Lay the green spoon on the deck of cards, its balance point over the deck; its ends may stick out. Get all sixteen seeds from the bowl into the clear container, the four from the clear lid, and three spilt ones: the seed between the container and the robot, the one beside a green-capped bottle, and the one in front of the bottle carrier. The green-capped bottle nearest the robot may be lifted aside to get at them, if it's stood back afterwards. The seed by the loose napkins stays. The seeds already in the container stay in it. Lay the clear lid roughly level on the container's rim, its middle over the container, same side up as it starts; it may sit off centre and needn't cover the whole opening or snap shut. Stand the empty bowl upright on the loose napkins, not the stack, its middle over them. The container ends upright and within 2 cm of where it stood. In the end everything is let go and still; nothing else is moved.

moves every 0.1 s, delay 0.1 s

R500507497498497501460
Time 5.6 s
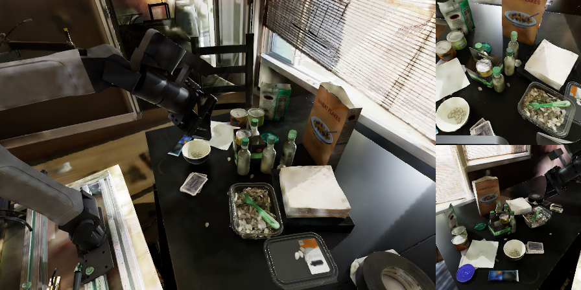C540 R489580361564566539553500415074

R500513494496494502460
R499525490493489503475
R498537486490485505500
R496550483487481508508
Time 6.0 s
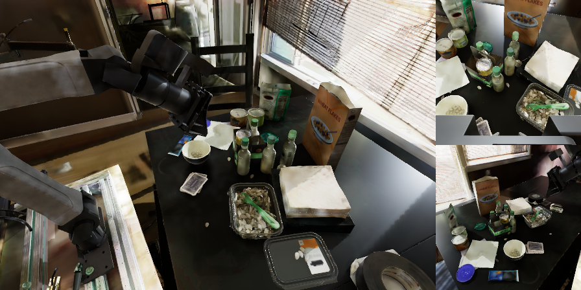C540 R490582360562567541557497418031

R494556483486479509500
R495546489489483508500
R494547489489482508500
R494548487488481508500
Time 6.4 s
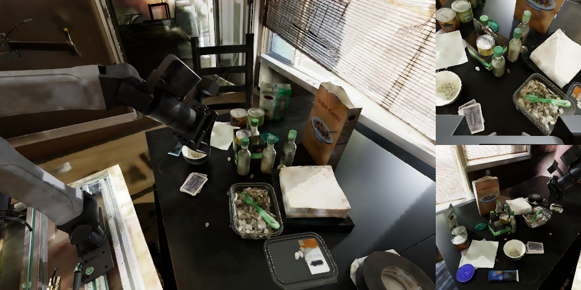C540 R489592355552574543570492429034

R493557482486479510500
R492561481485478511500
R491560480485477510500
R490559480486476510500
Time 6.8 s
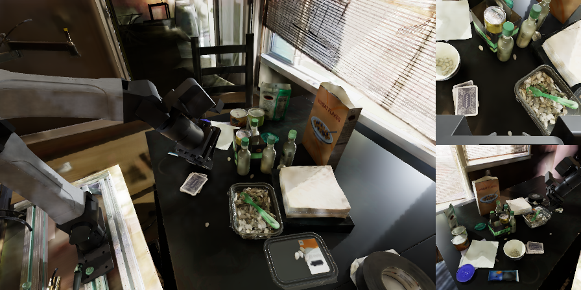C540 R490605351540582542582489444034

R491545485490482508500
R490544485490482508500
R490546484489481509500
R489554480487480510500
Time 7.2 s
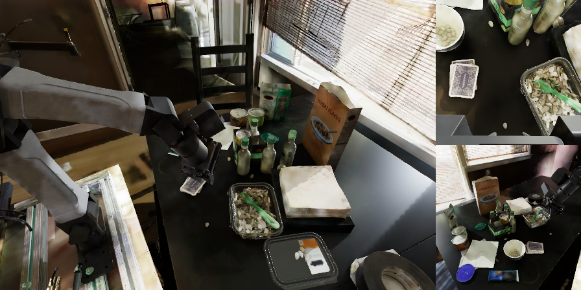C540 R490615347528588539591488461034

R487558478486479511500
R488556478486479510500
R490550479487480508500
R491542480488484507500
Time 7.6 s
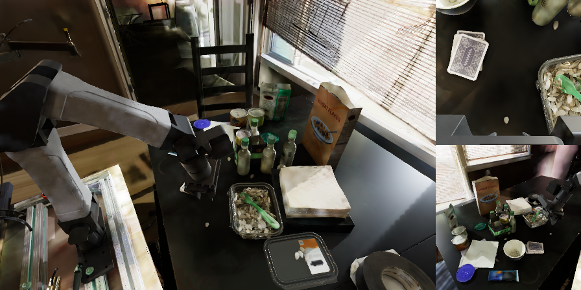C540 R489629343513593533598493481034

R491536483490487506500
R491533486491489506500
R490531487492491506500
R488528488492493506500
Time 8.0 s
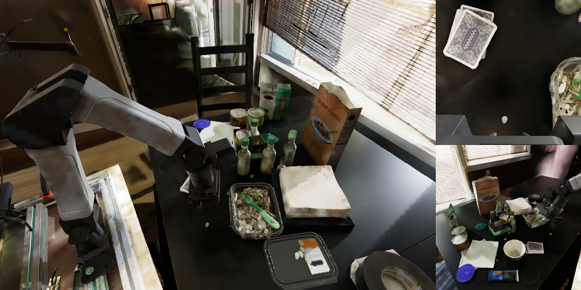C540 R489637341507596528600494495034

R488522489494495505500
R487521491495496505500
R487521494495497505500
R487523495495497506500
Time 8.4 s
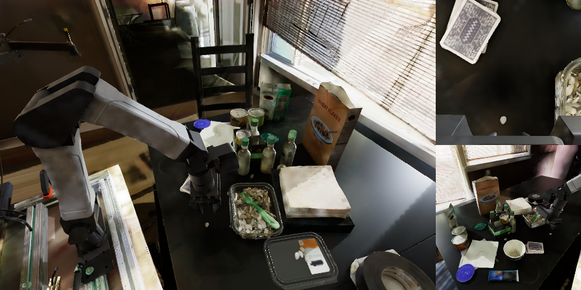C540 R490640340506596526600494499034

R486523495495498506500
R486522496495498506500
R486519496496498506500
R485517495496498506500
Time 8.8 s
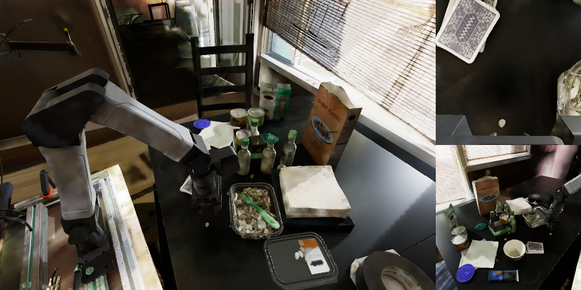C540 R490643340505597525600495500034

R486514495496498505500
R487513495496498505500
R486513495496498505500
R487513495496498505500
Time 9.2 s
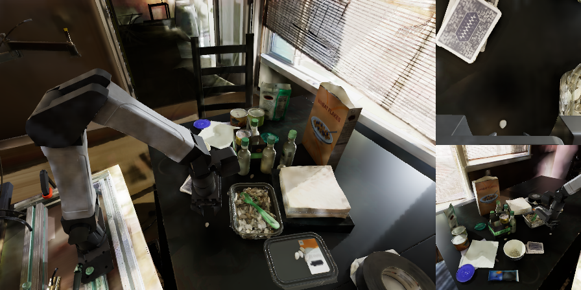C540 R490644340504597524600496501034

R488511496497499504500
R492507497498499503500
R496503498
hold
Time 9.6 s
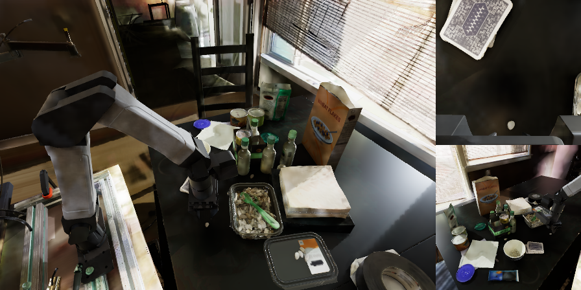C540 R487647339500598521600499502034

hold
hold
R497507497
R495512495500501502500
R496511496
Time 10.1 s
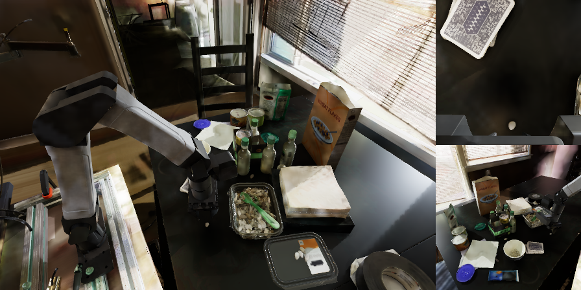C540 R486648339500598521600500503034

R500510496
R504509497
R504509496
R503509495
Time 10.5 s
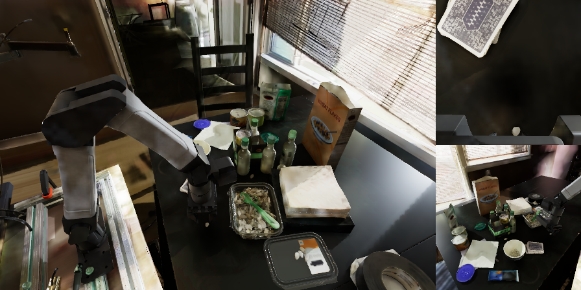C540 R485652338498598520600501503034

R503506495
R506505496
R507504497501502498500
R510505498501502497500
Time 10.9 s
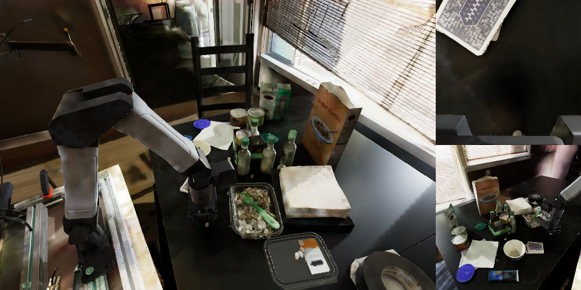C540 R485654338497598520600502504034

R508503498
R506502498
R506502497
R506502497
R506502497
R506502498
R506502497
R506502497
R506502497
R506502497
R506501497
R506501497501502499495
R506501497501502499495
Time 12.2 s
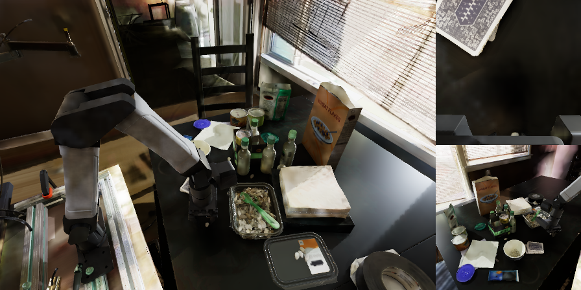C540 R486654338498598520600501504034

R505501497501502499495
R503501497500502500495
R503501497500502500495
R503501497500502500495
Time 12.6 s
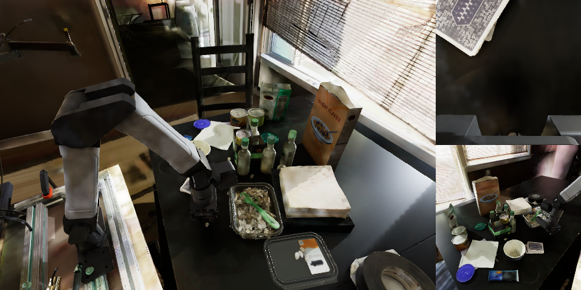C540 R487655338500598521600500504022

R503501498500501500495
R502501498500501500495
R502501498500501500495
R502501498500501500495
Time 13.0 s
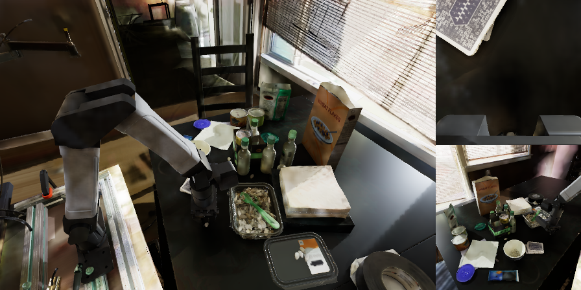C540 R487655338500598521600500503015

R501501498500501500495
R501501499500500500495
R501501499500500500495
R501501499500500500495
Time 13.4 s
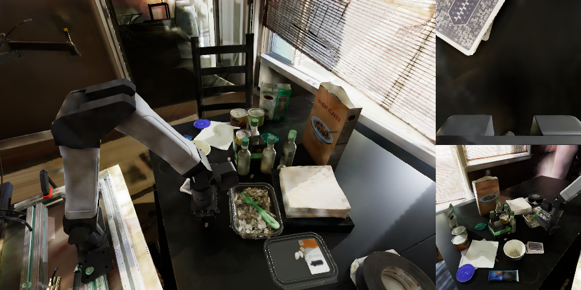C540 R487655338500598522600500503010

R501501499500500500495
R501501499500500500495
R504497500500500498507
R506492500501500497500
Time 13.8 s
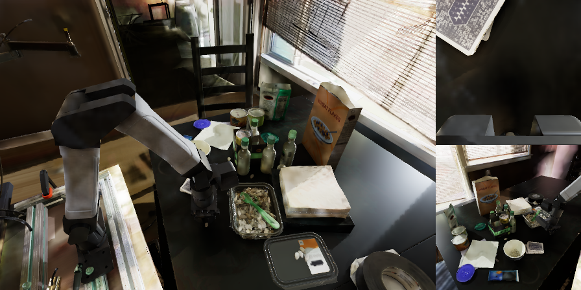C540 R487655338500598522600500503010

R509488501501500495500
R511484502502500494500
R511477502502500491500
R511470502503500489500
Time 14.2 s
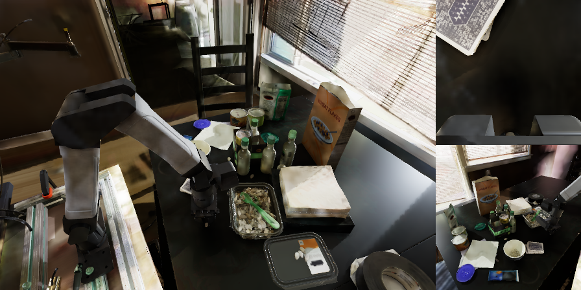C540 R488654338500598522600499502010

R506472502503500490500
R501480500502500494500
R495488499501500497500
R493490499
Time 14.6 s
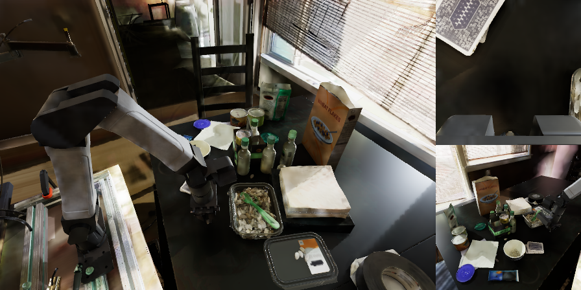C540 R489650338506597523600493502010

R495489500501499497500
R500487501501499496500
R503488502501499496500
R504488502501500496500
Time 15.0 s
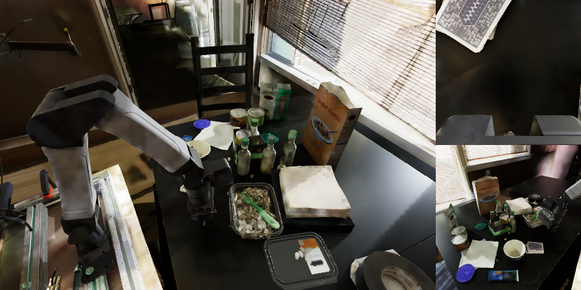C540 R486650337505597523600495502010

R503488502501500496500
R503488502501500496500
R503490502501500497500
R501495501
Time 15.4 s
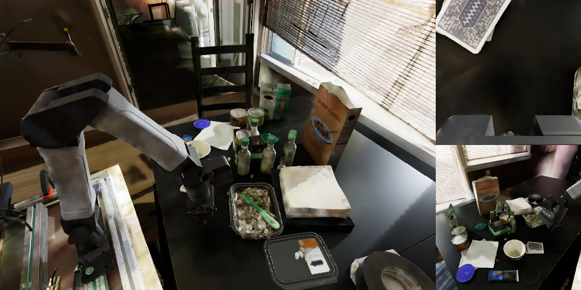C540 R487648337508597524600492502010

hold
hold
hold
hold
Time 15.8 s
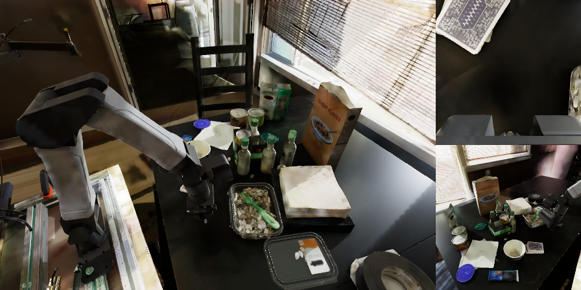C540 R487647337508597524600491502010

hold
R509488503501497499500
R518476504502495498500
R533465507503491498500
R546459508504488496500
R553462509506484498500
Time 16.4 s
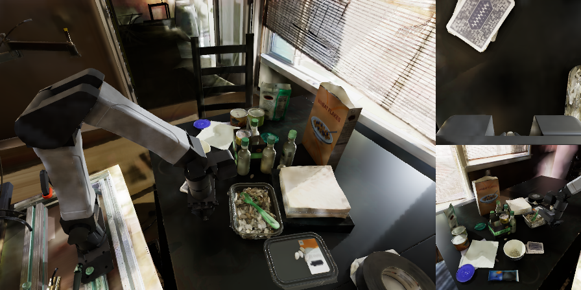C540 R489640337503597523600495507010

R554472509506482501500
R551491509506482502500
R546504509506483502500
R537511508506485502500
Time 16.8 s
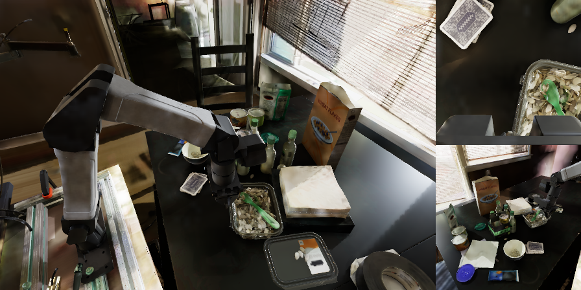C540 R505630338499597526598496521010

R524511507505490502500
R518513506504492501500
R515515506504494501500
R515518505504494501500
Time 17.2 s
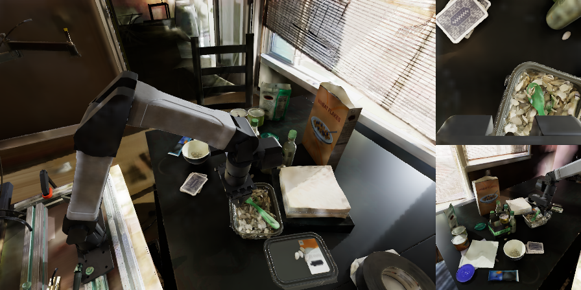C540 R512631340494596528595496531010

R513518503503495502500
R512516503503496502500
R513514503503497502500
R512515503503497502500
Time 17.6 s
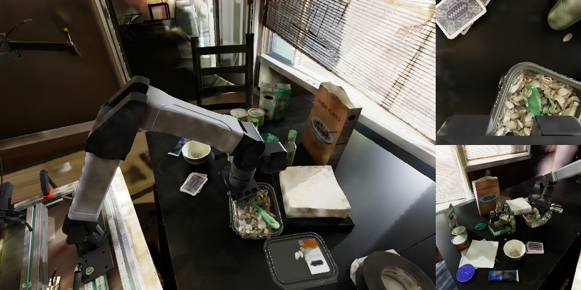C540 R514634340492596528593497536010

R512516502503497502500
R509514502503497502500
R507512502503498501515
R506509502503499501515
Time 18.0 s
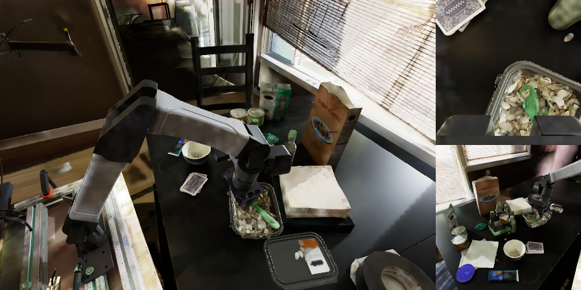C540 R516636340491595529592497539013

R505509502502500501508
R505509502
R505509502
R504508501
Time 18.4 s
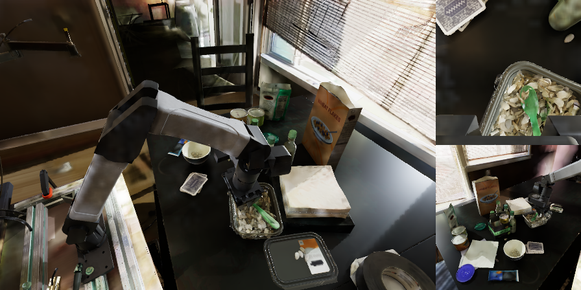C540 R516637340490595529592497539024

R503505501
R502501501
hold
hold
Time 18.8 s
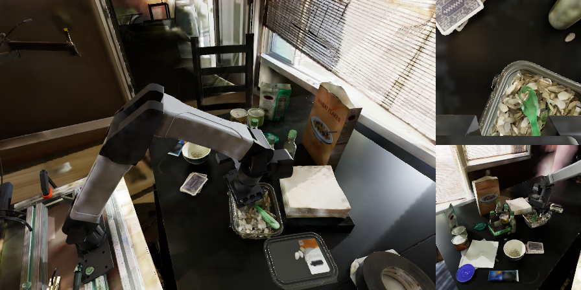C540 R517639341489595530592498539024

hold
R505494501501499500500
R510488502501497499500
R514484503502494500509
R514484504502492501509
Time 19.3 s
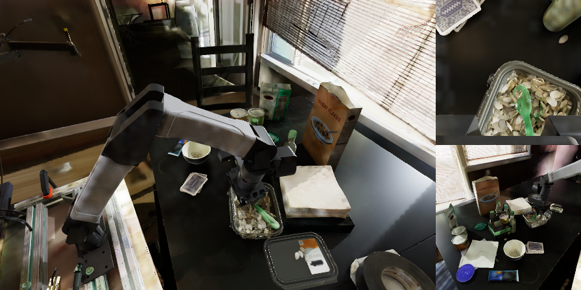C540 R519636341489594531592497540026

R514492504502490502505
R513499504502489502500
R508504503502491502500
R505507502501494501500
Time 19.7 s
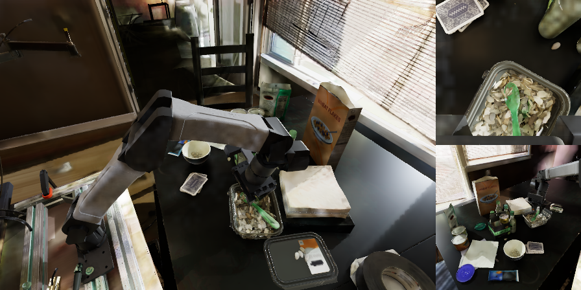C540 R524632343484593532588499548034

R503508501501496500500
R503509501500497500500
R502510500
R501508500500498501500
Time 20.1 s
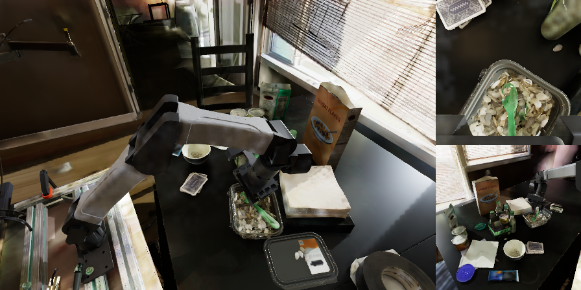C540 R525634343482593532585499552034

R500505500
R501502500
hold
hold
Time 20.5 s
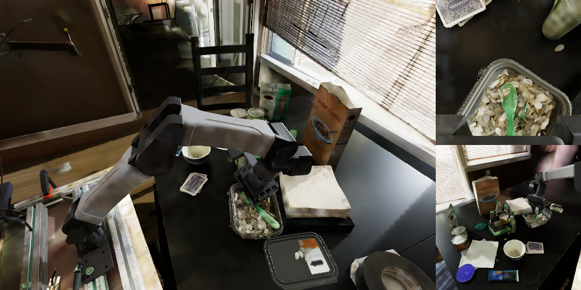C540 R526635343481593532585499553034

R499502499
R499502499
R499502499
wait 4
R499505500
R499508500
R498512499
R497515499
R496516498
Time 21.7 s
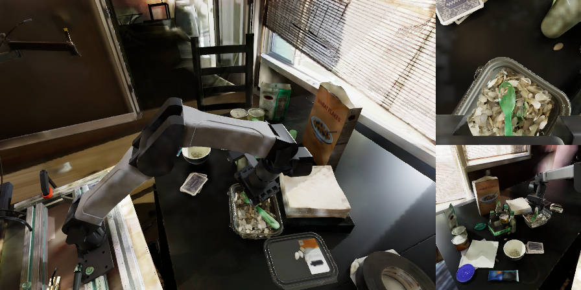C540 R526637343482593532585498553034

R495513498
R495511498
R496511499
R496512499
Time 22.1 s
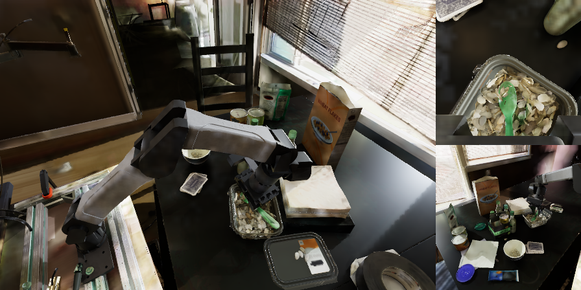C540 R526640343482593532585499553034

R495512499
R494510498
R495507499
R496505499
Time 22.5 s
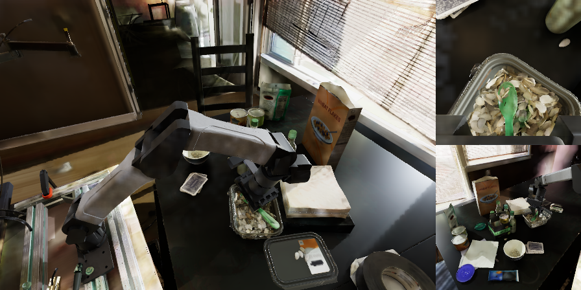C540 R526642343481593532585499553034

R496505499
R496504499
R496504499
R496504499
R498502499
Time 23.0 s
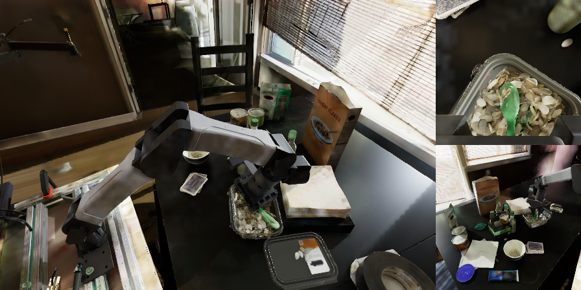C540 R526643343481593532585499553034

hold
hold
hold
R500500500500501500466
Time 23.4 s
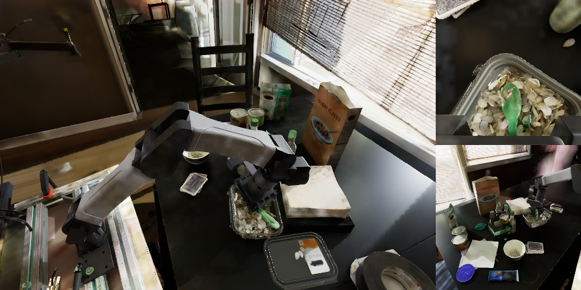C540 R525643343480593532585500553034

R500499500500501500466
R500499500500501500482
R500499500500501500491
R500499500500500500491
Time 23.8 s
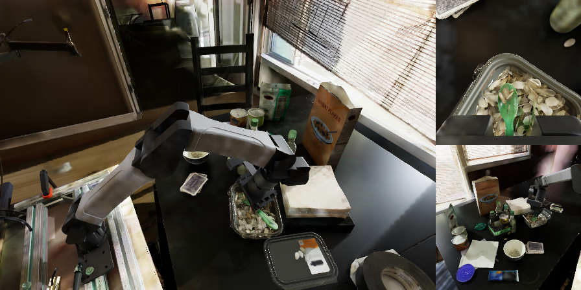C540 R525643343480593532585500553010

R500499500500500500491
R504489501500500498491
R508478502501500496491
R509469502501500496491
R510460502501500495491
R508461502501500496491
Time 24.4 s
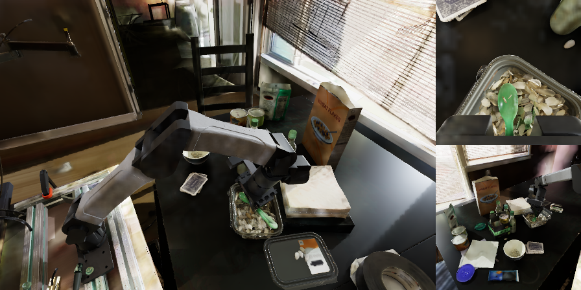C540 R525642343479593531585501553010

R503464501500500498491
R504470501501500497491
R508477502501500495491
R508482502501500495491
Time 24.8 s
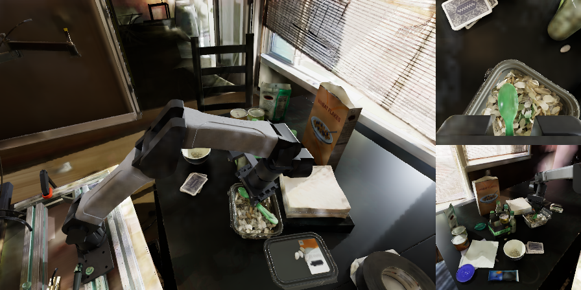C540 R524635342476592531584504553010

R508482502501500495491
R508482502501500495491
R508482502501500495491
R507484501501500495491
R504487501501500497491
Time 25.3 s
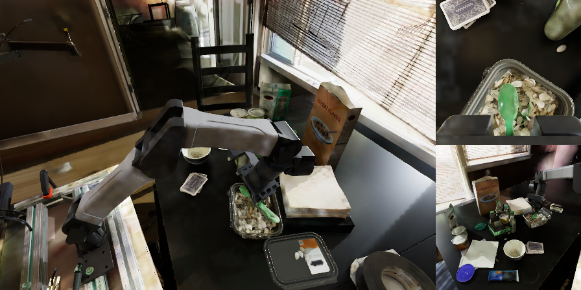C540 R525634343478592531585502553010

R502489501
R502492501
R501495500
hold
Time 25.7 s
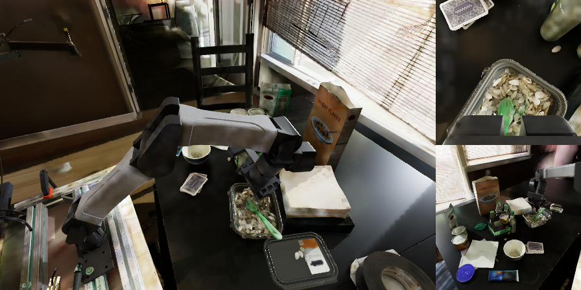C540 R526631343480593532585500553000

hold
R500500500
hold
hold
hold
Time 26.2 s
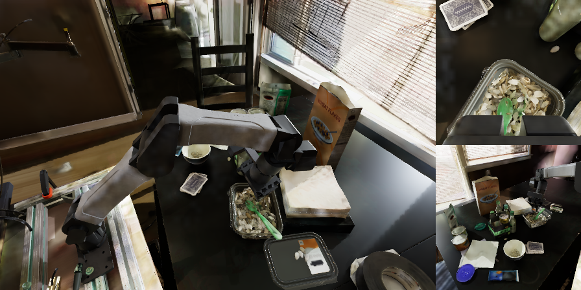C540 R526630343481593532585499553000

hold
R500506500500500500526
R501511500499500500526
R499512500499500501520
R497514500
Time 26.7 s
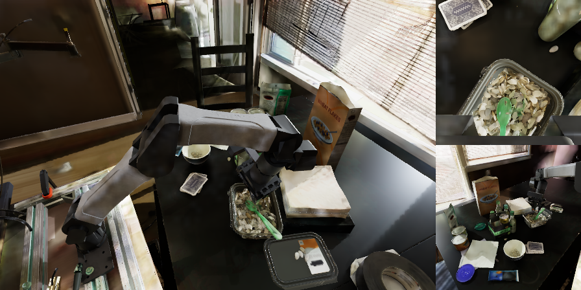C540 R526630343481593532585498553027

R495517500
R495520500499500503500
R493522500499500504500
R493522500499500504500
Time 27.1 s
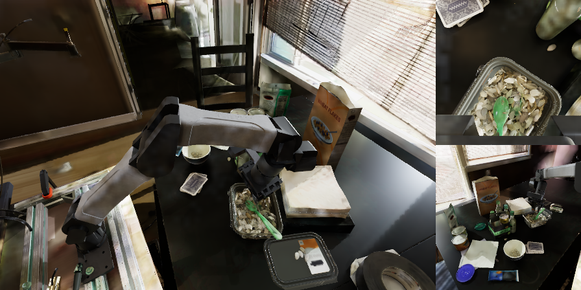C540 R528632343483593533585497553027

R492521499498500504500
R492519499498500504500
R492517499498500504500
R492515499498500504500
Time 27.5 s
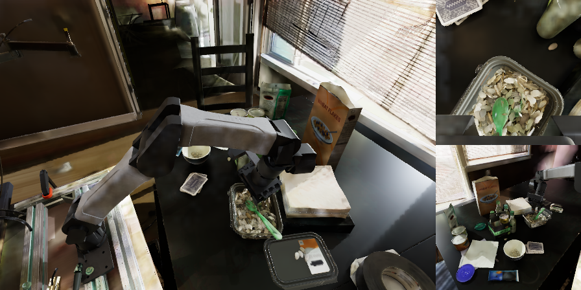C540 R528633343483593533585497553027

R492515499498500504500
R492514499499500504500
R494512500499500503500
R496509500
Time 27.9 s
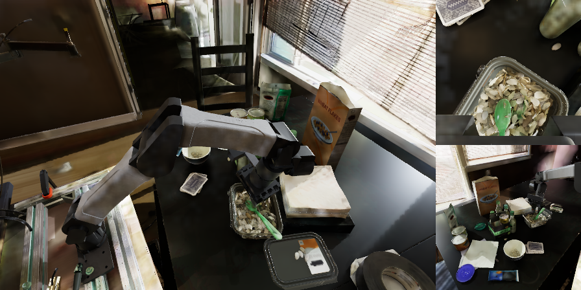C540 R526635343482593532585498553027

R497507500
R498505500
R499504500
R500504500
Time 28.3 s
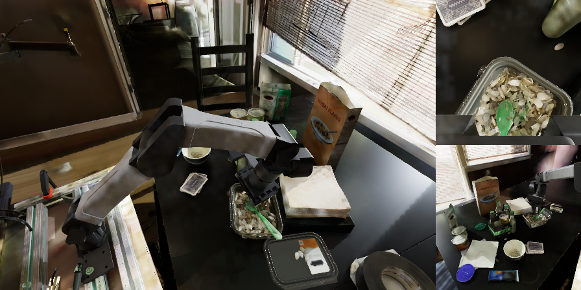C540 R526636343481593532585499553027

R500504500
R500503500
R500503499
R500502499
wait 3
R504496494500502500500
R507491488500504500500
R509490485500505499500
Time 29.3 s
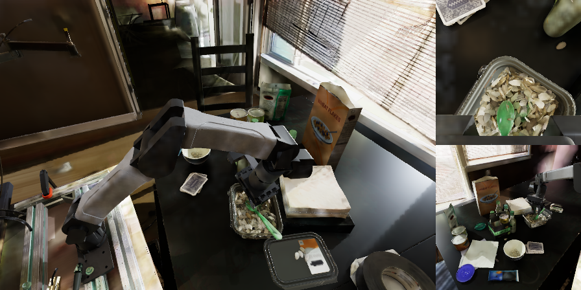C540 R526637343480593532585500553027

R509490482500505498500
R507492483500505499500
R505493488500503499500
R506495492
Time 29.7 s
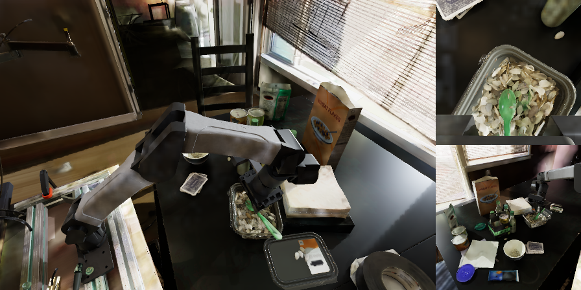C540 R527636338481593532587501549027

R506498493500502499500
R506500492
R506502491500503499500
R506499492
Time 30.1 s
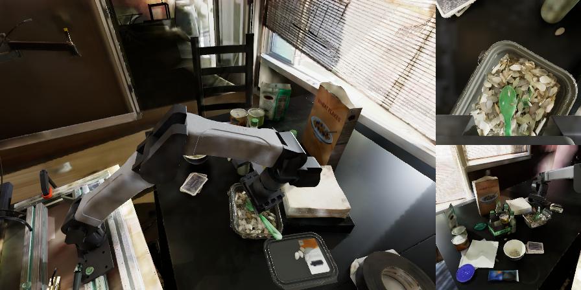C540 R528637337481593532588501548027

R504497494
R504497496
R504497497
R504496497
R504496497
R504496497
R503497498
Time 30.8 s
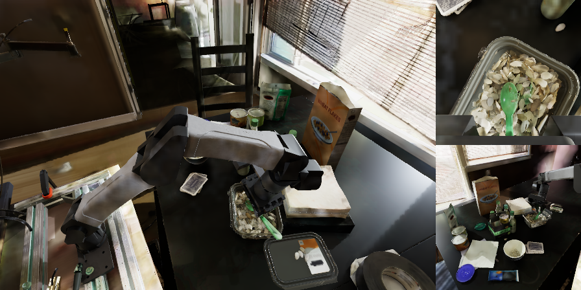C540 R528637335481593532588501547027

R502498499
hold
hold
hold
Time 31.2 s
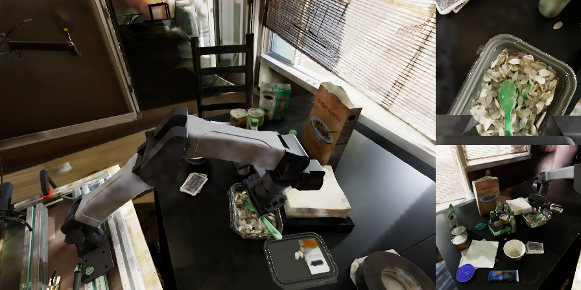C540 R529637335482593533589501546027

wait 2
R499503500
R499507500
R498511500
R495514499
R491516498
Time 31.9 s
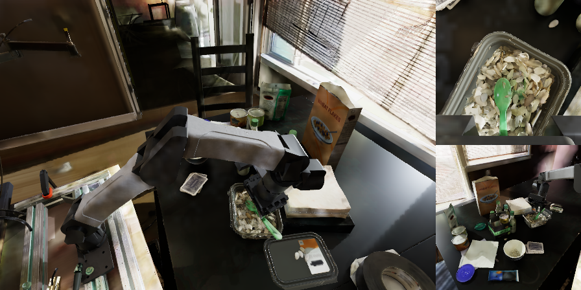C540 R530637335485593533589498546027

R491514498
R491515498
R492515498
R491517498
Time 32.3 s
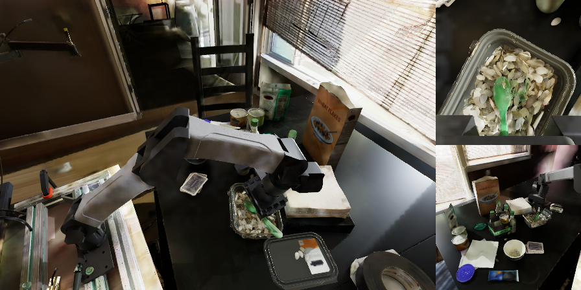C540 R530640335485593533589498546027

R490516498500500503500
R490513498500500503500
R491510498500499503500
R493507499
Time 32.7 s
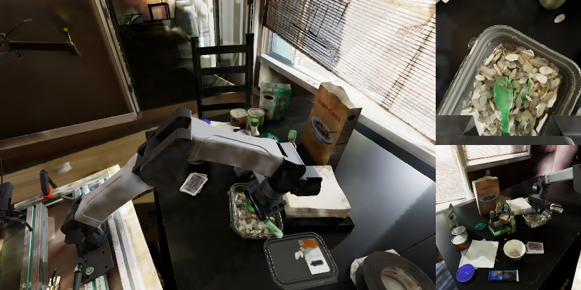C540 R530642335485593533589498546027

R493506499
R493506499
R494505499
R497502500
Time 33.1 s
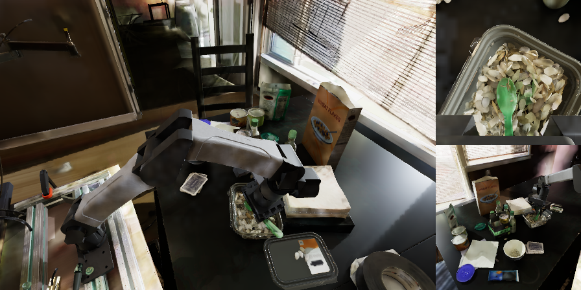C540 R529643335484593533589499546027

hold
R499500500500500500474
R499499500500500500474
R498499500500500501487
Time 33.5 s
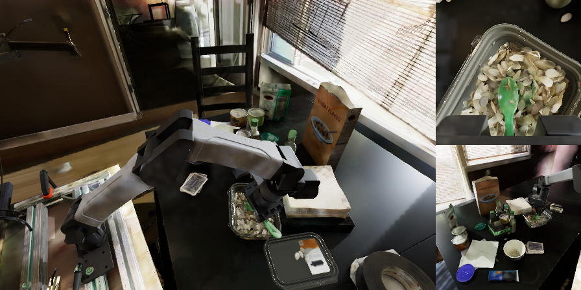C540 R528644334483593533589500546014

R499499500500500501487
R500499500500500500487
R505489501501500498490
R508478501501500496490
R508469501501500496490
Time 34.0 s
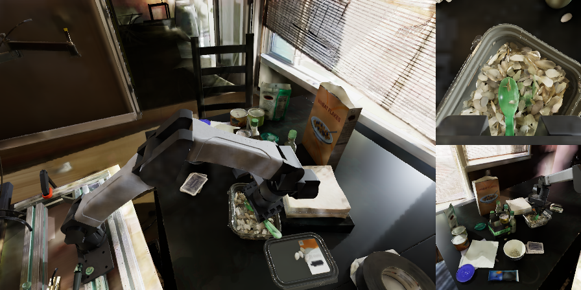C540 R528644334483593533589500546014

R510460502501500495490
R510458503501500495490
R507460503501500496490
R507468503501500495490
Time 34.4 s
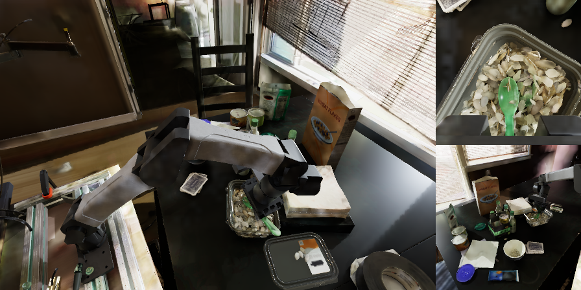C540 R526639334479592532589504546014

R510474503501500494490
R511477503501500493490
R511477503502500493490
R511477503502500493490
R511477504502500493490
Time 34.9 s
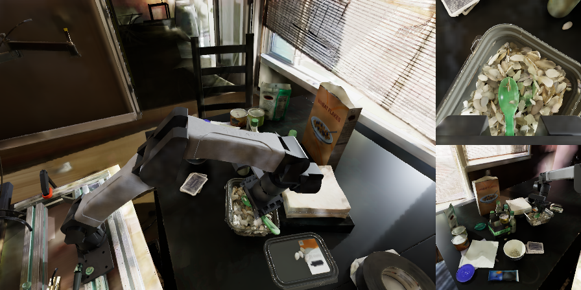C540 R526637334478592532588505546014

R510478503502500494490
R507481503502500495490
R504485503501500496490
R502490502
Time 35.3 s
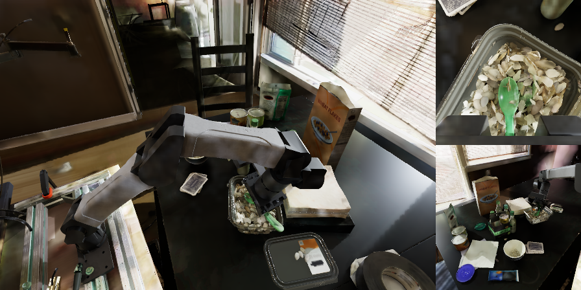C540 R528634334482593532589501546014

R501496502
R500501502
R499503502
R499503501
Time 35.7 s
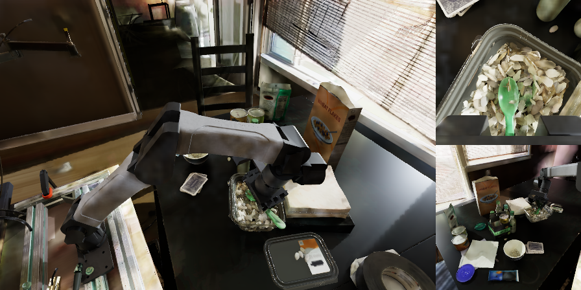C540 R528631334484593533589499546014

R499503501
R499503501
R499503501
R499503501
R499503501
R499503501
R499502500
R499502500
R500502500
R499502500
R500502500
R497508500500500502490
R495514501
R494514500
R492516500500501504490
R493515500500501503490
R495516501
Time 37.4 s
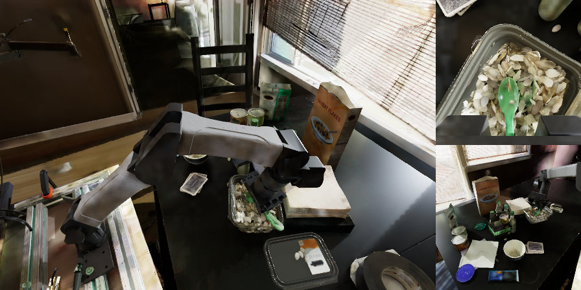C540 R528634334484593533589499546014

R492516501500500503490
R494514501
R496515501
R497515502500500502490
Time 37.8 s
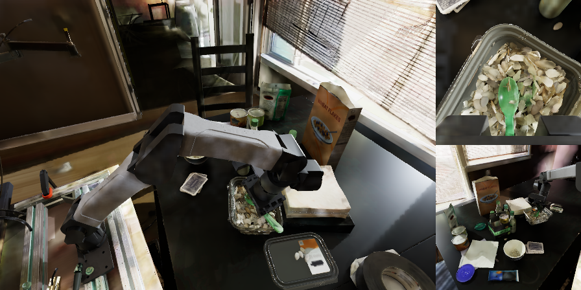C540 R528636334484593533589499546014

R496516502
R494516501499500503490
R492514501499500504490
R492513501499500504490
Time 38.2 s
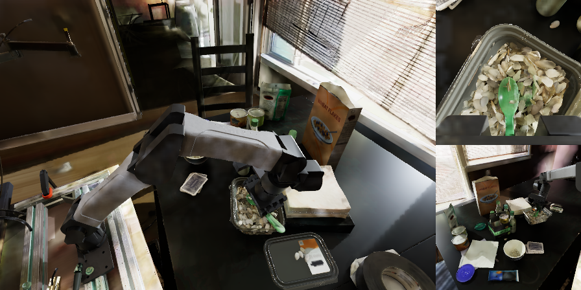C540 R529637335486593534589497546014

R492512501499500504490
R492512501499500504490
R493511501499500503490
R496509501
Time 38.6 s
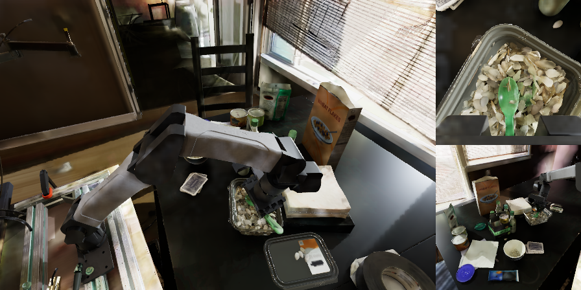C540 R528638335485593533589498546014

R497506501
R499504500
R499503499
R500502499
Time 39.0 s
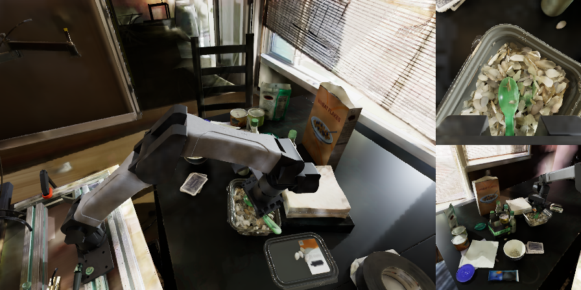C540 R527640335483593533589499546014

hold
R501503499
R501505499
R501507499
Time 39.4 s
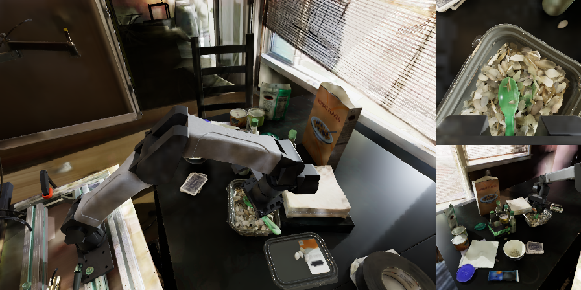C540 R527640335483593533589500546014

R500509499
R499507499
R499505499
R500503499
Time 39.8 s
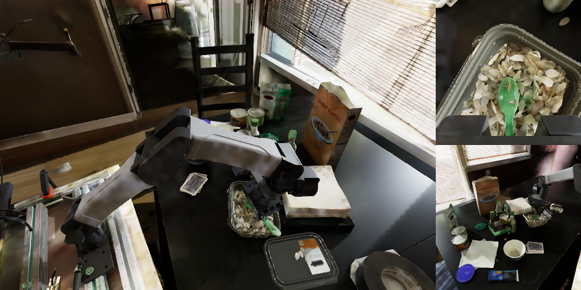C540 R528643335483593533589500546014

R501502499
hold
hold
hold
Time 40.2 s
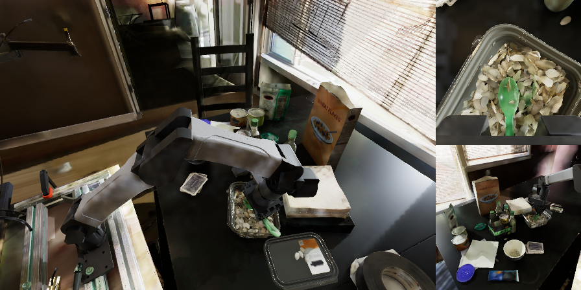C540 R527644335483593533589500546014

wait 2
R500501499
R500502499
R499502499
hold
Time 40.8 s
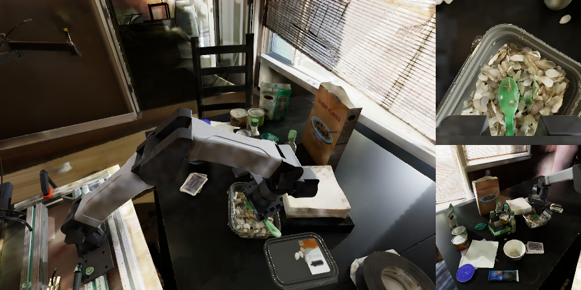C540 R528644335483593533589499546014

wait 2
R499500499500501501514
R499500500500501501513
R499500500500501501512
R500500500
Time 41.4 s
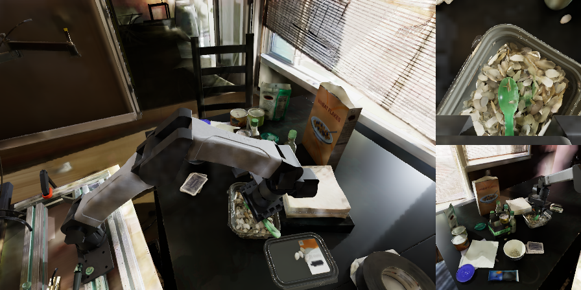C540 R528644335483593533589500546027

hold
hold
hold
hold
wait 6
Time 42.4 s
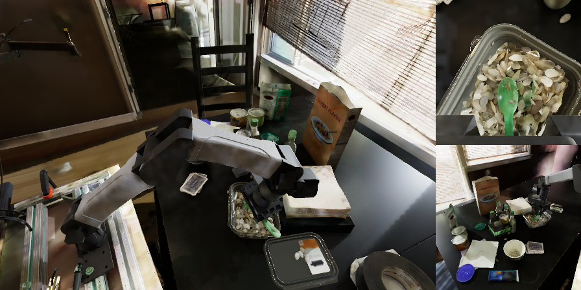C540 R528644335483593533589500545025

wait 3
R496496500
R492492500500499501500
R494493500
R498493501500499499500
R501493501
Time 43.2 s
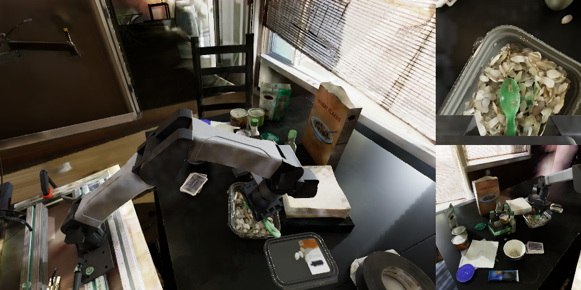C540 R527644335482593533589501545025

R501493501
R500493501
R500493501
R499493501
R499493501
R499493501
R500494501
R501495501
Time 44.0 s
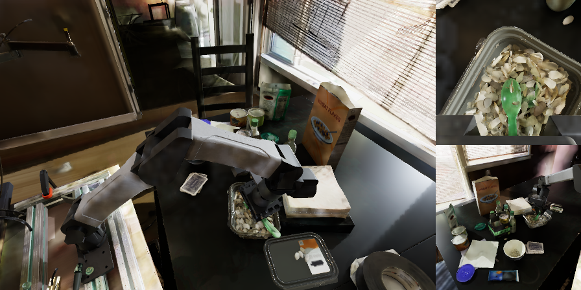C540 R526643335482593533589501545025

R502496501
R501499500
hold
R501500500500500500475
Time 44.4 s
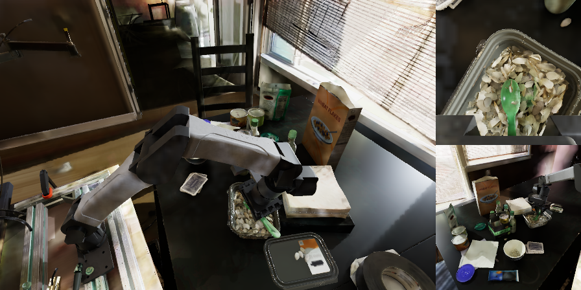C540 R527642335483593533589500546025

R501500500500500500475
R500500499500501500487
R500500499500501500487
R500500499500501500487
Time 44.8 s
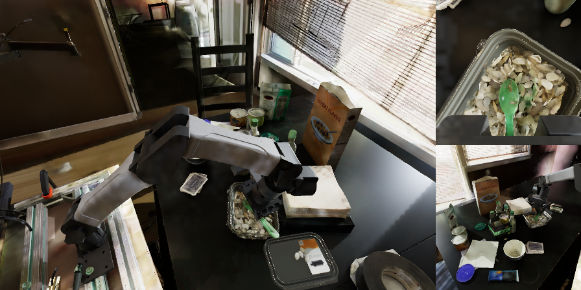C540 R527642335483593533589500546014

R504492500500501499490
R508484500500500497490
R506484500500500497490
R504485500500500498490
R501487500500501500490
R502487500
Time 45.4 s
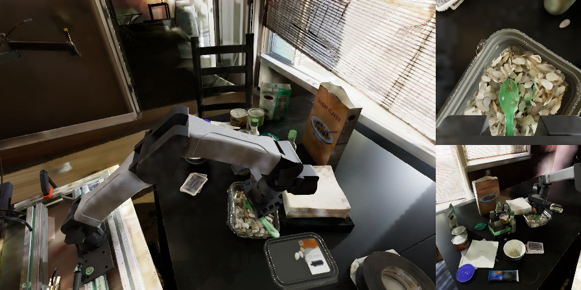C540 R527641335483593533589500546014

R506487500501500497490
R508489500501500496490
R507489500501500497490
R507489500501501497490
R507489501501501497490
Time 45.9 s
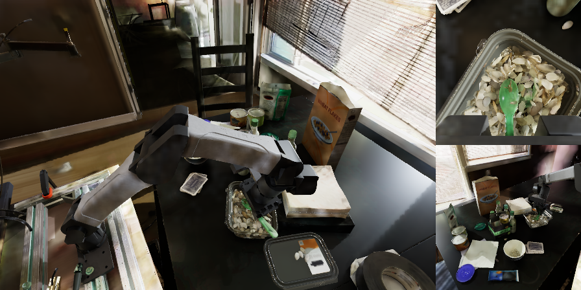C540 R526641335481593533589502546014

R506490500500501497490
R504492500
R503494500
R502496500
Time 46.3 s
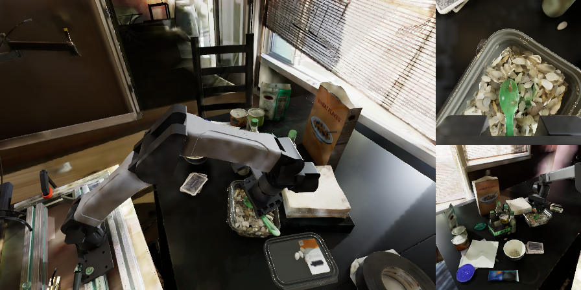C540 R527639335483593533589500546014

hold
hold
hold
hold
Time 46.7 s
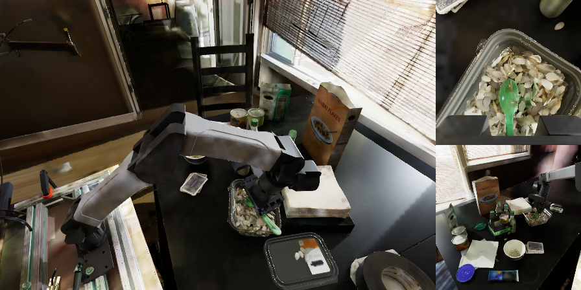C540 R527638335484593533589499546014

R500504500
R501507500
R501508500
R500510500
R499513500
R499515500
R497517500
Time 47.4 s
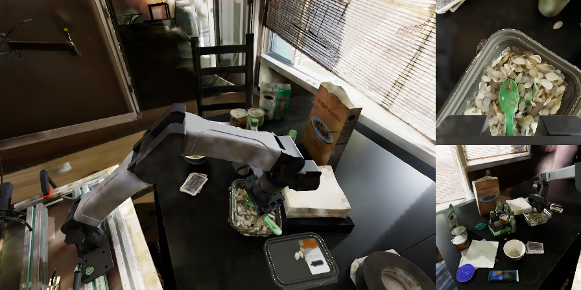C540 R528638335485593533589498545013

R495518499500499503490
R494518499500499504490
R492518499500499504490
R493517499500499504490
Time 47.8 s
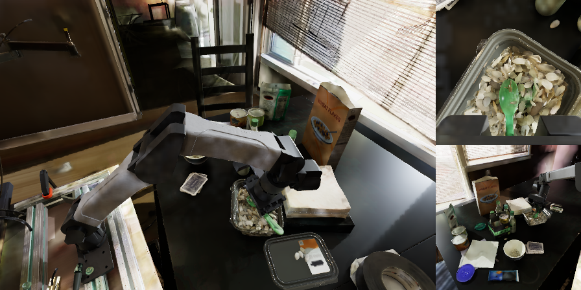C540 R529638335486593533589497545013

R492518499500499504490
R492517499500499504490
R492516500500499504490
R495513500500499503490
R497511500
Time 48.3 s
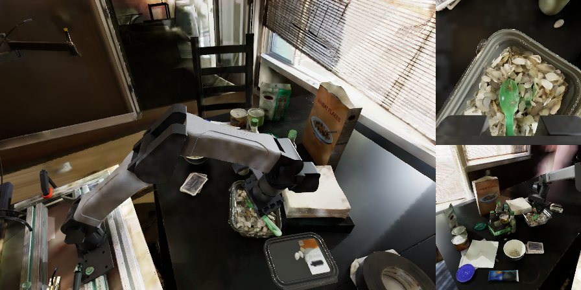C540 R528640335485593533589498545013

R497510500
R497509500
R497507500
R499504500
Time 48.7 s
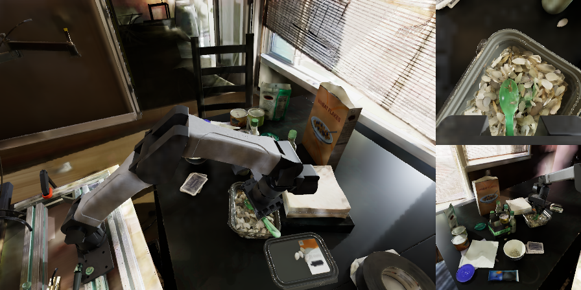C540 R528642335484593533589499546013

hold
hold
R500502500
hold
R500502500
R500502500
R500502500
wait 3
R499501498
R499501497500499501490
R498501496500498501490
R498501495500497500490
R499501494500496500490
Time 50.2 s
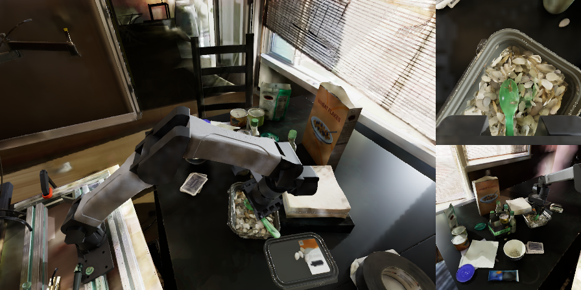C540 R527642336483593533589499547013

R498501492499496501490
R499501491
R500502491
R501502491
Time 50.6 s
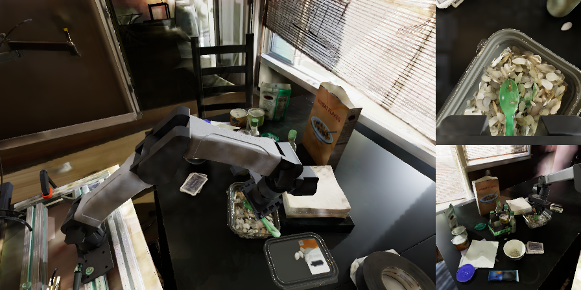C540 R527642336482593534587499549013

R501502491
R501502491
R501501491
R501502491
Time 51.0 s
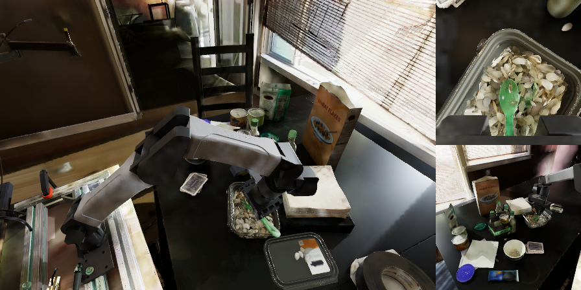C540 R527642336482592534587499550013

R501501492
R501501494
R501501495
R501501496
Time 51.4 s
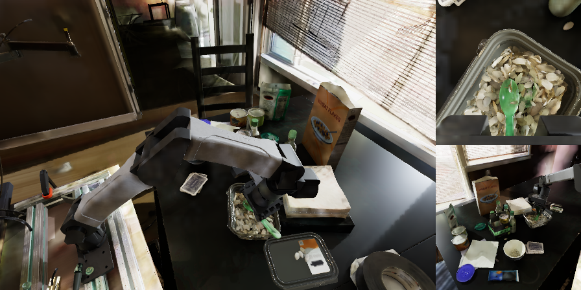C540 R527642335482592534586499550013

R500501496
R500501497
R500501497
R500501497
R500501497
R500500500
R501499503
R502499505
R503500507
R502499508
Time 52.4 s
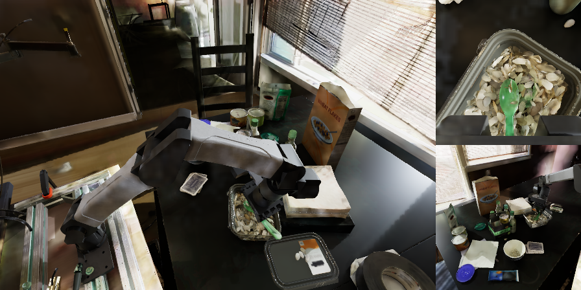C540 R528642334482593533586499550013

R501499509
R500499509
R500499509
R499499509
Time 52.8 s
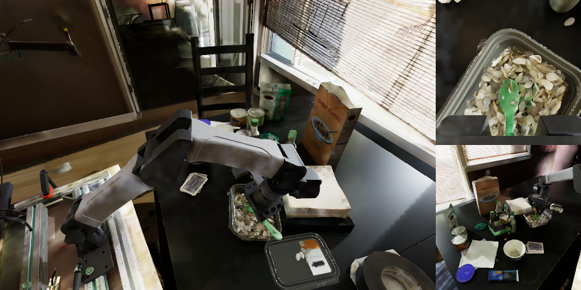C540 R528642334481593532587500550013

R499499509
R499499507
R499499506
R499499506
R500499506
R500499506
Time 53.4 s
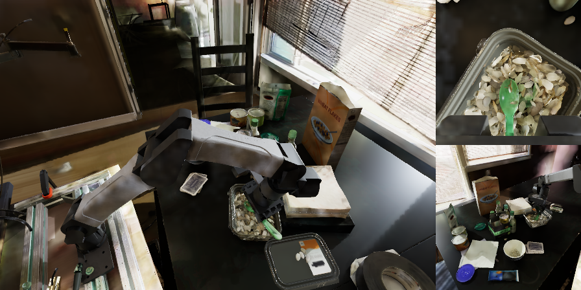C540 R528642334481593531587501549013

R500500505
R500500504
R499500504
R499500504
R499500504
R499500504
R499500503
R499500503
R499500502
R499500502
R499500502
R499500502
R499500502
R499500502
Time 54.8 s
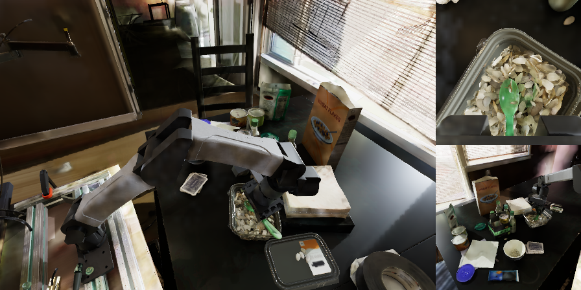C540 R528642335482593531587501549013

hold
hold
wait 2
R499500499500501500520
R499500499500501500520
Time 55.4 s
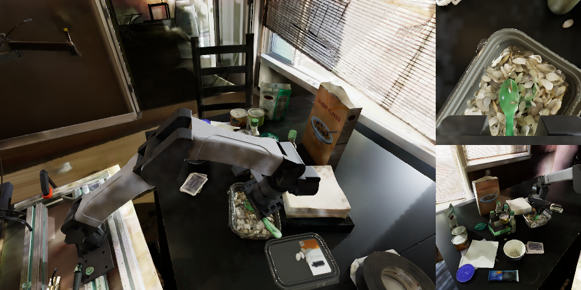C540 R528642335481593532587500550014

R499499499500501500519
R503496497
R504495496
R504495496
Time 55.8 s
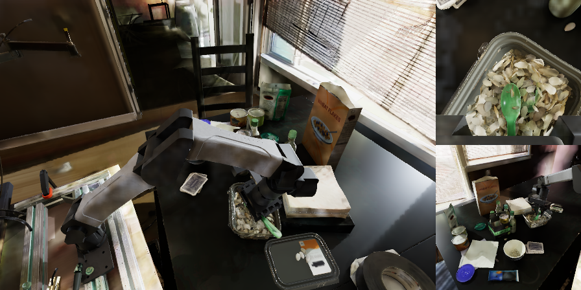C540 R527644336480592533587501550034

R504495496
R504495496
R504496496
R504496496
R504496497
R504496498
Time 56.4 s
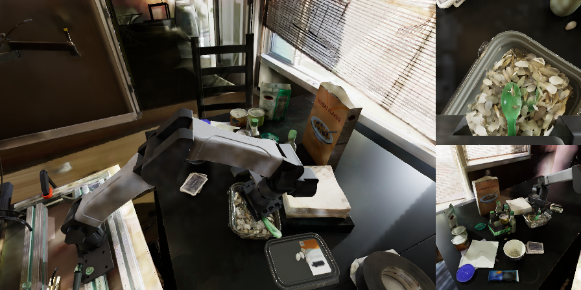C540 R527644336480592533587501550034

R503496498
R503496499
R502497500
R502497501
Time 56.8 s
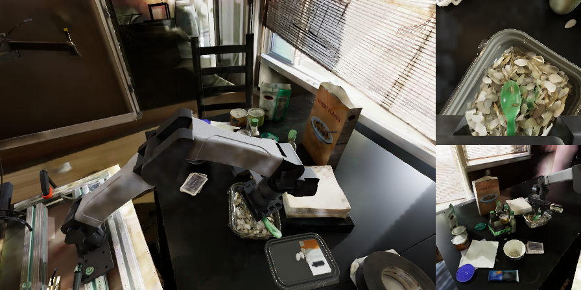C540 R527643335481593532587501549034

R500498501
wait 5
R501498498
R502498496
R504497495
R506496493
R505498491
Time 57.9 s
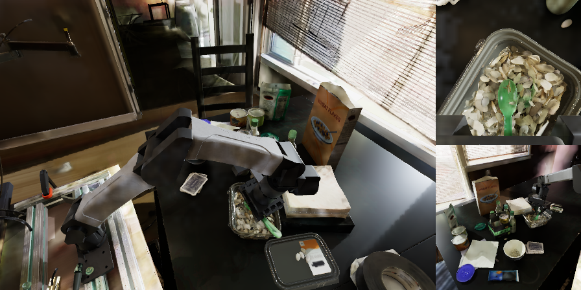C540 R528642336482593532587500549034

R504501489
R505503488
R503505490
R502509492
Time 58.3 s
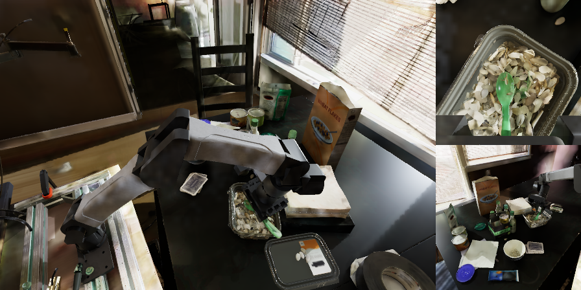C540 R531639333485593533587498548034

R498513494500498503500
R497514495500498503500
R497515496500499504500
R496514495500499504500
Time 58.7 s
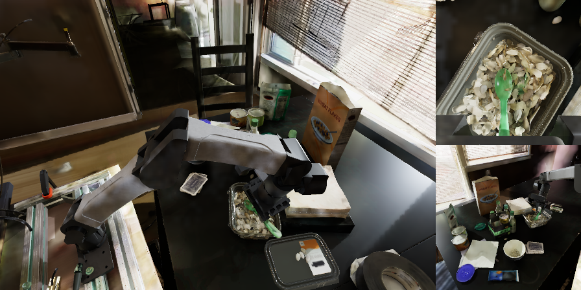C540 R531638333485593533587496549034

R497514496500499503500
R497511497
R498507499
R498504500
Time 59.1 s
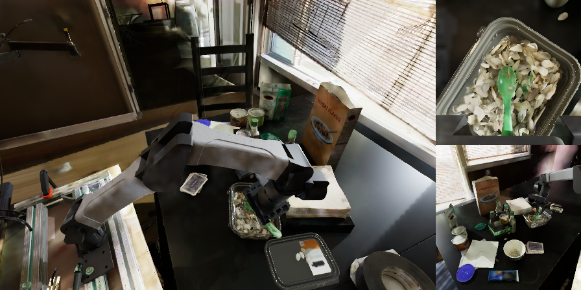C540 R531640332483593533587498550034

R498503501
R498502500
R498502500
R498502500
R498502500
R498502500
R498502500
hold
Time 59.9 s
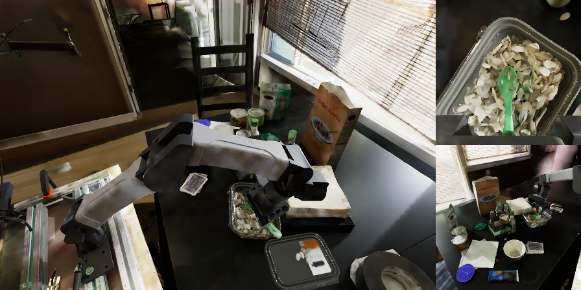C540 R530641332482593533587499550034

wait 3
R503498501500502500500
R505497501
R509495502500503498500
R508493502500503498500
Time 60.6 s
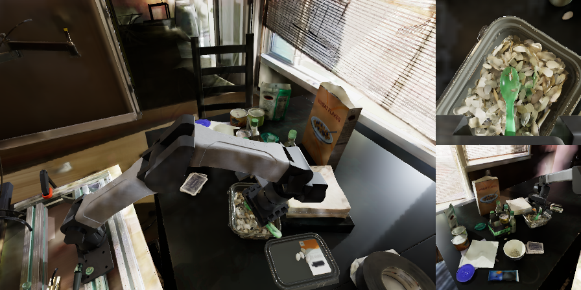C540 R530642332481593532587501550034

R505492502500503498500
R505492502500502498500
R505492502
R505492502
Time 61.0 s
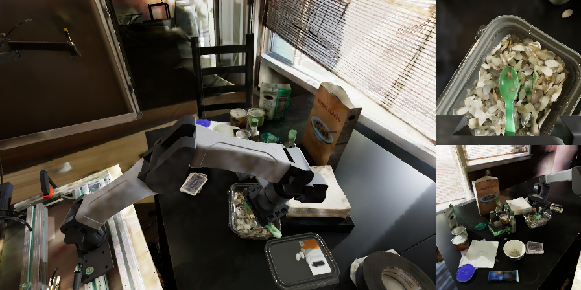C540 R530643331481593532588501548034

R505492502
R505492502
R505492502
R505492502
R504493502
R503494502
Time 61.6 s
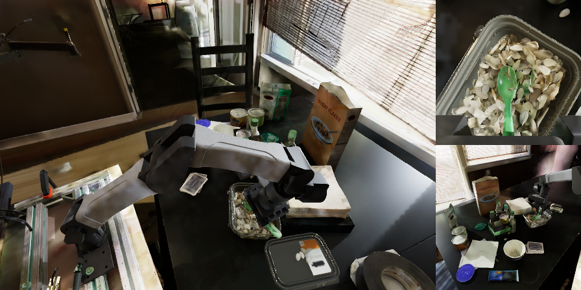C540 R530642331482593533588501548034

R502495501
R502496501
R501497500
R501497500
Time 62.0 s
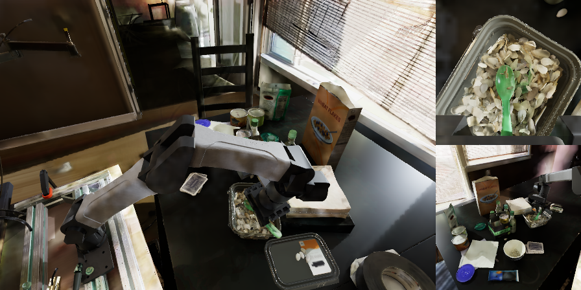C540 R531641331482593533588500547034

R501497500
R501497501
R501498501
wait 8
R500499500500500499466
R500499500500500499466
R499499500500500500482
R498499500500500500487
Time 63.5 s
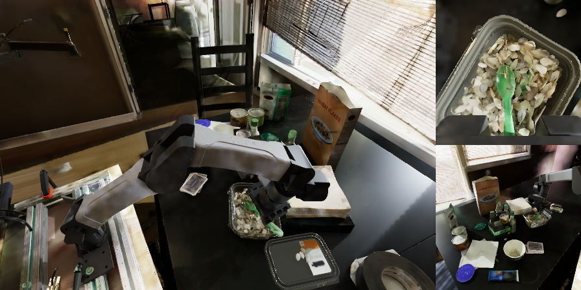C540 R531641331483593533588500547014

R499499500500500500487
R499499500500500500487
hold
hold
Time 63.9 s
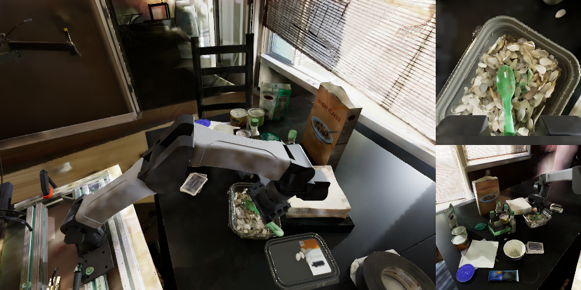C540 R531641331483593533588500547014

R497501499
R498502500
hold
hold
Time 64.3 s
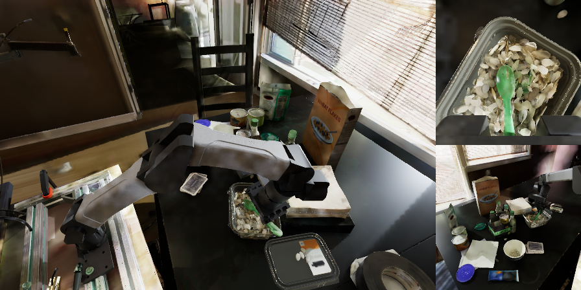C540 R530641331482593533588500547014

hold
R504494500500500499490
R507488500500500497490
R506488500500500497490
R502490500500500499490
R501492500
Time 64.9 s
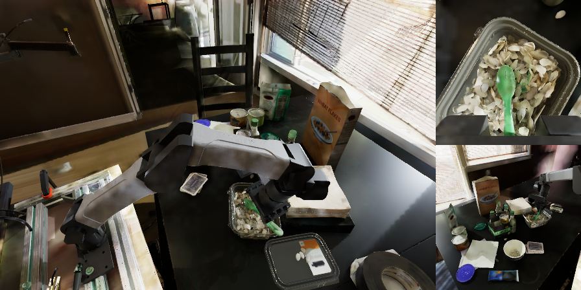C540 R531640331483593533588500547014

R502493500
R504493500
R504493500
R504494500
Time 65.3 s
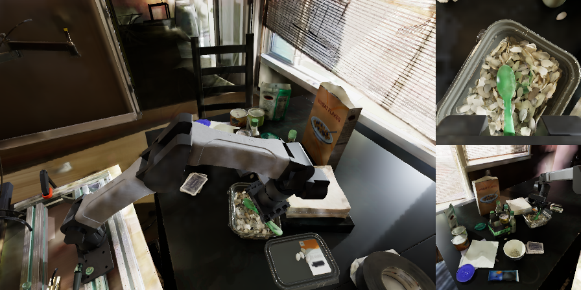C540 R530639331482593533588500547014

R504495501
R504495501
R503496500
R502497500
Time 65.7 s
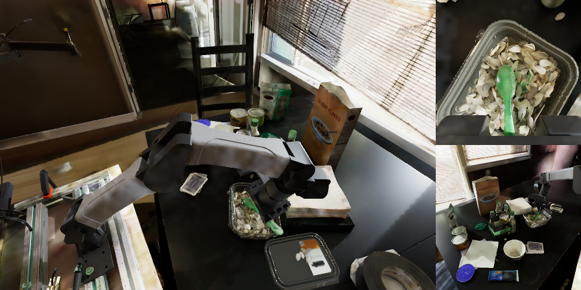C540 R531639331483593533588500547014

R501498500
hold
hold
hold
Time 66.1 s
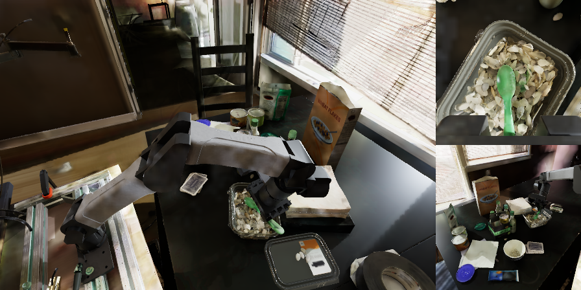C540 R531638331483593533588499547014

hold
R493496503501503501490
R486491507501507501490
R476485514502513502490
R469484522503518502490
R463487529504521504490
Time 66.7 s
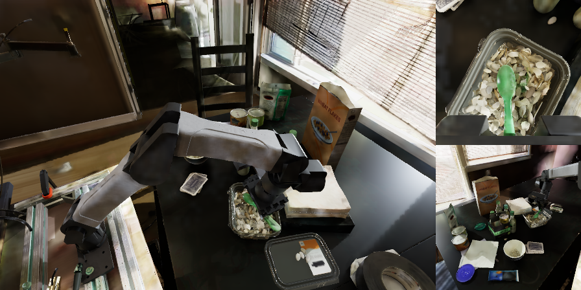C540 R528633332489593534591496540014

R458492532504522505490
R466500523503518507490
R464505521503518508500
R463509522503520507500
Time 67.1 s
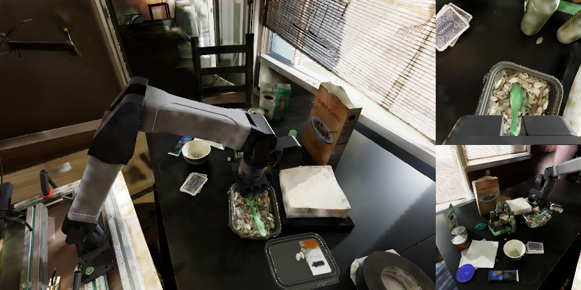C540 R519626341497592539597493523000

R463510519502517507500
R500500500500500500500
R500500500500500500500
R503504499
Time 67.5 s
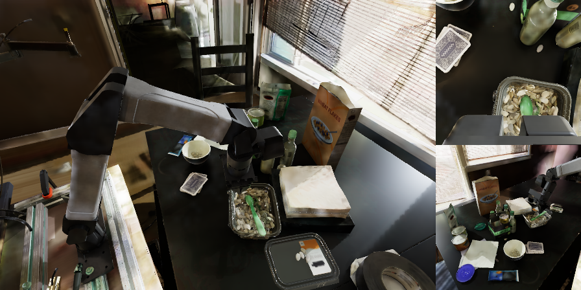C540 R514624346502591540599492513000

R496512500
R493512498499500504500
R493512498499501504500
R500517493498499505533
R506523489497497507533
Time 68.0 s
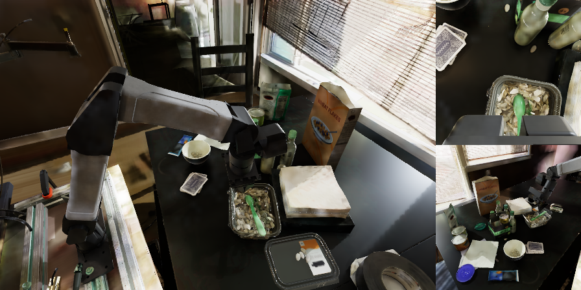C540 R515623346504591541599490513004

R511528487496495508525
R517533485496495507500
R514533485496495507500
R511528488497496505500
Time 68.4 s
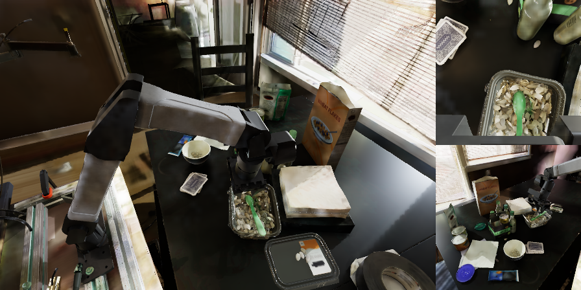C540 R518627343497592539599497516033

R509526490497497504500
R506525491498497504500
R504526492498498504500
R503526491498498504500
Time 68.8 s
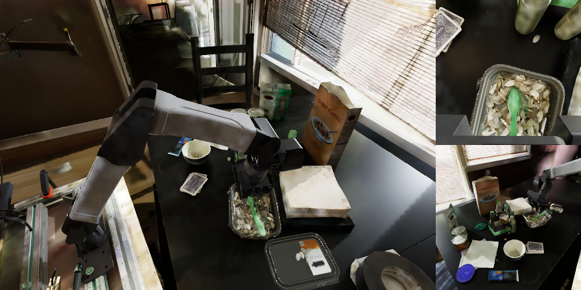C540 R521630342495592538598497519033

R502526492497498505500
R502526492497498505500
R502525492497499504500
R501522492498499504500
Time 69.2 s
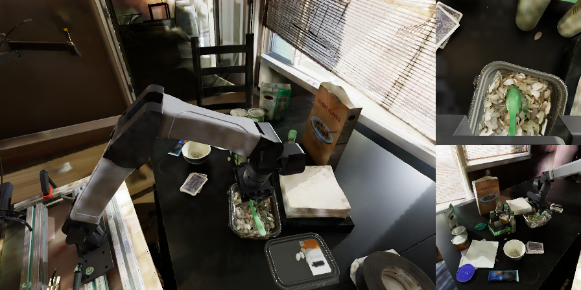C540 R522633342494592538598498520033

R500520492498499504500
R500519493498500504500
R500519493498500504500
R499519494498500504500
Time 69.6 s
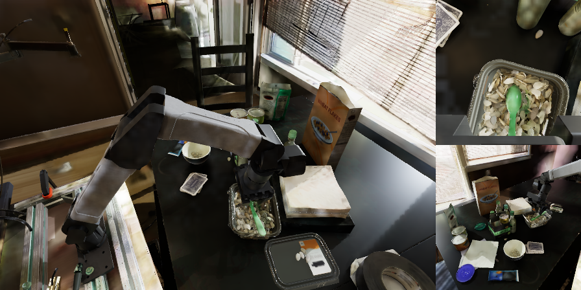C540 R522634341493592537598499521033

R499519494498500504500
R498516494498500504500
R499509496
R502502498
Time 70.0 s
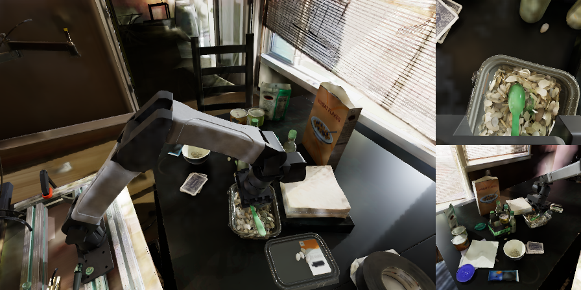C540 R521638340490593536598503520033

R502499500
hold
hold
hold
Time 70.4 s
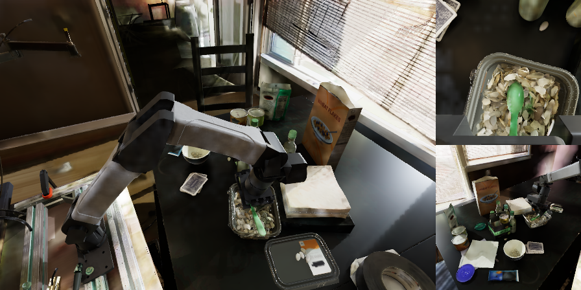C540 R522638340490593536598502521033

R500504500500501499500
R501507500501502499500
R499508500
R495511499500503501500
R494514499500504501500
R492515499501505502500
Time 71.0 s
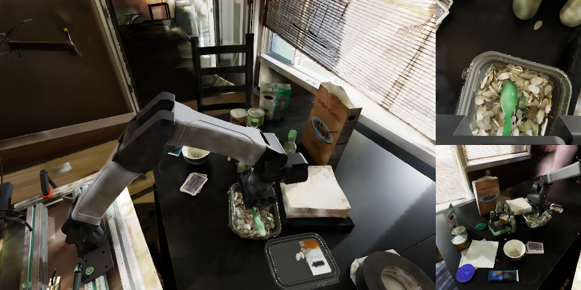C540 R525639340494593536598498520033

R492512499501504502500
R492508499501504502500
R492505499501503502500
R493503500501502502500
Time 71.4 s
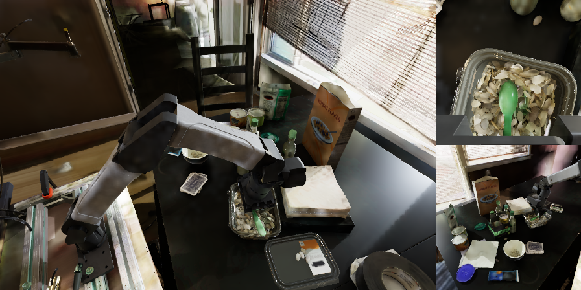C540 R524642339495593537598498518033

R493502500
R494502501
R494502501
R495500501
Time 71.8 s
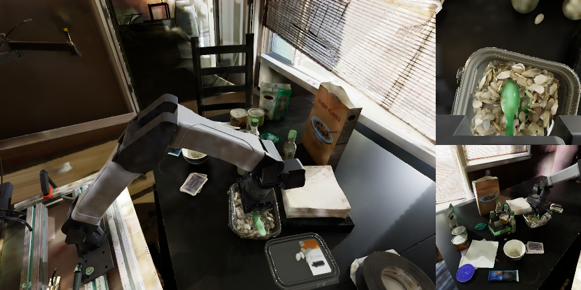C540 R524643339495593536598499517033

R497498501
R499497502
R501496502
R501495502
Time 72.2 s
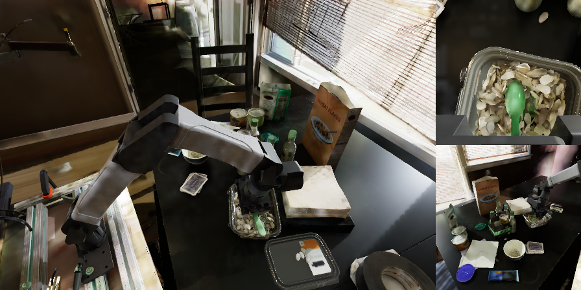C540 R522644339493593537599501516033

R502495501
R501495501
R501495501
R502496500
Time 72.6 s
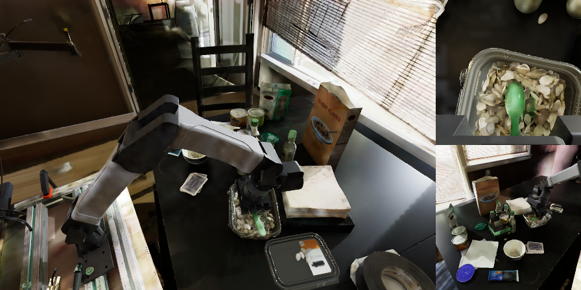C540 R522644339493593537599501516033

R502496500
R501498500
hold
hold
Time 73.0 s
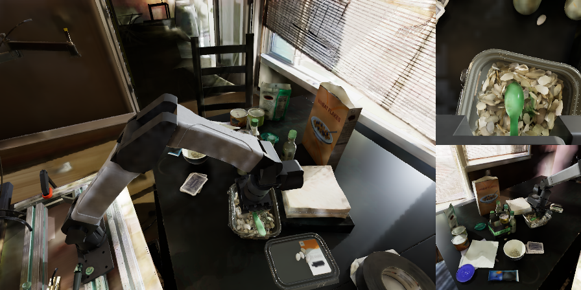C540 R522643339494592538599500516033

R501500500499500500467
R501500500499500500467
R501500500499500500483
R501500500499500500490
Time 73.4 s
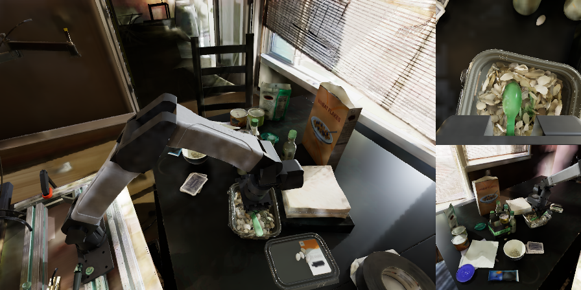C540 R522643339494592538599500516011

R501500500499500500490
R501500500499500500490
R505491500500500498490
R509483501500500496490
R507483501500500497490
R503485500500500499490
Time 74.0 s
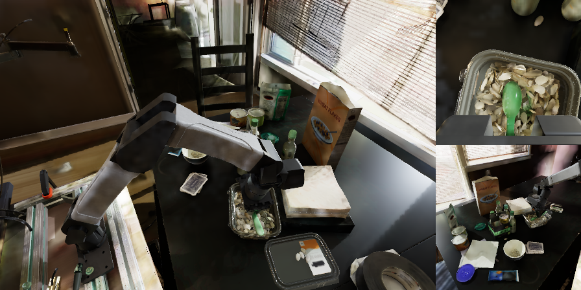C540 R523642340495593538599498516011

R498489499499500501490
R499493499
R502494500
R504494500
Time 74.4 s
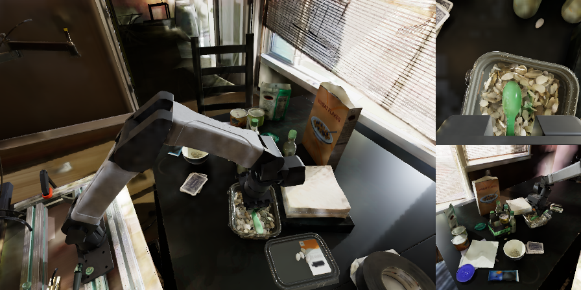C540 R522640339494593537599500516011

R504495500
R503495501
R503495501
R503496500
R502497500
R501498500
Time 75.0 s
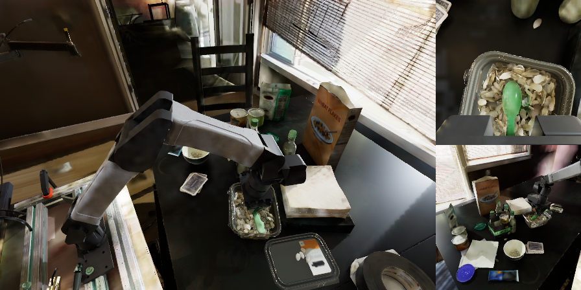C540 R523639339495593537599499516011

hold
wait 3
R504488501501500498490
R507476501501500496490
R500474503501501498490
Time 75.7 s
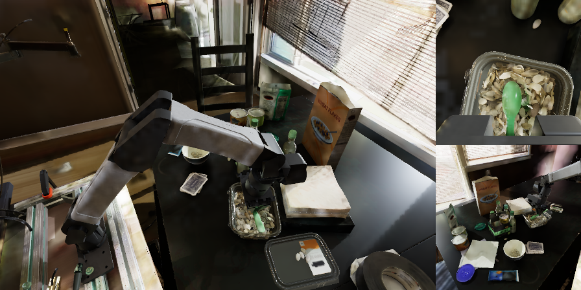C540 R523637339495593537599499516010

R490477505501502500490
R479486512502505502490
R472493520503508503490
R462502528504510504490
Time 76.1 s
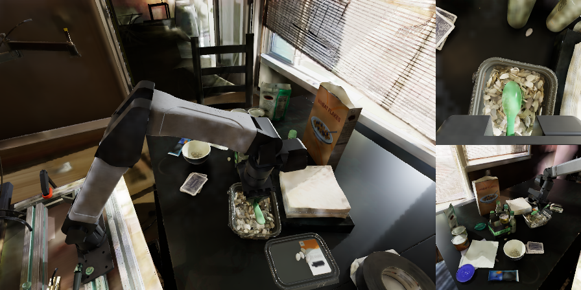C540 R522627340500593538599495512010

R457508532505511505490
R458511528505511506490
R458512527505512507490
R458513527505512507490
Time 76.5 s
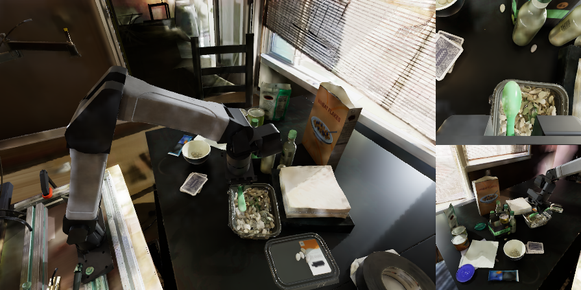C540 R512626349506591540600493503010

R458513525505511507490
R457514526505512507490
R456515526505513507490
R458516524504512507490
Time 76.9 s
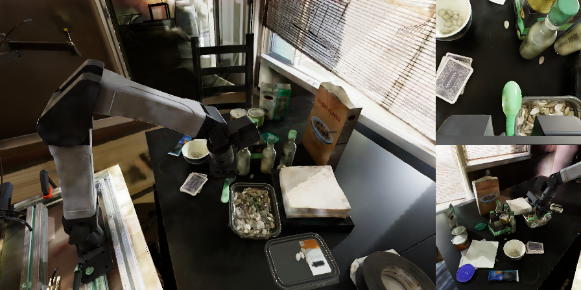C540 R504626356510589544599492493010

R457518523504512507490
R457521521503513507490
R458522517502513507490
R459525517501513508490
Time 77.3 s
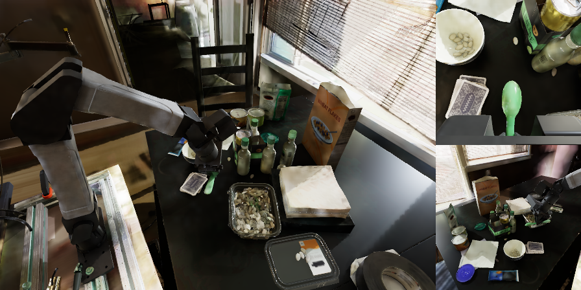C540 R492628366516586549598493482010

R460528516501514507490
R462528514501513507490
R465530509500512507490
R472530505499511506490
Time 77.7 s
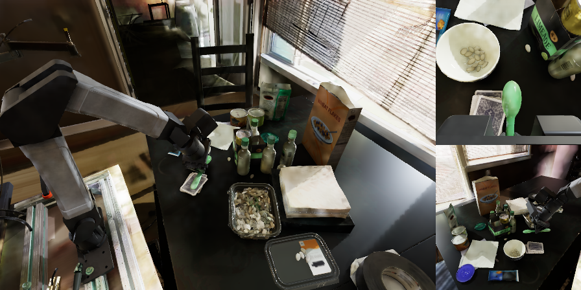C540 R483633374520583551596495471010

R476529502498510506490
R478527499498508506490
R482524497498506505490
R483525495497504505490
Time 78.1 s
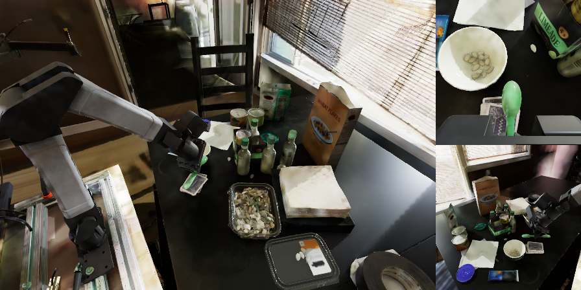C540 R479636378524582552593497463010

R485525494496502505490
R485526494496501505490
R485528494496501505490
R484531493496501506490
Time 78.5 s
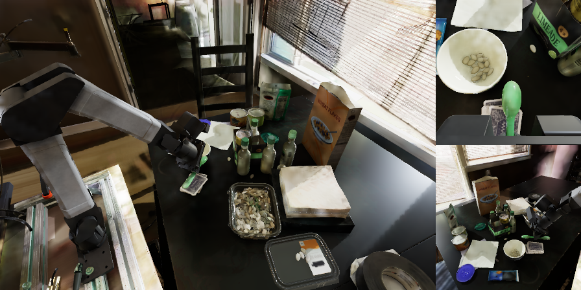C540 R478637379526581552592496460010

R483533492495501507490
R483531491495500507490
R483528491495500506490
R484525491495499506490
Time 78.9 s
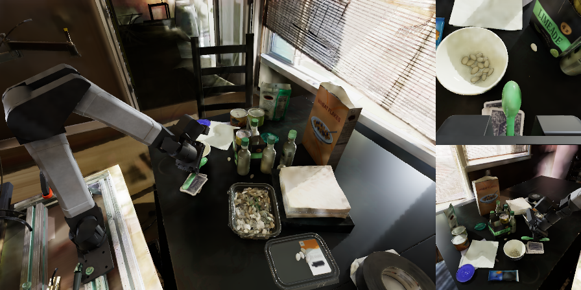C540 R478640379527581553591497459010

R485524491495499506490
R486524491495499506490
R485524491495499506490
R487520492495499505490
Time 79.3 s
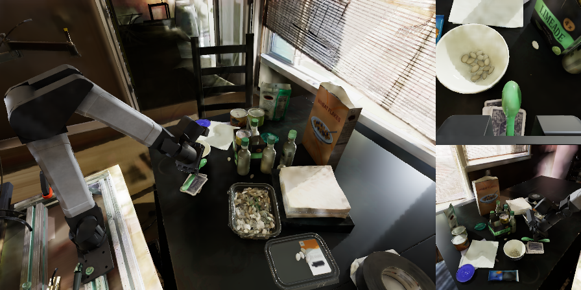C540 R476642379525582551591498459010

R492511495497499503490
R498503499
hold
R500503499
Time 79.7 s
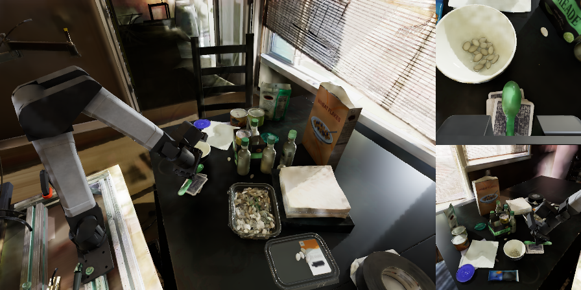C540 R474646377522584549592500460010

R500506499
R500508499
R500509499
R500507499
R500505500
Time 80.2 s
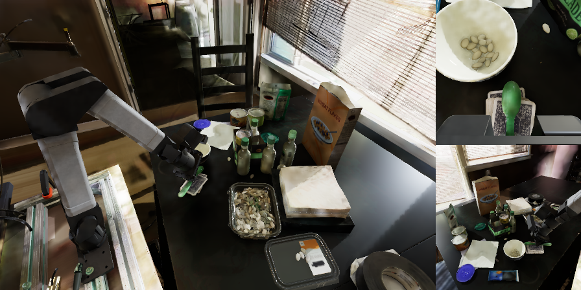C540 R474648377522585549592500460010

R501502500
R501501500500500499520
R501500500500500499520
R501500500500500500518
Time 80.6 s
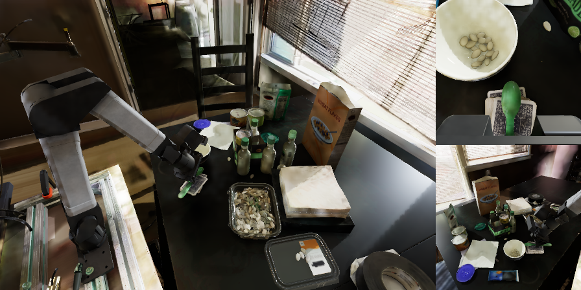C540 R474649377522585549591500460021

hold
hold
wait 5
R505488504502500498500
R509476507503500497500
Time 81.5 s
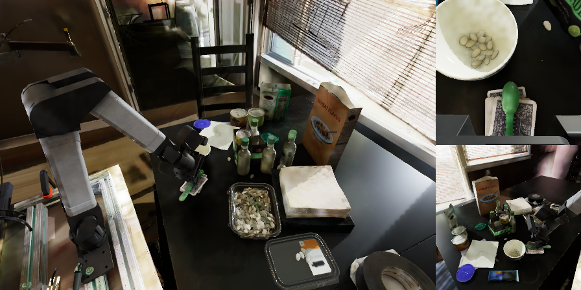C540 R474649377521585548591500460030

R509464509503500496500
R513451512505501494500
R511448521507503491510
R506452527508505490510
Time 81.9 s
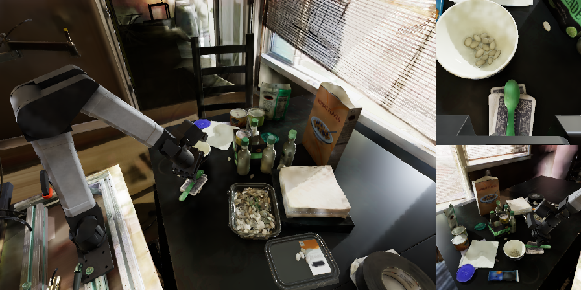C540 R473643377520586547591501459032

R496465535507509490505
R491474538507514490500
R495480530506514492500
R498480530507516492500
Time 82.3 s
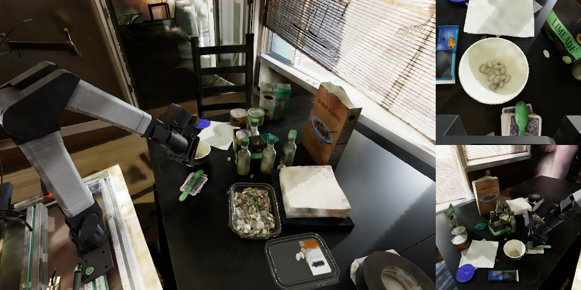C540 R470636387529581550590494456040

R501478534508517490500
R501477538508516489500
R500480540508517490500
R500485538507518490500
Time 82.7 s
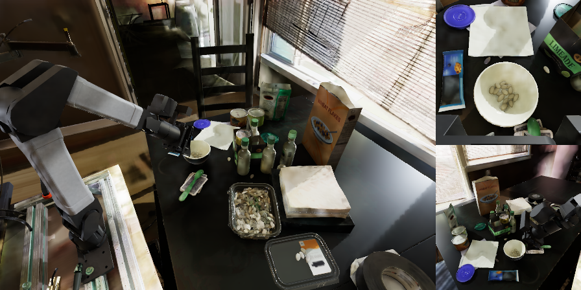C540 R467632398542575551584489446040

R500486537508518490500
R503487525506514492500
R505489522506513493500
R506492522506512494500
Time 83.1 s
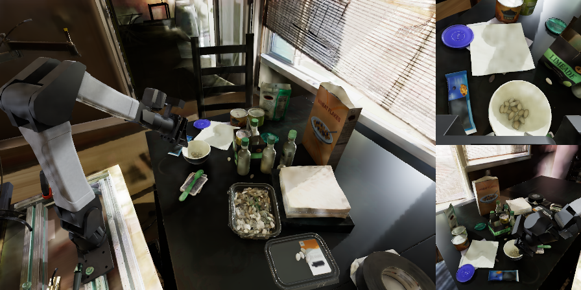C540 R465630408553570548577485438040

R502494524506510494500
R501493522506508495500
R502492516505507496500
R504493514505505496500
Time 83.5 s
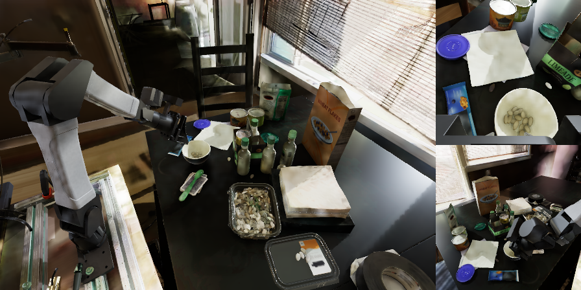C540 R465631413561565545570482431040

R504496513505504497500
R503498513504504498500
R501499513503503498500
R501498514504503498500
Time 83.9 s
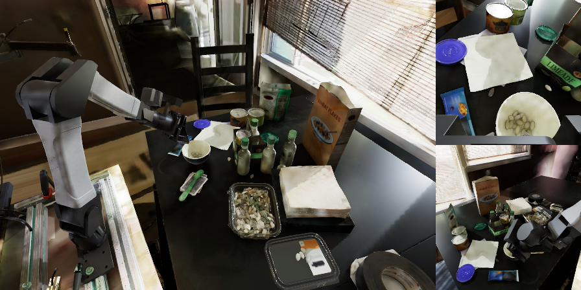C540 R466632415565563544567481428040

R501498514504502498500
R502496511504502498500
R502494509503502499500
R501493508503501499500
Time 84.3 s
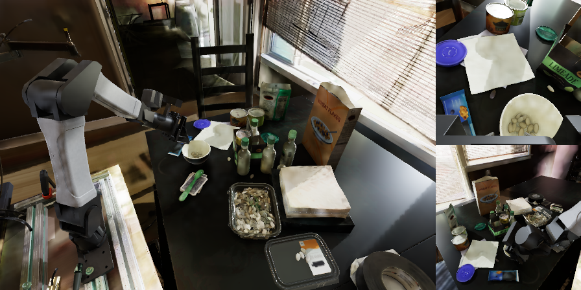C540 R466633417566562543566481427040

R501493508503501499500
R500494507
R500494507
R500495506
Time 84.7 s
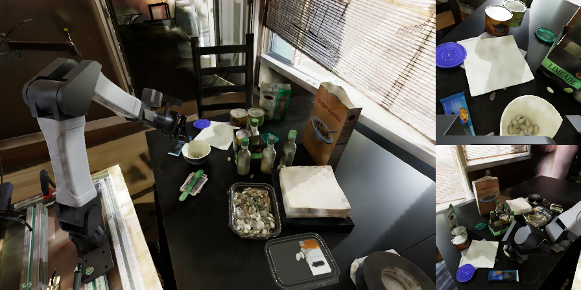C540 R466633418567561543565481426040

R500497503
hold
hold
hold
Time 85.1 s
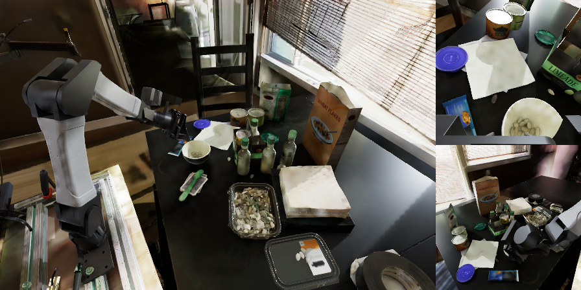C540 R466632419567560544564482426040

R501503503
R502507505
R504513505
R504518504500500501500
R505519503
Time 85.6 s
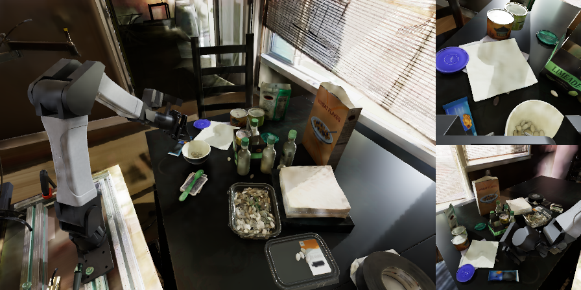C540 R466634421567559544564483425040

R506519502
R505516502
R505513502
R504509500
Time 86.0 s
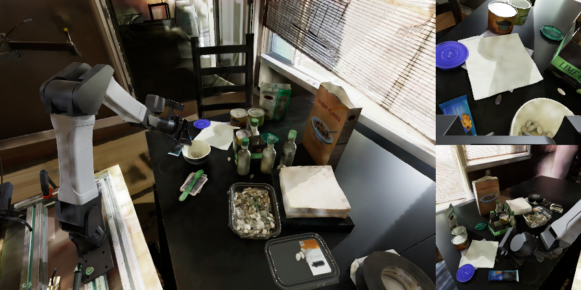C540 R467640422567560544564483425040

R504506499
R504503498500499501460
R504503498500499501460
R503503497499499501475
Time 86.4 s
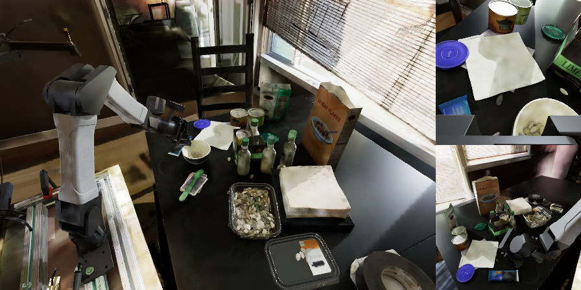C540 R467641423567559544564483425014

R503504497
R503504496
R502504496
R503493501501499500497
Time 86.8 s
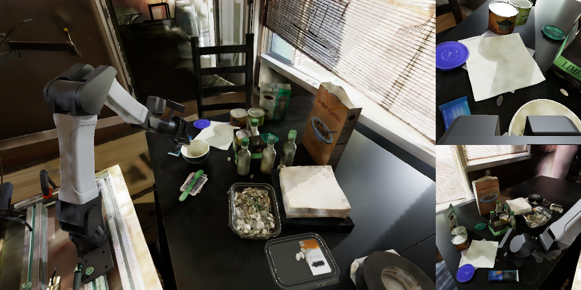C540 R467641423567559545564483425003

R504482505502500500497
R503473504
R503464504503500499497
R501463500503500499497
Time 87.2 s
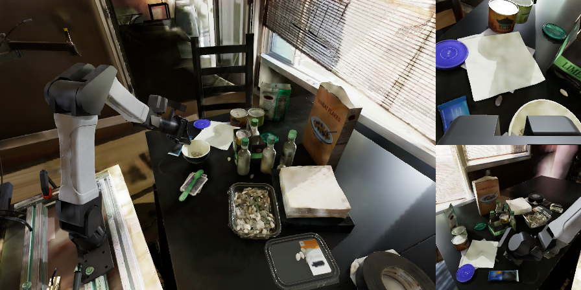C540 R468641423566561544565483426003

R501461499503501498497
R503461503505501497497
R505463507507501496497
R506465509508501496497
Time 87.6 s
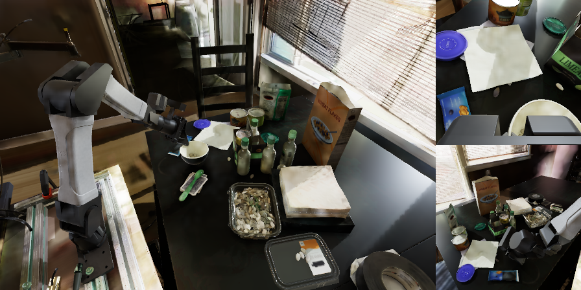C540 R466640420563565541567481428003

R506467508507502496497
R506468508507502495497
R506467508507502495497
R506470508507502496497
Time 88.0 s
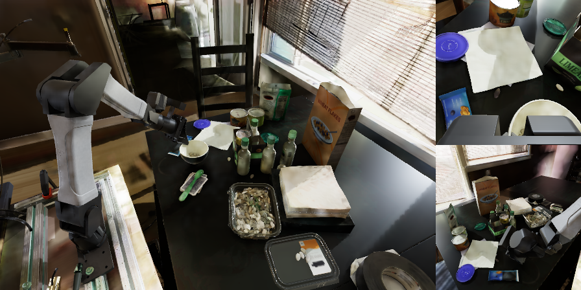C540 R466638420563565542567482428003

R505478506505502496497
R503490502502501497497
hold
R500503498
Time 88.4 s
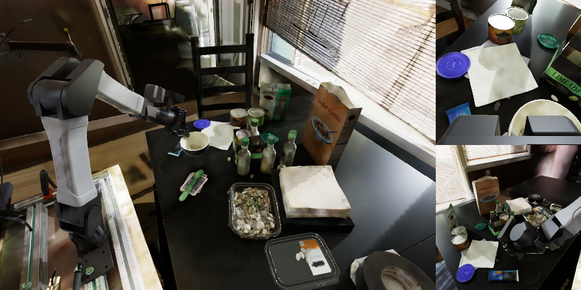C540 R468630422566560545565484426003

R499504498
R498504499
R498504499
R498504498
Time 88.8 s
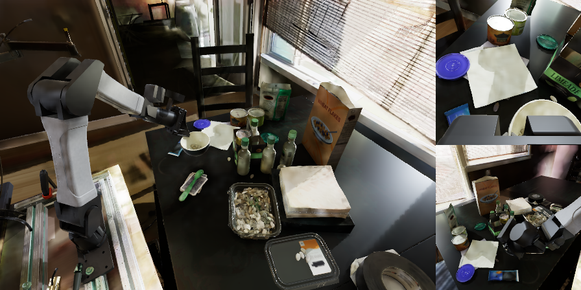C540 R468630422567559545565484426003

R499504498
R499504498
R499504498
R499504498
R499504498
R499504498
R499504498
R499504498
R499503499
R499503499
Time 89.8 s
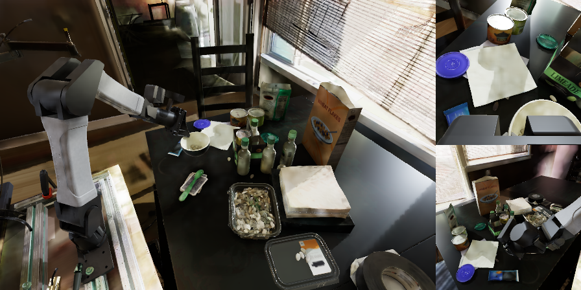C540 R468631422567559545565483426003

R500502500
R500502500
R504496496501503502497
R508491493503506504497
R517483488507512506497
R526471486513516508497
R531463484517519509497
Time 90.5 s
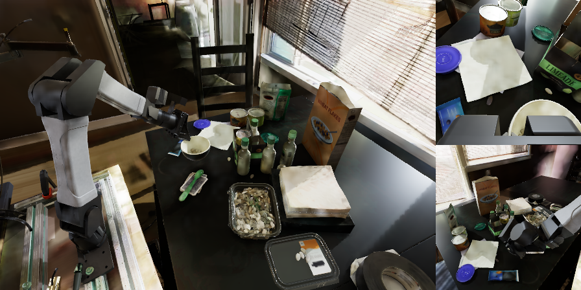C540 R470632417567563539561484422003

R531459485519520509497
R530463484519521510497
R530466485519521510497
R531466486519521510497
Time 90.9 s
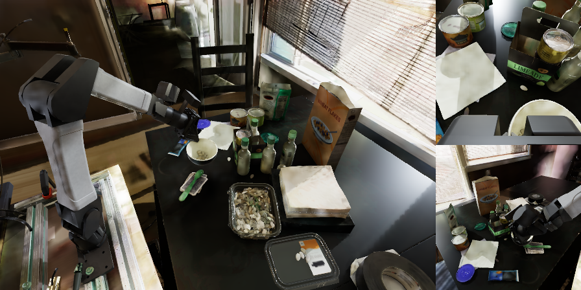C540 R479627409569566532546495411003

R532463488520521509497
R533461489521521508497
R533461489522521508497
R533463488521520508497
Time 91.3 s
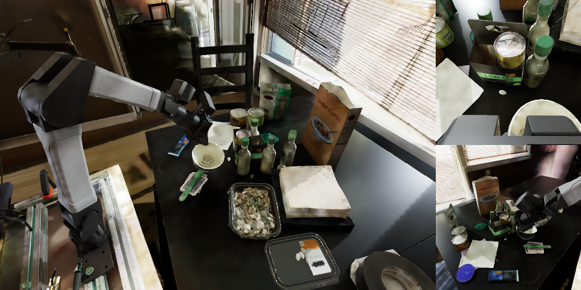C540 R489623398567571521520510403003

R533465487521520508497
R533465487521520508497
R534465486521521507497
R534466487521521507497
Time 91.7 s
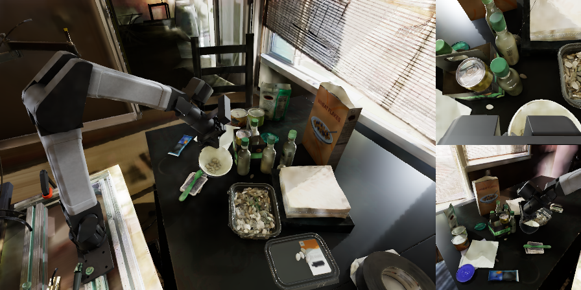C540 R499619389564576514496522403003

R534467487521520507497
R534472486520520507497
R535477485520520508497
R535483485519520509497
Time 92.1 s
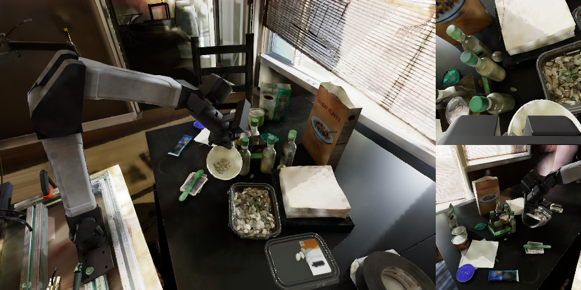C540 R509612380561578511473534410003

R534489485518520510497
R534494484518520511497
R534494484518521511497
R535495484519521510497
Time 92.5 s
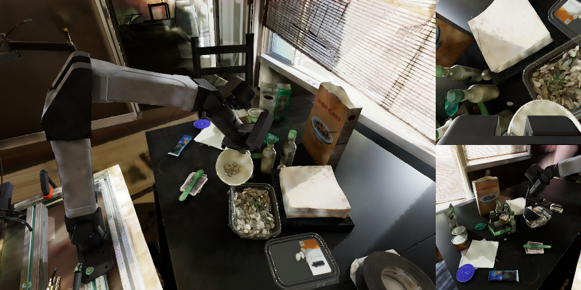C540 R520610371555583508450540423003

R534496485519520509497
R529499487521517508497
R523502489523514507497
R515501492527508506497
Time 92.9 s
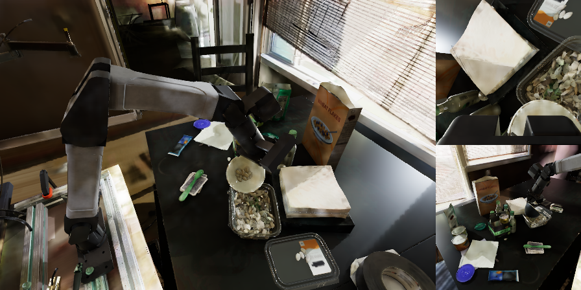C540 R529612362550586508432544441003

R510500495530504504497
R500503495531501504497
R491505495532498506497
R489498497533497505497
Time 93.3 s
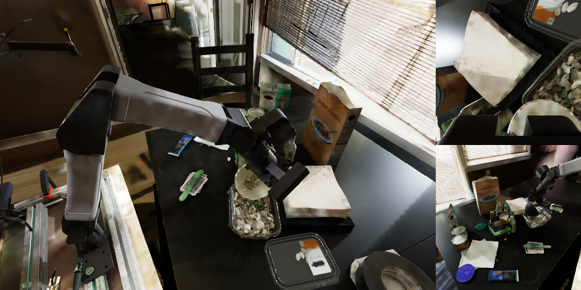C540 R534615356551583524429556458003

R492489498534497502497
R492487498533497502497
R490487498533496502497
R490488498532496503497
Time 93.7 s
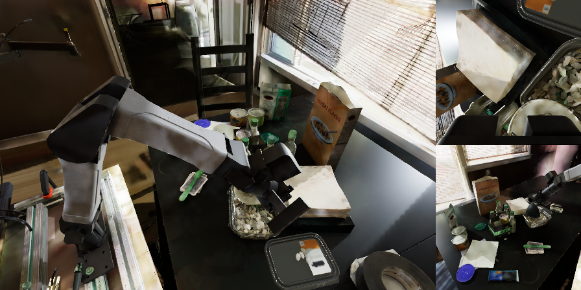C540 R534617351551574544429565474003

R490491498531496504497
R490495498530495505497
R489499497530495506497
R488501495530495507497
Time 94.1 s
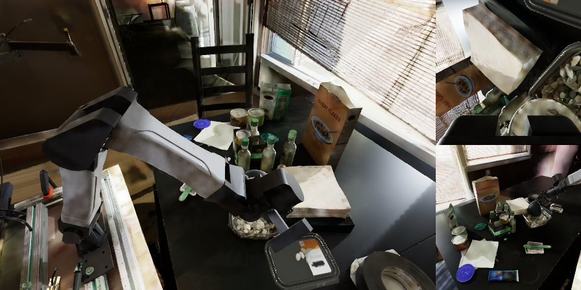C540 R535615347554559560433573488003

R488500494530495507497
R488499493530495507497
R488500492531495508497
R488499497525495509497
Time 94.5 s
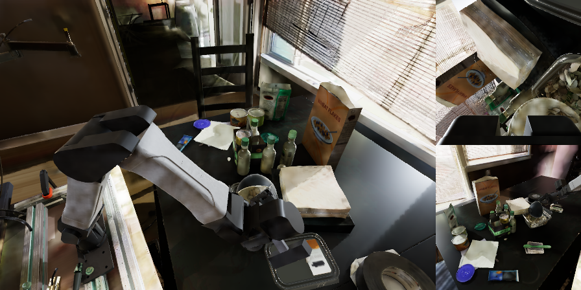C540 R535616343555543572435576503003

R487500497523495511497
R488498497522494509497
R490499495522495508497
R489502493521495509497
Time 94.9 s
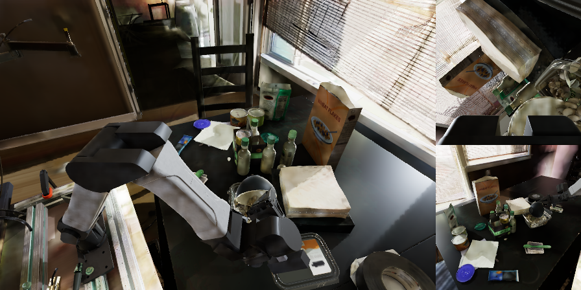C540 R534616341554533578435575513003

R488504494520495511497
R488505495520495512497
R489504495518495512497
R490505495516495513497
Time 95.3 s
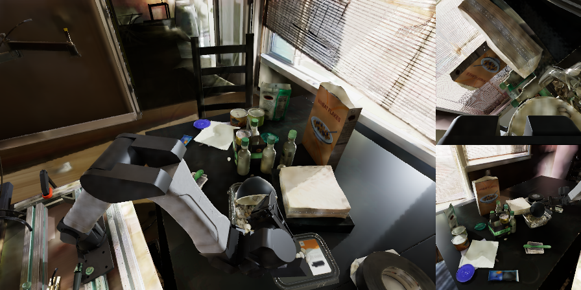C540 R534617339554519582437575523003

R491504497513495512497
R492503498510496511497
R492503499508496510497
R492503499506496508497
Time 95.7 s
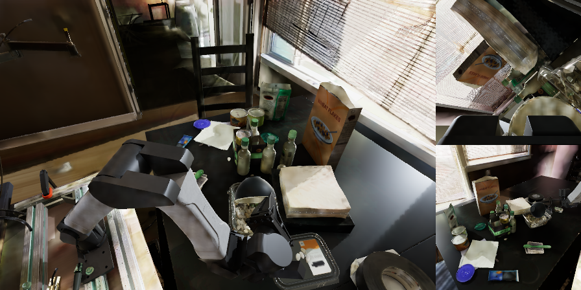C540 R534617338552515584434570528003

R493503499506496507497
R494503499505497506497
R496503499503498504497
R498501499
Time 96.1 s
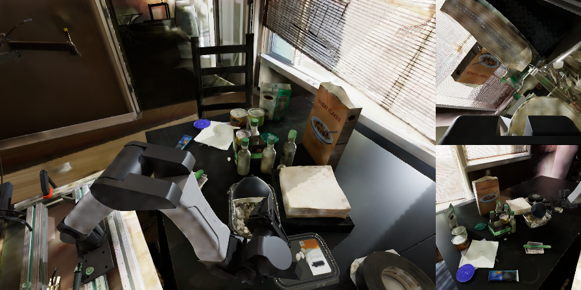C540 R532618338549514586430565529003

hold
hold
hold
hold
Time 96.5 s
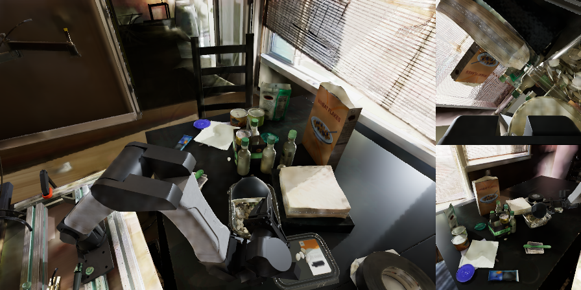C540 R532618338548514587429564529003

R504490502495501498497
R506481504491501496497
R508470509483501491497
R512454514475500483497
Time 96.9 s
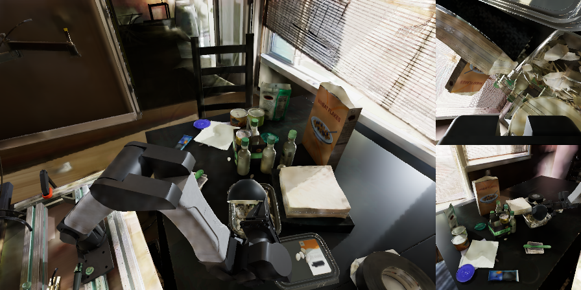C540 R530622338546521586420553529003

R514449518470499478497
R512455523467497478497
R510468524467498482497
R509477522467498485497
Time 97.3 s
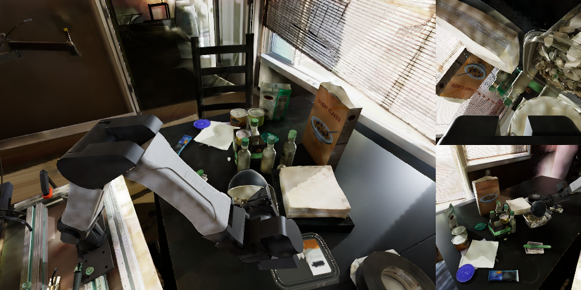C540 R530613343545540580421559515003

R509480520467499487497
R510478519467499487497
R512475519467499486497
R514472518467499486497
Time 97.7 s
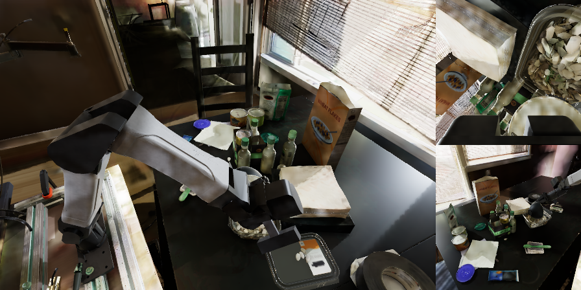C540 R529614350541563566420559494003

R510472517469498485497
R505472515471497484497
R493473516474493482497
R484474517477490480497
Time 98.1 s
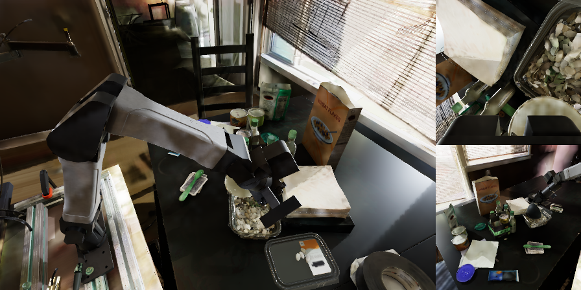C540 R528614357541577549422557473003

R475475519480487479497
R468482521483486480497
R474487516487488483497
R475489518487488484497
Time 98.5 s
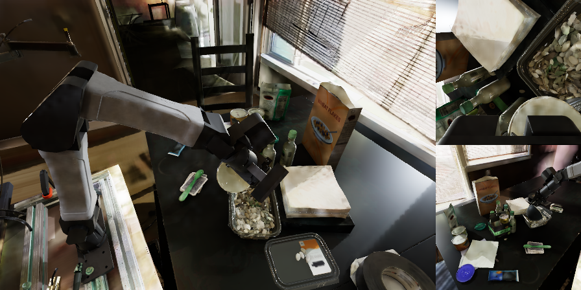C540 R519611364546579541436562454003

R474488521487487483497
R478486521489488484497
R478484525489487484497
R480485526489487483497
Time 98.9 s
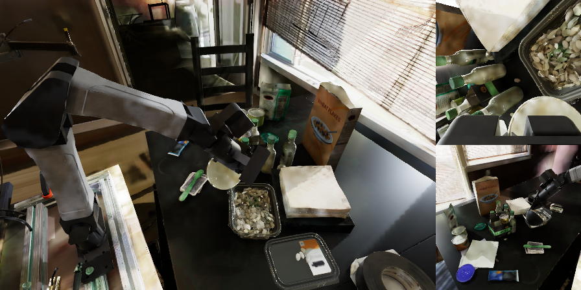C540 R511612370547579540447562442003

R483486522489489484497
R482486526489489483497
R484486528489488482497
R486486524490490483497
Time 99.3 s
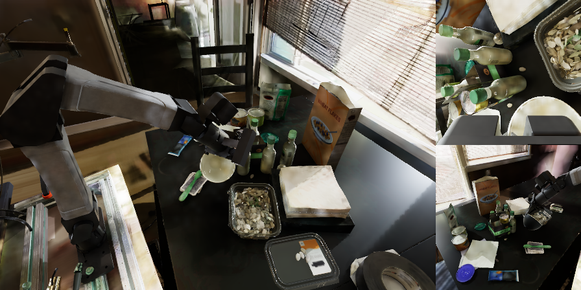C540 R504613379549578540461560430003

R486486526490489483498
R487487528490489482498
R491486525491490483498
R491489529490489483498
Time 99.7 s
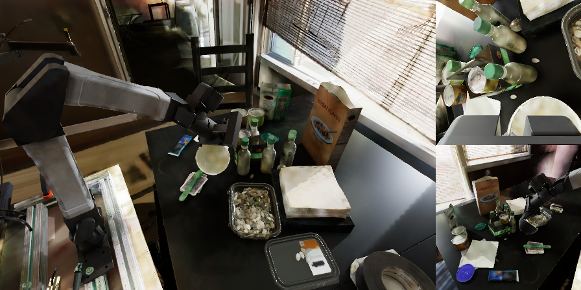C540 R496613391552575540480557420003

R493491531489489483498
R497491529490490484498
R499491534490489483498
R502489538491489481498
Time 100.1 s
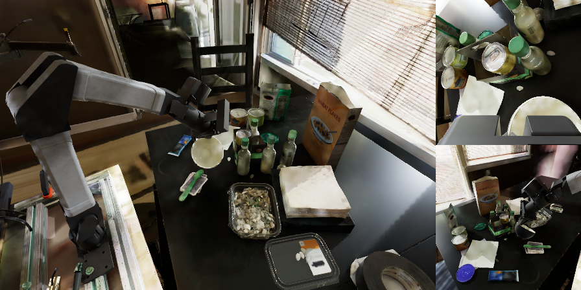C540 R490616400553575540495550413003

R504486536492490482498
R502488538492489482498
R503490539491488482498
R504489535492490483498
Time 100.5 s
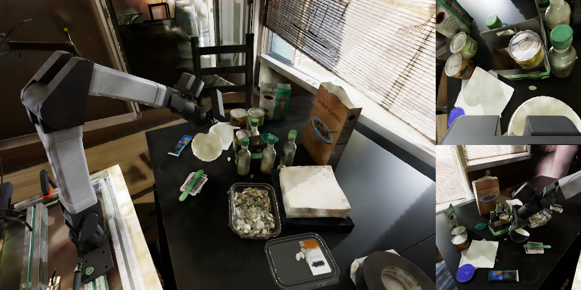C540 R488618411555573541512542410003

R503490537491489483498
R504490541491488481498
R505489537492489482498
R504492538492488482498
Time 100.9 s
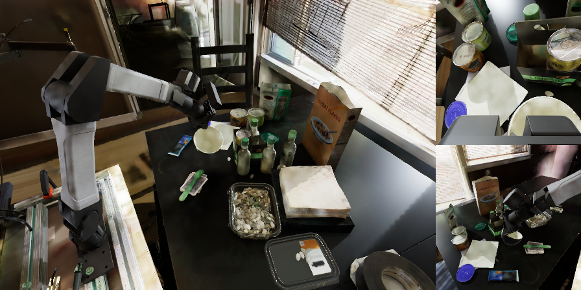C540 R486620421556571542525534409003

R505493540491488482498
R507491536492490483498
R506493538492488482498
R506494540491487481498
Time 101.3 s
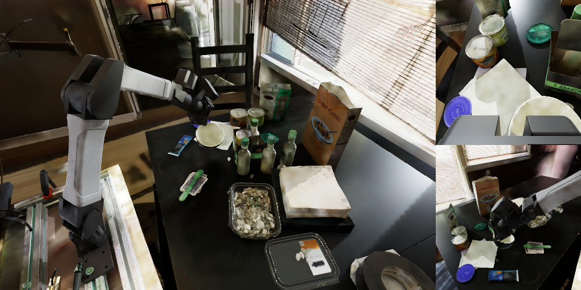C540 R485624433557569544541522412003

R507493535492489483498
R506495536491488482498
R507496539490487482498
R508494534492489483498
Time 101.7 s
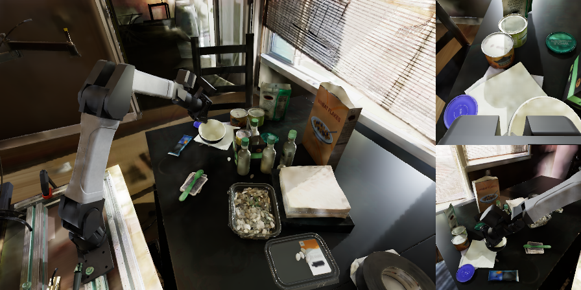C540 R485628444558567546554510417003

R506498534491488482498
R507500534490488482498
R508497531492490483498
R506499525493491485498
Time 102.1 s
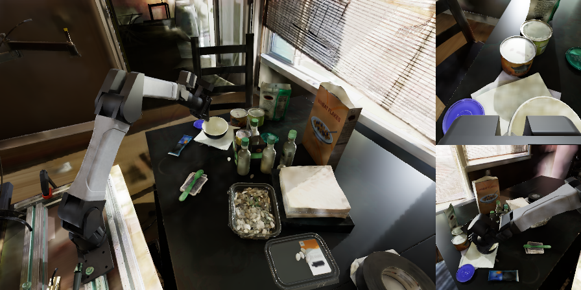C540 R487634455558565549565498424003

R506499520494493486498
R506498518495494487498
R505493513496496489498
R504492511498498490498
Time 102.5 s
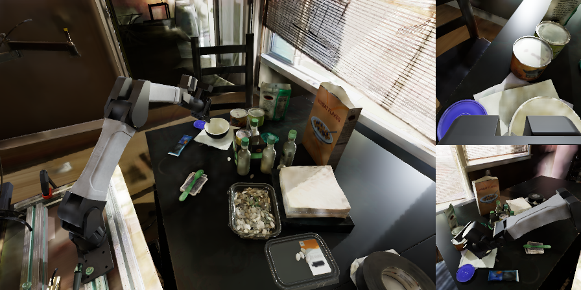C540 R487639459558564550570491429003

R503495508499499491498
R503498507499499492498
R502501506498499493498
R500501505498500494498
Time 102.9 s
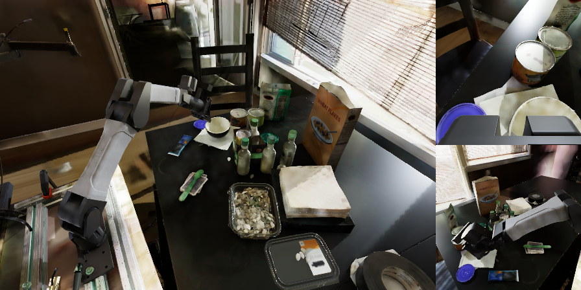C540 R488639461559562551571488431003

R500504505498500494498
R500507504498500494498
R500507504498500495498
R499507502497500495498
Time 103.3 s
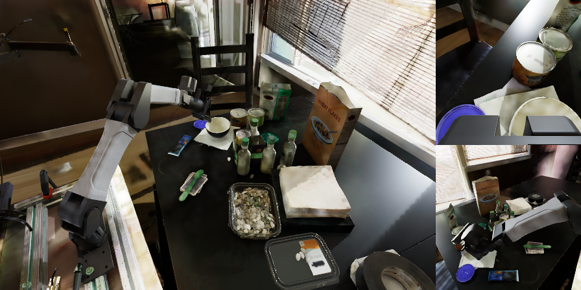C540 R489640462560561551571488431003

R499507502497500495498
R499507502497500495533
R499507501497500496533
R499506501497500496527
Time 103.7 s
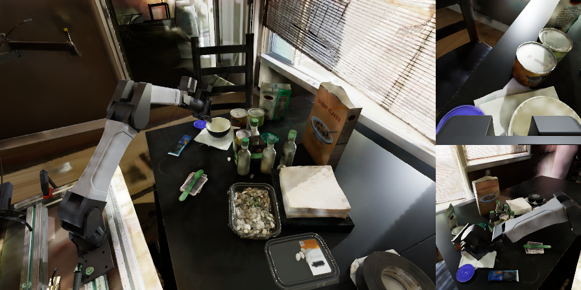C540 R489640462560561551571487431020

R499502502498500496505
R499499503498500496500
R499496503499499497500
R499495503
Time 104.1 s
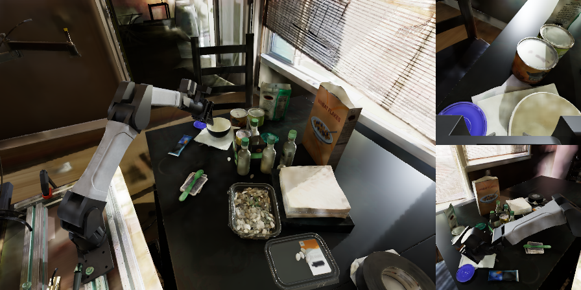C540 R488643462562561549571484431036

R501496501
R502496501
R502497501
R501498500
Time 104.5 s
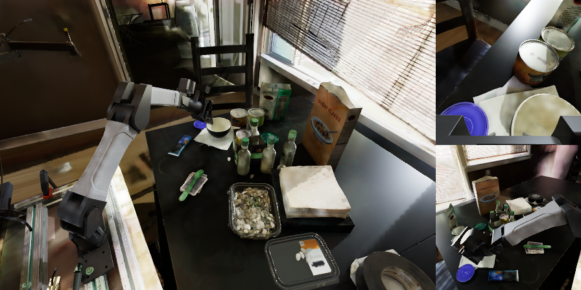C540 R488642462562560550571483432036

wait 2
R502485502502500500500
R503469504504500499500
R502457503504500499500
R502447502504500499500
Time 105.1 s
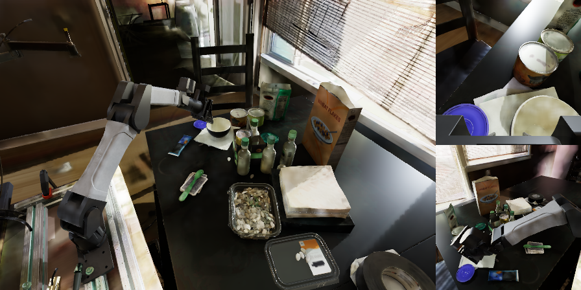C540 R488641462562561549571482432036

R501452489505499499500
R501456478507497498500
R500467465508495498500
R504482456507494499500
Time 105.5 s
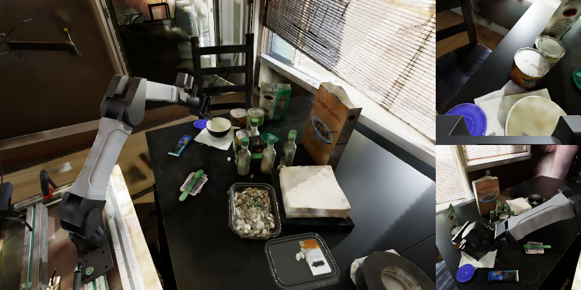C540 R487633459563558553572484432036

R506494453505494501500
R507501452504493501500
R506500455505492501500
R505497456506491500500
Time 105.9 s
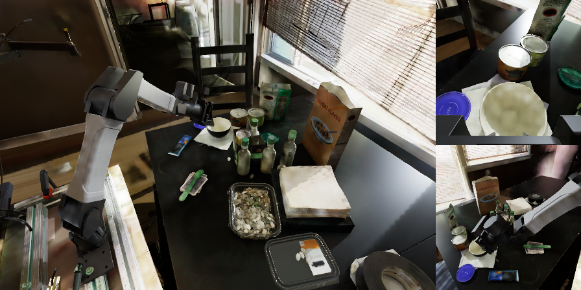C540 R490634447562553558574487434036

R503492469505493500500
R504493470505492500500
R505495468507491500500
R506498460507491500500
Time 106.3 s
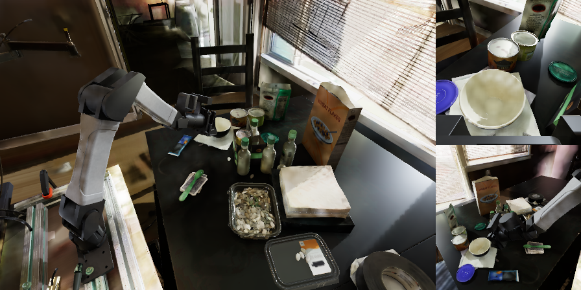C540 R493636434559548565577491437036

R505498467504493500500
R504500469504492500500
R504498470507491499500
R505500464508490499500
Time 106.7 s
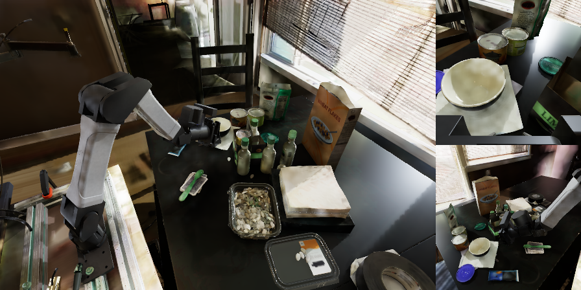C540 R497639424557545569579493439036

R504500469505492500500
R503502470504492500500
R502502473506491500500
R500506473505491500500
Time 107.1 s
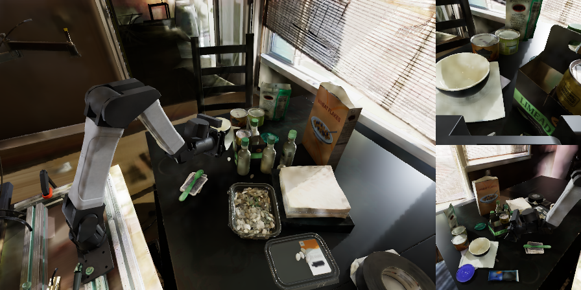C540 R501640413554537575582496443036

R500511473503492502500
R496517479502492503500
R493521484501492503500
R492522486500493503500
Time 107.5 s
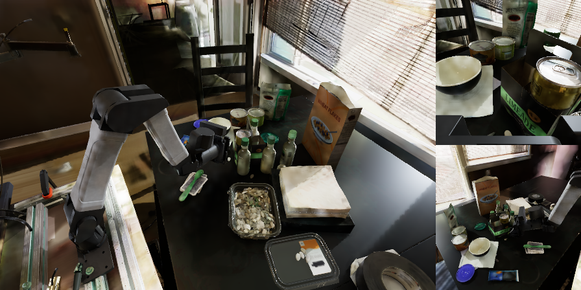C540 R505640406552531580585497447036

R493520488500494504500
R493516493500496503500
R494513497500497503500
R494512501499497503500
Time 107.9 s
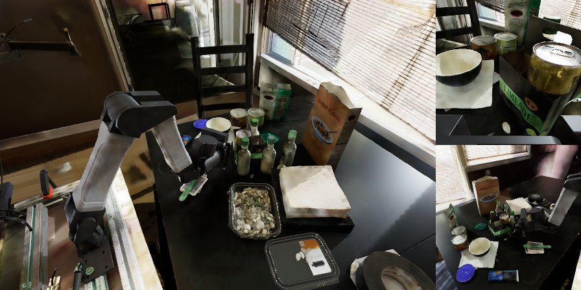C540 R505644404548530582586498450036

R496510503500498502500
R498507504
R499504503
R498501502
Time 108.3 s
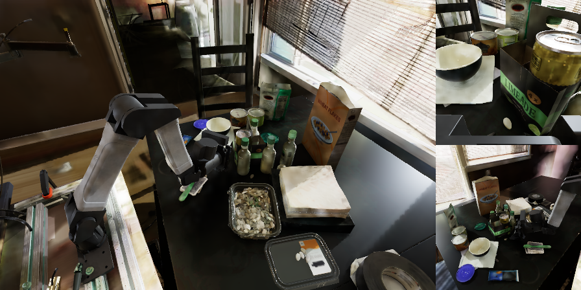C540 R505647405548531582587499450036

R498500502
R498500502
R498500502
R498500501
R498500501
R498500501
hold
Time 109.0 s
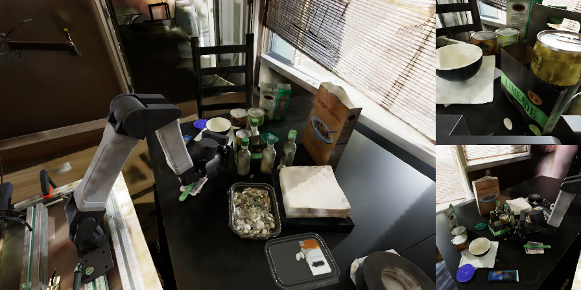C540 R505648405547531583587499451036

hold
hold
R506497507501500500494
R511495513501500499494
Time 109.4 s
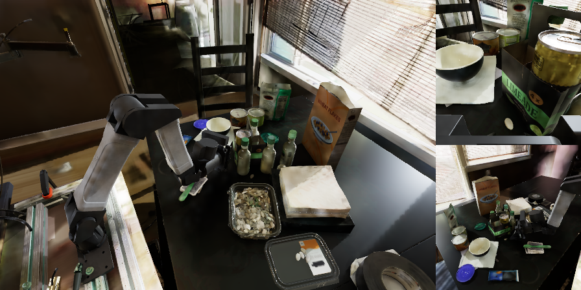C540 R505647405547531583587499451034

R510495513
R507501513
R504508511
R503510510
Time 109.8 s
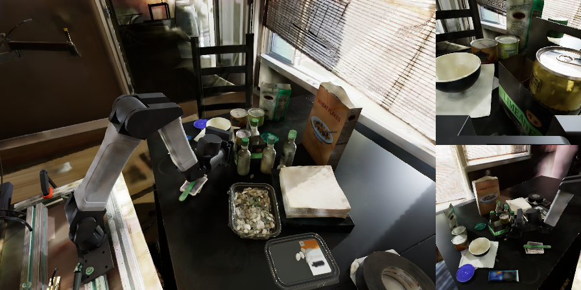C540 R509645410547528584588499452030

R501511505
R500510502
R499511499498501502500
R499510499
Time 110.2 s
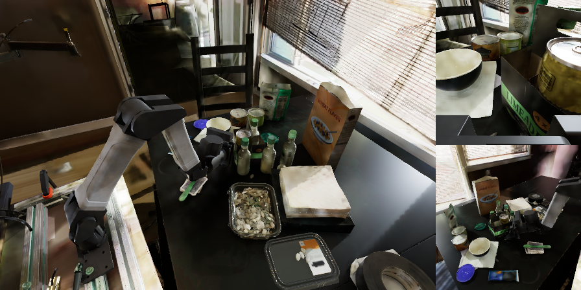C540 R509649412545530584588500453030

R499508499
R499508499
R499506499
R500503500
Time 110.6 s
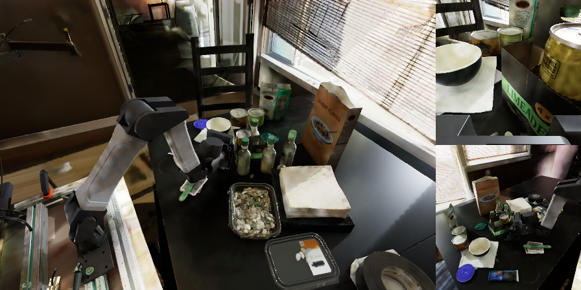C540 R508651411545531584588500453030

hold
hold
R500504500
R500507500499502500500
R500508500
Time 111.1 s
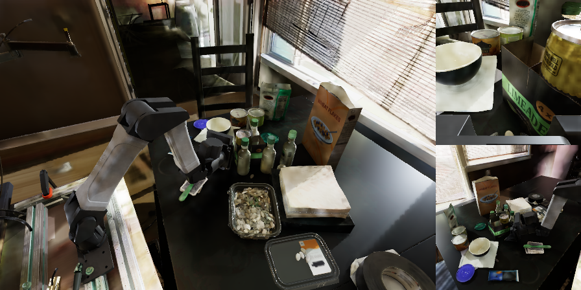C540 R508652411545531584588500453030

R501505499
R502501500
R502501499
R502501499
R502501499
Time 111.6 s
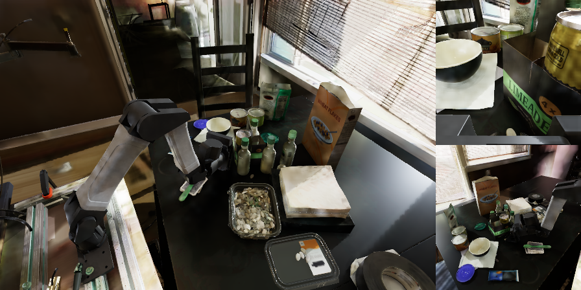C540 R508653411545531584588500453030

R502501499
R502501499
hold
hold
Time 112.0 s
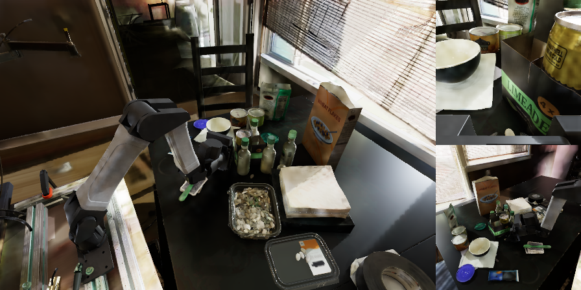C540 R508653411546531583588500452030

R500502500
R500503500
R500503500
R499503499
R499503499
R499503499
R499503499
R499503499
R499503499
R499503499
R499503499
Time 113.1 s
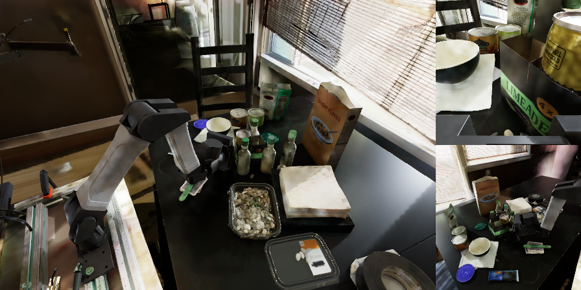C540 R508653412546531583587500451030

R499502499
R499502499
R499502499499500501495
R499501499499500501495
R499501499499500501495
R499501499499500501495
R499501499499500501495
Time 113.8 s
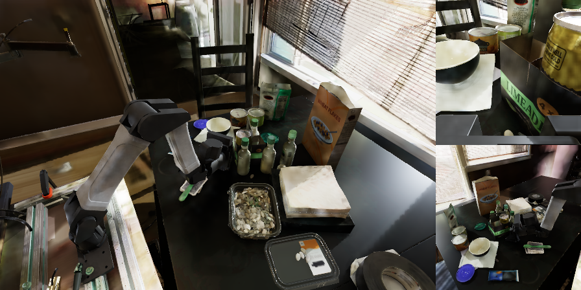C540 R509653412546531583587500451023

R499501499499500501495
R498501499499500501495
R498501499499500501495
R498501499499500501495
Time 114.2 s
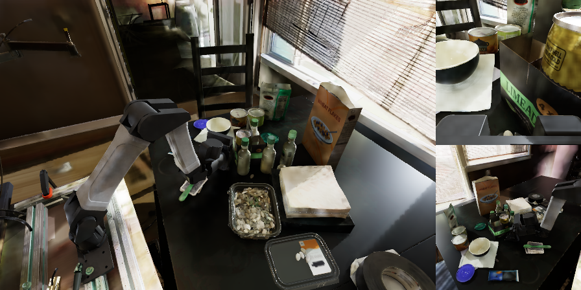C540 R509653412546531583587500451013

R498501499499500501495
R498501499500500501495
R498501499499500501495
R498501498499500501507
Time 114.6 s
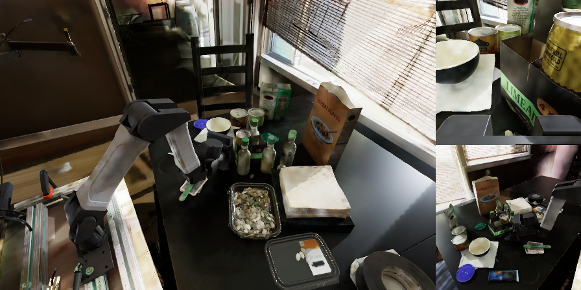C540 R509653412546531583587500451011

R498501499
R500493500501500499500
R503485502502500498500
R504478503503500497500
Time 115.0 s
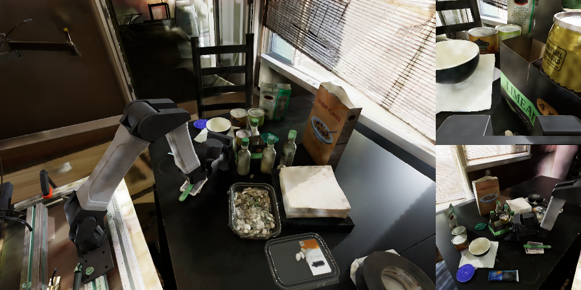C540 R509653412546531583587500451011

R506471505504500496500
R504469503504500495500
R503466502504500495500
R501468501503500496500
R499470499503500496500
R498473499503499496500
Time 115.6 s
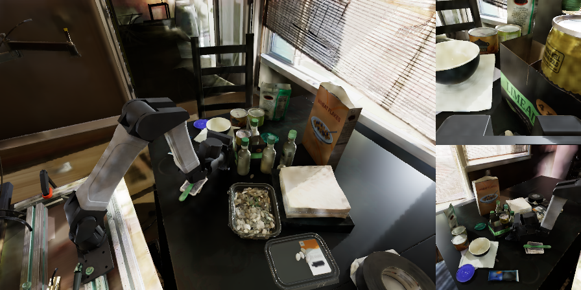C540 R508652411546532583587500451011

R498476499503499497500
R500474501503499496500
R502472502504499495500
R503471503504499495500
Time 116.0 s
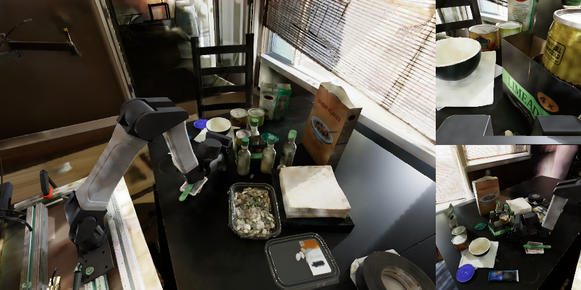C540 R507653410546533582587501451011

R503471503504499495500
R503471503504499495500
R503471503504499495500
R504474504504499495500
R503482503503500497500
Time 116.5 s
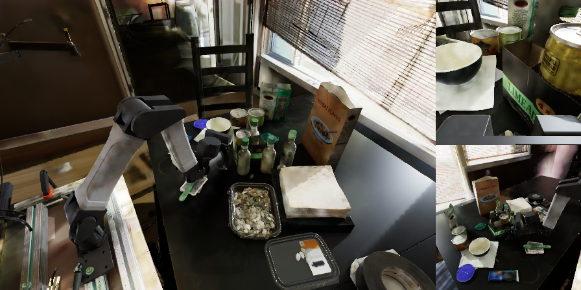C540 R507649410547531583587500451011

R501493501
hold
hold
hold
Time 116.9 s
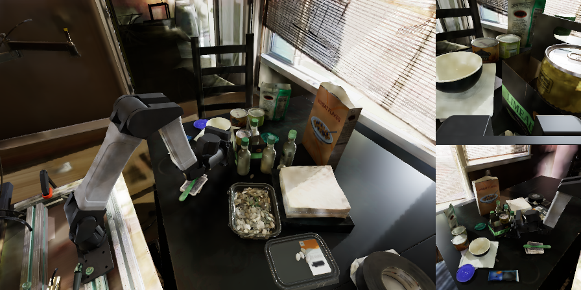C540 R508646411547528583587498451011

hold
R498496490499499501500
R497491481
R498484471498498501500
R504478464497498500500
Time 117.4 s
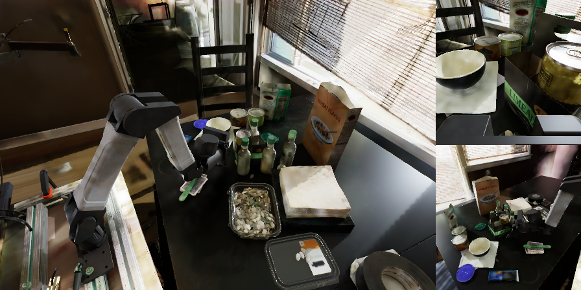C540 R506646409546530584588499452011

R505479466497497500500
R506479468498496499500
R505482467498495500500
R504483464497495500500
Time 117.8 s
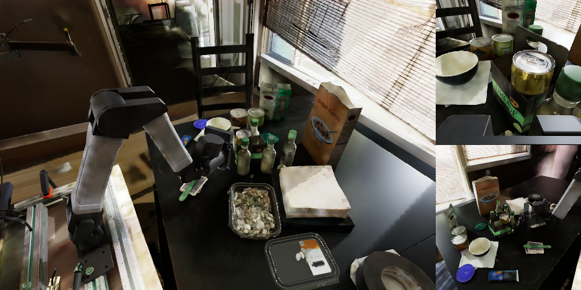C540 R508638396545533583588499452011

R508482463497495499500
R510481464498494498500
R512482465498494498500
R514486464498494498500
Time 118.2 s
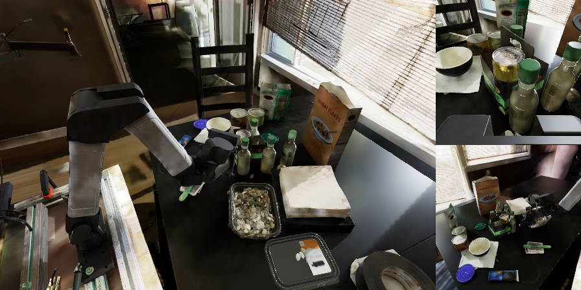C540 R510634383543538582589501454011

R517485465499494497500
R520484466499494495500
R522489466499493494500
R522494469499493494500
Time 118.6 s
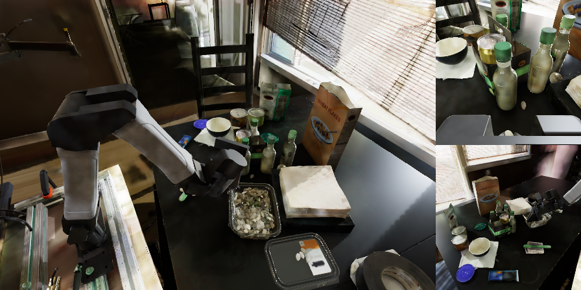C540 R513633369539543582590504456011

R520498472499494494500
R515502480499494496500
R511511485499495498500
R510515488499496499500
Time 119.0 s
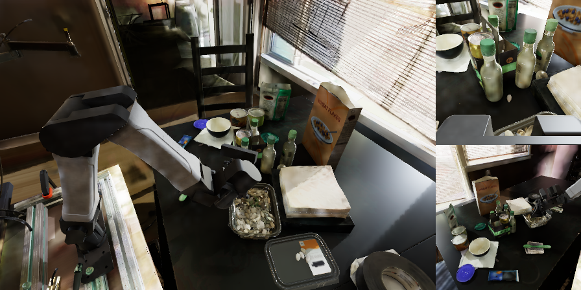C540 R517631360537542583591499459011

R509518488499497500500
R508516488
R508514490
R508512491499498501500
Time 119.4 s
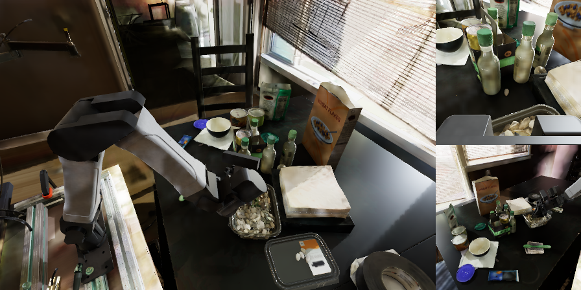C540 R518634357536543583592498461011

R508513491
R509513491
R508513491
R506512493500499501514
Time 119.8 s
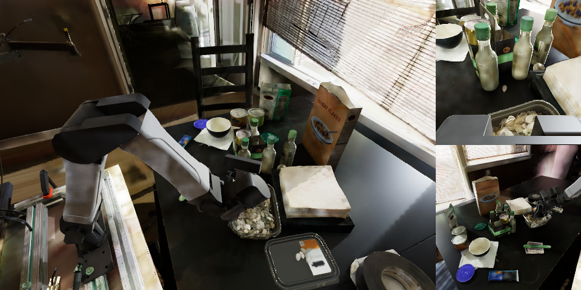C540 R519635355535543583593498463011

R505510495500500502514
R506508497500500502508
R506508497
R506508497
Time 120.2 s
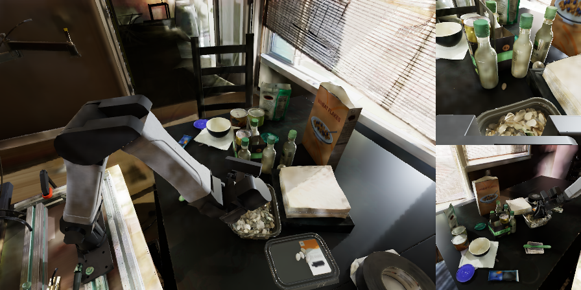C540 R520636354534544583593497463025

R505509497
R503508497
R502504498
hold
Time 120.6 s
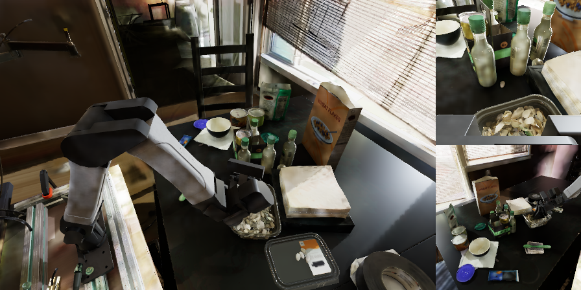C540 R521638354534544583593499463025

hold
hold
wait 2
R503486504500499498500
R507472508500499496500
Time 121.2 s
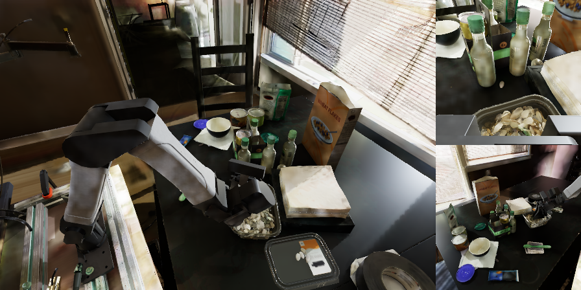C540 R521638354533544583593499463025

R505458522499497496522
R503446534498495496522
R500440550497493495510
R499441557497493495500
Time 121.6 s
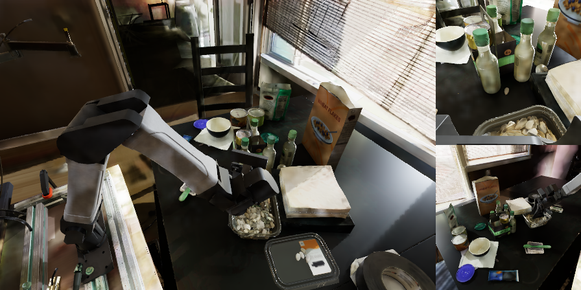C540 R521631359529546584594502467048

R497455551497495497500
R498469540497498499500
R499478529
R500482522498501499500
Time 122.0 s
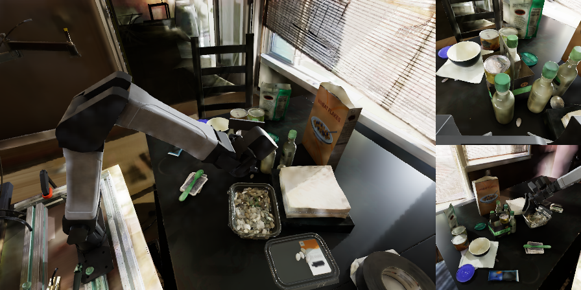C540 R520620375521548585597500476046

R499486515
R500488515
R500491514
R500492515498501499500
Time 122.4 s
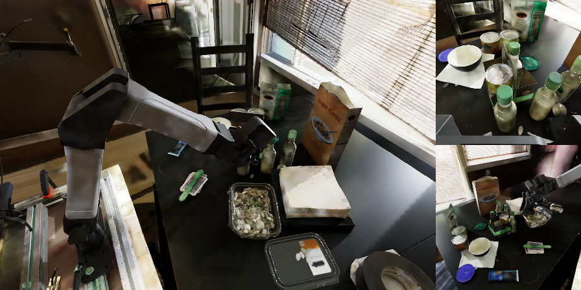C540 R520618380521549585597500476046

R501492515
R501494514
R500498514
R499500513499501501500
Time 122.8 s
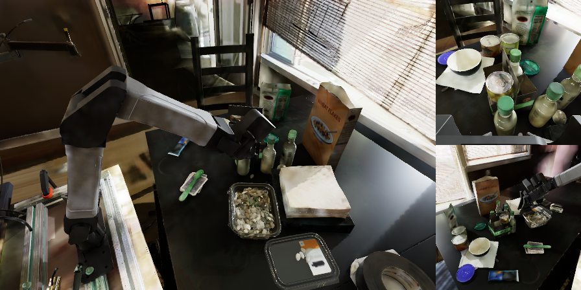C540 R520616383521549585597499476046

R499501511
R500500508
R500500506
R500500506
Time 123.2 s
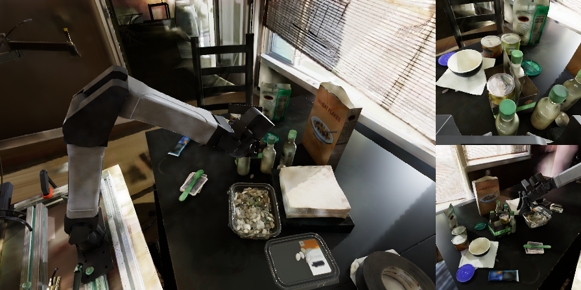C540 R520616384521549585597500476046

R500500506
R500500506
R500500506
R500500503
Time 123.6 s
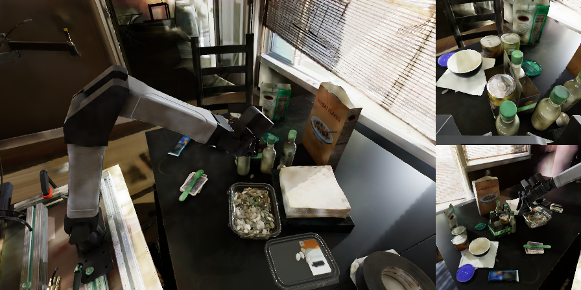C540 R520616385521549584597500476046

hold
hold
hold
R504498507500499499500
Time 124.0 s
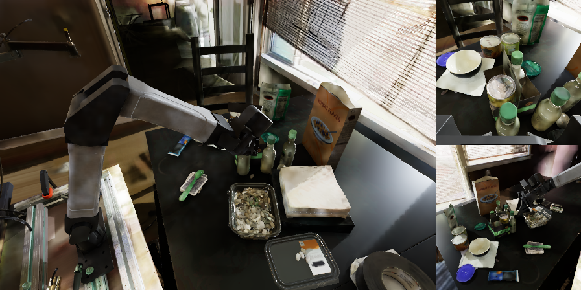C540 R520616386522550584597500475046

R508496513501499497500
R508498518
R504503518
R502506515
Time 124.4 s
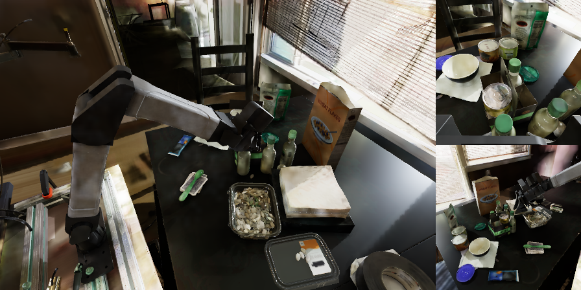C540 R522615390522548585597496476046

R501505509
R500505506
R500504505500501502500
R499506506
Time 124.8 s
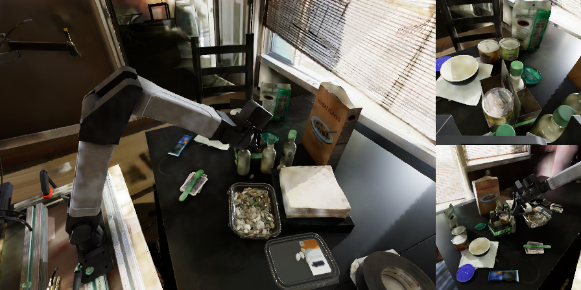C540 R523617393522548585597497476046

R498507507
R497508507499500502500
R497506505
R498504503
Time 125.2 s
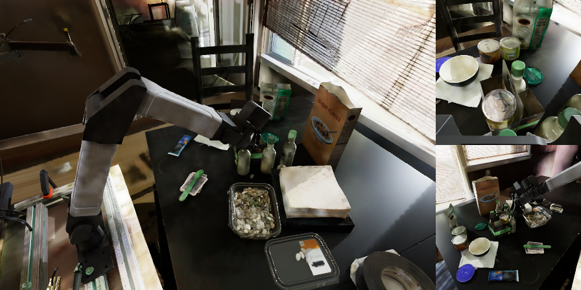C540 R522619396522549584597499476046

R499502501
hold
hold
R500501500500500501466
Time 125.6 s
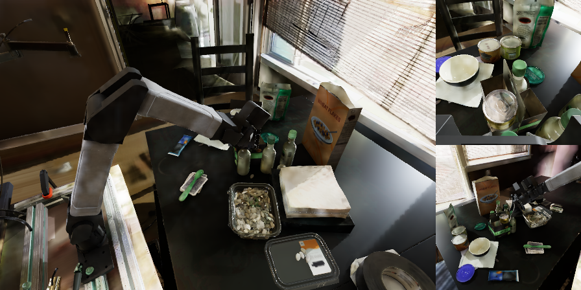C540 R522619396522550584597499476046

R500501500500500501466
R500501500500500501481
R499501500500499500490
R499500500500499500490
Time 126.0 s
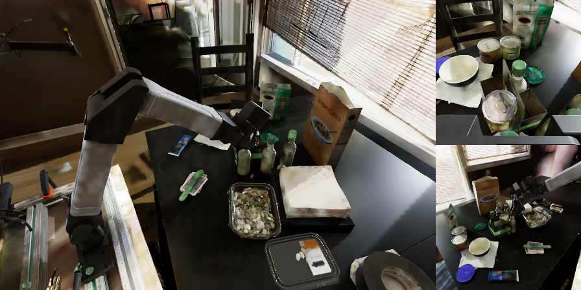C540 R522619396522549584597499475023

R499501500500499500490
R502487501501499499490
R504473502501500497490
R502470501501500498490
R500468501501499498490
R500470501502499497490
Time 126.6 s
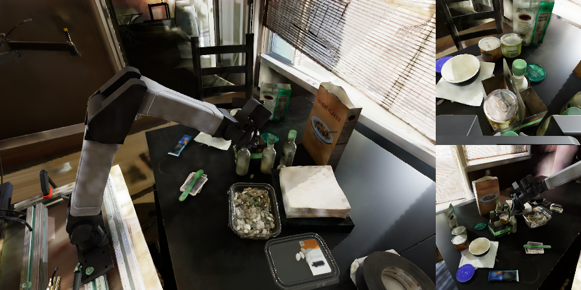C540 R522618396520552583597503475023

R502471502503499495490
R504472503504499493490
R504472503504499493490
R503472503504499494490
R503472503504499494490
R503473503503499494490
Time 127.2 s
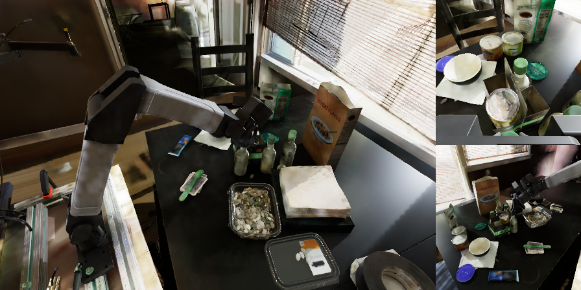C540 R521618395519554582597505475023

R503475502503499494490
R502480502503499495490
R500490501502499497490
hold
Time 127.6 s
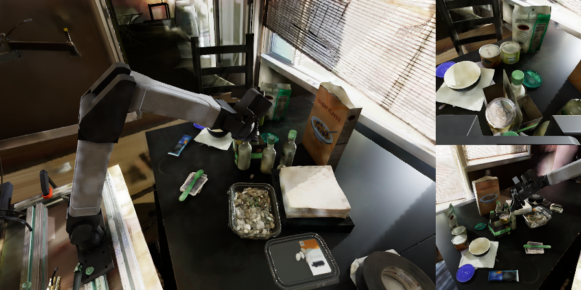C540 R522611396522550584597499475023

R498506500
R498506499
R499506499
R499506499
R499506499
R499506499
R499506499
R499506499
R499506499
R499506499
R499506499
R499505499
R499506499
R499505499
R493505497
R486505495
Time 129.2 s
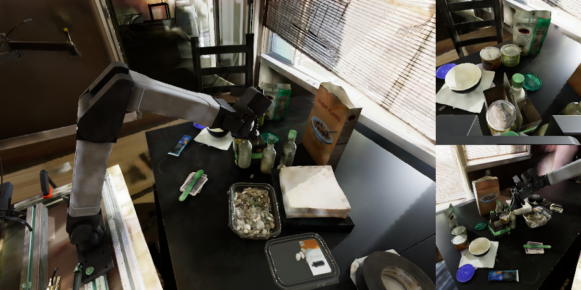C540 R522610396521549584597499476023

R476503493499500502490
R469493493
R466483499501501497490
R467479506502501495490
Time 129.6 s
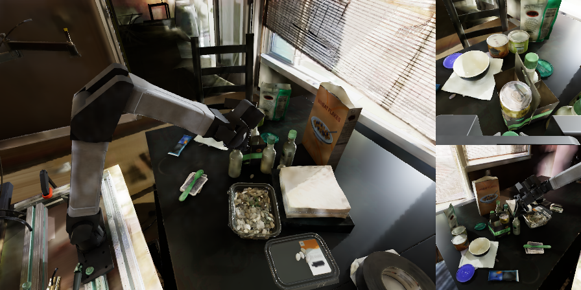C540 R514618393518553583597504476023

R477481507502501497490
R481491506
R485498504500503499490
R485498503500503499490
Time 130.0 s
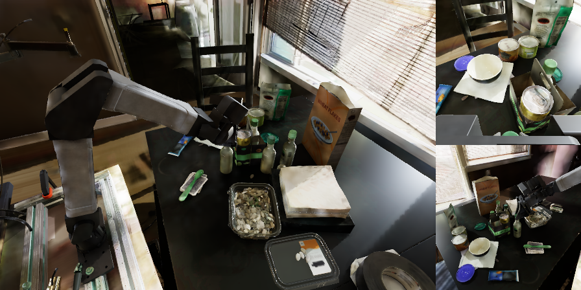C540 R505616395518551584598502478023

R488498504500503499490
R494495504501503498490
R498494502501503498490
R499496501500503498490
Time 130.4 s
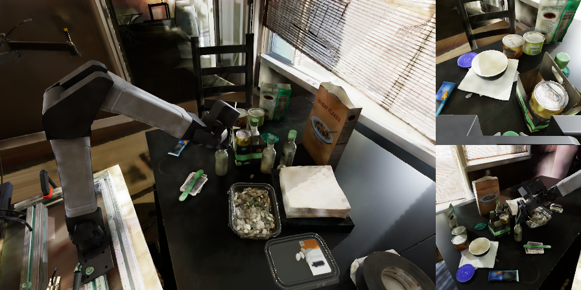C540 R501619397518551584598502478023

R499499500500503499490
R499501500499503499490
R499503499499503500490
R498505499498503500490
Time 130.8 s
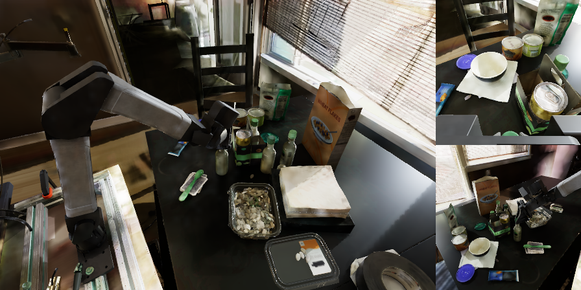C540 R502619397519549585597501478023

R498505499498503500490
R498505498498503501490
R498505498498503501524
R498505497497503501524
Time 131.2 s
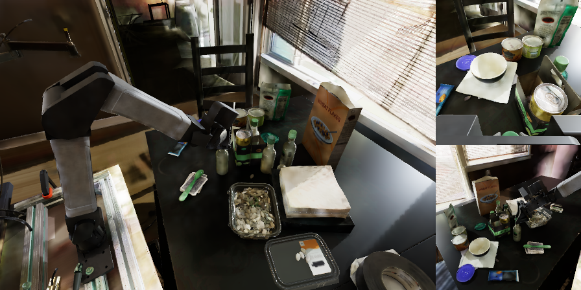C540 R502619397519548585598500478026

R498505497497503501518
R498505498498503501500
R498504498498502501500
R499501498
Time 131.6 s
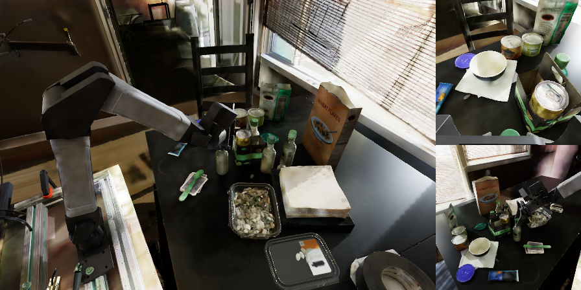C540 R501621397520550584597500477047

R501498499
R500498500
R500497501
R500497501
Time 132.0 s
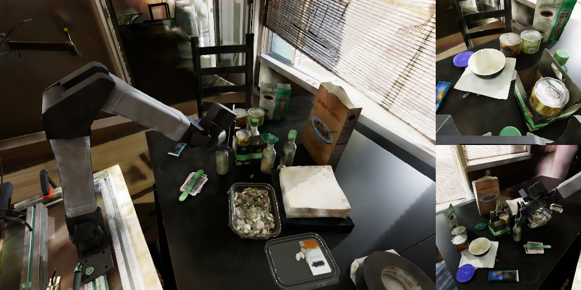C540 R501621397521551583597501475047

R500497500
R501497500
R501498501
hold
hold
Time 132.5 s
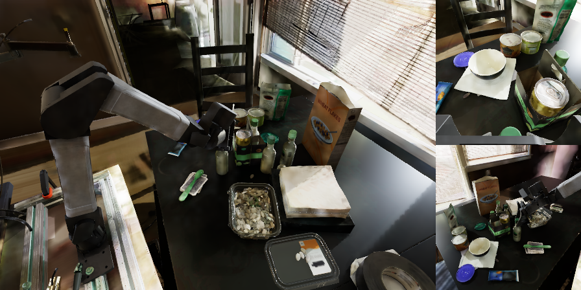C540 R501621397521551584597500475047

R499497494
R497494487
R496491479
R497490472
R506499468498500500500
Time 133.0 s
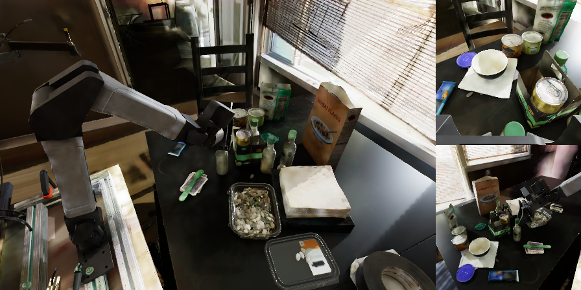C540 R499618394521551583597501475047

R513507469496499500500
R522519477494498501500
R532524485494498499500
R532523492495498498500
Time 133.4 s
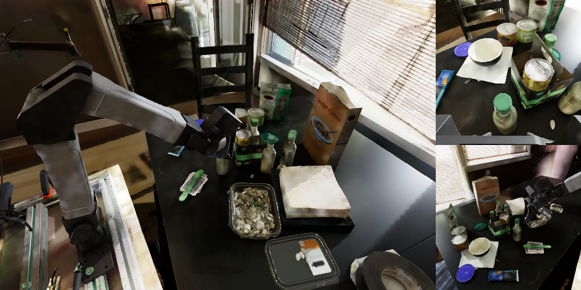C540 R502620384520556580597502474047

R530531493494498500487
R532536493493499501487
R536537493492500500500
R536539493491501500500
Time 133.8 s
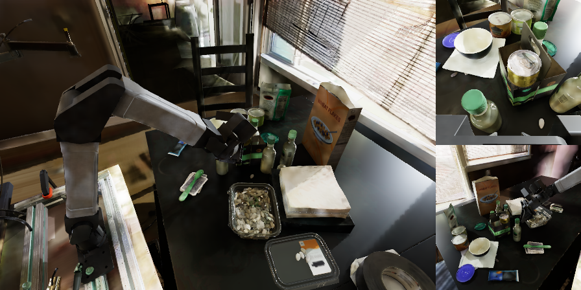C540 R510627384518561577597502476034

R536538495491501500500
R534535496492501500500
R526529494493501500500
R522526495494501500500
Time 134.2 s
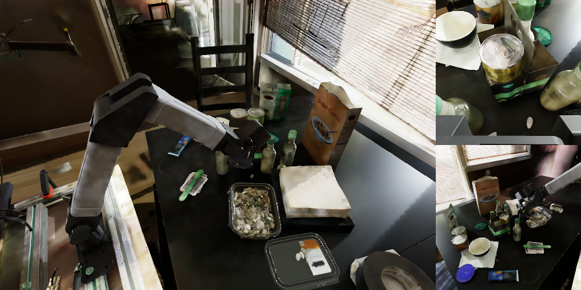C540 R519635384517567573597501476034

R520524496495501500500
R520524496495501500500
R516524496495501501500
R514523496496501501500
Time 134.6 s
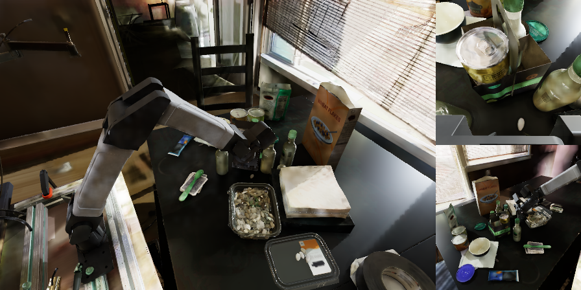C540 R523639385518569570597500475034

R513522497496501500500
R511522497496501501500
R511522497496500501500
R510522497496500501500
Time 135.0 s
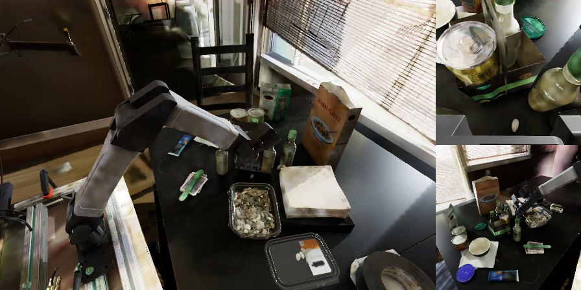C540 R526641385518571568597500474034

R508520497497500501500
R506518496
R505517496
R505517496
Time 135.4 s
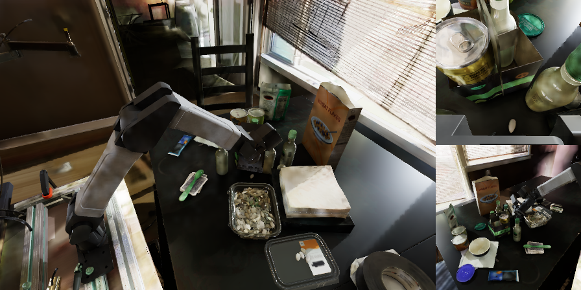C540 R527642385518571567597499474034

R504517496
R501515497
R502509497
R503502499
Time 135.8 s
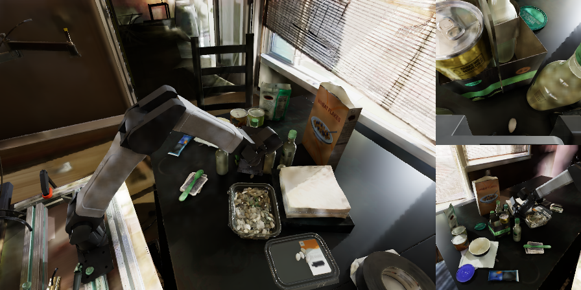C540 R527646384517573566597500475034

R503498499
R502498499
hold
hold
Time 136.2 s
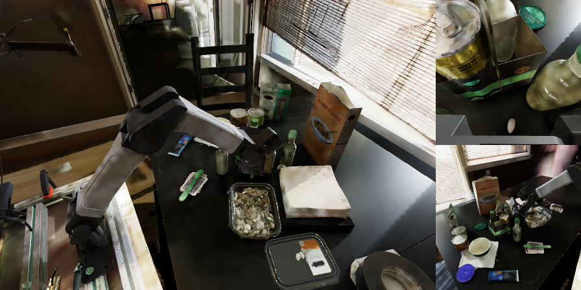C540 R528646385517573566597500475034

R506499502501500499500
R511499506502500497500
R511505508
R507512508
R502514507
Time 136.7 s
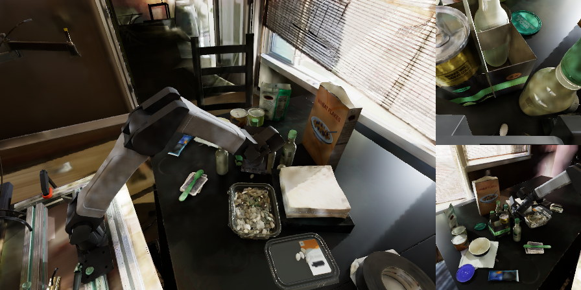C540 R531646386520571567597497475034

R497513505500500502500
R496510505
R496508505500500501500
R494510504499500502500
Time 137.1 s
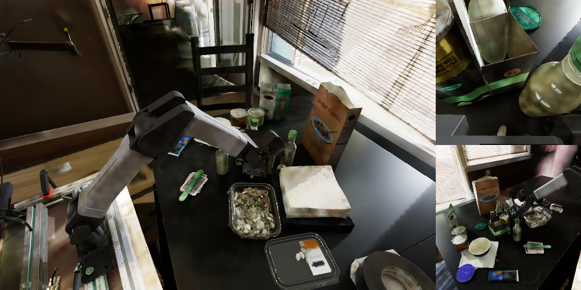C540 R532649386519572567597497475034

R492513503499500503500
R492514503499501503500
R493510503
R492508503
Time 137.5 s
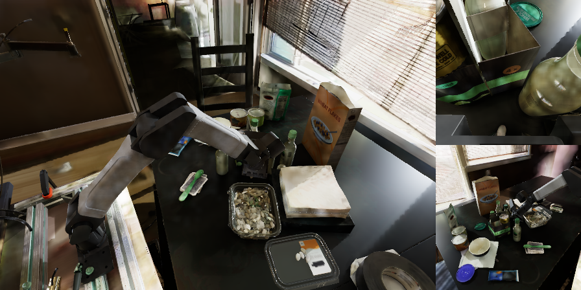C540 R532651386519572567597497474034

R491507503500500503500
R491508503500500503500
R491508503500500503500
R491508503500500503500
R491508503499500503500
R491507503499499503500
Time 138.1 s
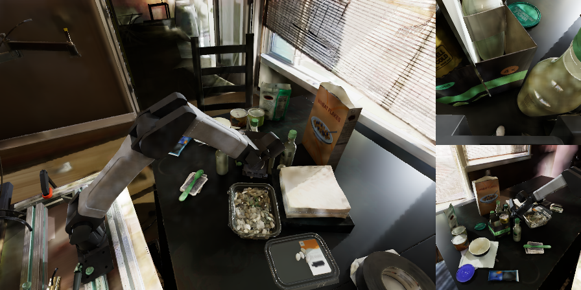C540 R532651386520572567596498474034

R492506502
R495504501
R497502499
hold
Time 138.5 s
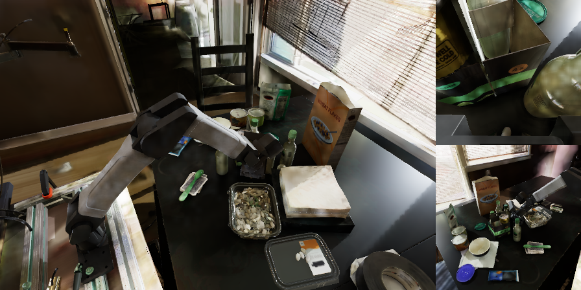C540 R530653387518573566597499474034

hold
R500502499
R500505500
R500505500
R500504500
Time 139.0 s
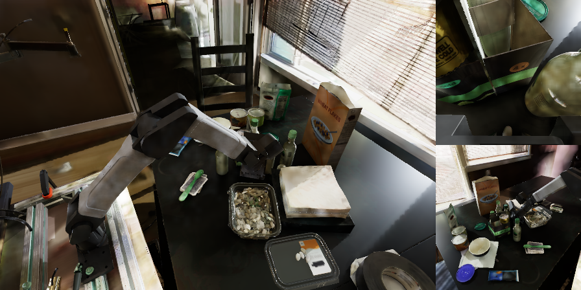C540 R530653387518573566597500474034

R501502500
R501502500
R501502500
R501502500
R501502500
R501502500
R501502500
hold
R501501500
R501501500501500499495
R501501500501500499495
R501501500500500500495
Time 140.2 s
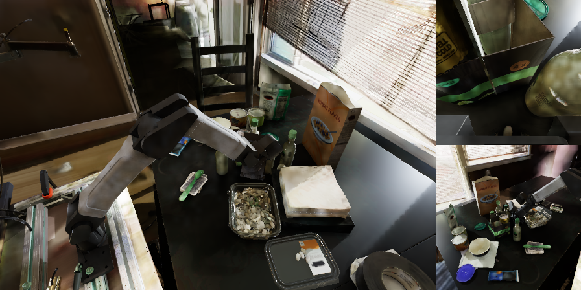C540 R530654387518573566597500474029

R500501500500500500495
R500501500500500500495
R501501499500500500495
R500501499500500500495
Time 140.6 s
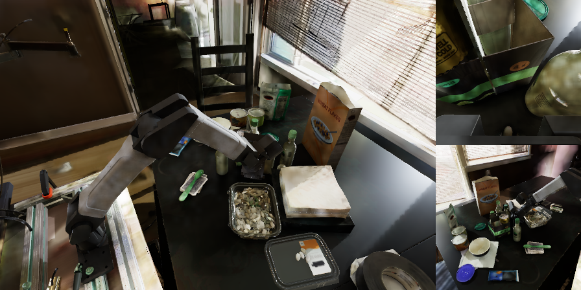C540 R530654387518573566597500474020

R500501500500500500495
R500501500500500500495
R500501500500500500495
R500501500500500500495
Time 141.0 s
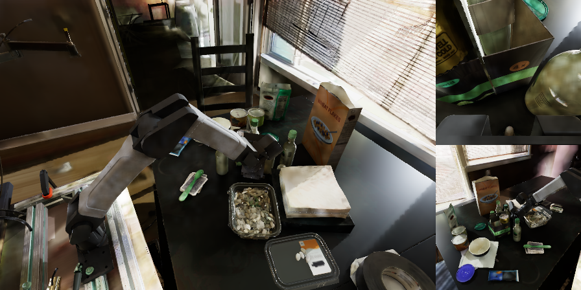C540 R530654387518573566597500474011

R500500500500500500495
R500501500500500500495
R500501500500500500495
R503492501501500498507
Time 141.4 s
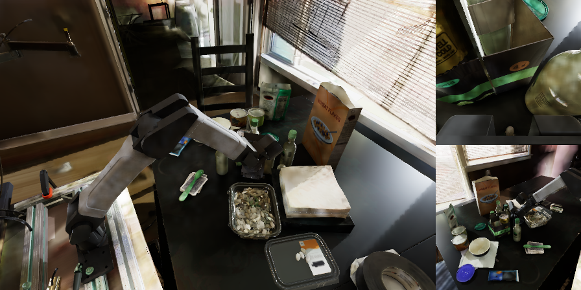C540 R530654387518573566597500474009

R505484502501500497500
R507477502502500495500
R509470503503500494500
R507468503503500494500
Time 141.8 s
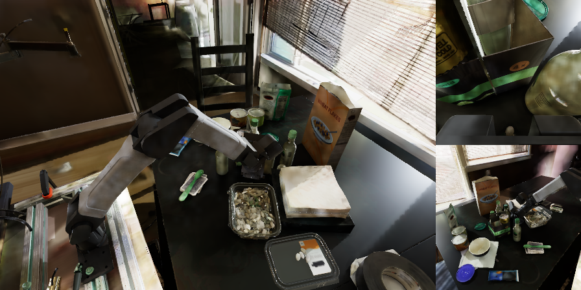C540 R530654387518573566597500474009

R506465502503500494500
R504467501502500494500
R504469501502500495500
R503471501502500495500
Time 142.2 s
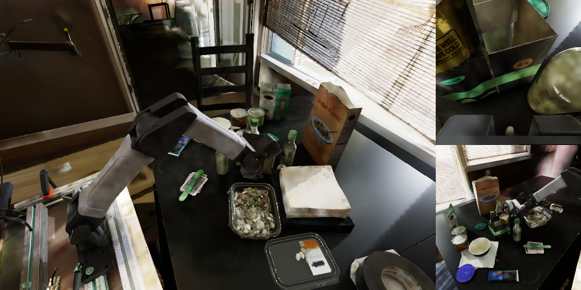C540 R529654386517573566597500474009

R504471501502500495500
R505470502502500494500
R508470503502500494500
R508470503503500494500
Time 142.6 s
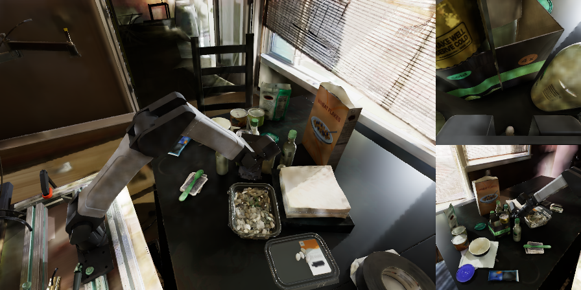C540 R527654385517573566597501474009

R509470503503500494500
R509470503503500494500
R509473504502500494500
R507480503502500496500
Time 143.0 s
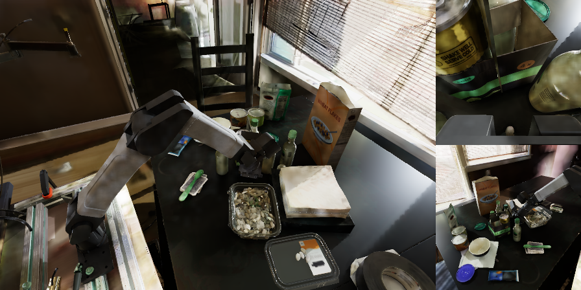C540 R528650386519572567597499474009

R504491501
hold
hold
hold
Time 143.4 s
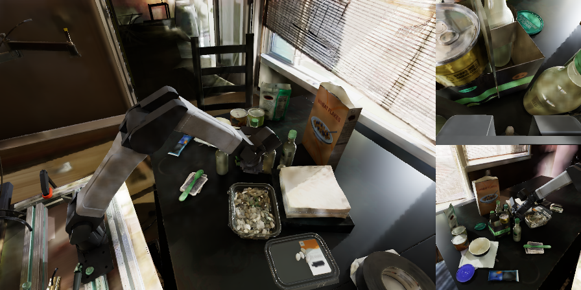C540 R529646386520571567597497474009

R498494493
R495487485502500501500
R494473475504501500500
R497462464507501498500
R500463458508501497500
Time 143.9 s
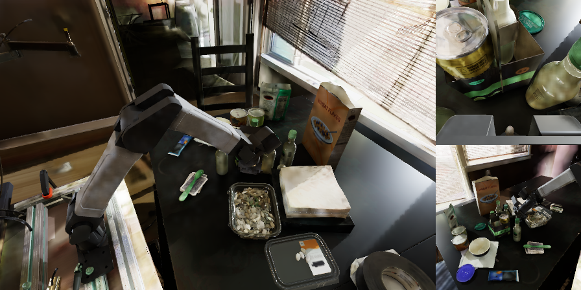C540 R527642382520570568596499473009

R500469458508500497500
R496481466506499499500
R494495468506498499500
R493503470506498499500
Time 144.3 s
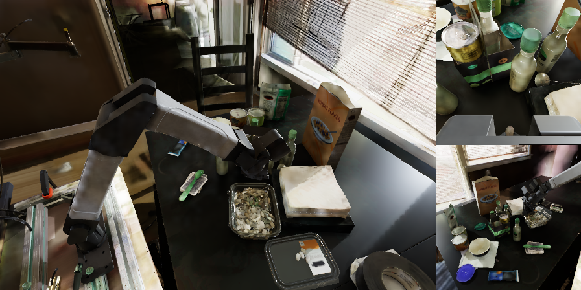C540 R529631369525565572595497470009

R494506470506498499500
R497504478505498499500
R498504485505498498500
R497507490504498498500
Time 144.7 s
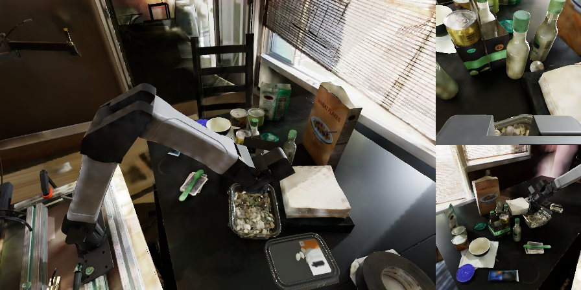C540 R528632359525562575595499469009

R495511491504498499500
R496511490503499499500
R496512491
R495513491
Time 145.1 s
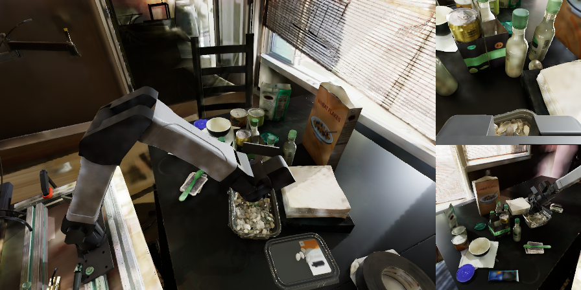C540 R528634357526559577595497469009

R495513492502499501500
R496514491
R496514492
R496515494502500502516
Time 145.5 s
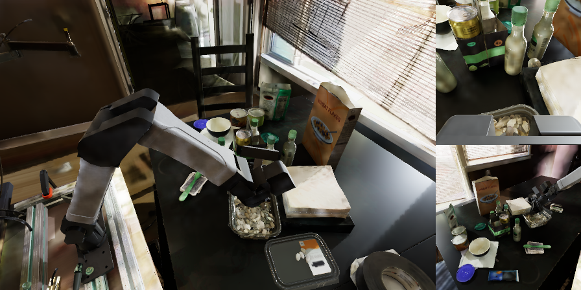C540 R528634355527558577595497470009

R495515496502500502516
R494515497502500503509
R493515497501500504500
R494514497501500503500
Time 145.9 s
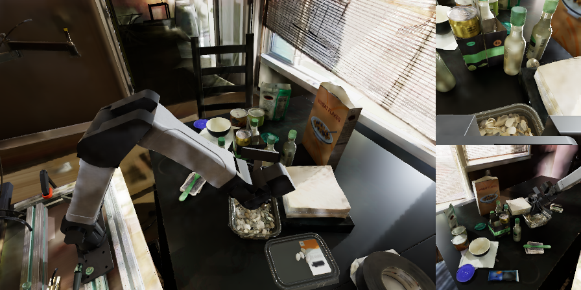C540 R528634355527556578595496470025

R495514497501500503500
R495513497501500503500
R497511498
R497509499
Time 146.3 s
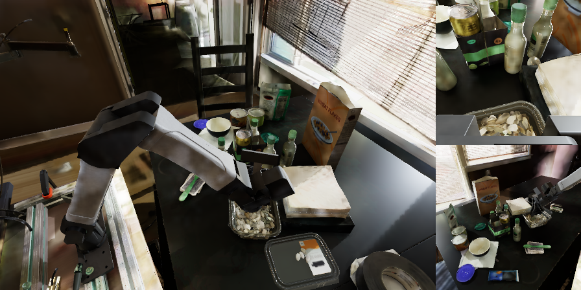C540 R528636354527556578595497469025

R499505500
hold
hold
hold
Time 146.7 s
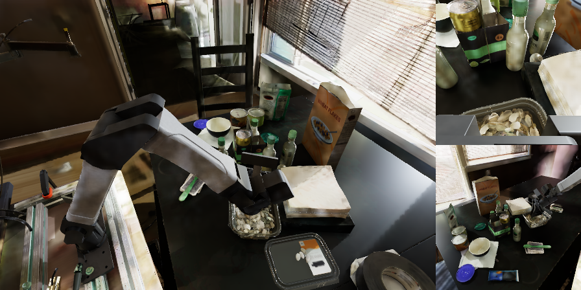C540 R527638354526556579595499470025

R494493503500500501500
R487486506
R478473517501499501521
R474456526502498498522
R476447534503498496510
R476450537503498495500
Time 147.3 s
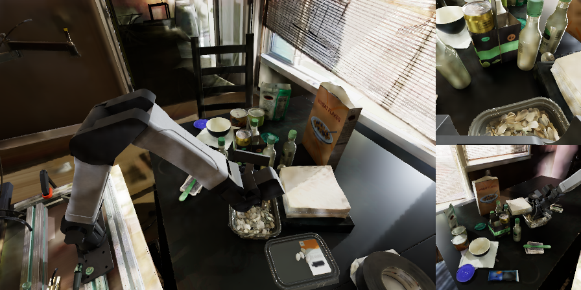C540 R519635357523556579596502471048

R476460534503499497500
R473469531
R472470530501500500500
R472469531502500499500
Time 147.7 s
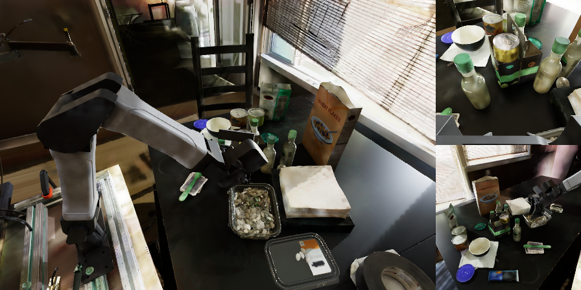C540 R511625368521553582597501475045

R481473523
R484476521
R485480520501503499500
R484481521
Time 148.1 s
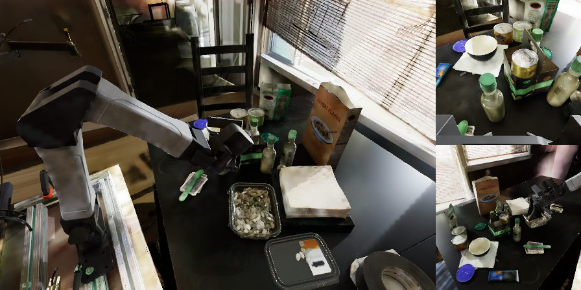C540 R505621376519551584597501477045

R486481520501502499500
R491483513
R495485511501502498500
R496486511500502498500
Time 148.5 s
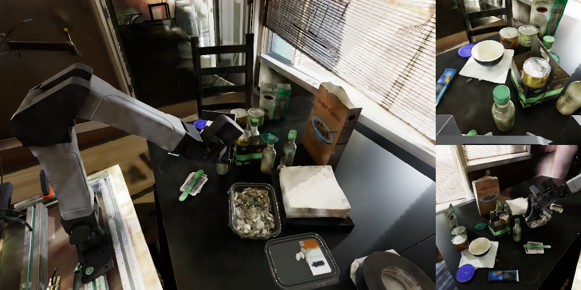C540 R501619381519551584597502477045

R496486513500502497500
R496486513501501497500
R497487512501502497500
R496488511
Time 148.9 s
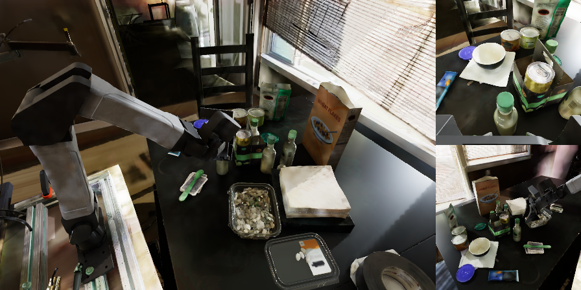C540 R500619384519550584597501477045

R496489510
R497489508
R498489505
R499489504
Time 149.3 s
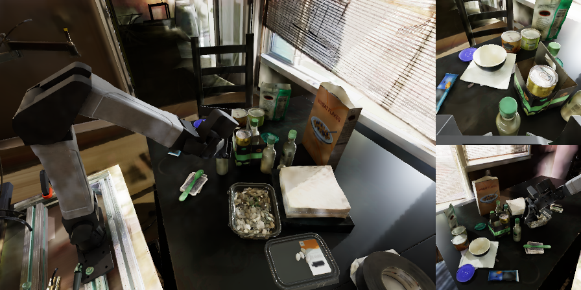C540 R499619386520550584597501477045

R498489503
R498489504
R498489504
R499489503
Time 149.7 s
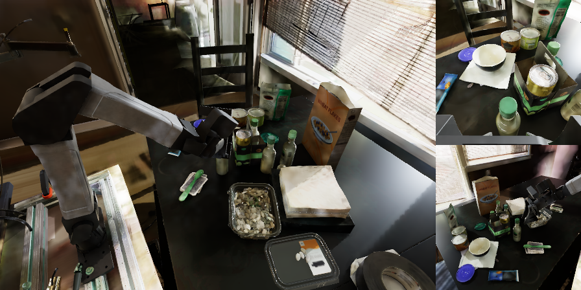C540 R499619386520550584597501476045

R500490501
R501495500
hold
hold
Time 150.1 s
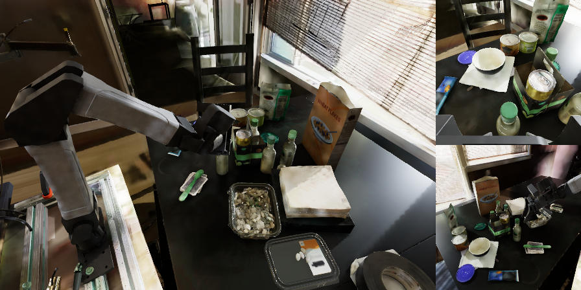C540 R499616387522550584597499475045

hold
R504498508501499499500
R509497515501499498500
R509497514
R511500516
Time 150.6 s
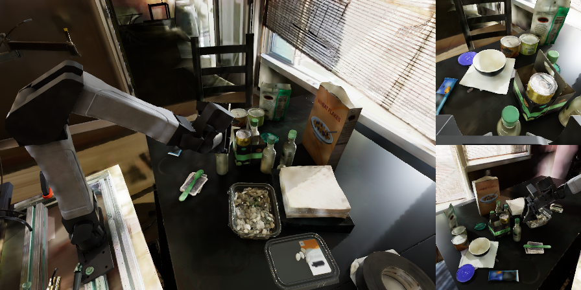C540 R499615388522549584597498476045

R512505516
R511508517
R510508514
R509508511
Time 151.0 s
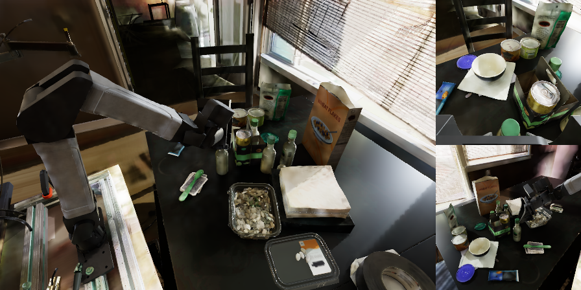C540 R500615393522548585597497477045

R508508510500501501500
R507509509500500502500
R505510509499500503500
R506510510
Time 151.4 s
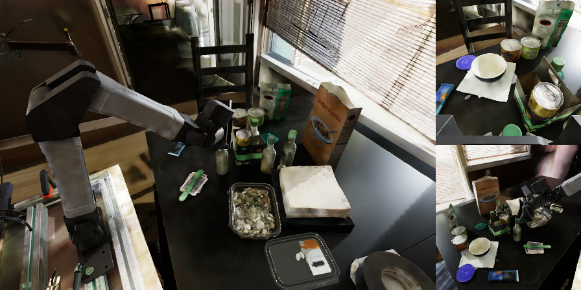C540 R500617395522548585597498476045

R506508509
R506506507
R507505505
R507504504
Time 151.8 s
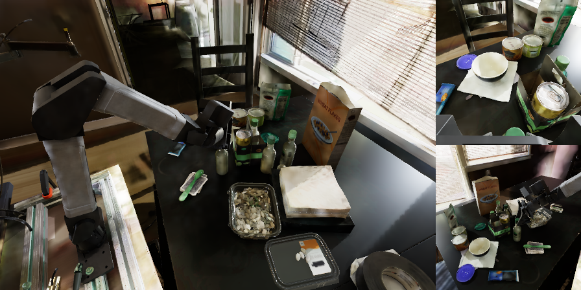C540 R500618397521549585597499476045

R507504504
R507504504
R506503503
R504501502
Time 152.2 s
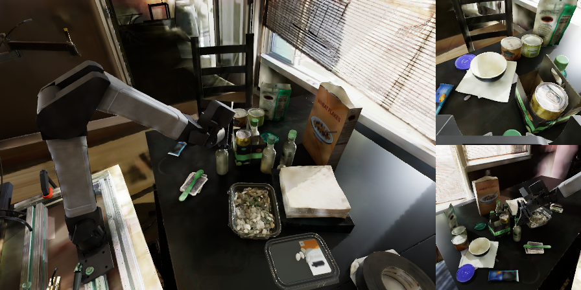C540 R501619397521549584597499476045

R502500501
hold
hold
hold
R500500500500500500467
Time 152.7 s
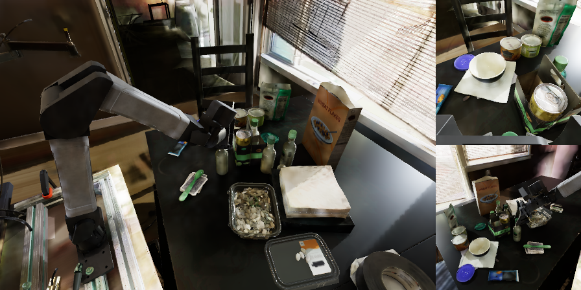C540 R502619398521549584597499476045

R500500500500500500467
R500500500500500500481
R500500500500500500490
R500500500500500500490
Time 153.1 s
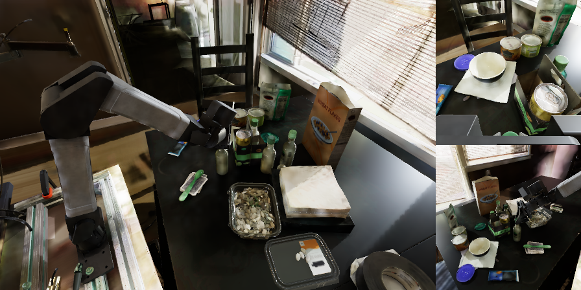C540 R502619398521549584597500476023

R500500500500500500490
R503486501501500499490
R506473503502500497490
R503469502501500498490
R500467500501500498490
R499471500502500498490
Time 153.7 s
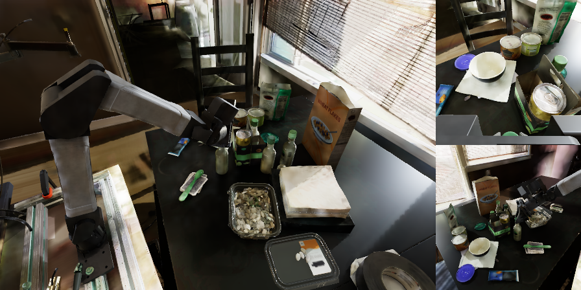C540 R502618397520552583597502476023

R500471501503499496490
R503470503504499494490
R503470503505499494490
R502471503504499494490
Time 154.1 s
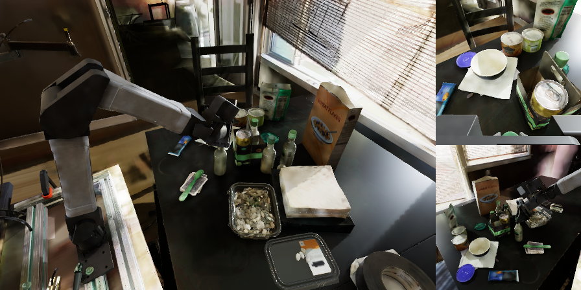C540 R501618397519554582597504475023

R502471502504499494490
R502474502504499494490
R502482502503499496490
R500493501
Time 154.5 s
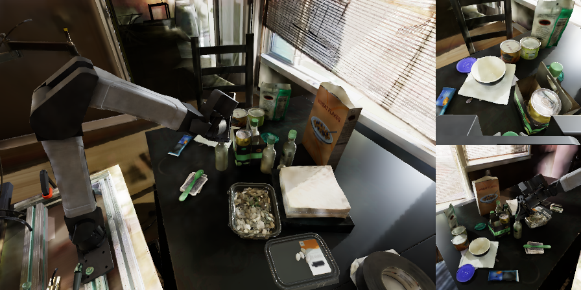C540 R502612397521551584597500475023

hold
R498503500
R498503500
R499503500
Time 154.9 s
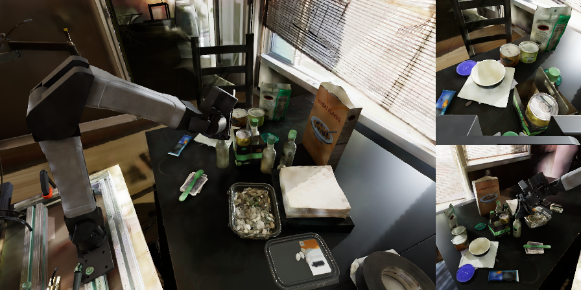C540 R502610398521550584597500476023

R499503500
R499503500
R500503499
R500503499
R500503500
R500503499
R500503499
R500503499
R499503500
R499503500
R500503499
R500503499
R506502497
R511502494
R522502491
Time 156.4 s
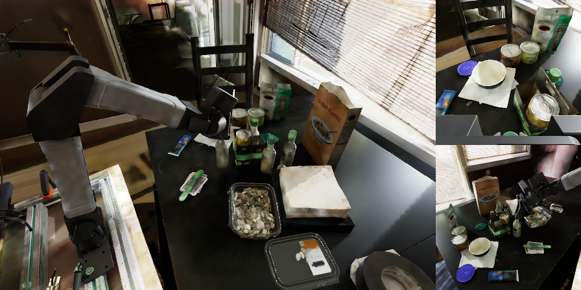C540 R502610398520550584597500477023

R534501488
R540502490
R537502495
R529502499
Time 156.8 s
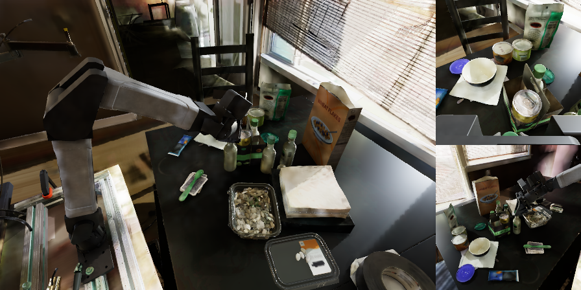C540 R511611394521551584597500476023

R522504502
R518505503
R516506502
R514506501
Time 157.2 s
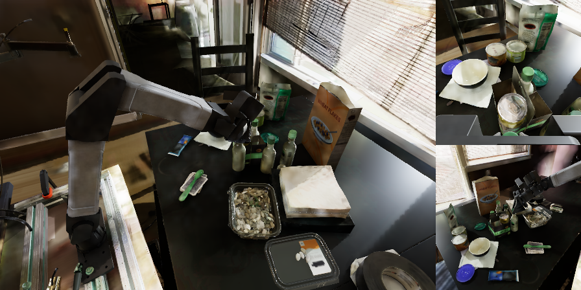C540 R517612395520550584597500477023

R512505500
R511506500
R509507500
R509509499
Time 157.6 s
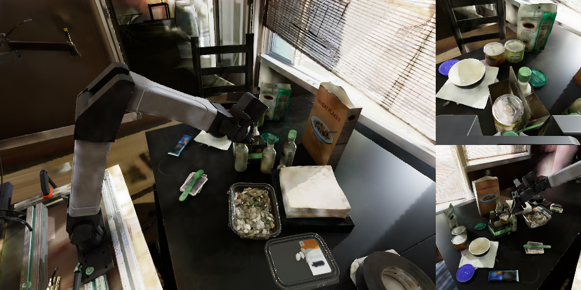C540 R519614396520550584597500477023

R509509500
R509506499
R509503499
R508500499
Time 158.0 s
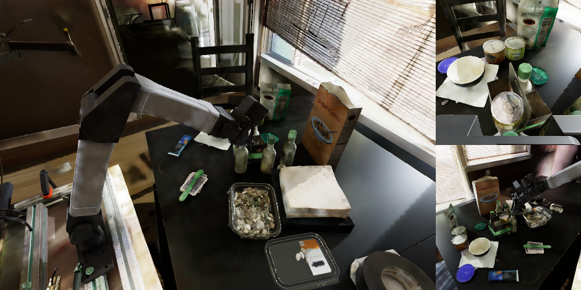C540 R520616396519551584597501477023

R508500499
R508500499
R508500499
R506501498
R503501499
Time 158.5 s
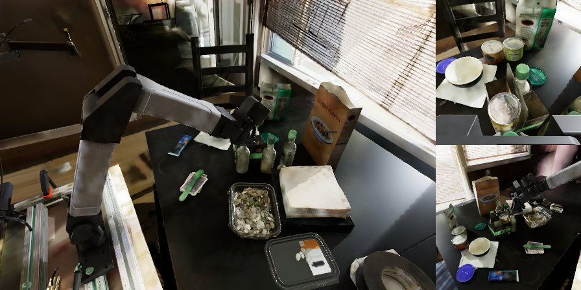C540 R521616396520550584597500477023

hold
hold
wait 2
R500502501
R500504500
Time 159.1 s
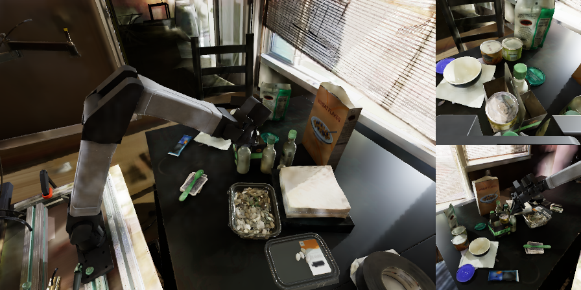C540 R522616396520550584597500477023

R500508500
R499510500
R498510499
R496509499
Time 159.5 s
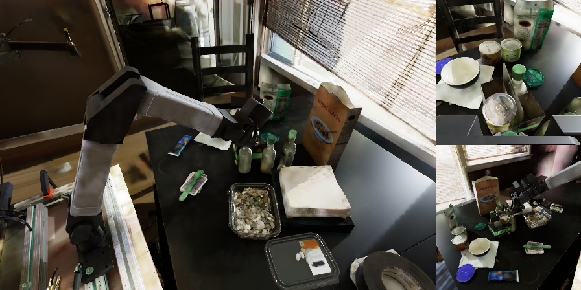C540 R523617397521549585597499477023

R495509498
R495508498499501501524
R495509498499501502524
R493510497498501503517
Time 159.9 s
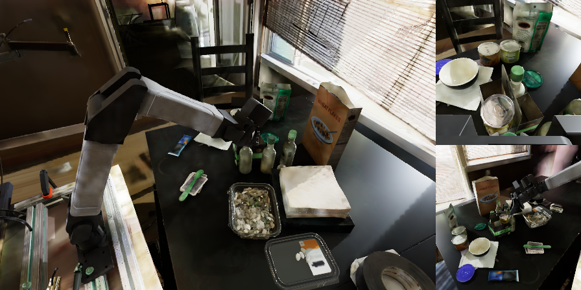C540 R523617397521548585597498477028

R491512496497501504500
R492512496498501504500
R493511496498501503500
R495507497498501502500
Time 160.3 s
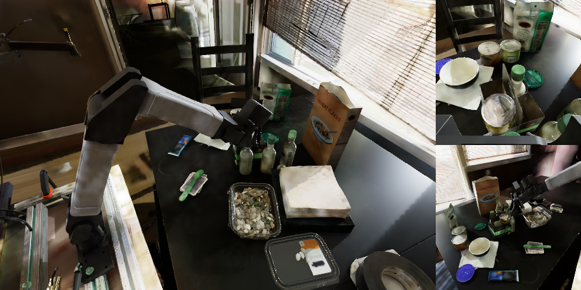C540 R523618397521548585597498477046

R498503499
hold
hold
hold
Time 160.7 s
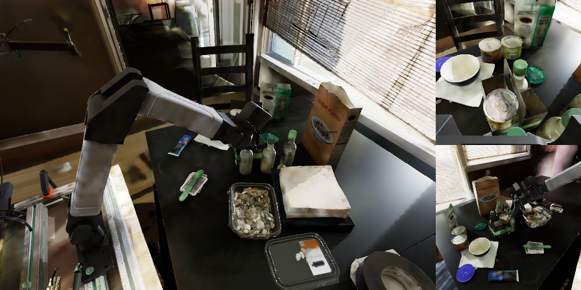C540 R522619396521550584597499476046

hold
hold
hold
hold
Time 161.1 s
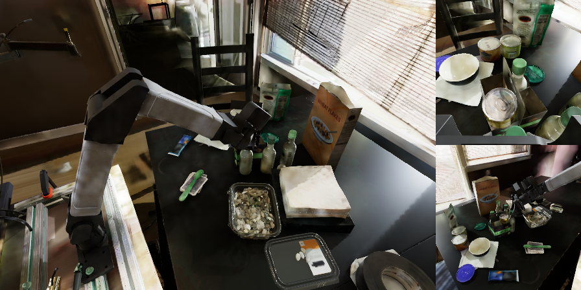C540 R522620396521550584597499476046

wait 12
R501497496
R501496491
R500492482
R500487473
R502484464502502498500
R501484462503505498500
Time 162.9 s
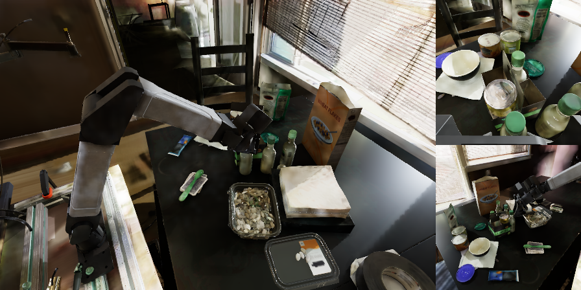C540 R521619390521552583596502474046

R502490462503510499500
R504495463503514501500
R506500463504518503488
R508503462503522505488
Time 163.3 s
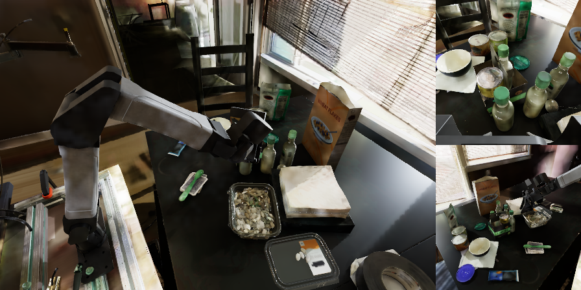C540 R522616377531549581593501463041

R509504460503525506500
R511504460503527506500
R511504459503527506500
R511505459503527506500
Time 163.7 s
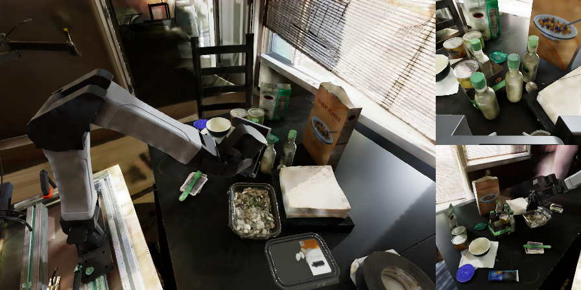C540 R523618366548548573581507442034

R511506458504527506500
R512506457504528505500
R511506456504528505500
R511506456504528505500
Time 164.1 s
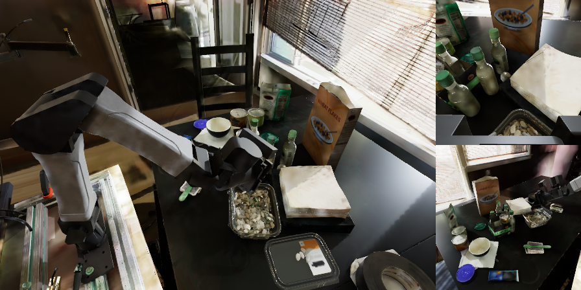C540 R526620353564549560563512423034

R511506457503528505500
R511506458503528505500
R511507457503528504500
R511507456504528504500
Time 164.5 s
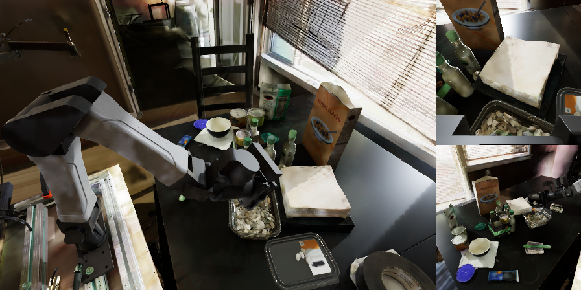C540 R528623341574552542539518410034

R510508455504528504500
R510509456504528504500
R509512457503528504500
R509516457503528505500
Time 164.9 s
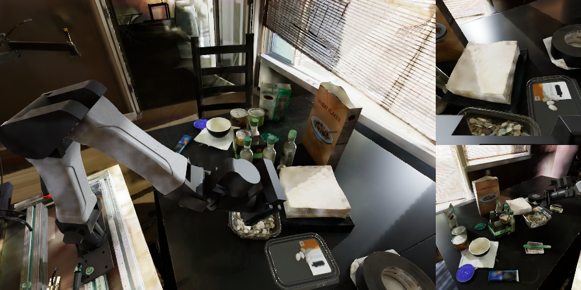C540 R531624329582553523513522403034

R508521456504528505500
R508525456504528506500
R508527456504528506500
R509526457504528506500
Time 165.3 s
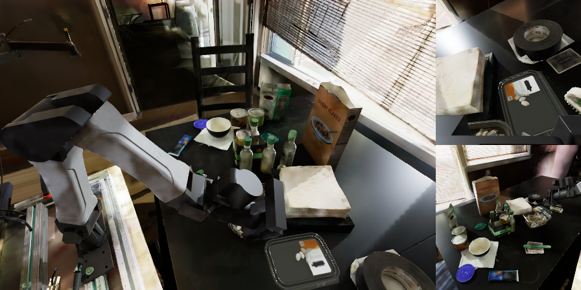C540 R532628317583556502486525404034

R512524458503528505500
R514521460503527504500
R512515470502520502500
R510517475502517502500
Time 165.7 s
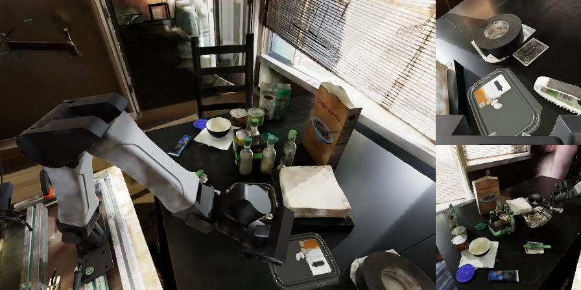C540 R533634306577561483460526412034

R509518478502515502500
R509520479502514502500
R508517482501512502500
R508516485500509501500
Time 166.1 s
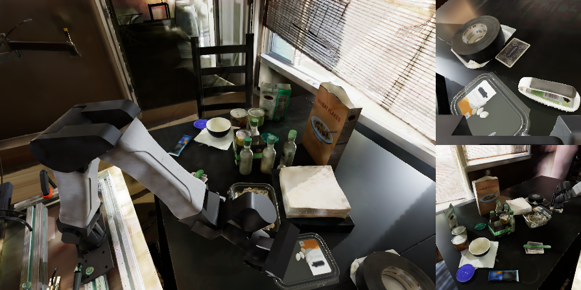C540 R534638301573563474448527419034

R508514488500506500500
R508514490500505500500
R508515490500504501500
R508515491500504501500
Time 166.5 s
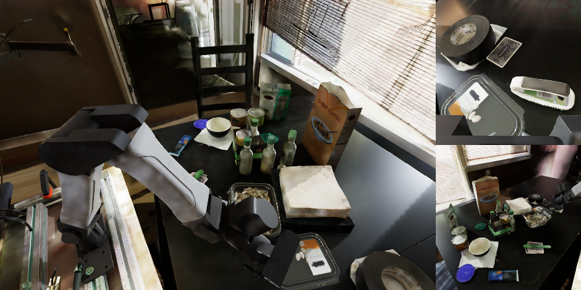C540 R534641299571564470444526422034

R508514491500504500500
R509511491500503499500
R508508492
R507508493
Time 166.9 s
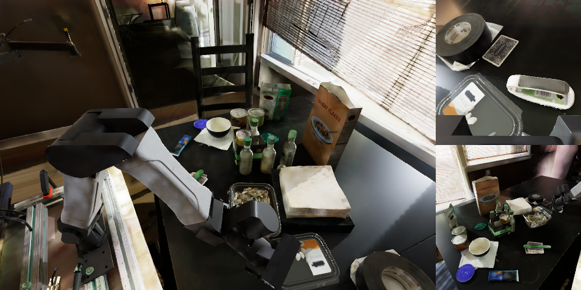C540 R534644298570564469442527423034

R507508494
R507508494
R506508494
R504506495
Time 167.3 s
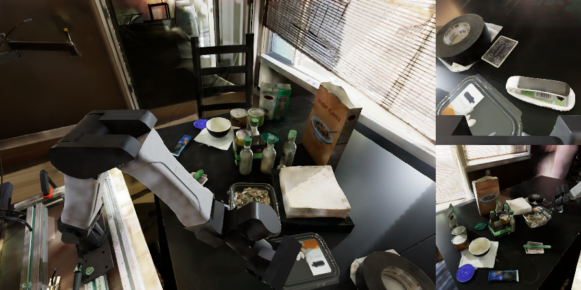C540 R535645298570564469442527423034

R504502497
R504499498
R503498499
hold
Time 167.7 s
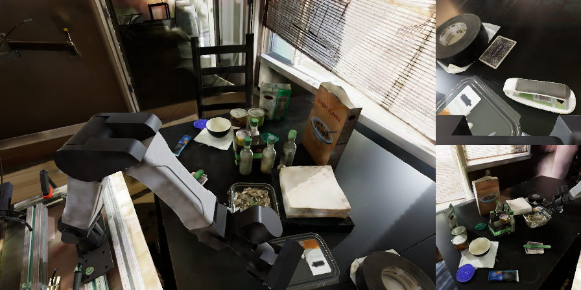C540 R536645297570564468441527424034

hold
hold
R500505497500499501500
R501508495500497501500
R501512495500496501500
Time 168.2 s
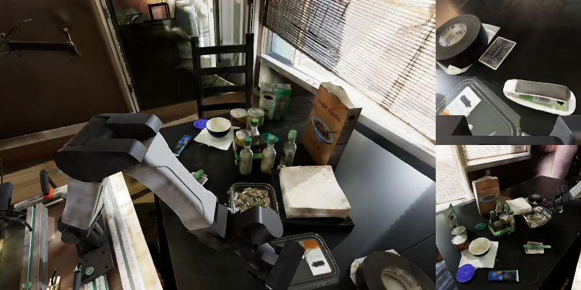C540 R536646296570564467441527424034

R501512498500495501500
R501511502500495501500
R501508503500495501500
R501507504500496500500
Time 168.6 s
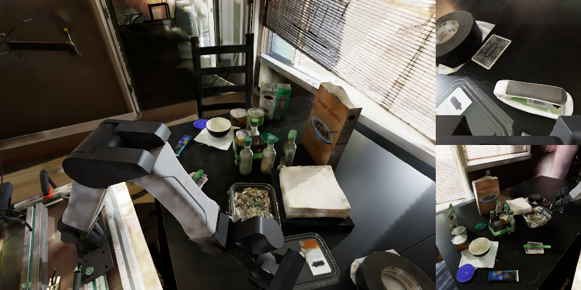C540 R536650294570564468441526424034

R501507503500496500500
R500509504501496500500
R499509504501497501500
R498507504501497501500
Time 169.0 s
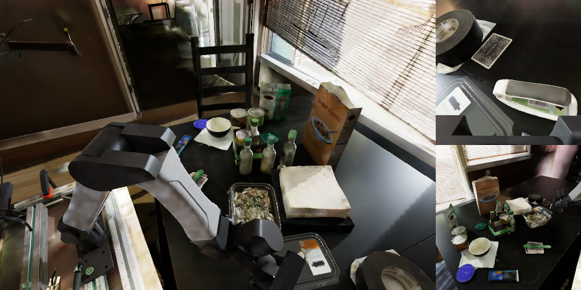C540 R537652293571563468442527423034

R498504504500497501500
R499503504500497501500
R498503504500497501500
R498503504500497501500
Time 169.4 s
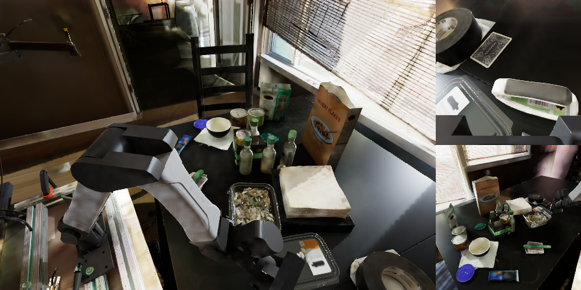C540 R537652293571563468442527423034

R498502504501497501500
R498502504
R498502503
R498502503
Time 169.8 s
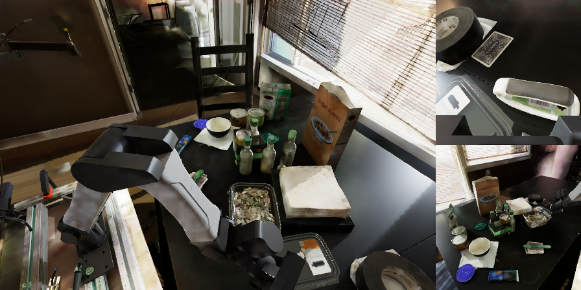C540 R537652294571563469443526422034

R498502502
R498502502
R498502502501500501492
R498502502501500501492
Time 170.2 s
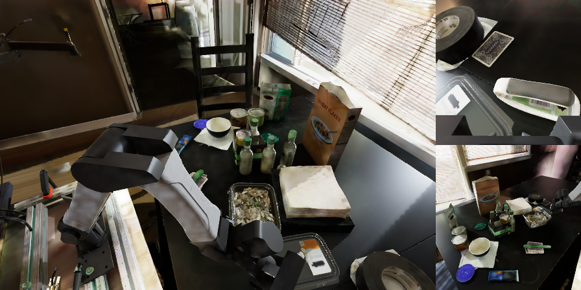C540 R537652294571563469443526422031

R498502502501500501483
R498501500500501501484
R498501500500501501489
R498501499499501500491
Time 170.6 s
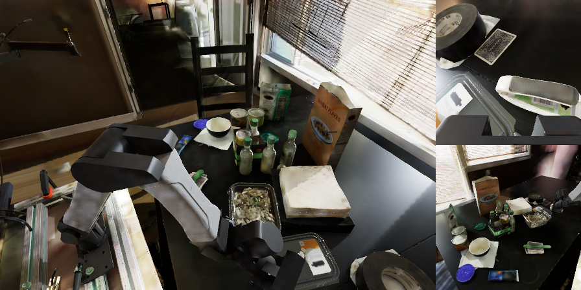C540 R537653295572564471445527421012

R498501499499501501495
R498501499499501501495
R501493499499501499495
R504485498499501497490
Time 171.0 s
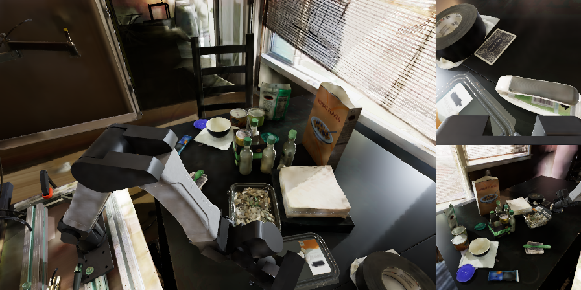C540 R537653295572564471444527421012

R501479498497501495490
R498472499496501493490
R511454495495501488490
R529436492493501483490
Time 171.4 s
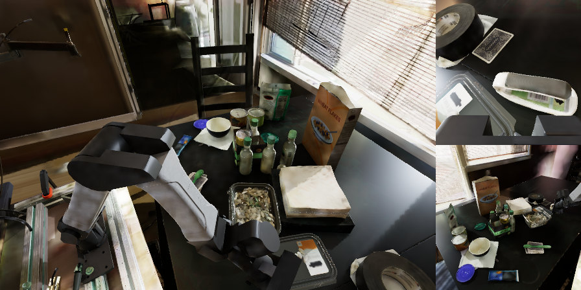C540 R535652294571564470444526422011

R538443489494500485490
R540455488495500489490
R540459488497500492490
R538464489498499495490
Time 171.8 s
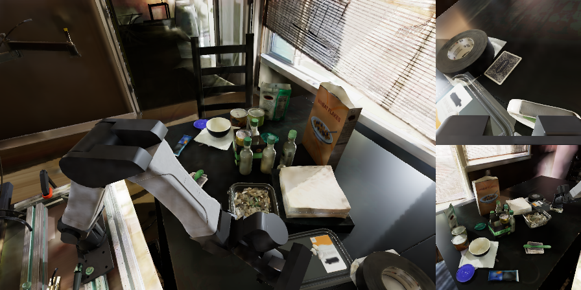C540 R543642292576556468446528421011

R532451490498500495490
R525440491498500495490
R514441493499500497490
R508437494499499496490
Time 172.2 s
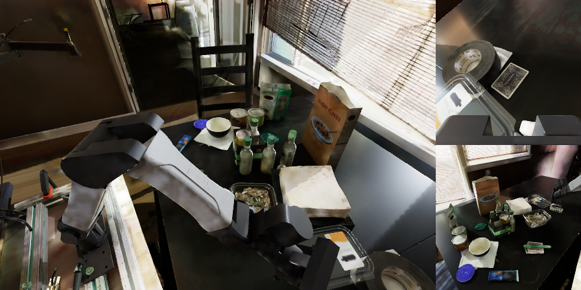C540 R549635291573560468444526421011

R510441494499500493490
R514448494498499490490
R514459495498499490490
R510467496499499492490
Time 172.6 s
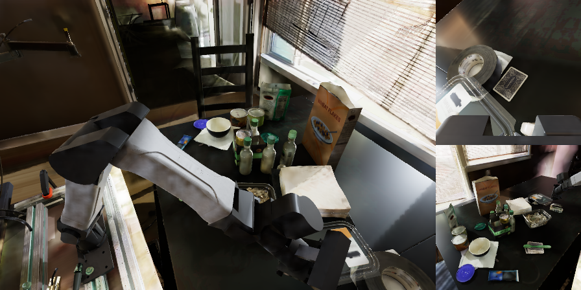C540 R549628291572562468443525421011

R510468496499499492490
R510468496499499492490
R509469497499499493490
R508475499499499494490
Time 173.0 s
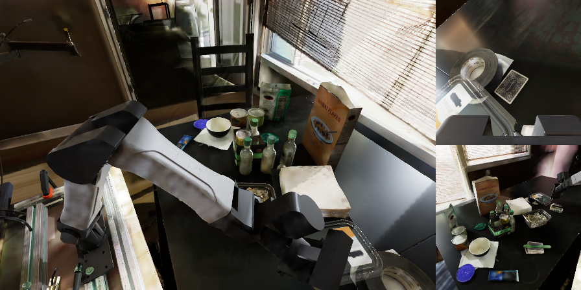C540 R550626290573561468444526421011

R505486500499499497490
hold
R499506501
R498507501
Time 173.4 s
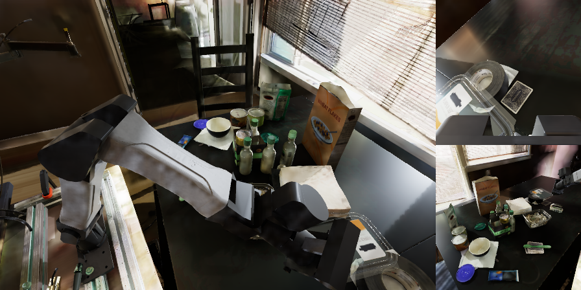C540 R552618289577556468446528421011

R498507500
R498506500
R498506500
R498506500
R498506500
R499506501
R498506500
R499506501
R499506501
R499505501
R499505501
R499505501
R499505501
R490503502499497502490
R481501504498493503490
R468497506495488504490
R462481505493484503490
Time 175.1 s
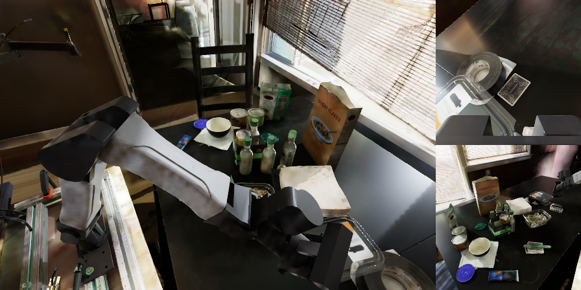C540 R547624291574560471448525419011

R474468503493486498490
R475463502493485497490
R468471504493483500490
R466478504493484501490
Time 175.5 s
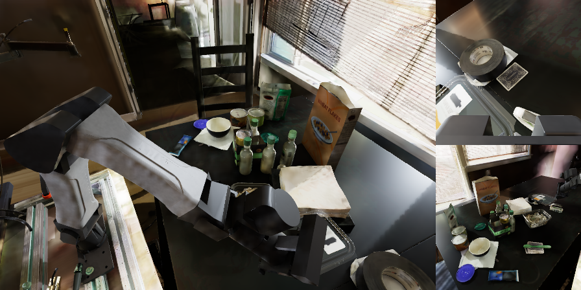C540 R537621292575562478459519411011

R465479504492483501490
R463479504492482501490
R466480504493483501490
R468478503491482501490
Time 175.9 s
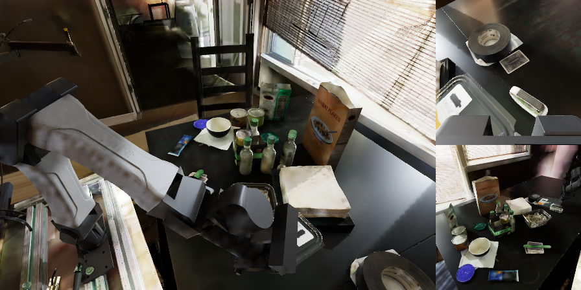C540 R524618293574566487473512404011

R467477505489480502490
R478468506484481501490
R492457505480482497490
R508458507478485498490
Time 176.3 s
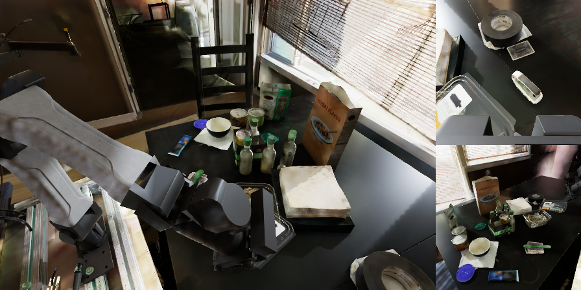C540 R514614294571570494490502401011

R519458510476486499490
R524456512473488497490
R523460510472490498490
R518468511472492500490
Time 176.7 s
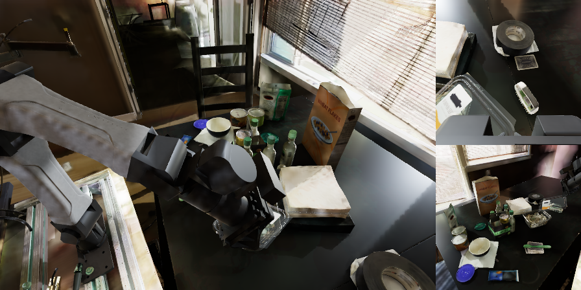C540 R517605300572569492507481402011

R517471511472494500490
R515472513472494498490
R514471515473494498490
R511472517473494497490
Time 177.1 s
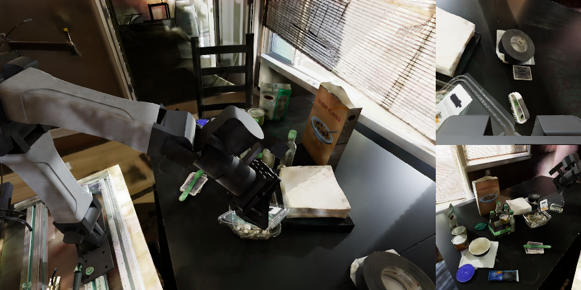C540 R522599307572567484519458411011

R511471519473494496490
R509473521473494495490
R509474522473494494490
R506476523473494494490
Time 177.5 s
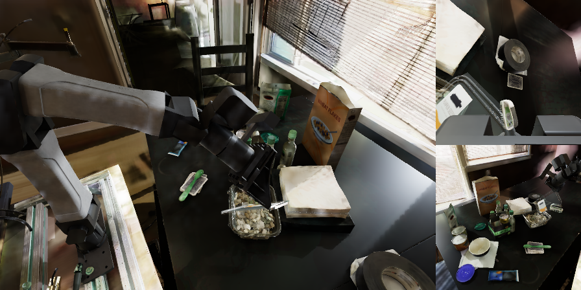C540 R525595316575561476527437427011

R503479524473494494490
R499485525472495495490
R494492525472495496490
R489499526471495497490
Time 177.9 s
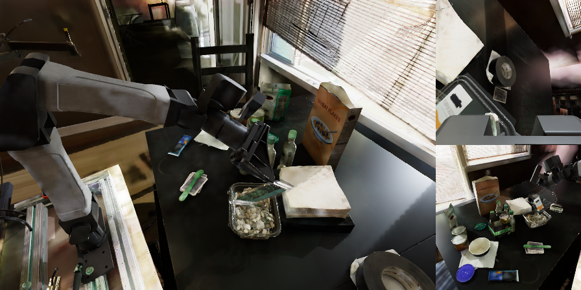C540 R528589327584547472527420447011

R487501526471495496490
R486502525471497496490
R485503523471499497490
R484505521472501497490
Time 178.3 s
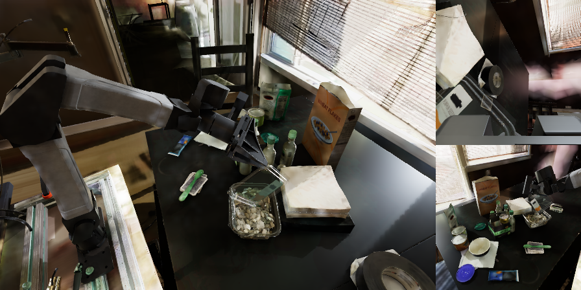C540 R526590339590533470523408470011

R483506520474503497490
R482507519474504497490
R481508519474505497490
R484505510480505500490
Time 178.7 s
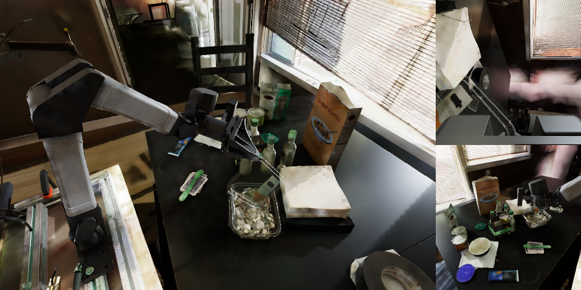C540 R523592349592518466515402490011

R484505508480505501490
R487502509483505499490
R487504512483504499490
R488506508485503502490
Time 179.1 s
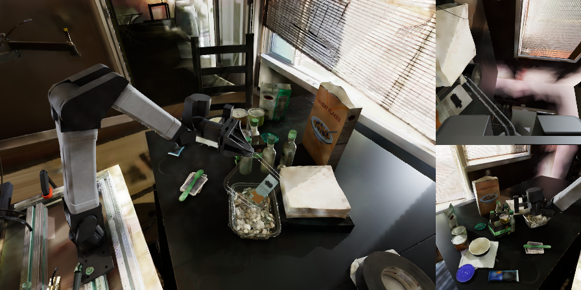C540 R521594353592508462511401504011

R489504506486503502490
R490502505489503501490
R491503507489503501490
R491505508490502502490
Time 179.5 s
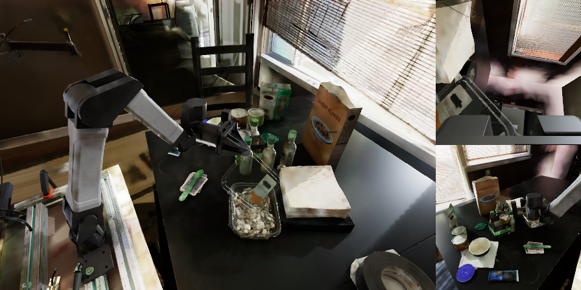C540 R519595356592503460509401513011

R491504507490502502490
R492503507492502501490
R492503507492502500490
R493502506493502501490
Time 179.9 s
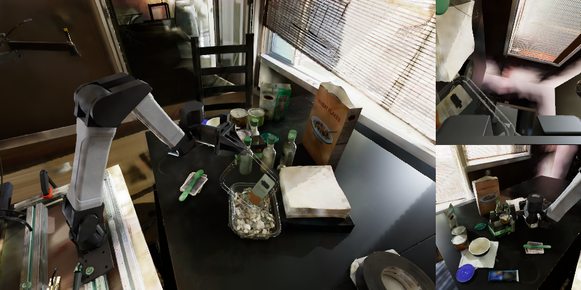C540 R518596358592499460508402519011

R494501504494502502490
R495499503496502502490
R495498502
R496498502
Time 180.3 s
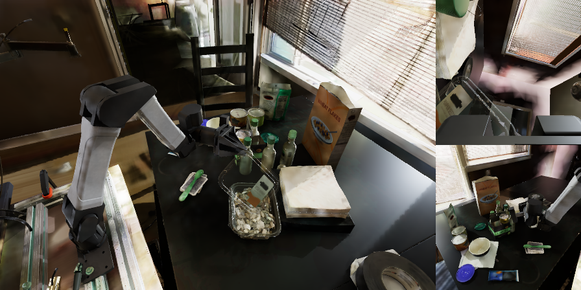C540 R518597359591498459509403524011

R496499503
R497499502
R498499502
hold
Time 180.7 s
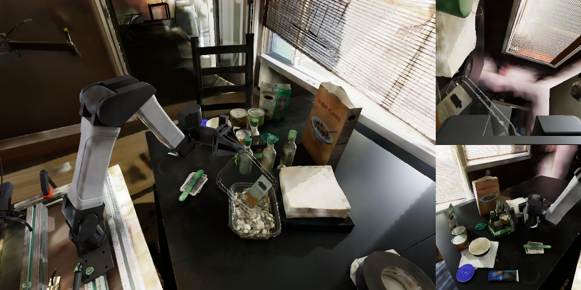C540 R517597359591498459510404525011

hold
hold
hold
R501499501
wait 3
R502496494504499501490
R503493488507499503490
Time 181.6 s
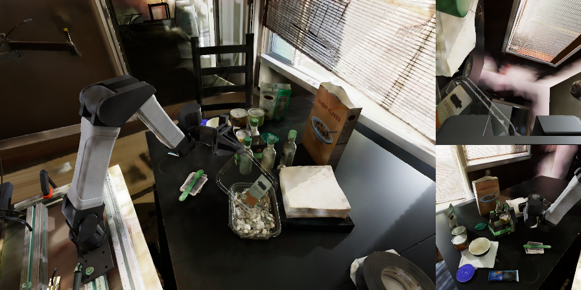C540 R517597359591499458511404527011

R507477480518499500490
R511457474530499495490
R514454466537500494490
R516459466540500494490
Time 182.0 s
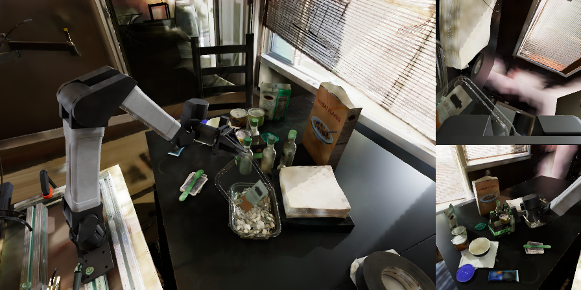C540 R518595354590512458525406525011

R516471467540499496490
R516480469539498498490
R516484470538496500490
R516484471537496500490
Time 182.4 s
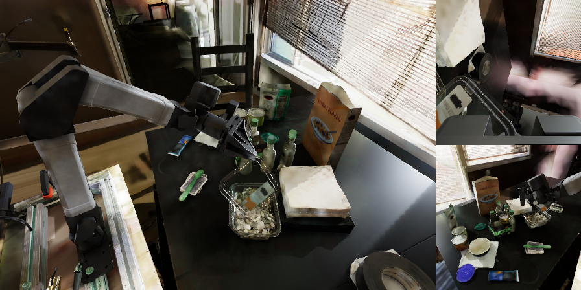C540 R522588342587529461530405497011

R516484475536495501490
R516485478535494501490
R515489482534493502490
R514492484532493503490
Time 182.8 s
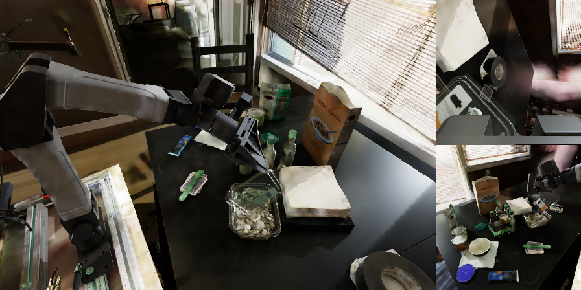C540 R526587331585545471537412470011

R512494487531493504490
R511495489531493504490
R511497492531493504490
R511501494531493504490
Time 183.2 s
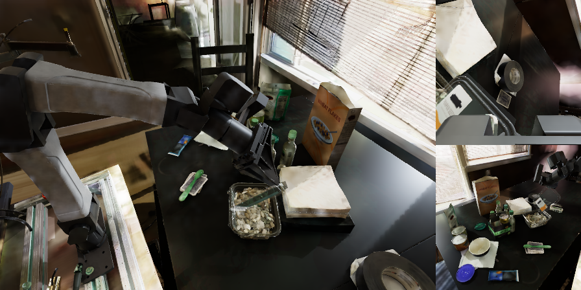C540 R530589323580558487545427449011

R510508497530493506490
R509516499529493508490
R508522502528493510490
R507524504528493510490
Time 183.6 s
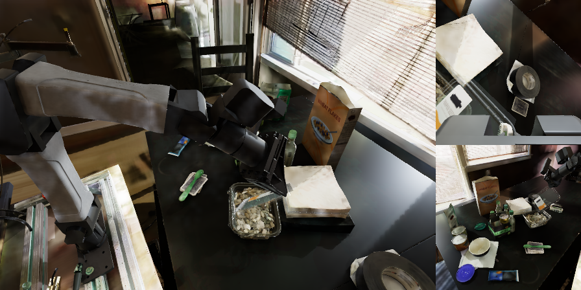C540 R533592318575565505552446434011

R507523506528493509490
R506524507528494509490
R504526508528494510490
R503528510528494511490
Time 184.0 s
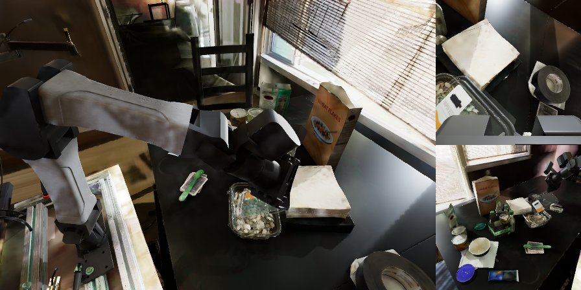C540 R535602318567570525560470426011

R501529511528495511490
R501529513528495511490
R499529514527496511490
R499527513525496511490
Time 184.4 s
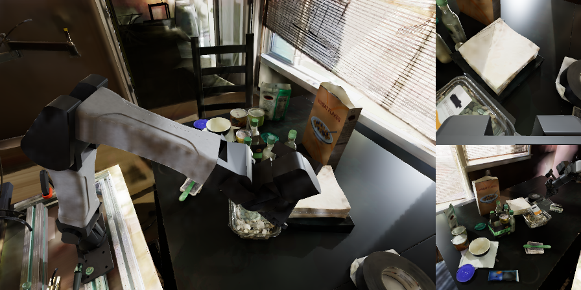C540 R536613320557570543565494424011

R499517510520498508490
R500512507516499505490
R500508505513499503490
R502508502511500502490
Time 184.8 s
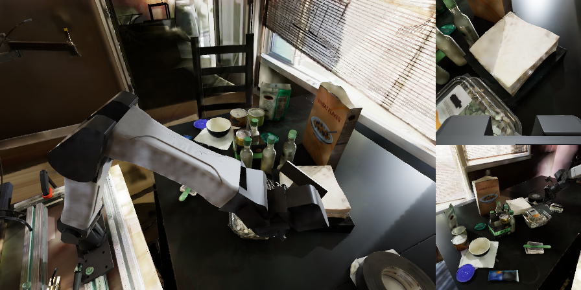C540 R535623324547566558567517427011

R502508500509500502490
R502507499507501501490
R502505498506501500490
R502504497505501500490
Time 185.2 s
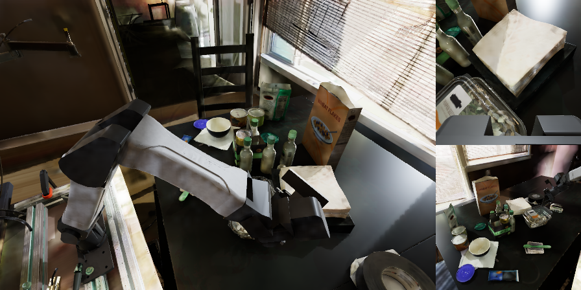C540 R535627325544564563567523429011

R499507496504501501490
R499509496504502501490
R499508495504502501490
R497506496504502502490
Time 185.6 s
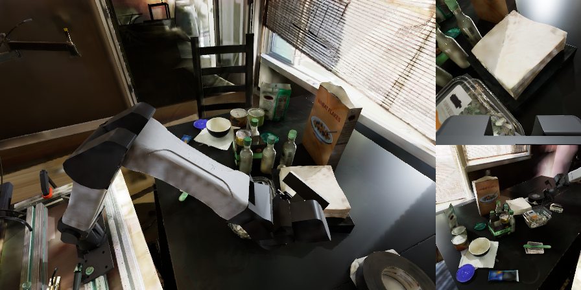C540 R536629325545563564568523430011

R495506496504502503490
R495505496503502502490
R496504496503502502490
R495504496503502502490
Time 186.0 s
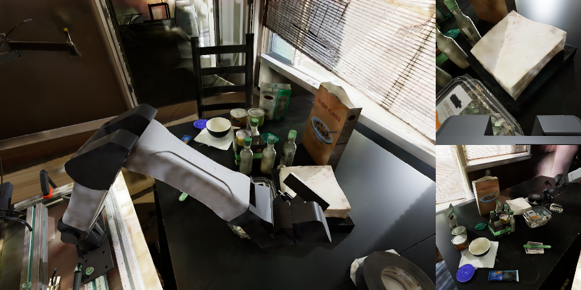C540 R537629325545562564568523430011

R495504497503502502490
R495504499502501502490
R496502500
hold
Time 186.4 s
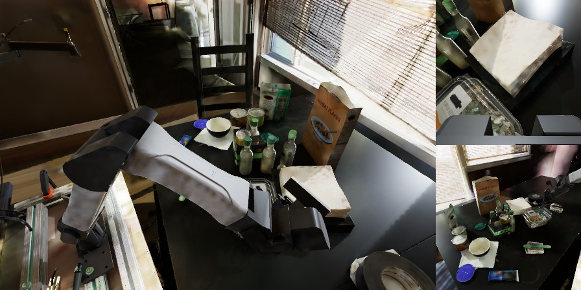C540 R536630324545561565566526429011

R499504500
R499507500
R500506500
R499508500
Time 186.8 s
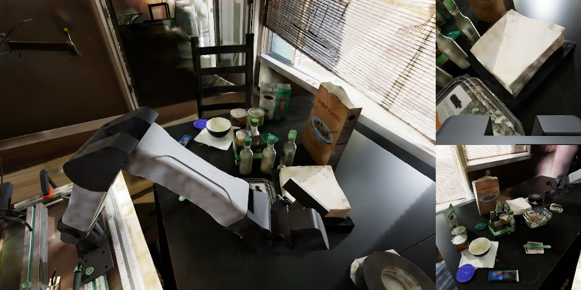C540 R536631324545561565566526430011

R500508499
R500509499
R500508499
R500506499
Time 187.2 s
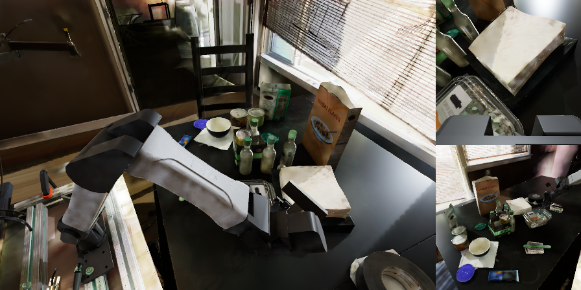C540 R535633324545561565566527430011

R500504499499500500518
R501502499499500500518
R501502499499500500516
R501501499
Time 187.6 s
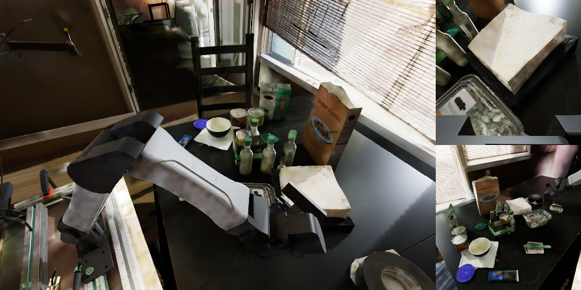C540 R535634324545561565566527430030

R501502499
R501501499
hold
hold
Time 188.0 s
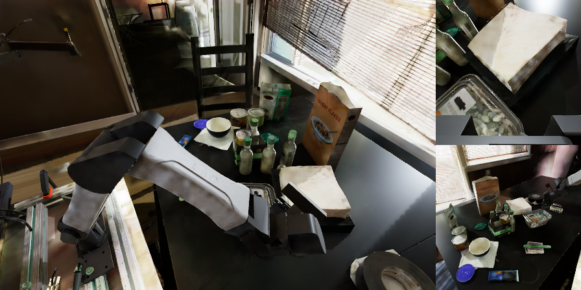C540 R535634324545561565566527430028

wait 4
R505487499499500498500
R509475498499500496500
R506463498499499495500
R504453498499499494500
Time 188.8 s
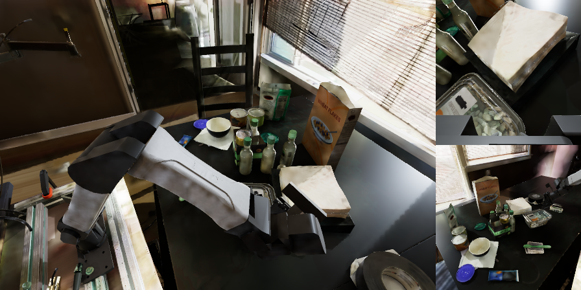C540 R535633324543562565565529430028

R492453499499499495522
R487452499499500494522
R485457498499500494511
R485470499500500497500
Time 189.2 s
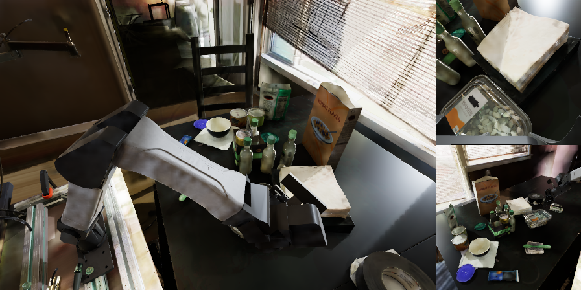C540 R532625324543563565565529430052

R481470498
R477463498500500497500
R483463498500499494500
R494468499499499492500
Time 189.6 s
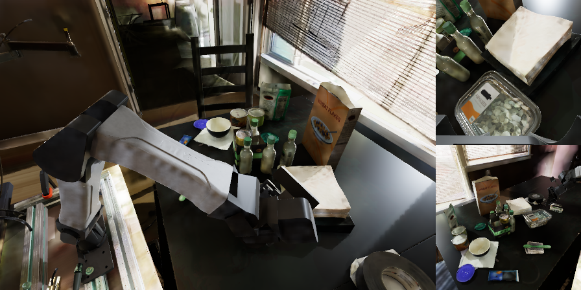C540 R525620324541564565564531429051

R497479500500499494500
R496487502501499497500
R496488502
R496488502
R497488502
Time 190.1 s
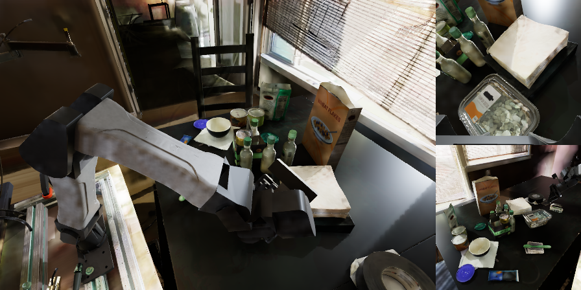C540 R525616323544563565565528429051

R498489501
R499493501
hold
hold
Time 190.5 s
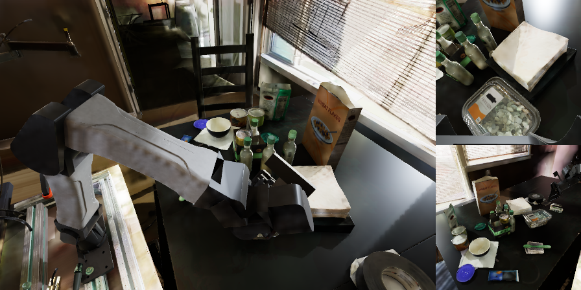C540 R525613324545561565566526430051

R499502500
hold
hold
hold
hold
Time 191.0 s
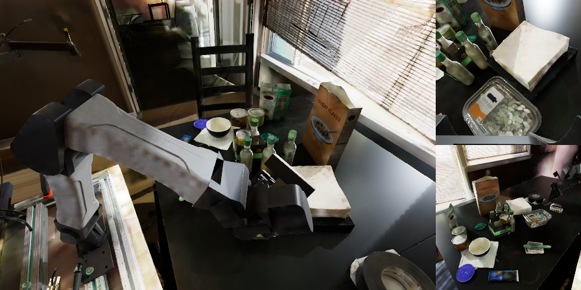C540 R524613324545561565566527430051

hold
hold
hold
hold
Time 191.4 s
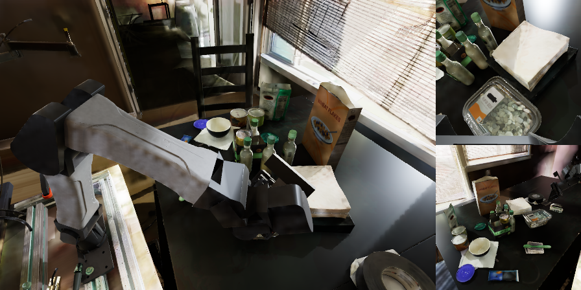C540 R524613324545561565566527430051

hold
hold
hold
hold
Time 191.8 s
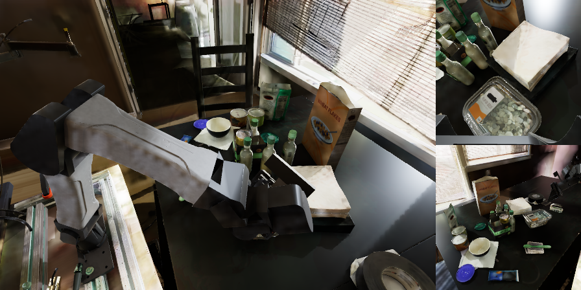C540 R524613324545561565566527430051

hold
hold
hold
hold
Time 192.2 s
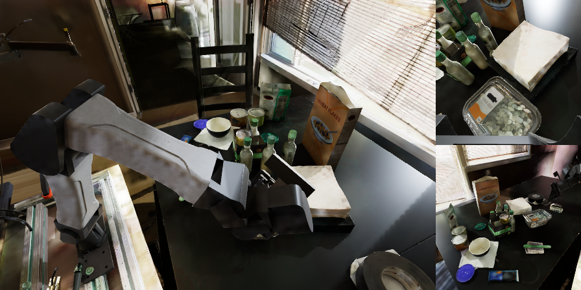C540 R524613324545561565566527430051

done
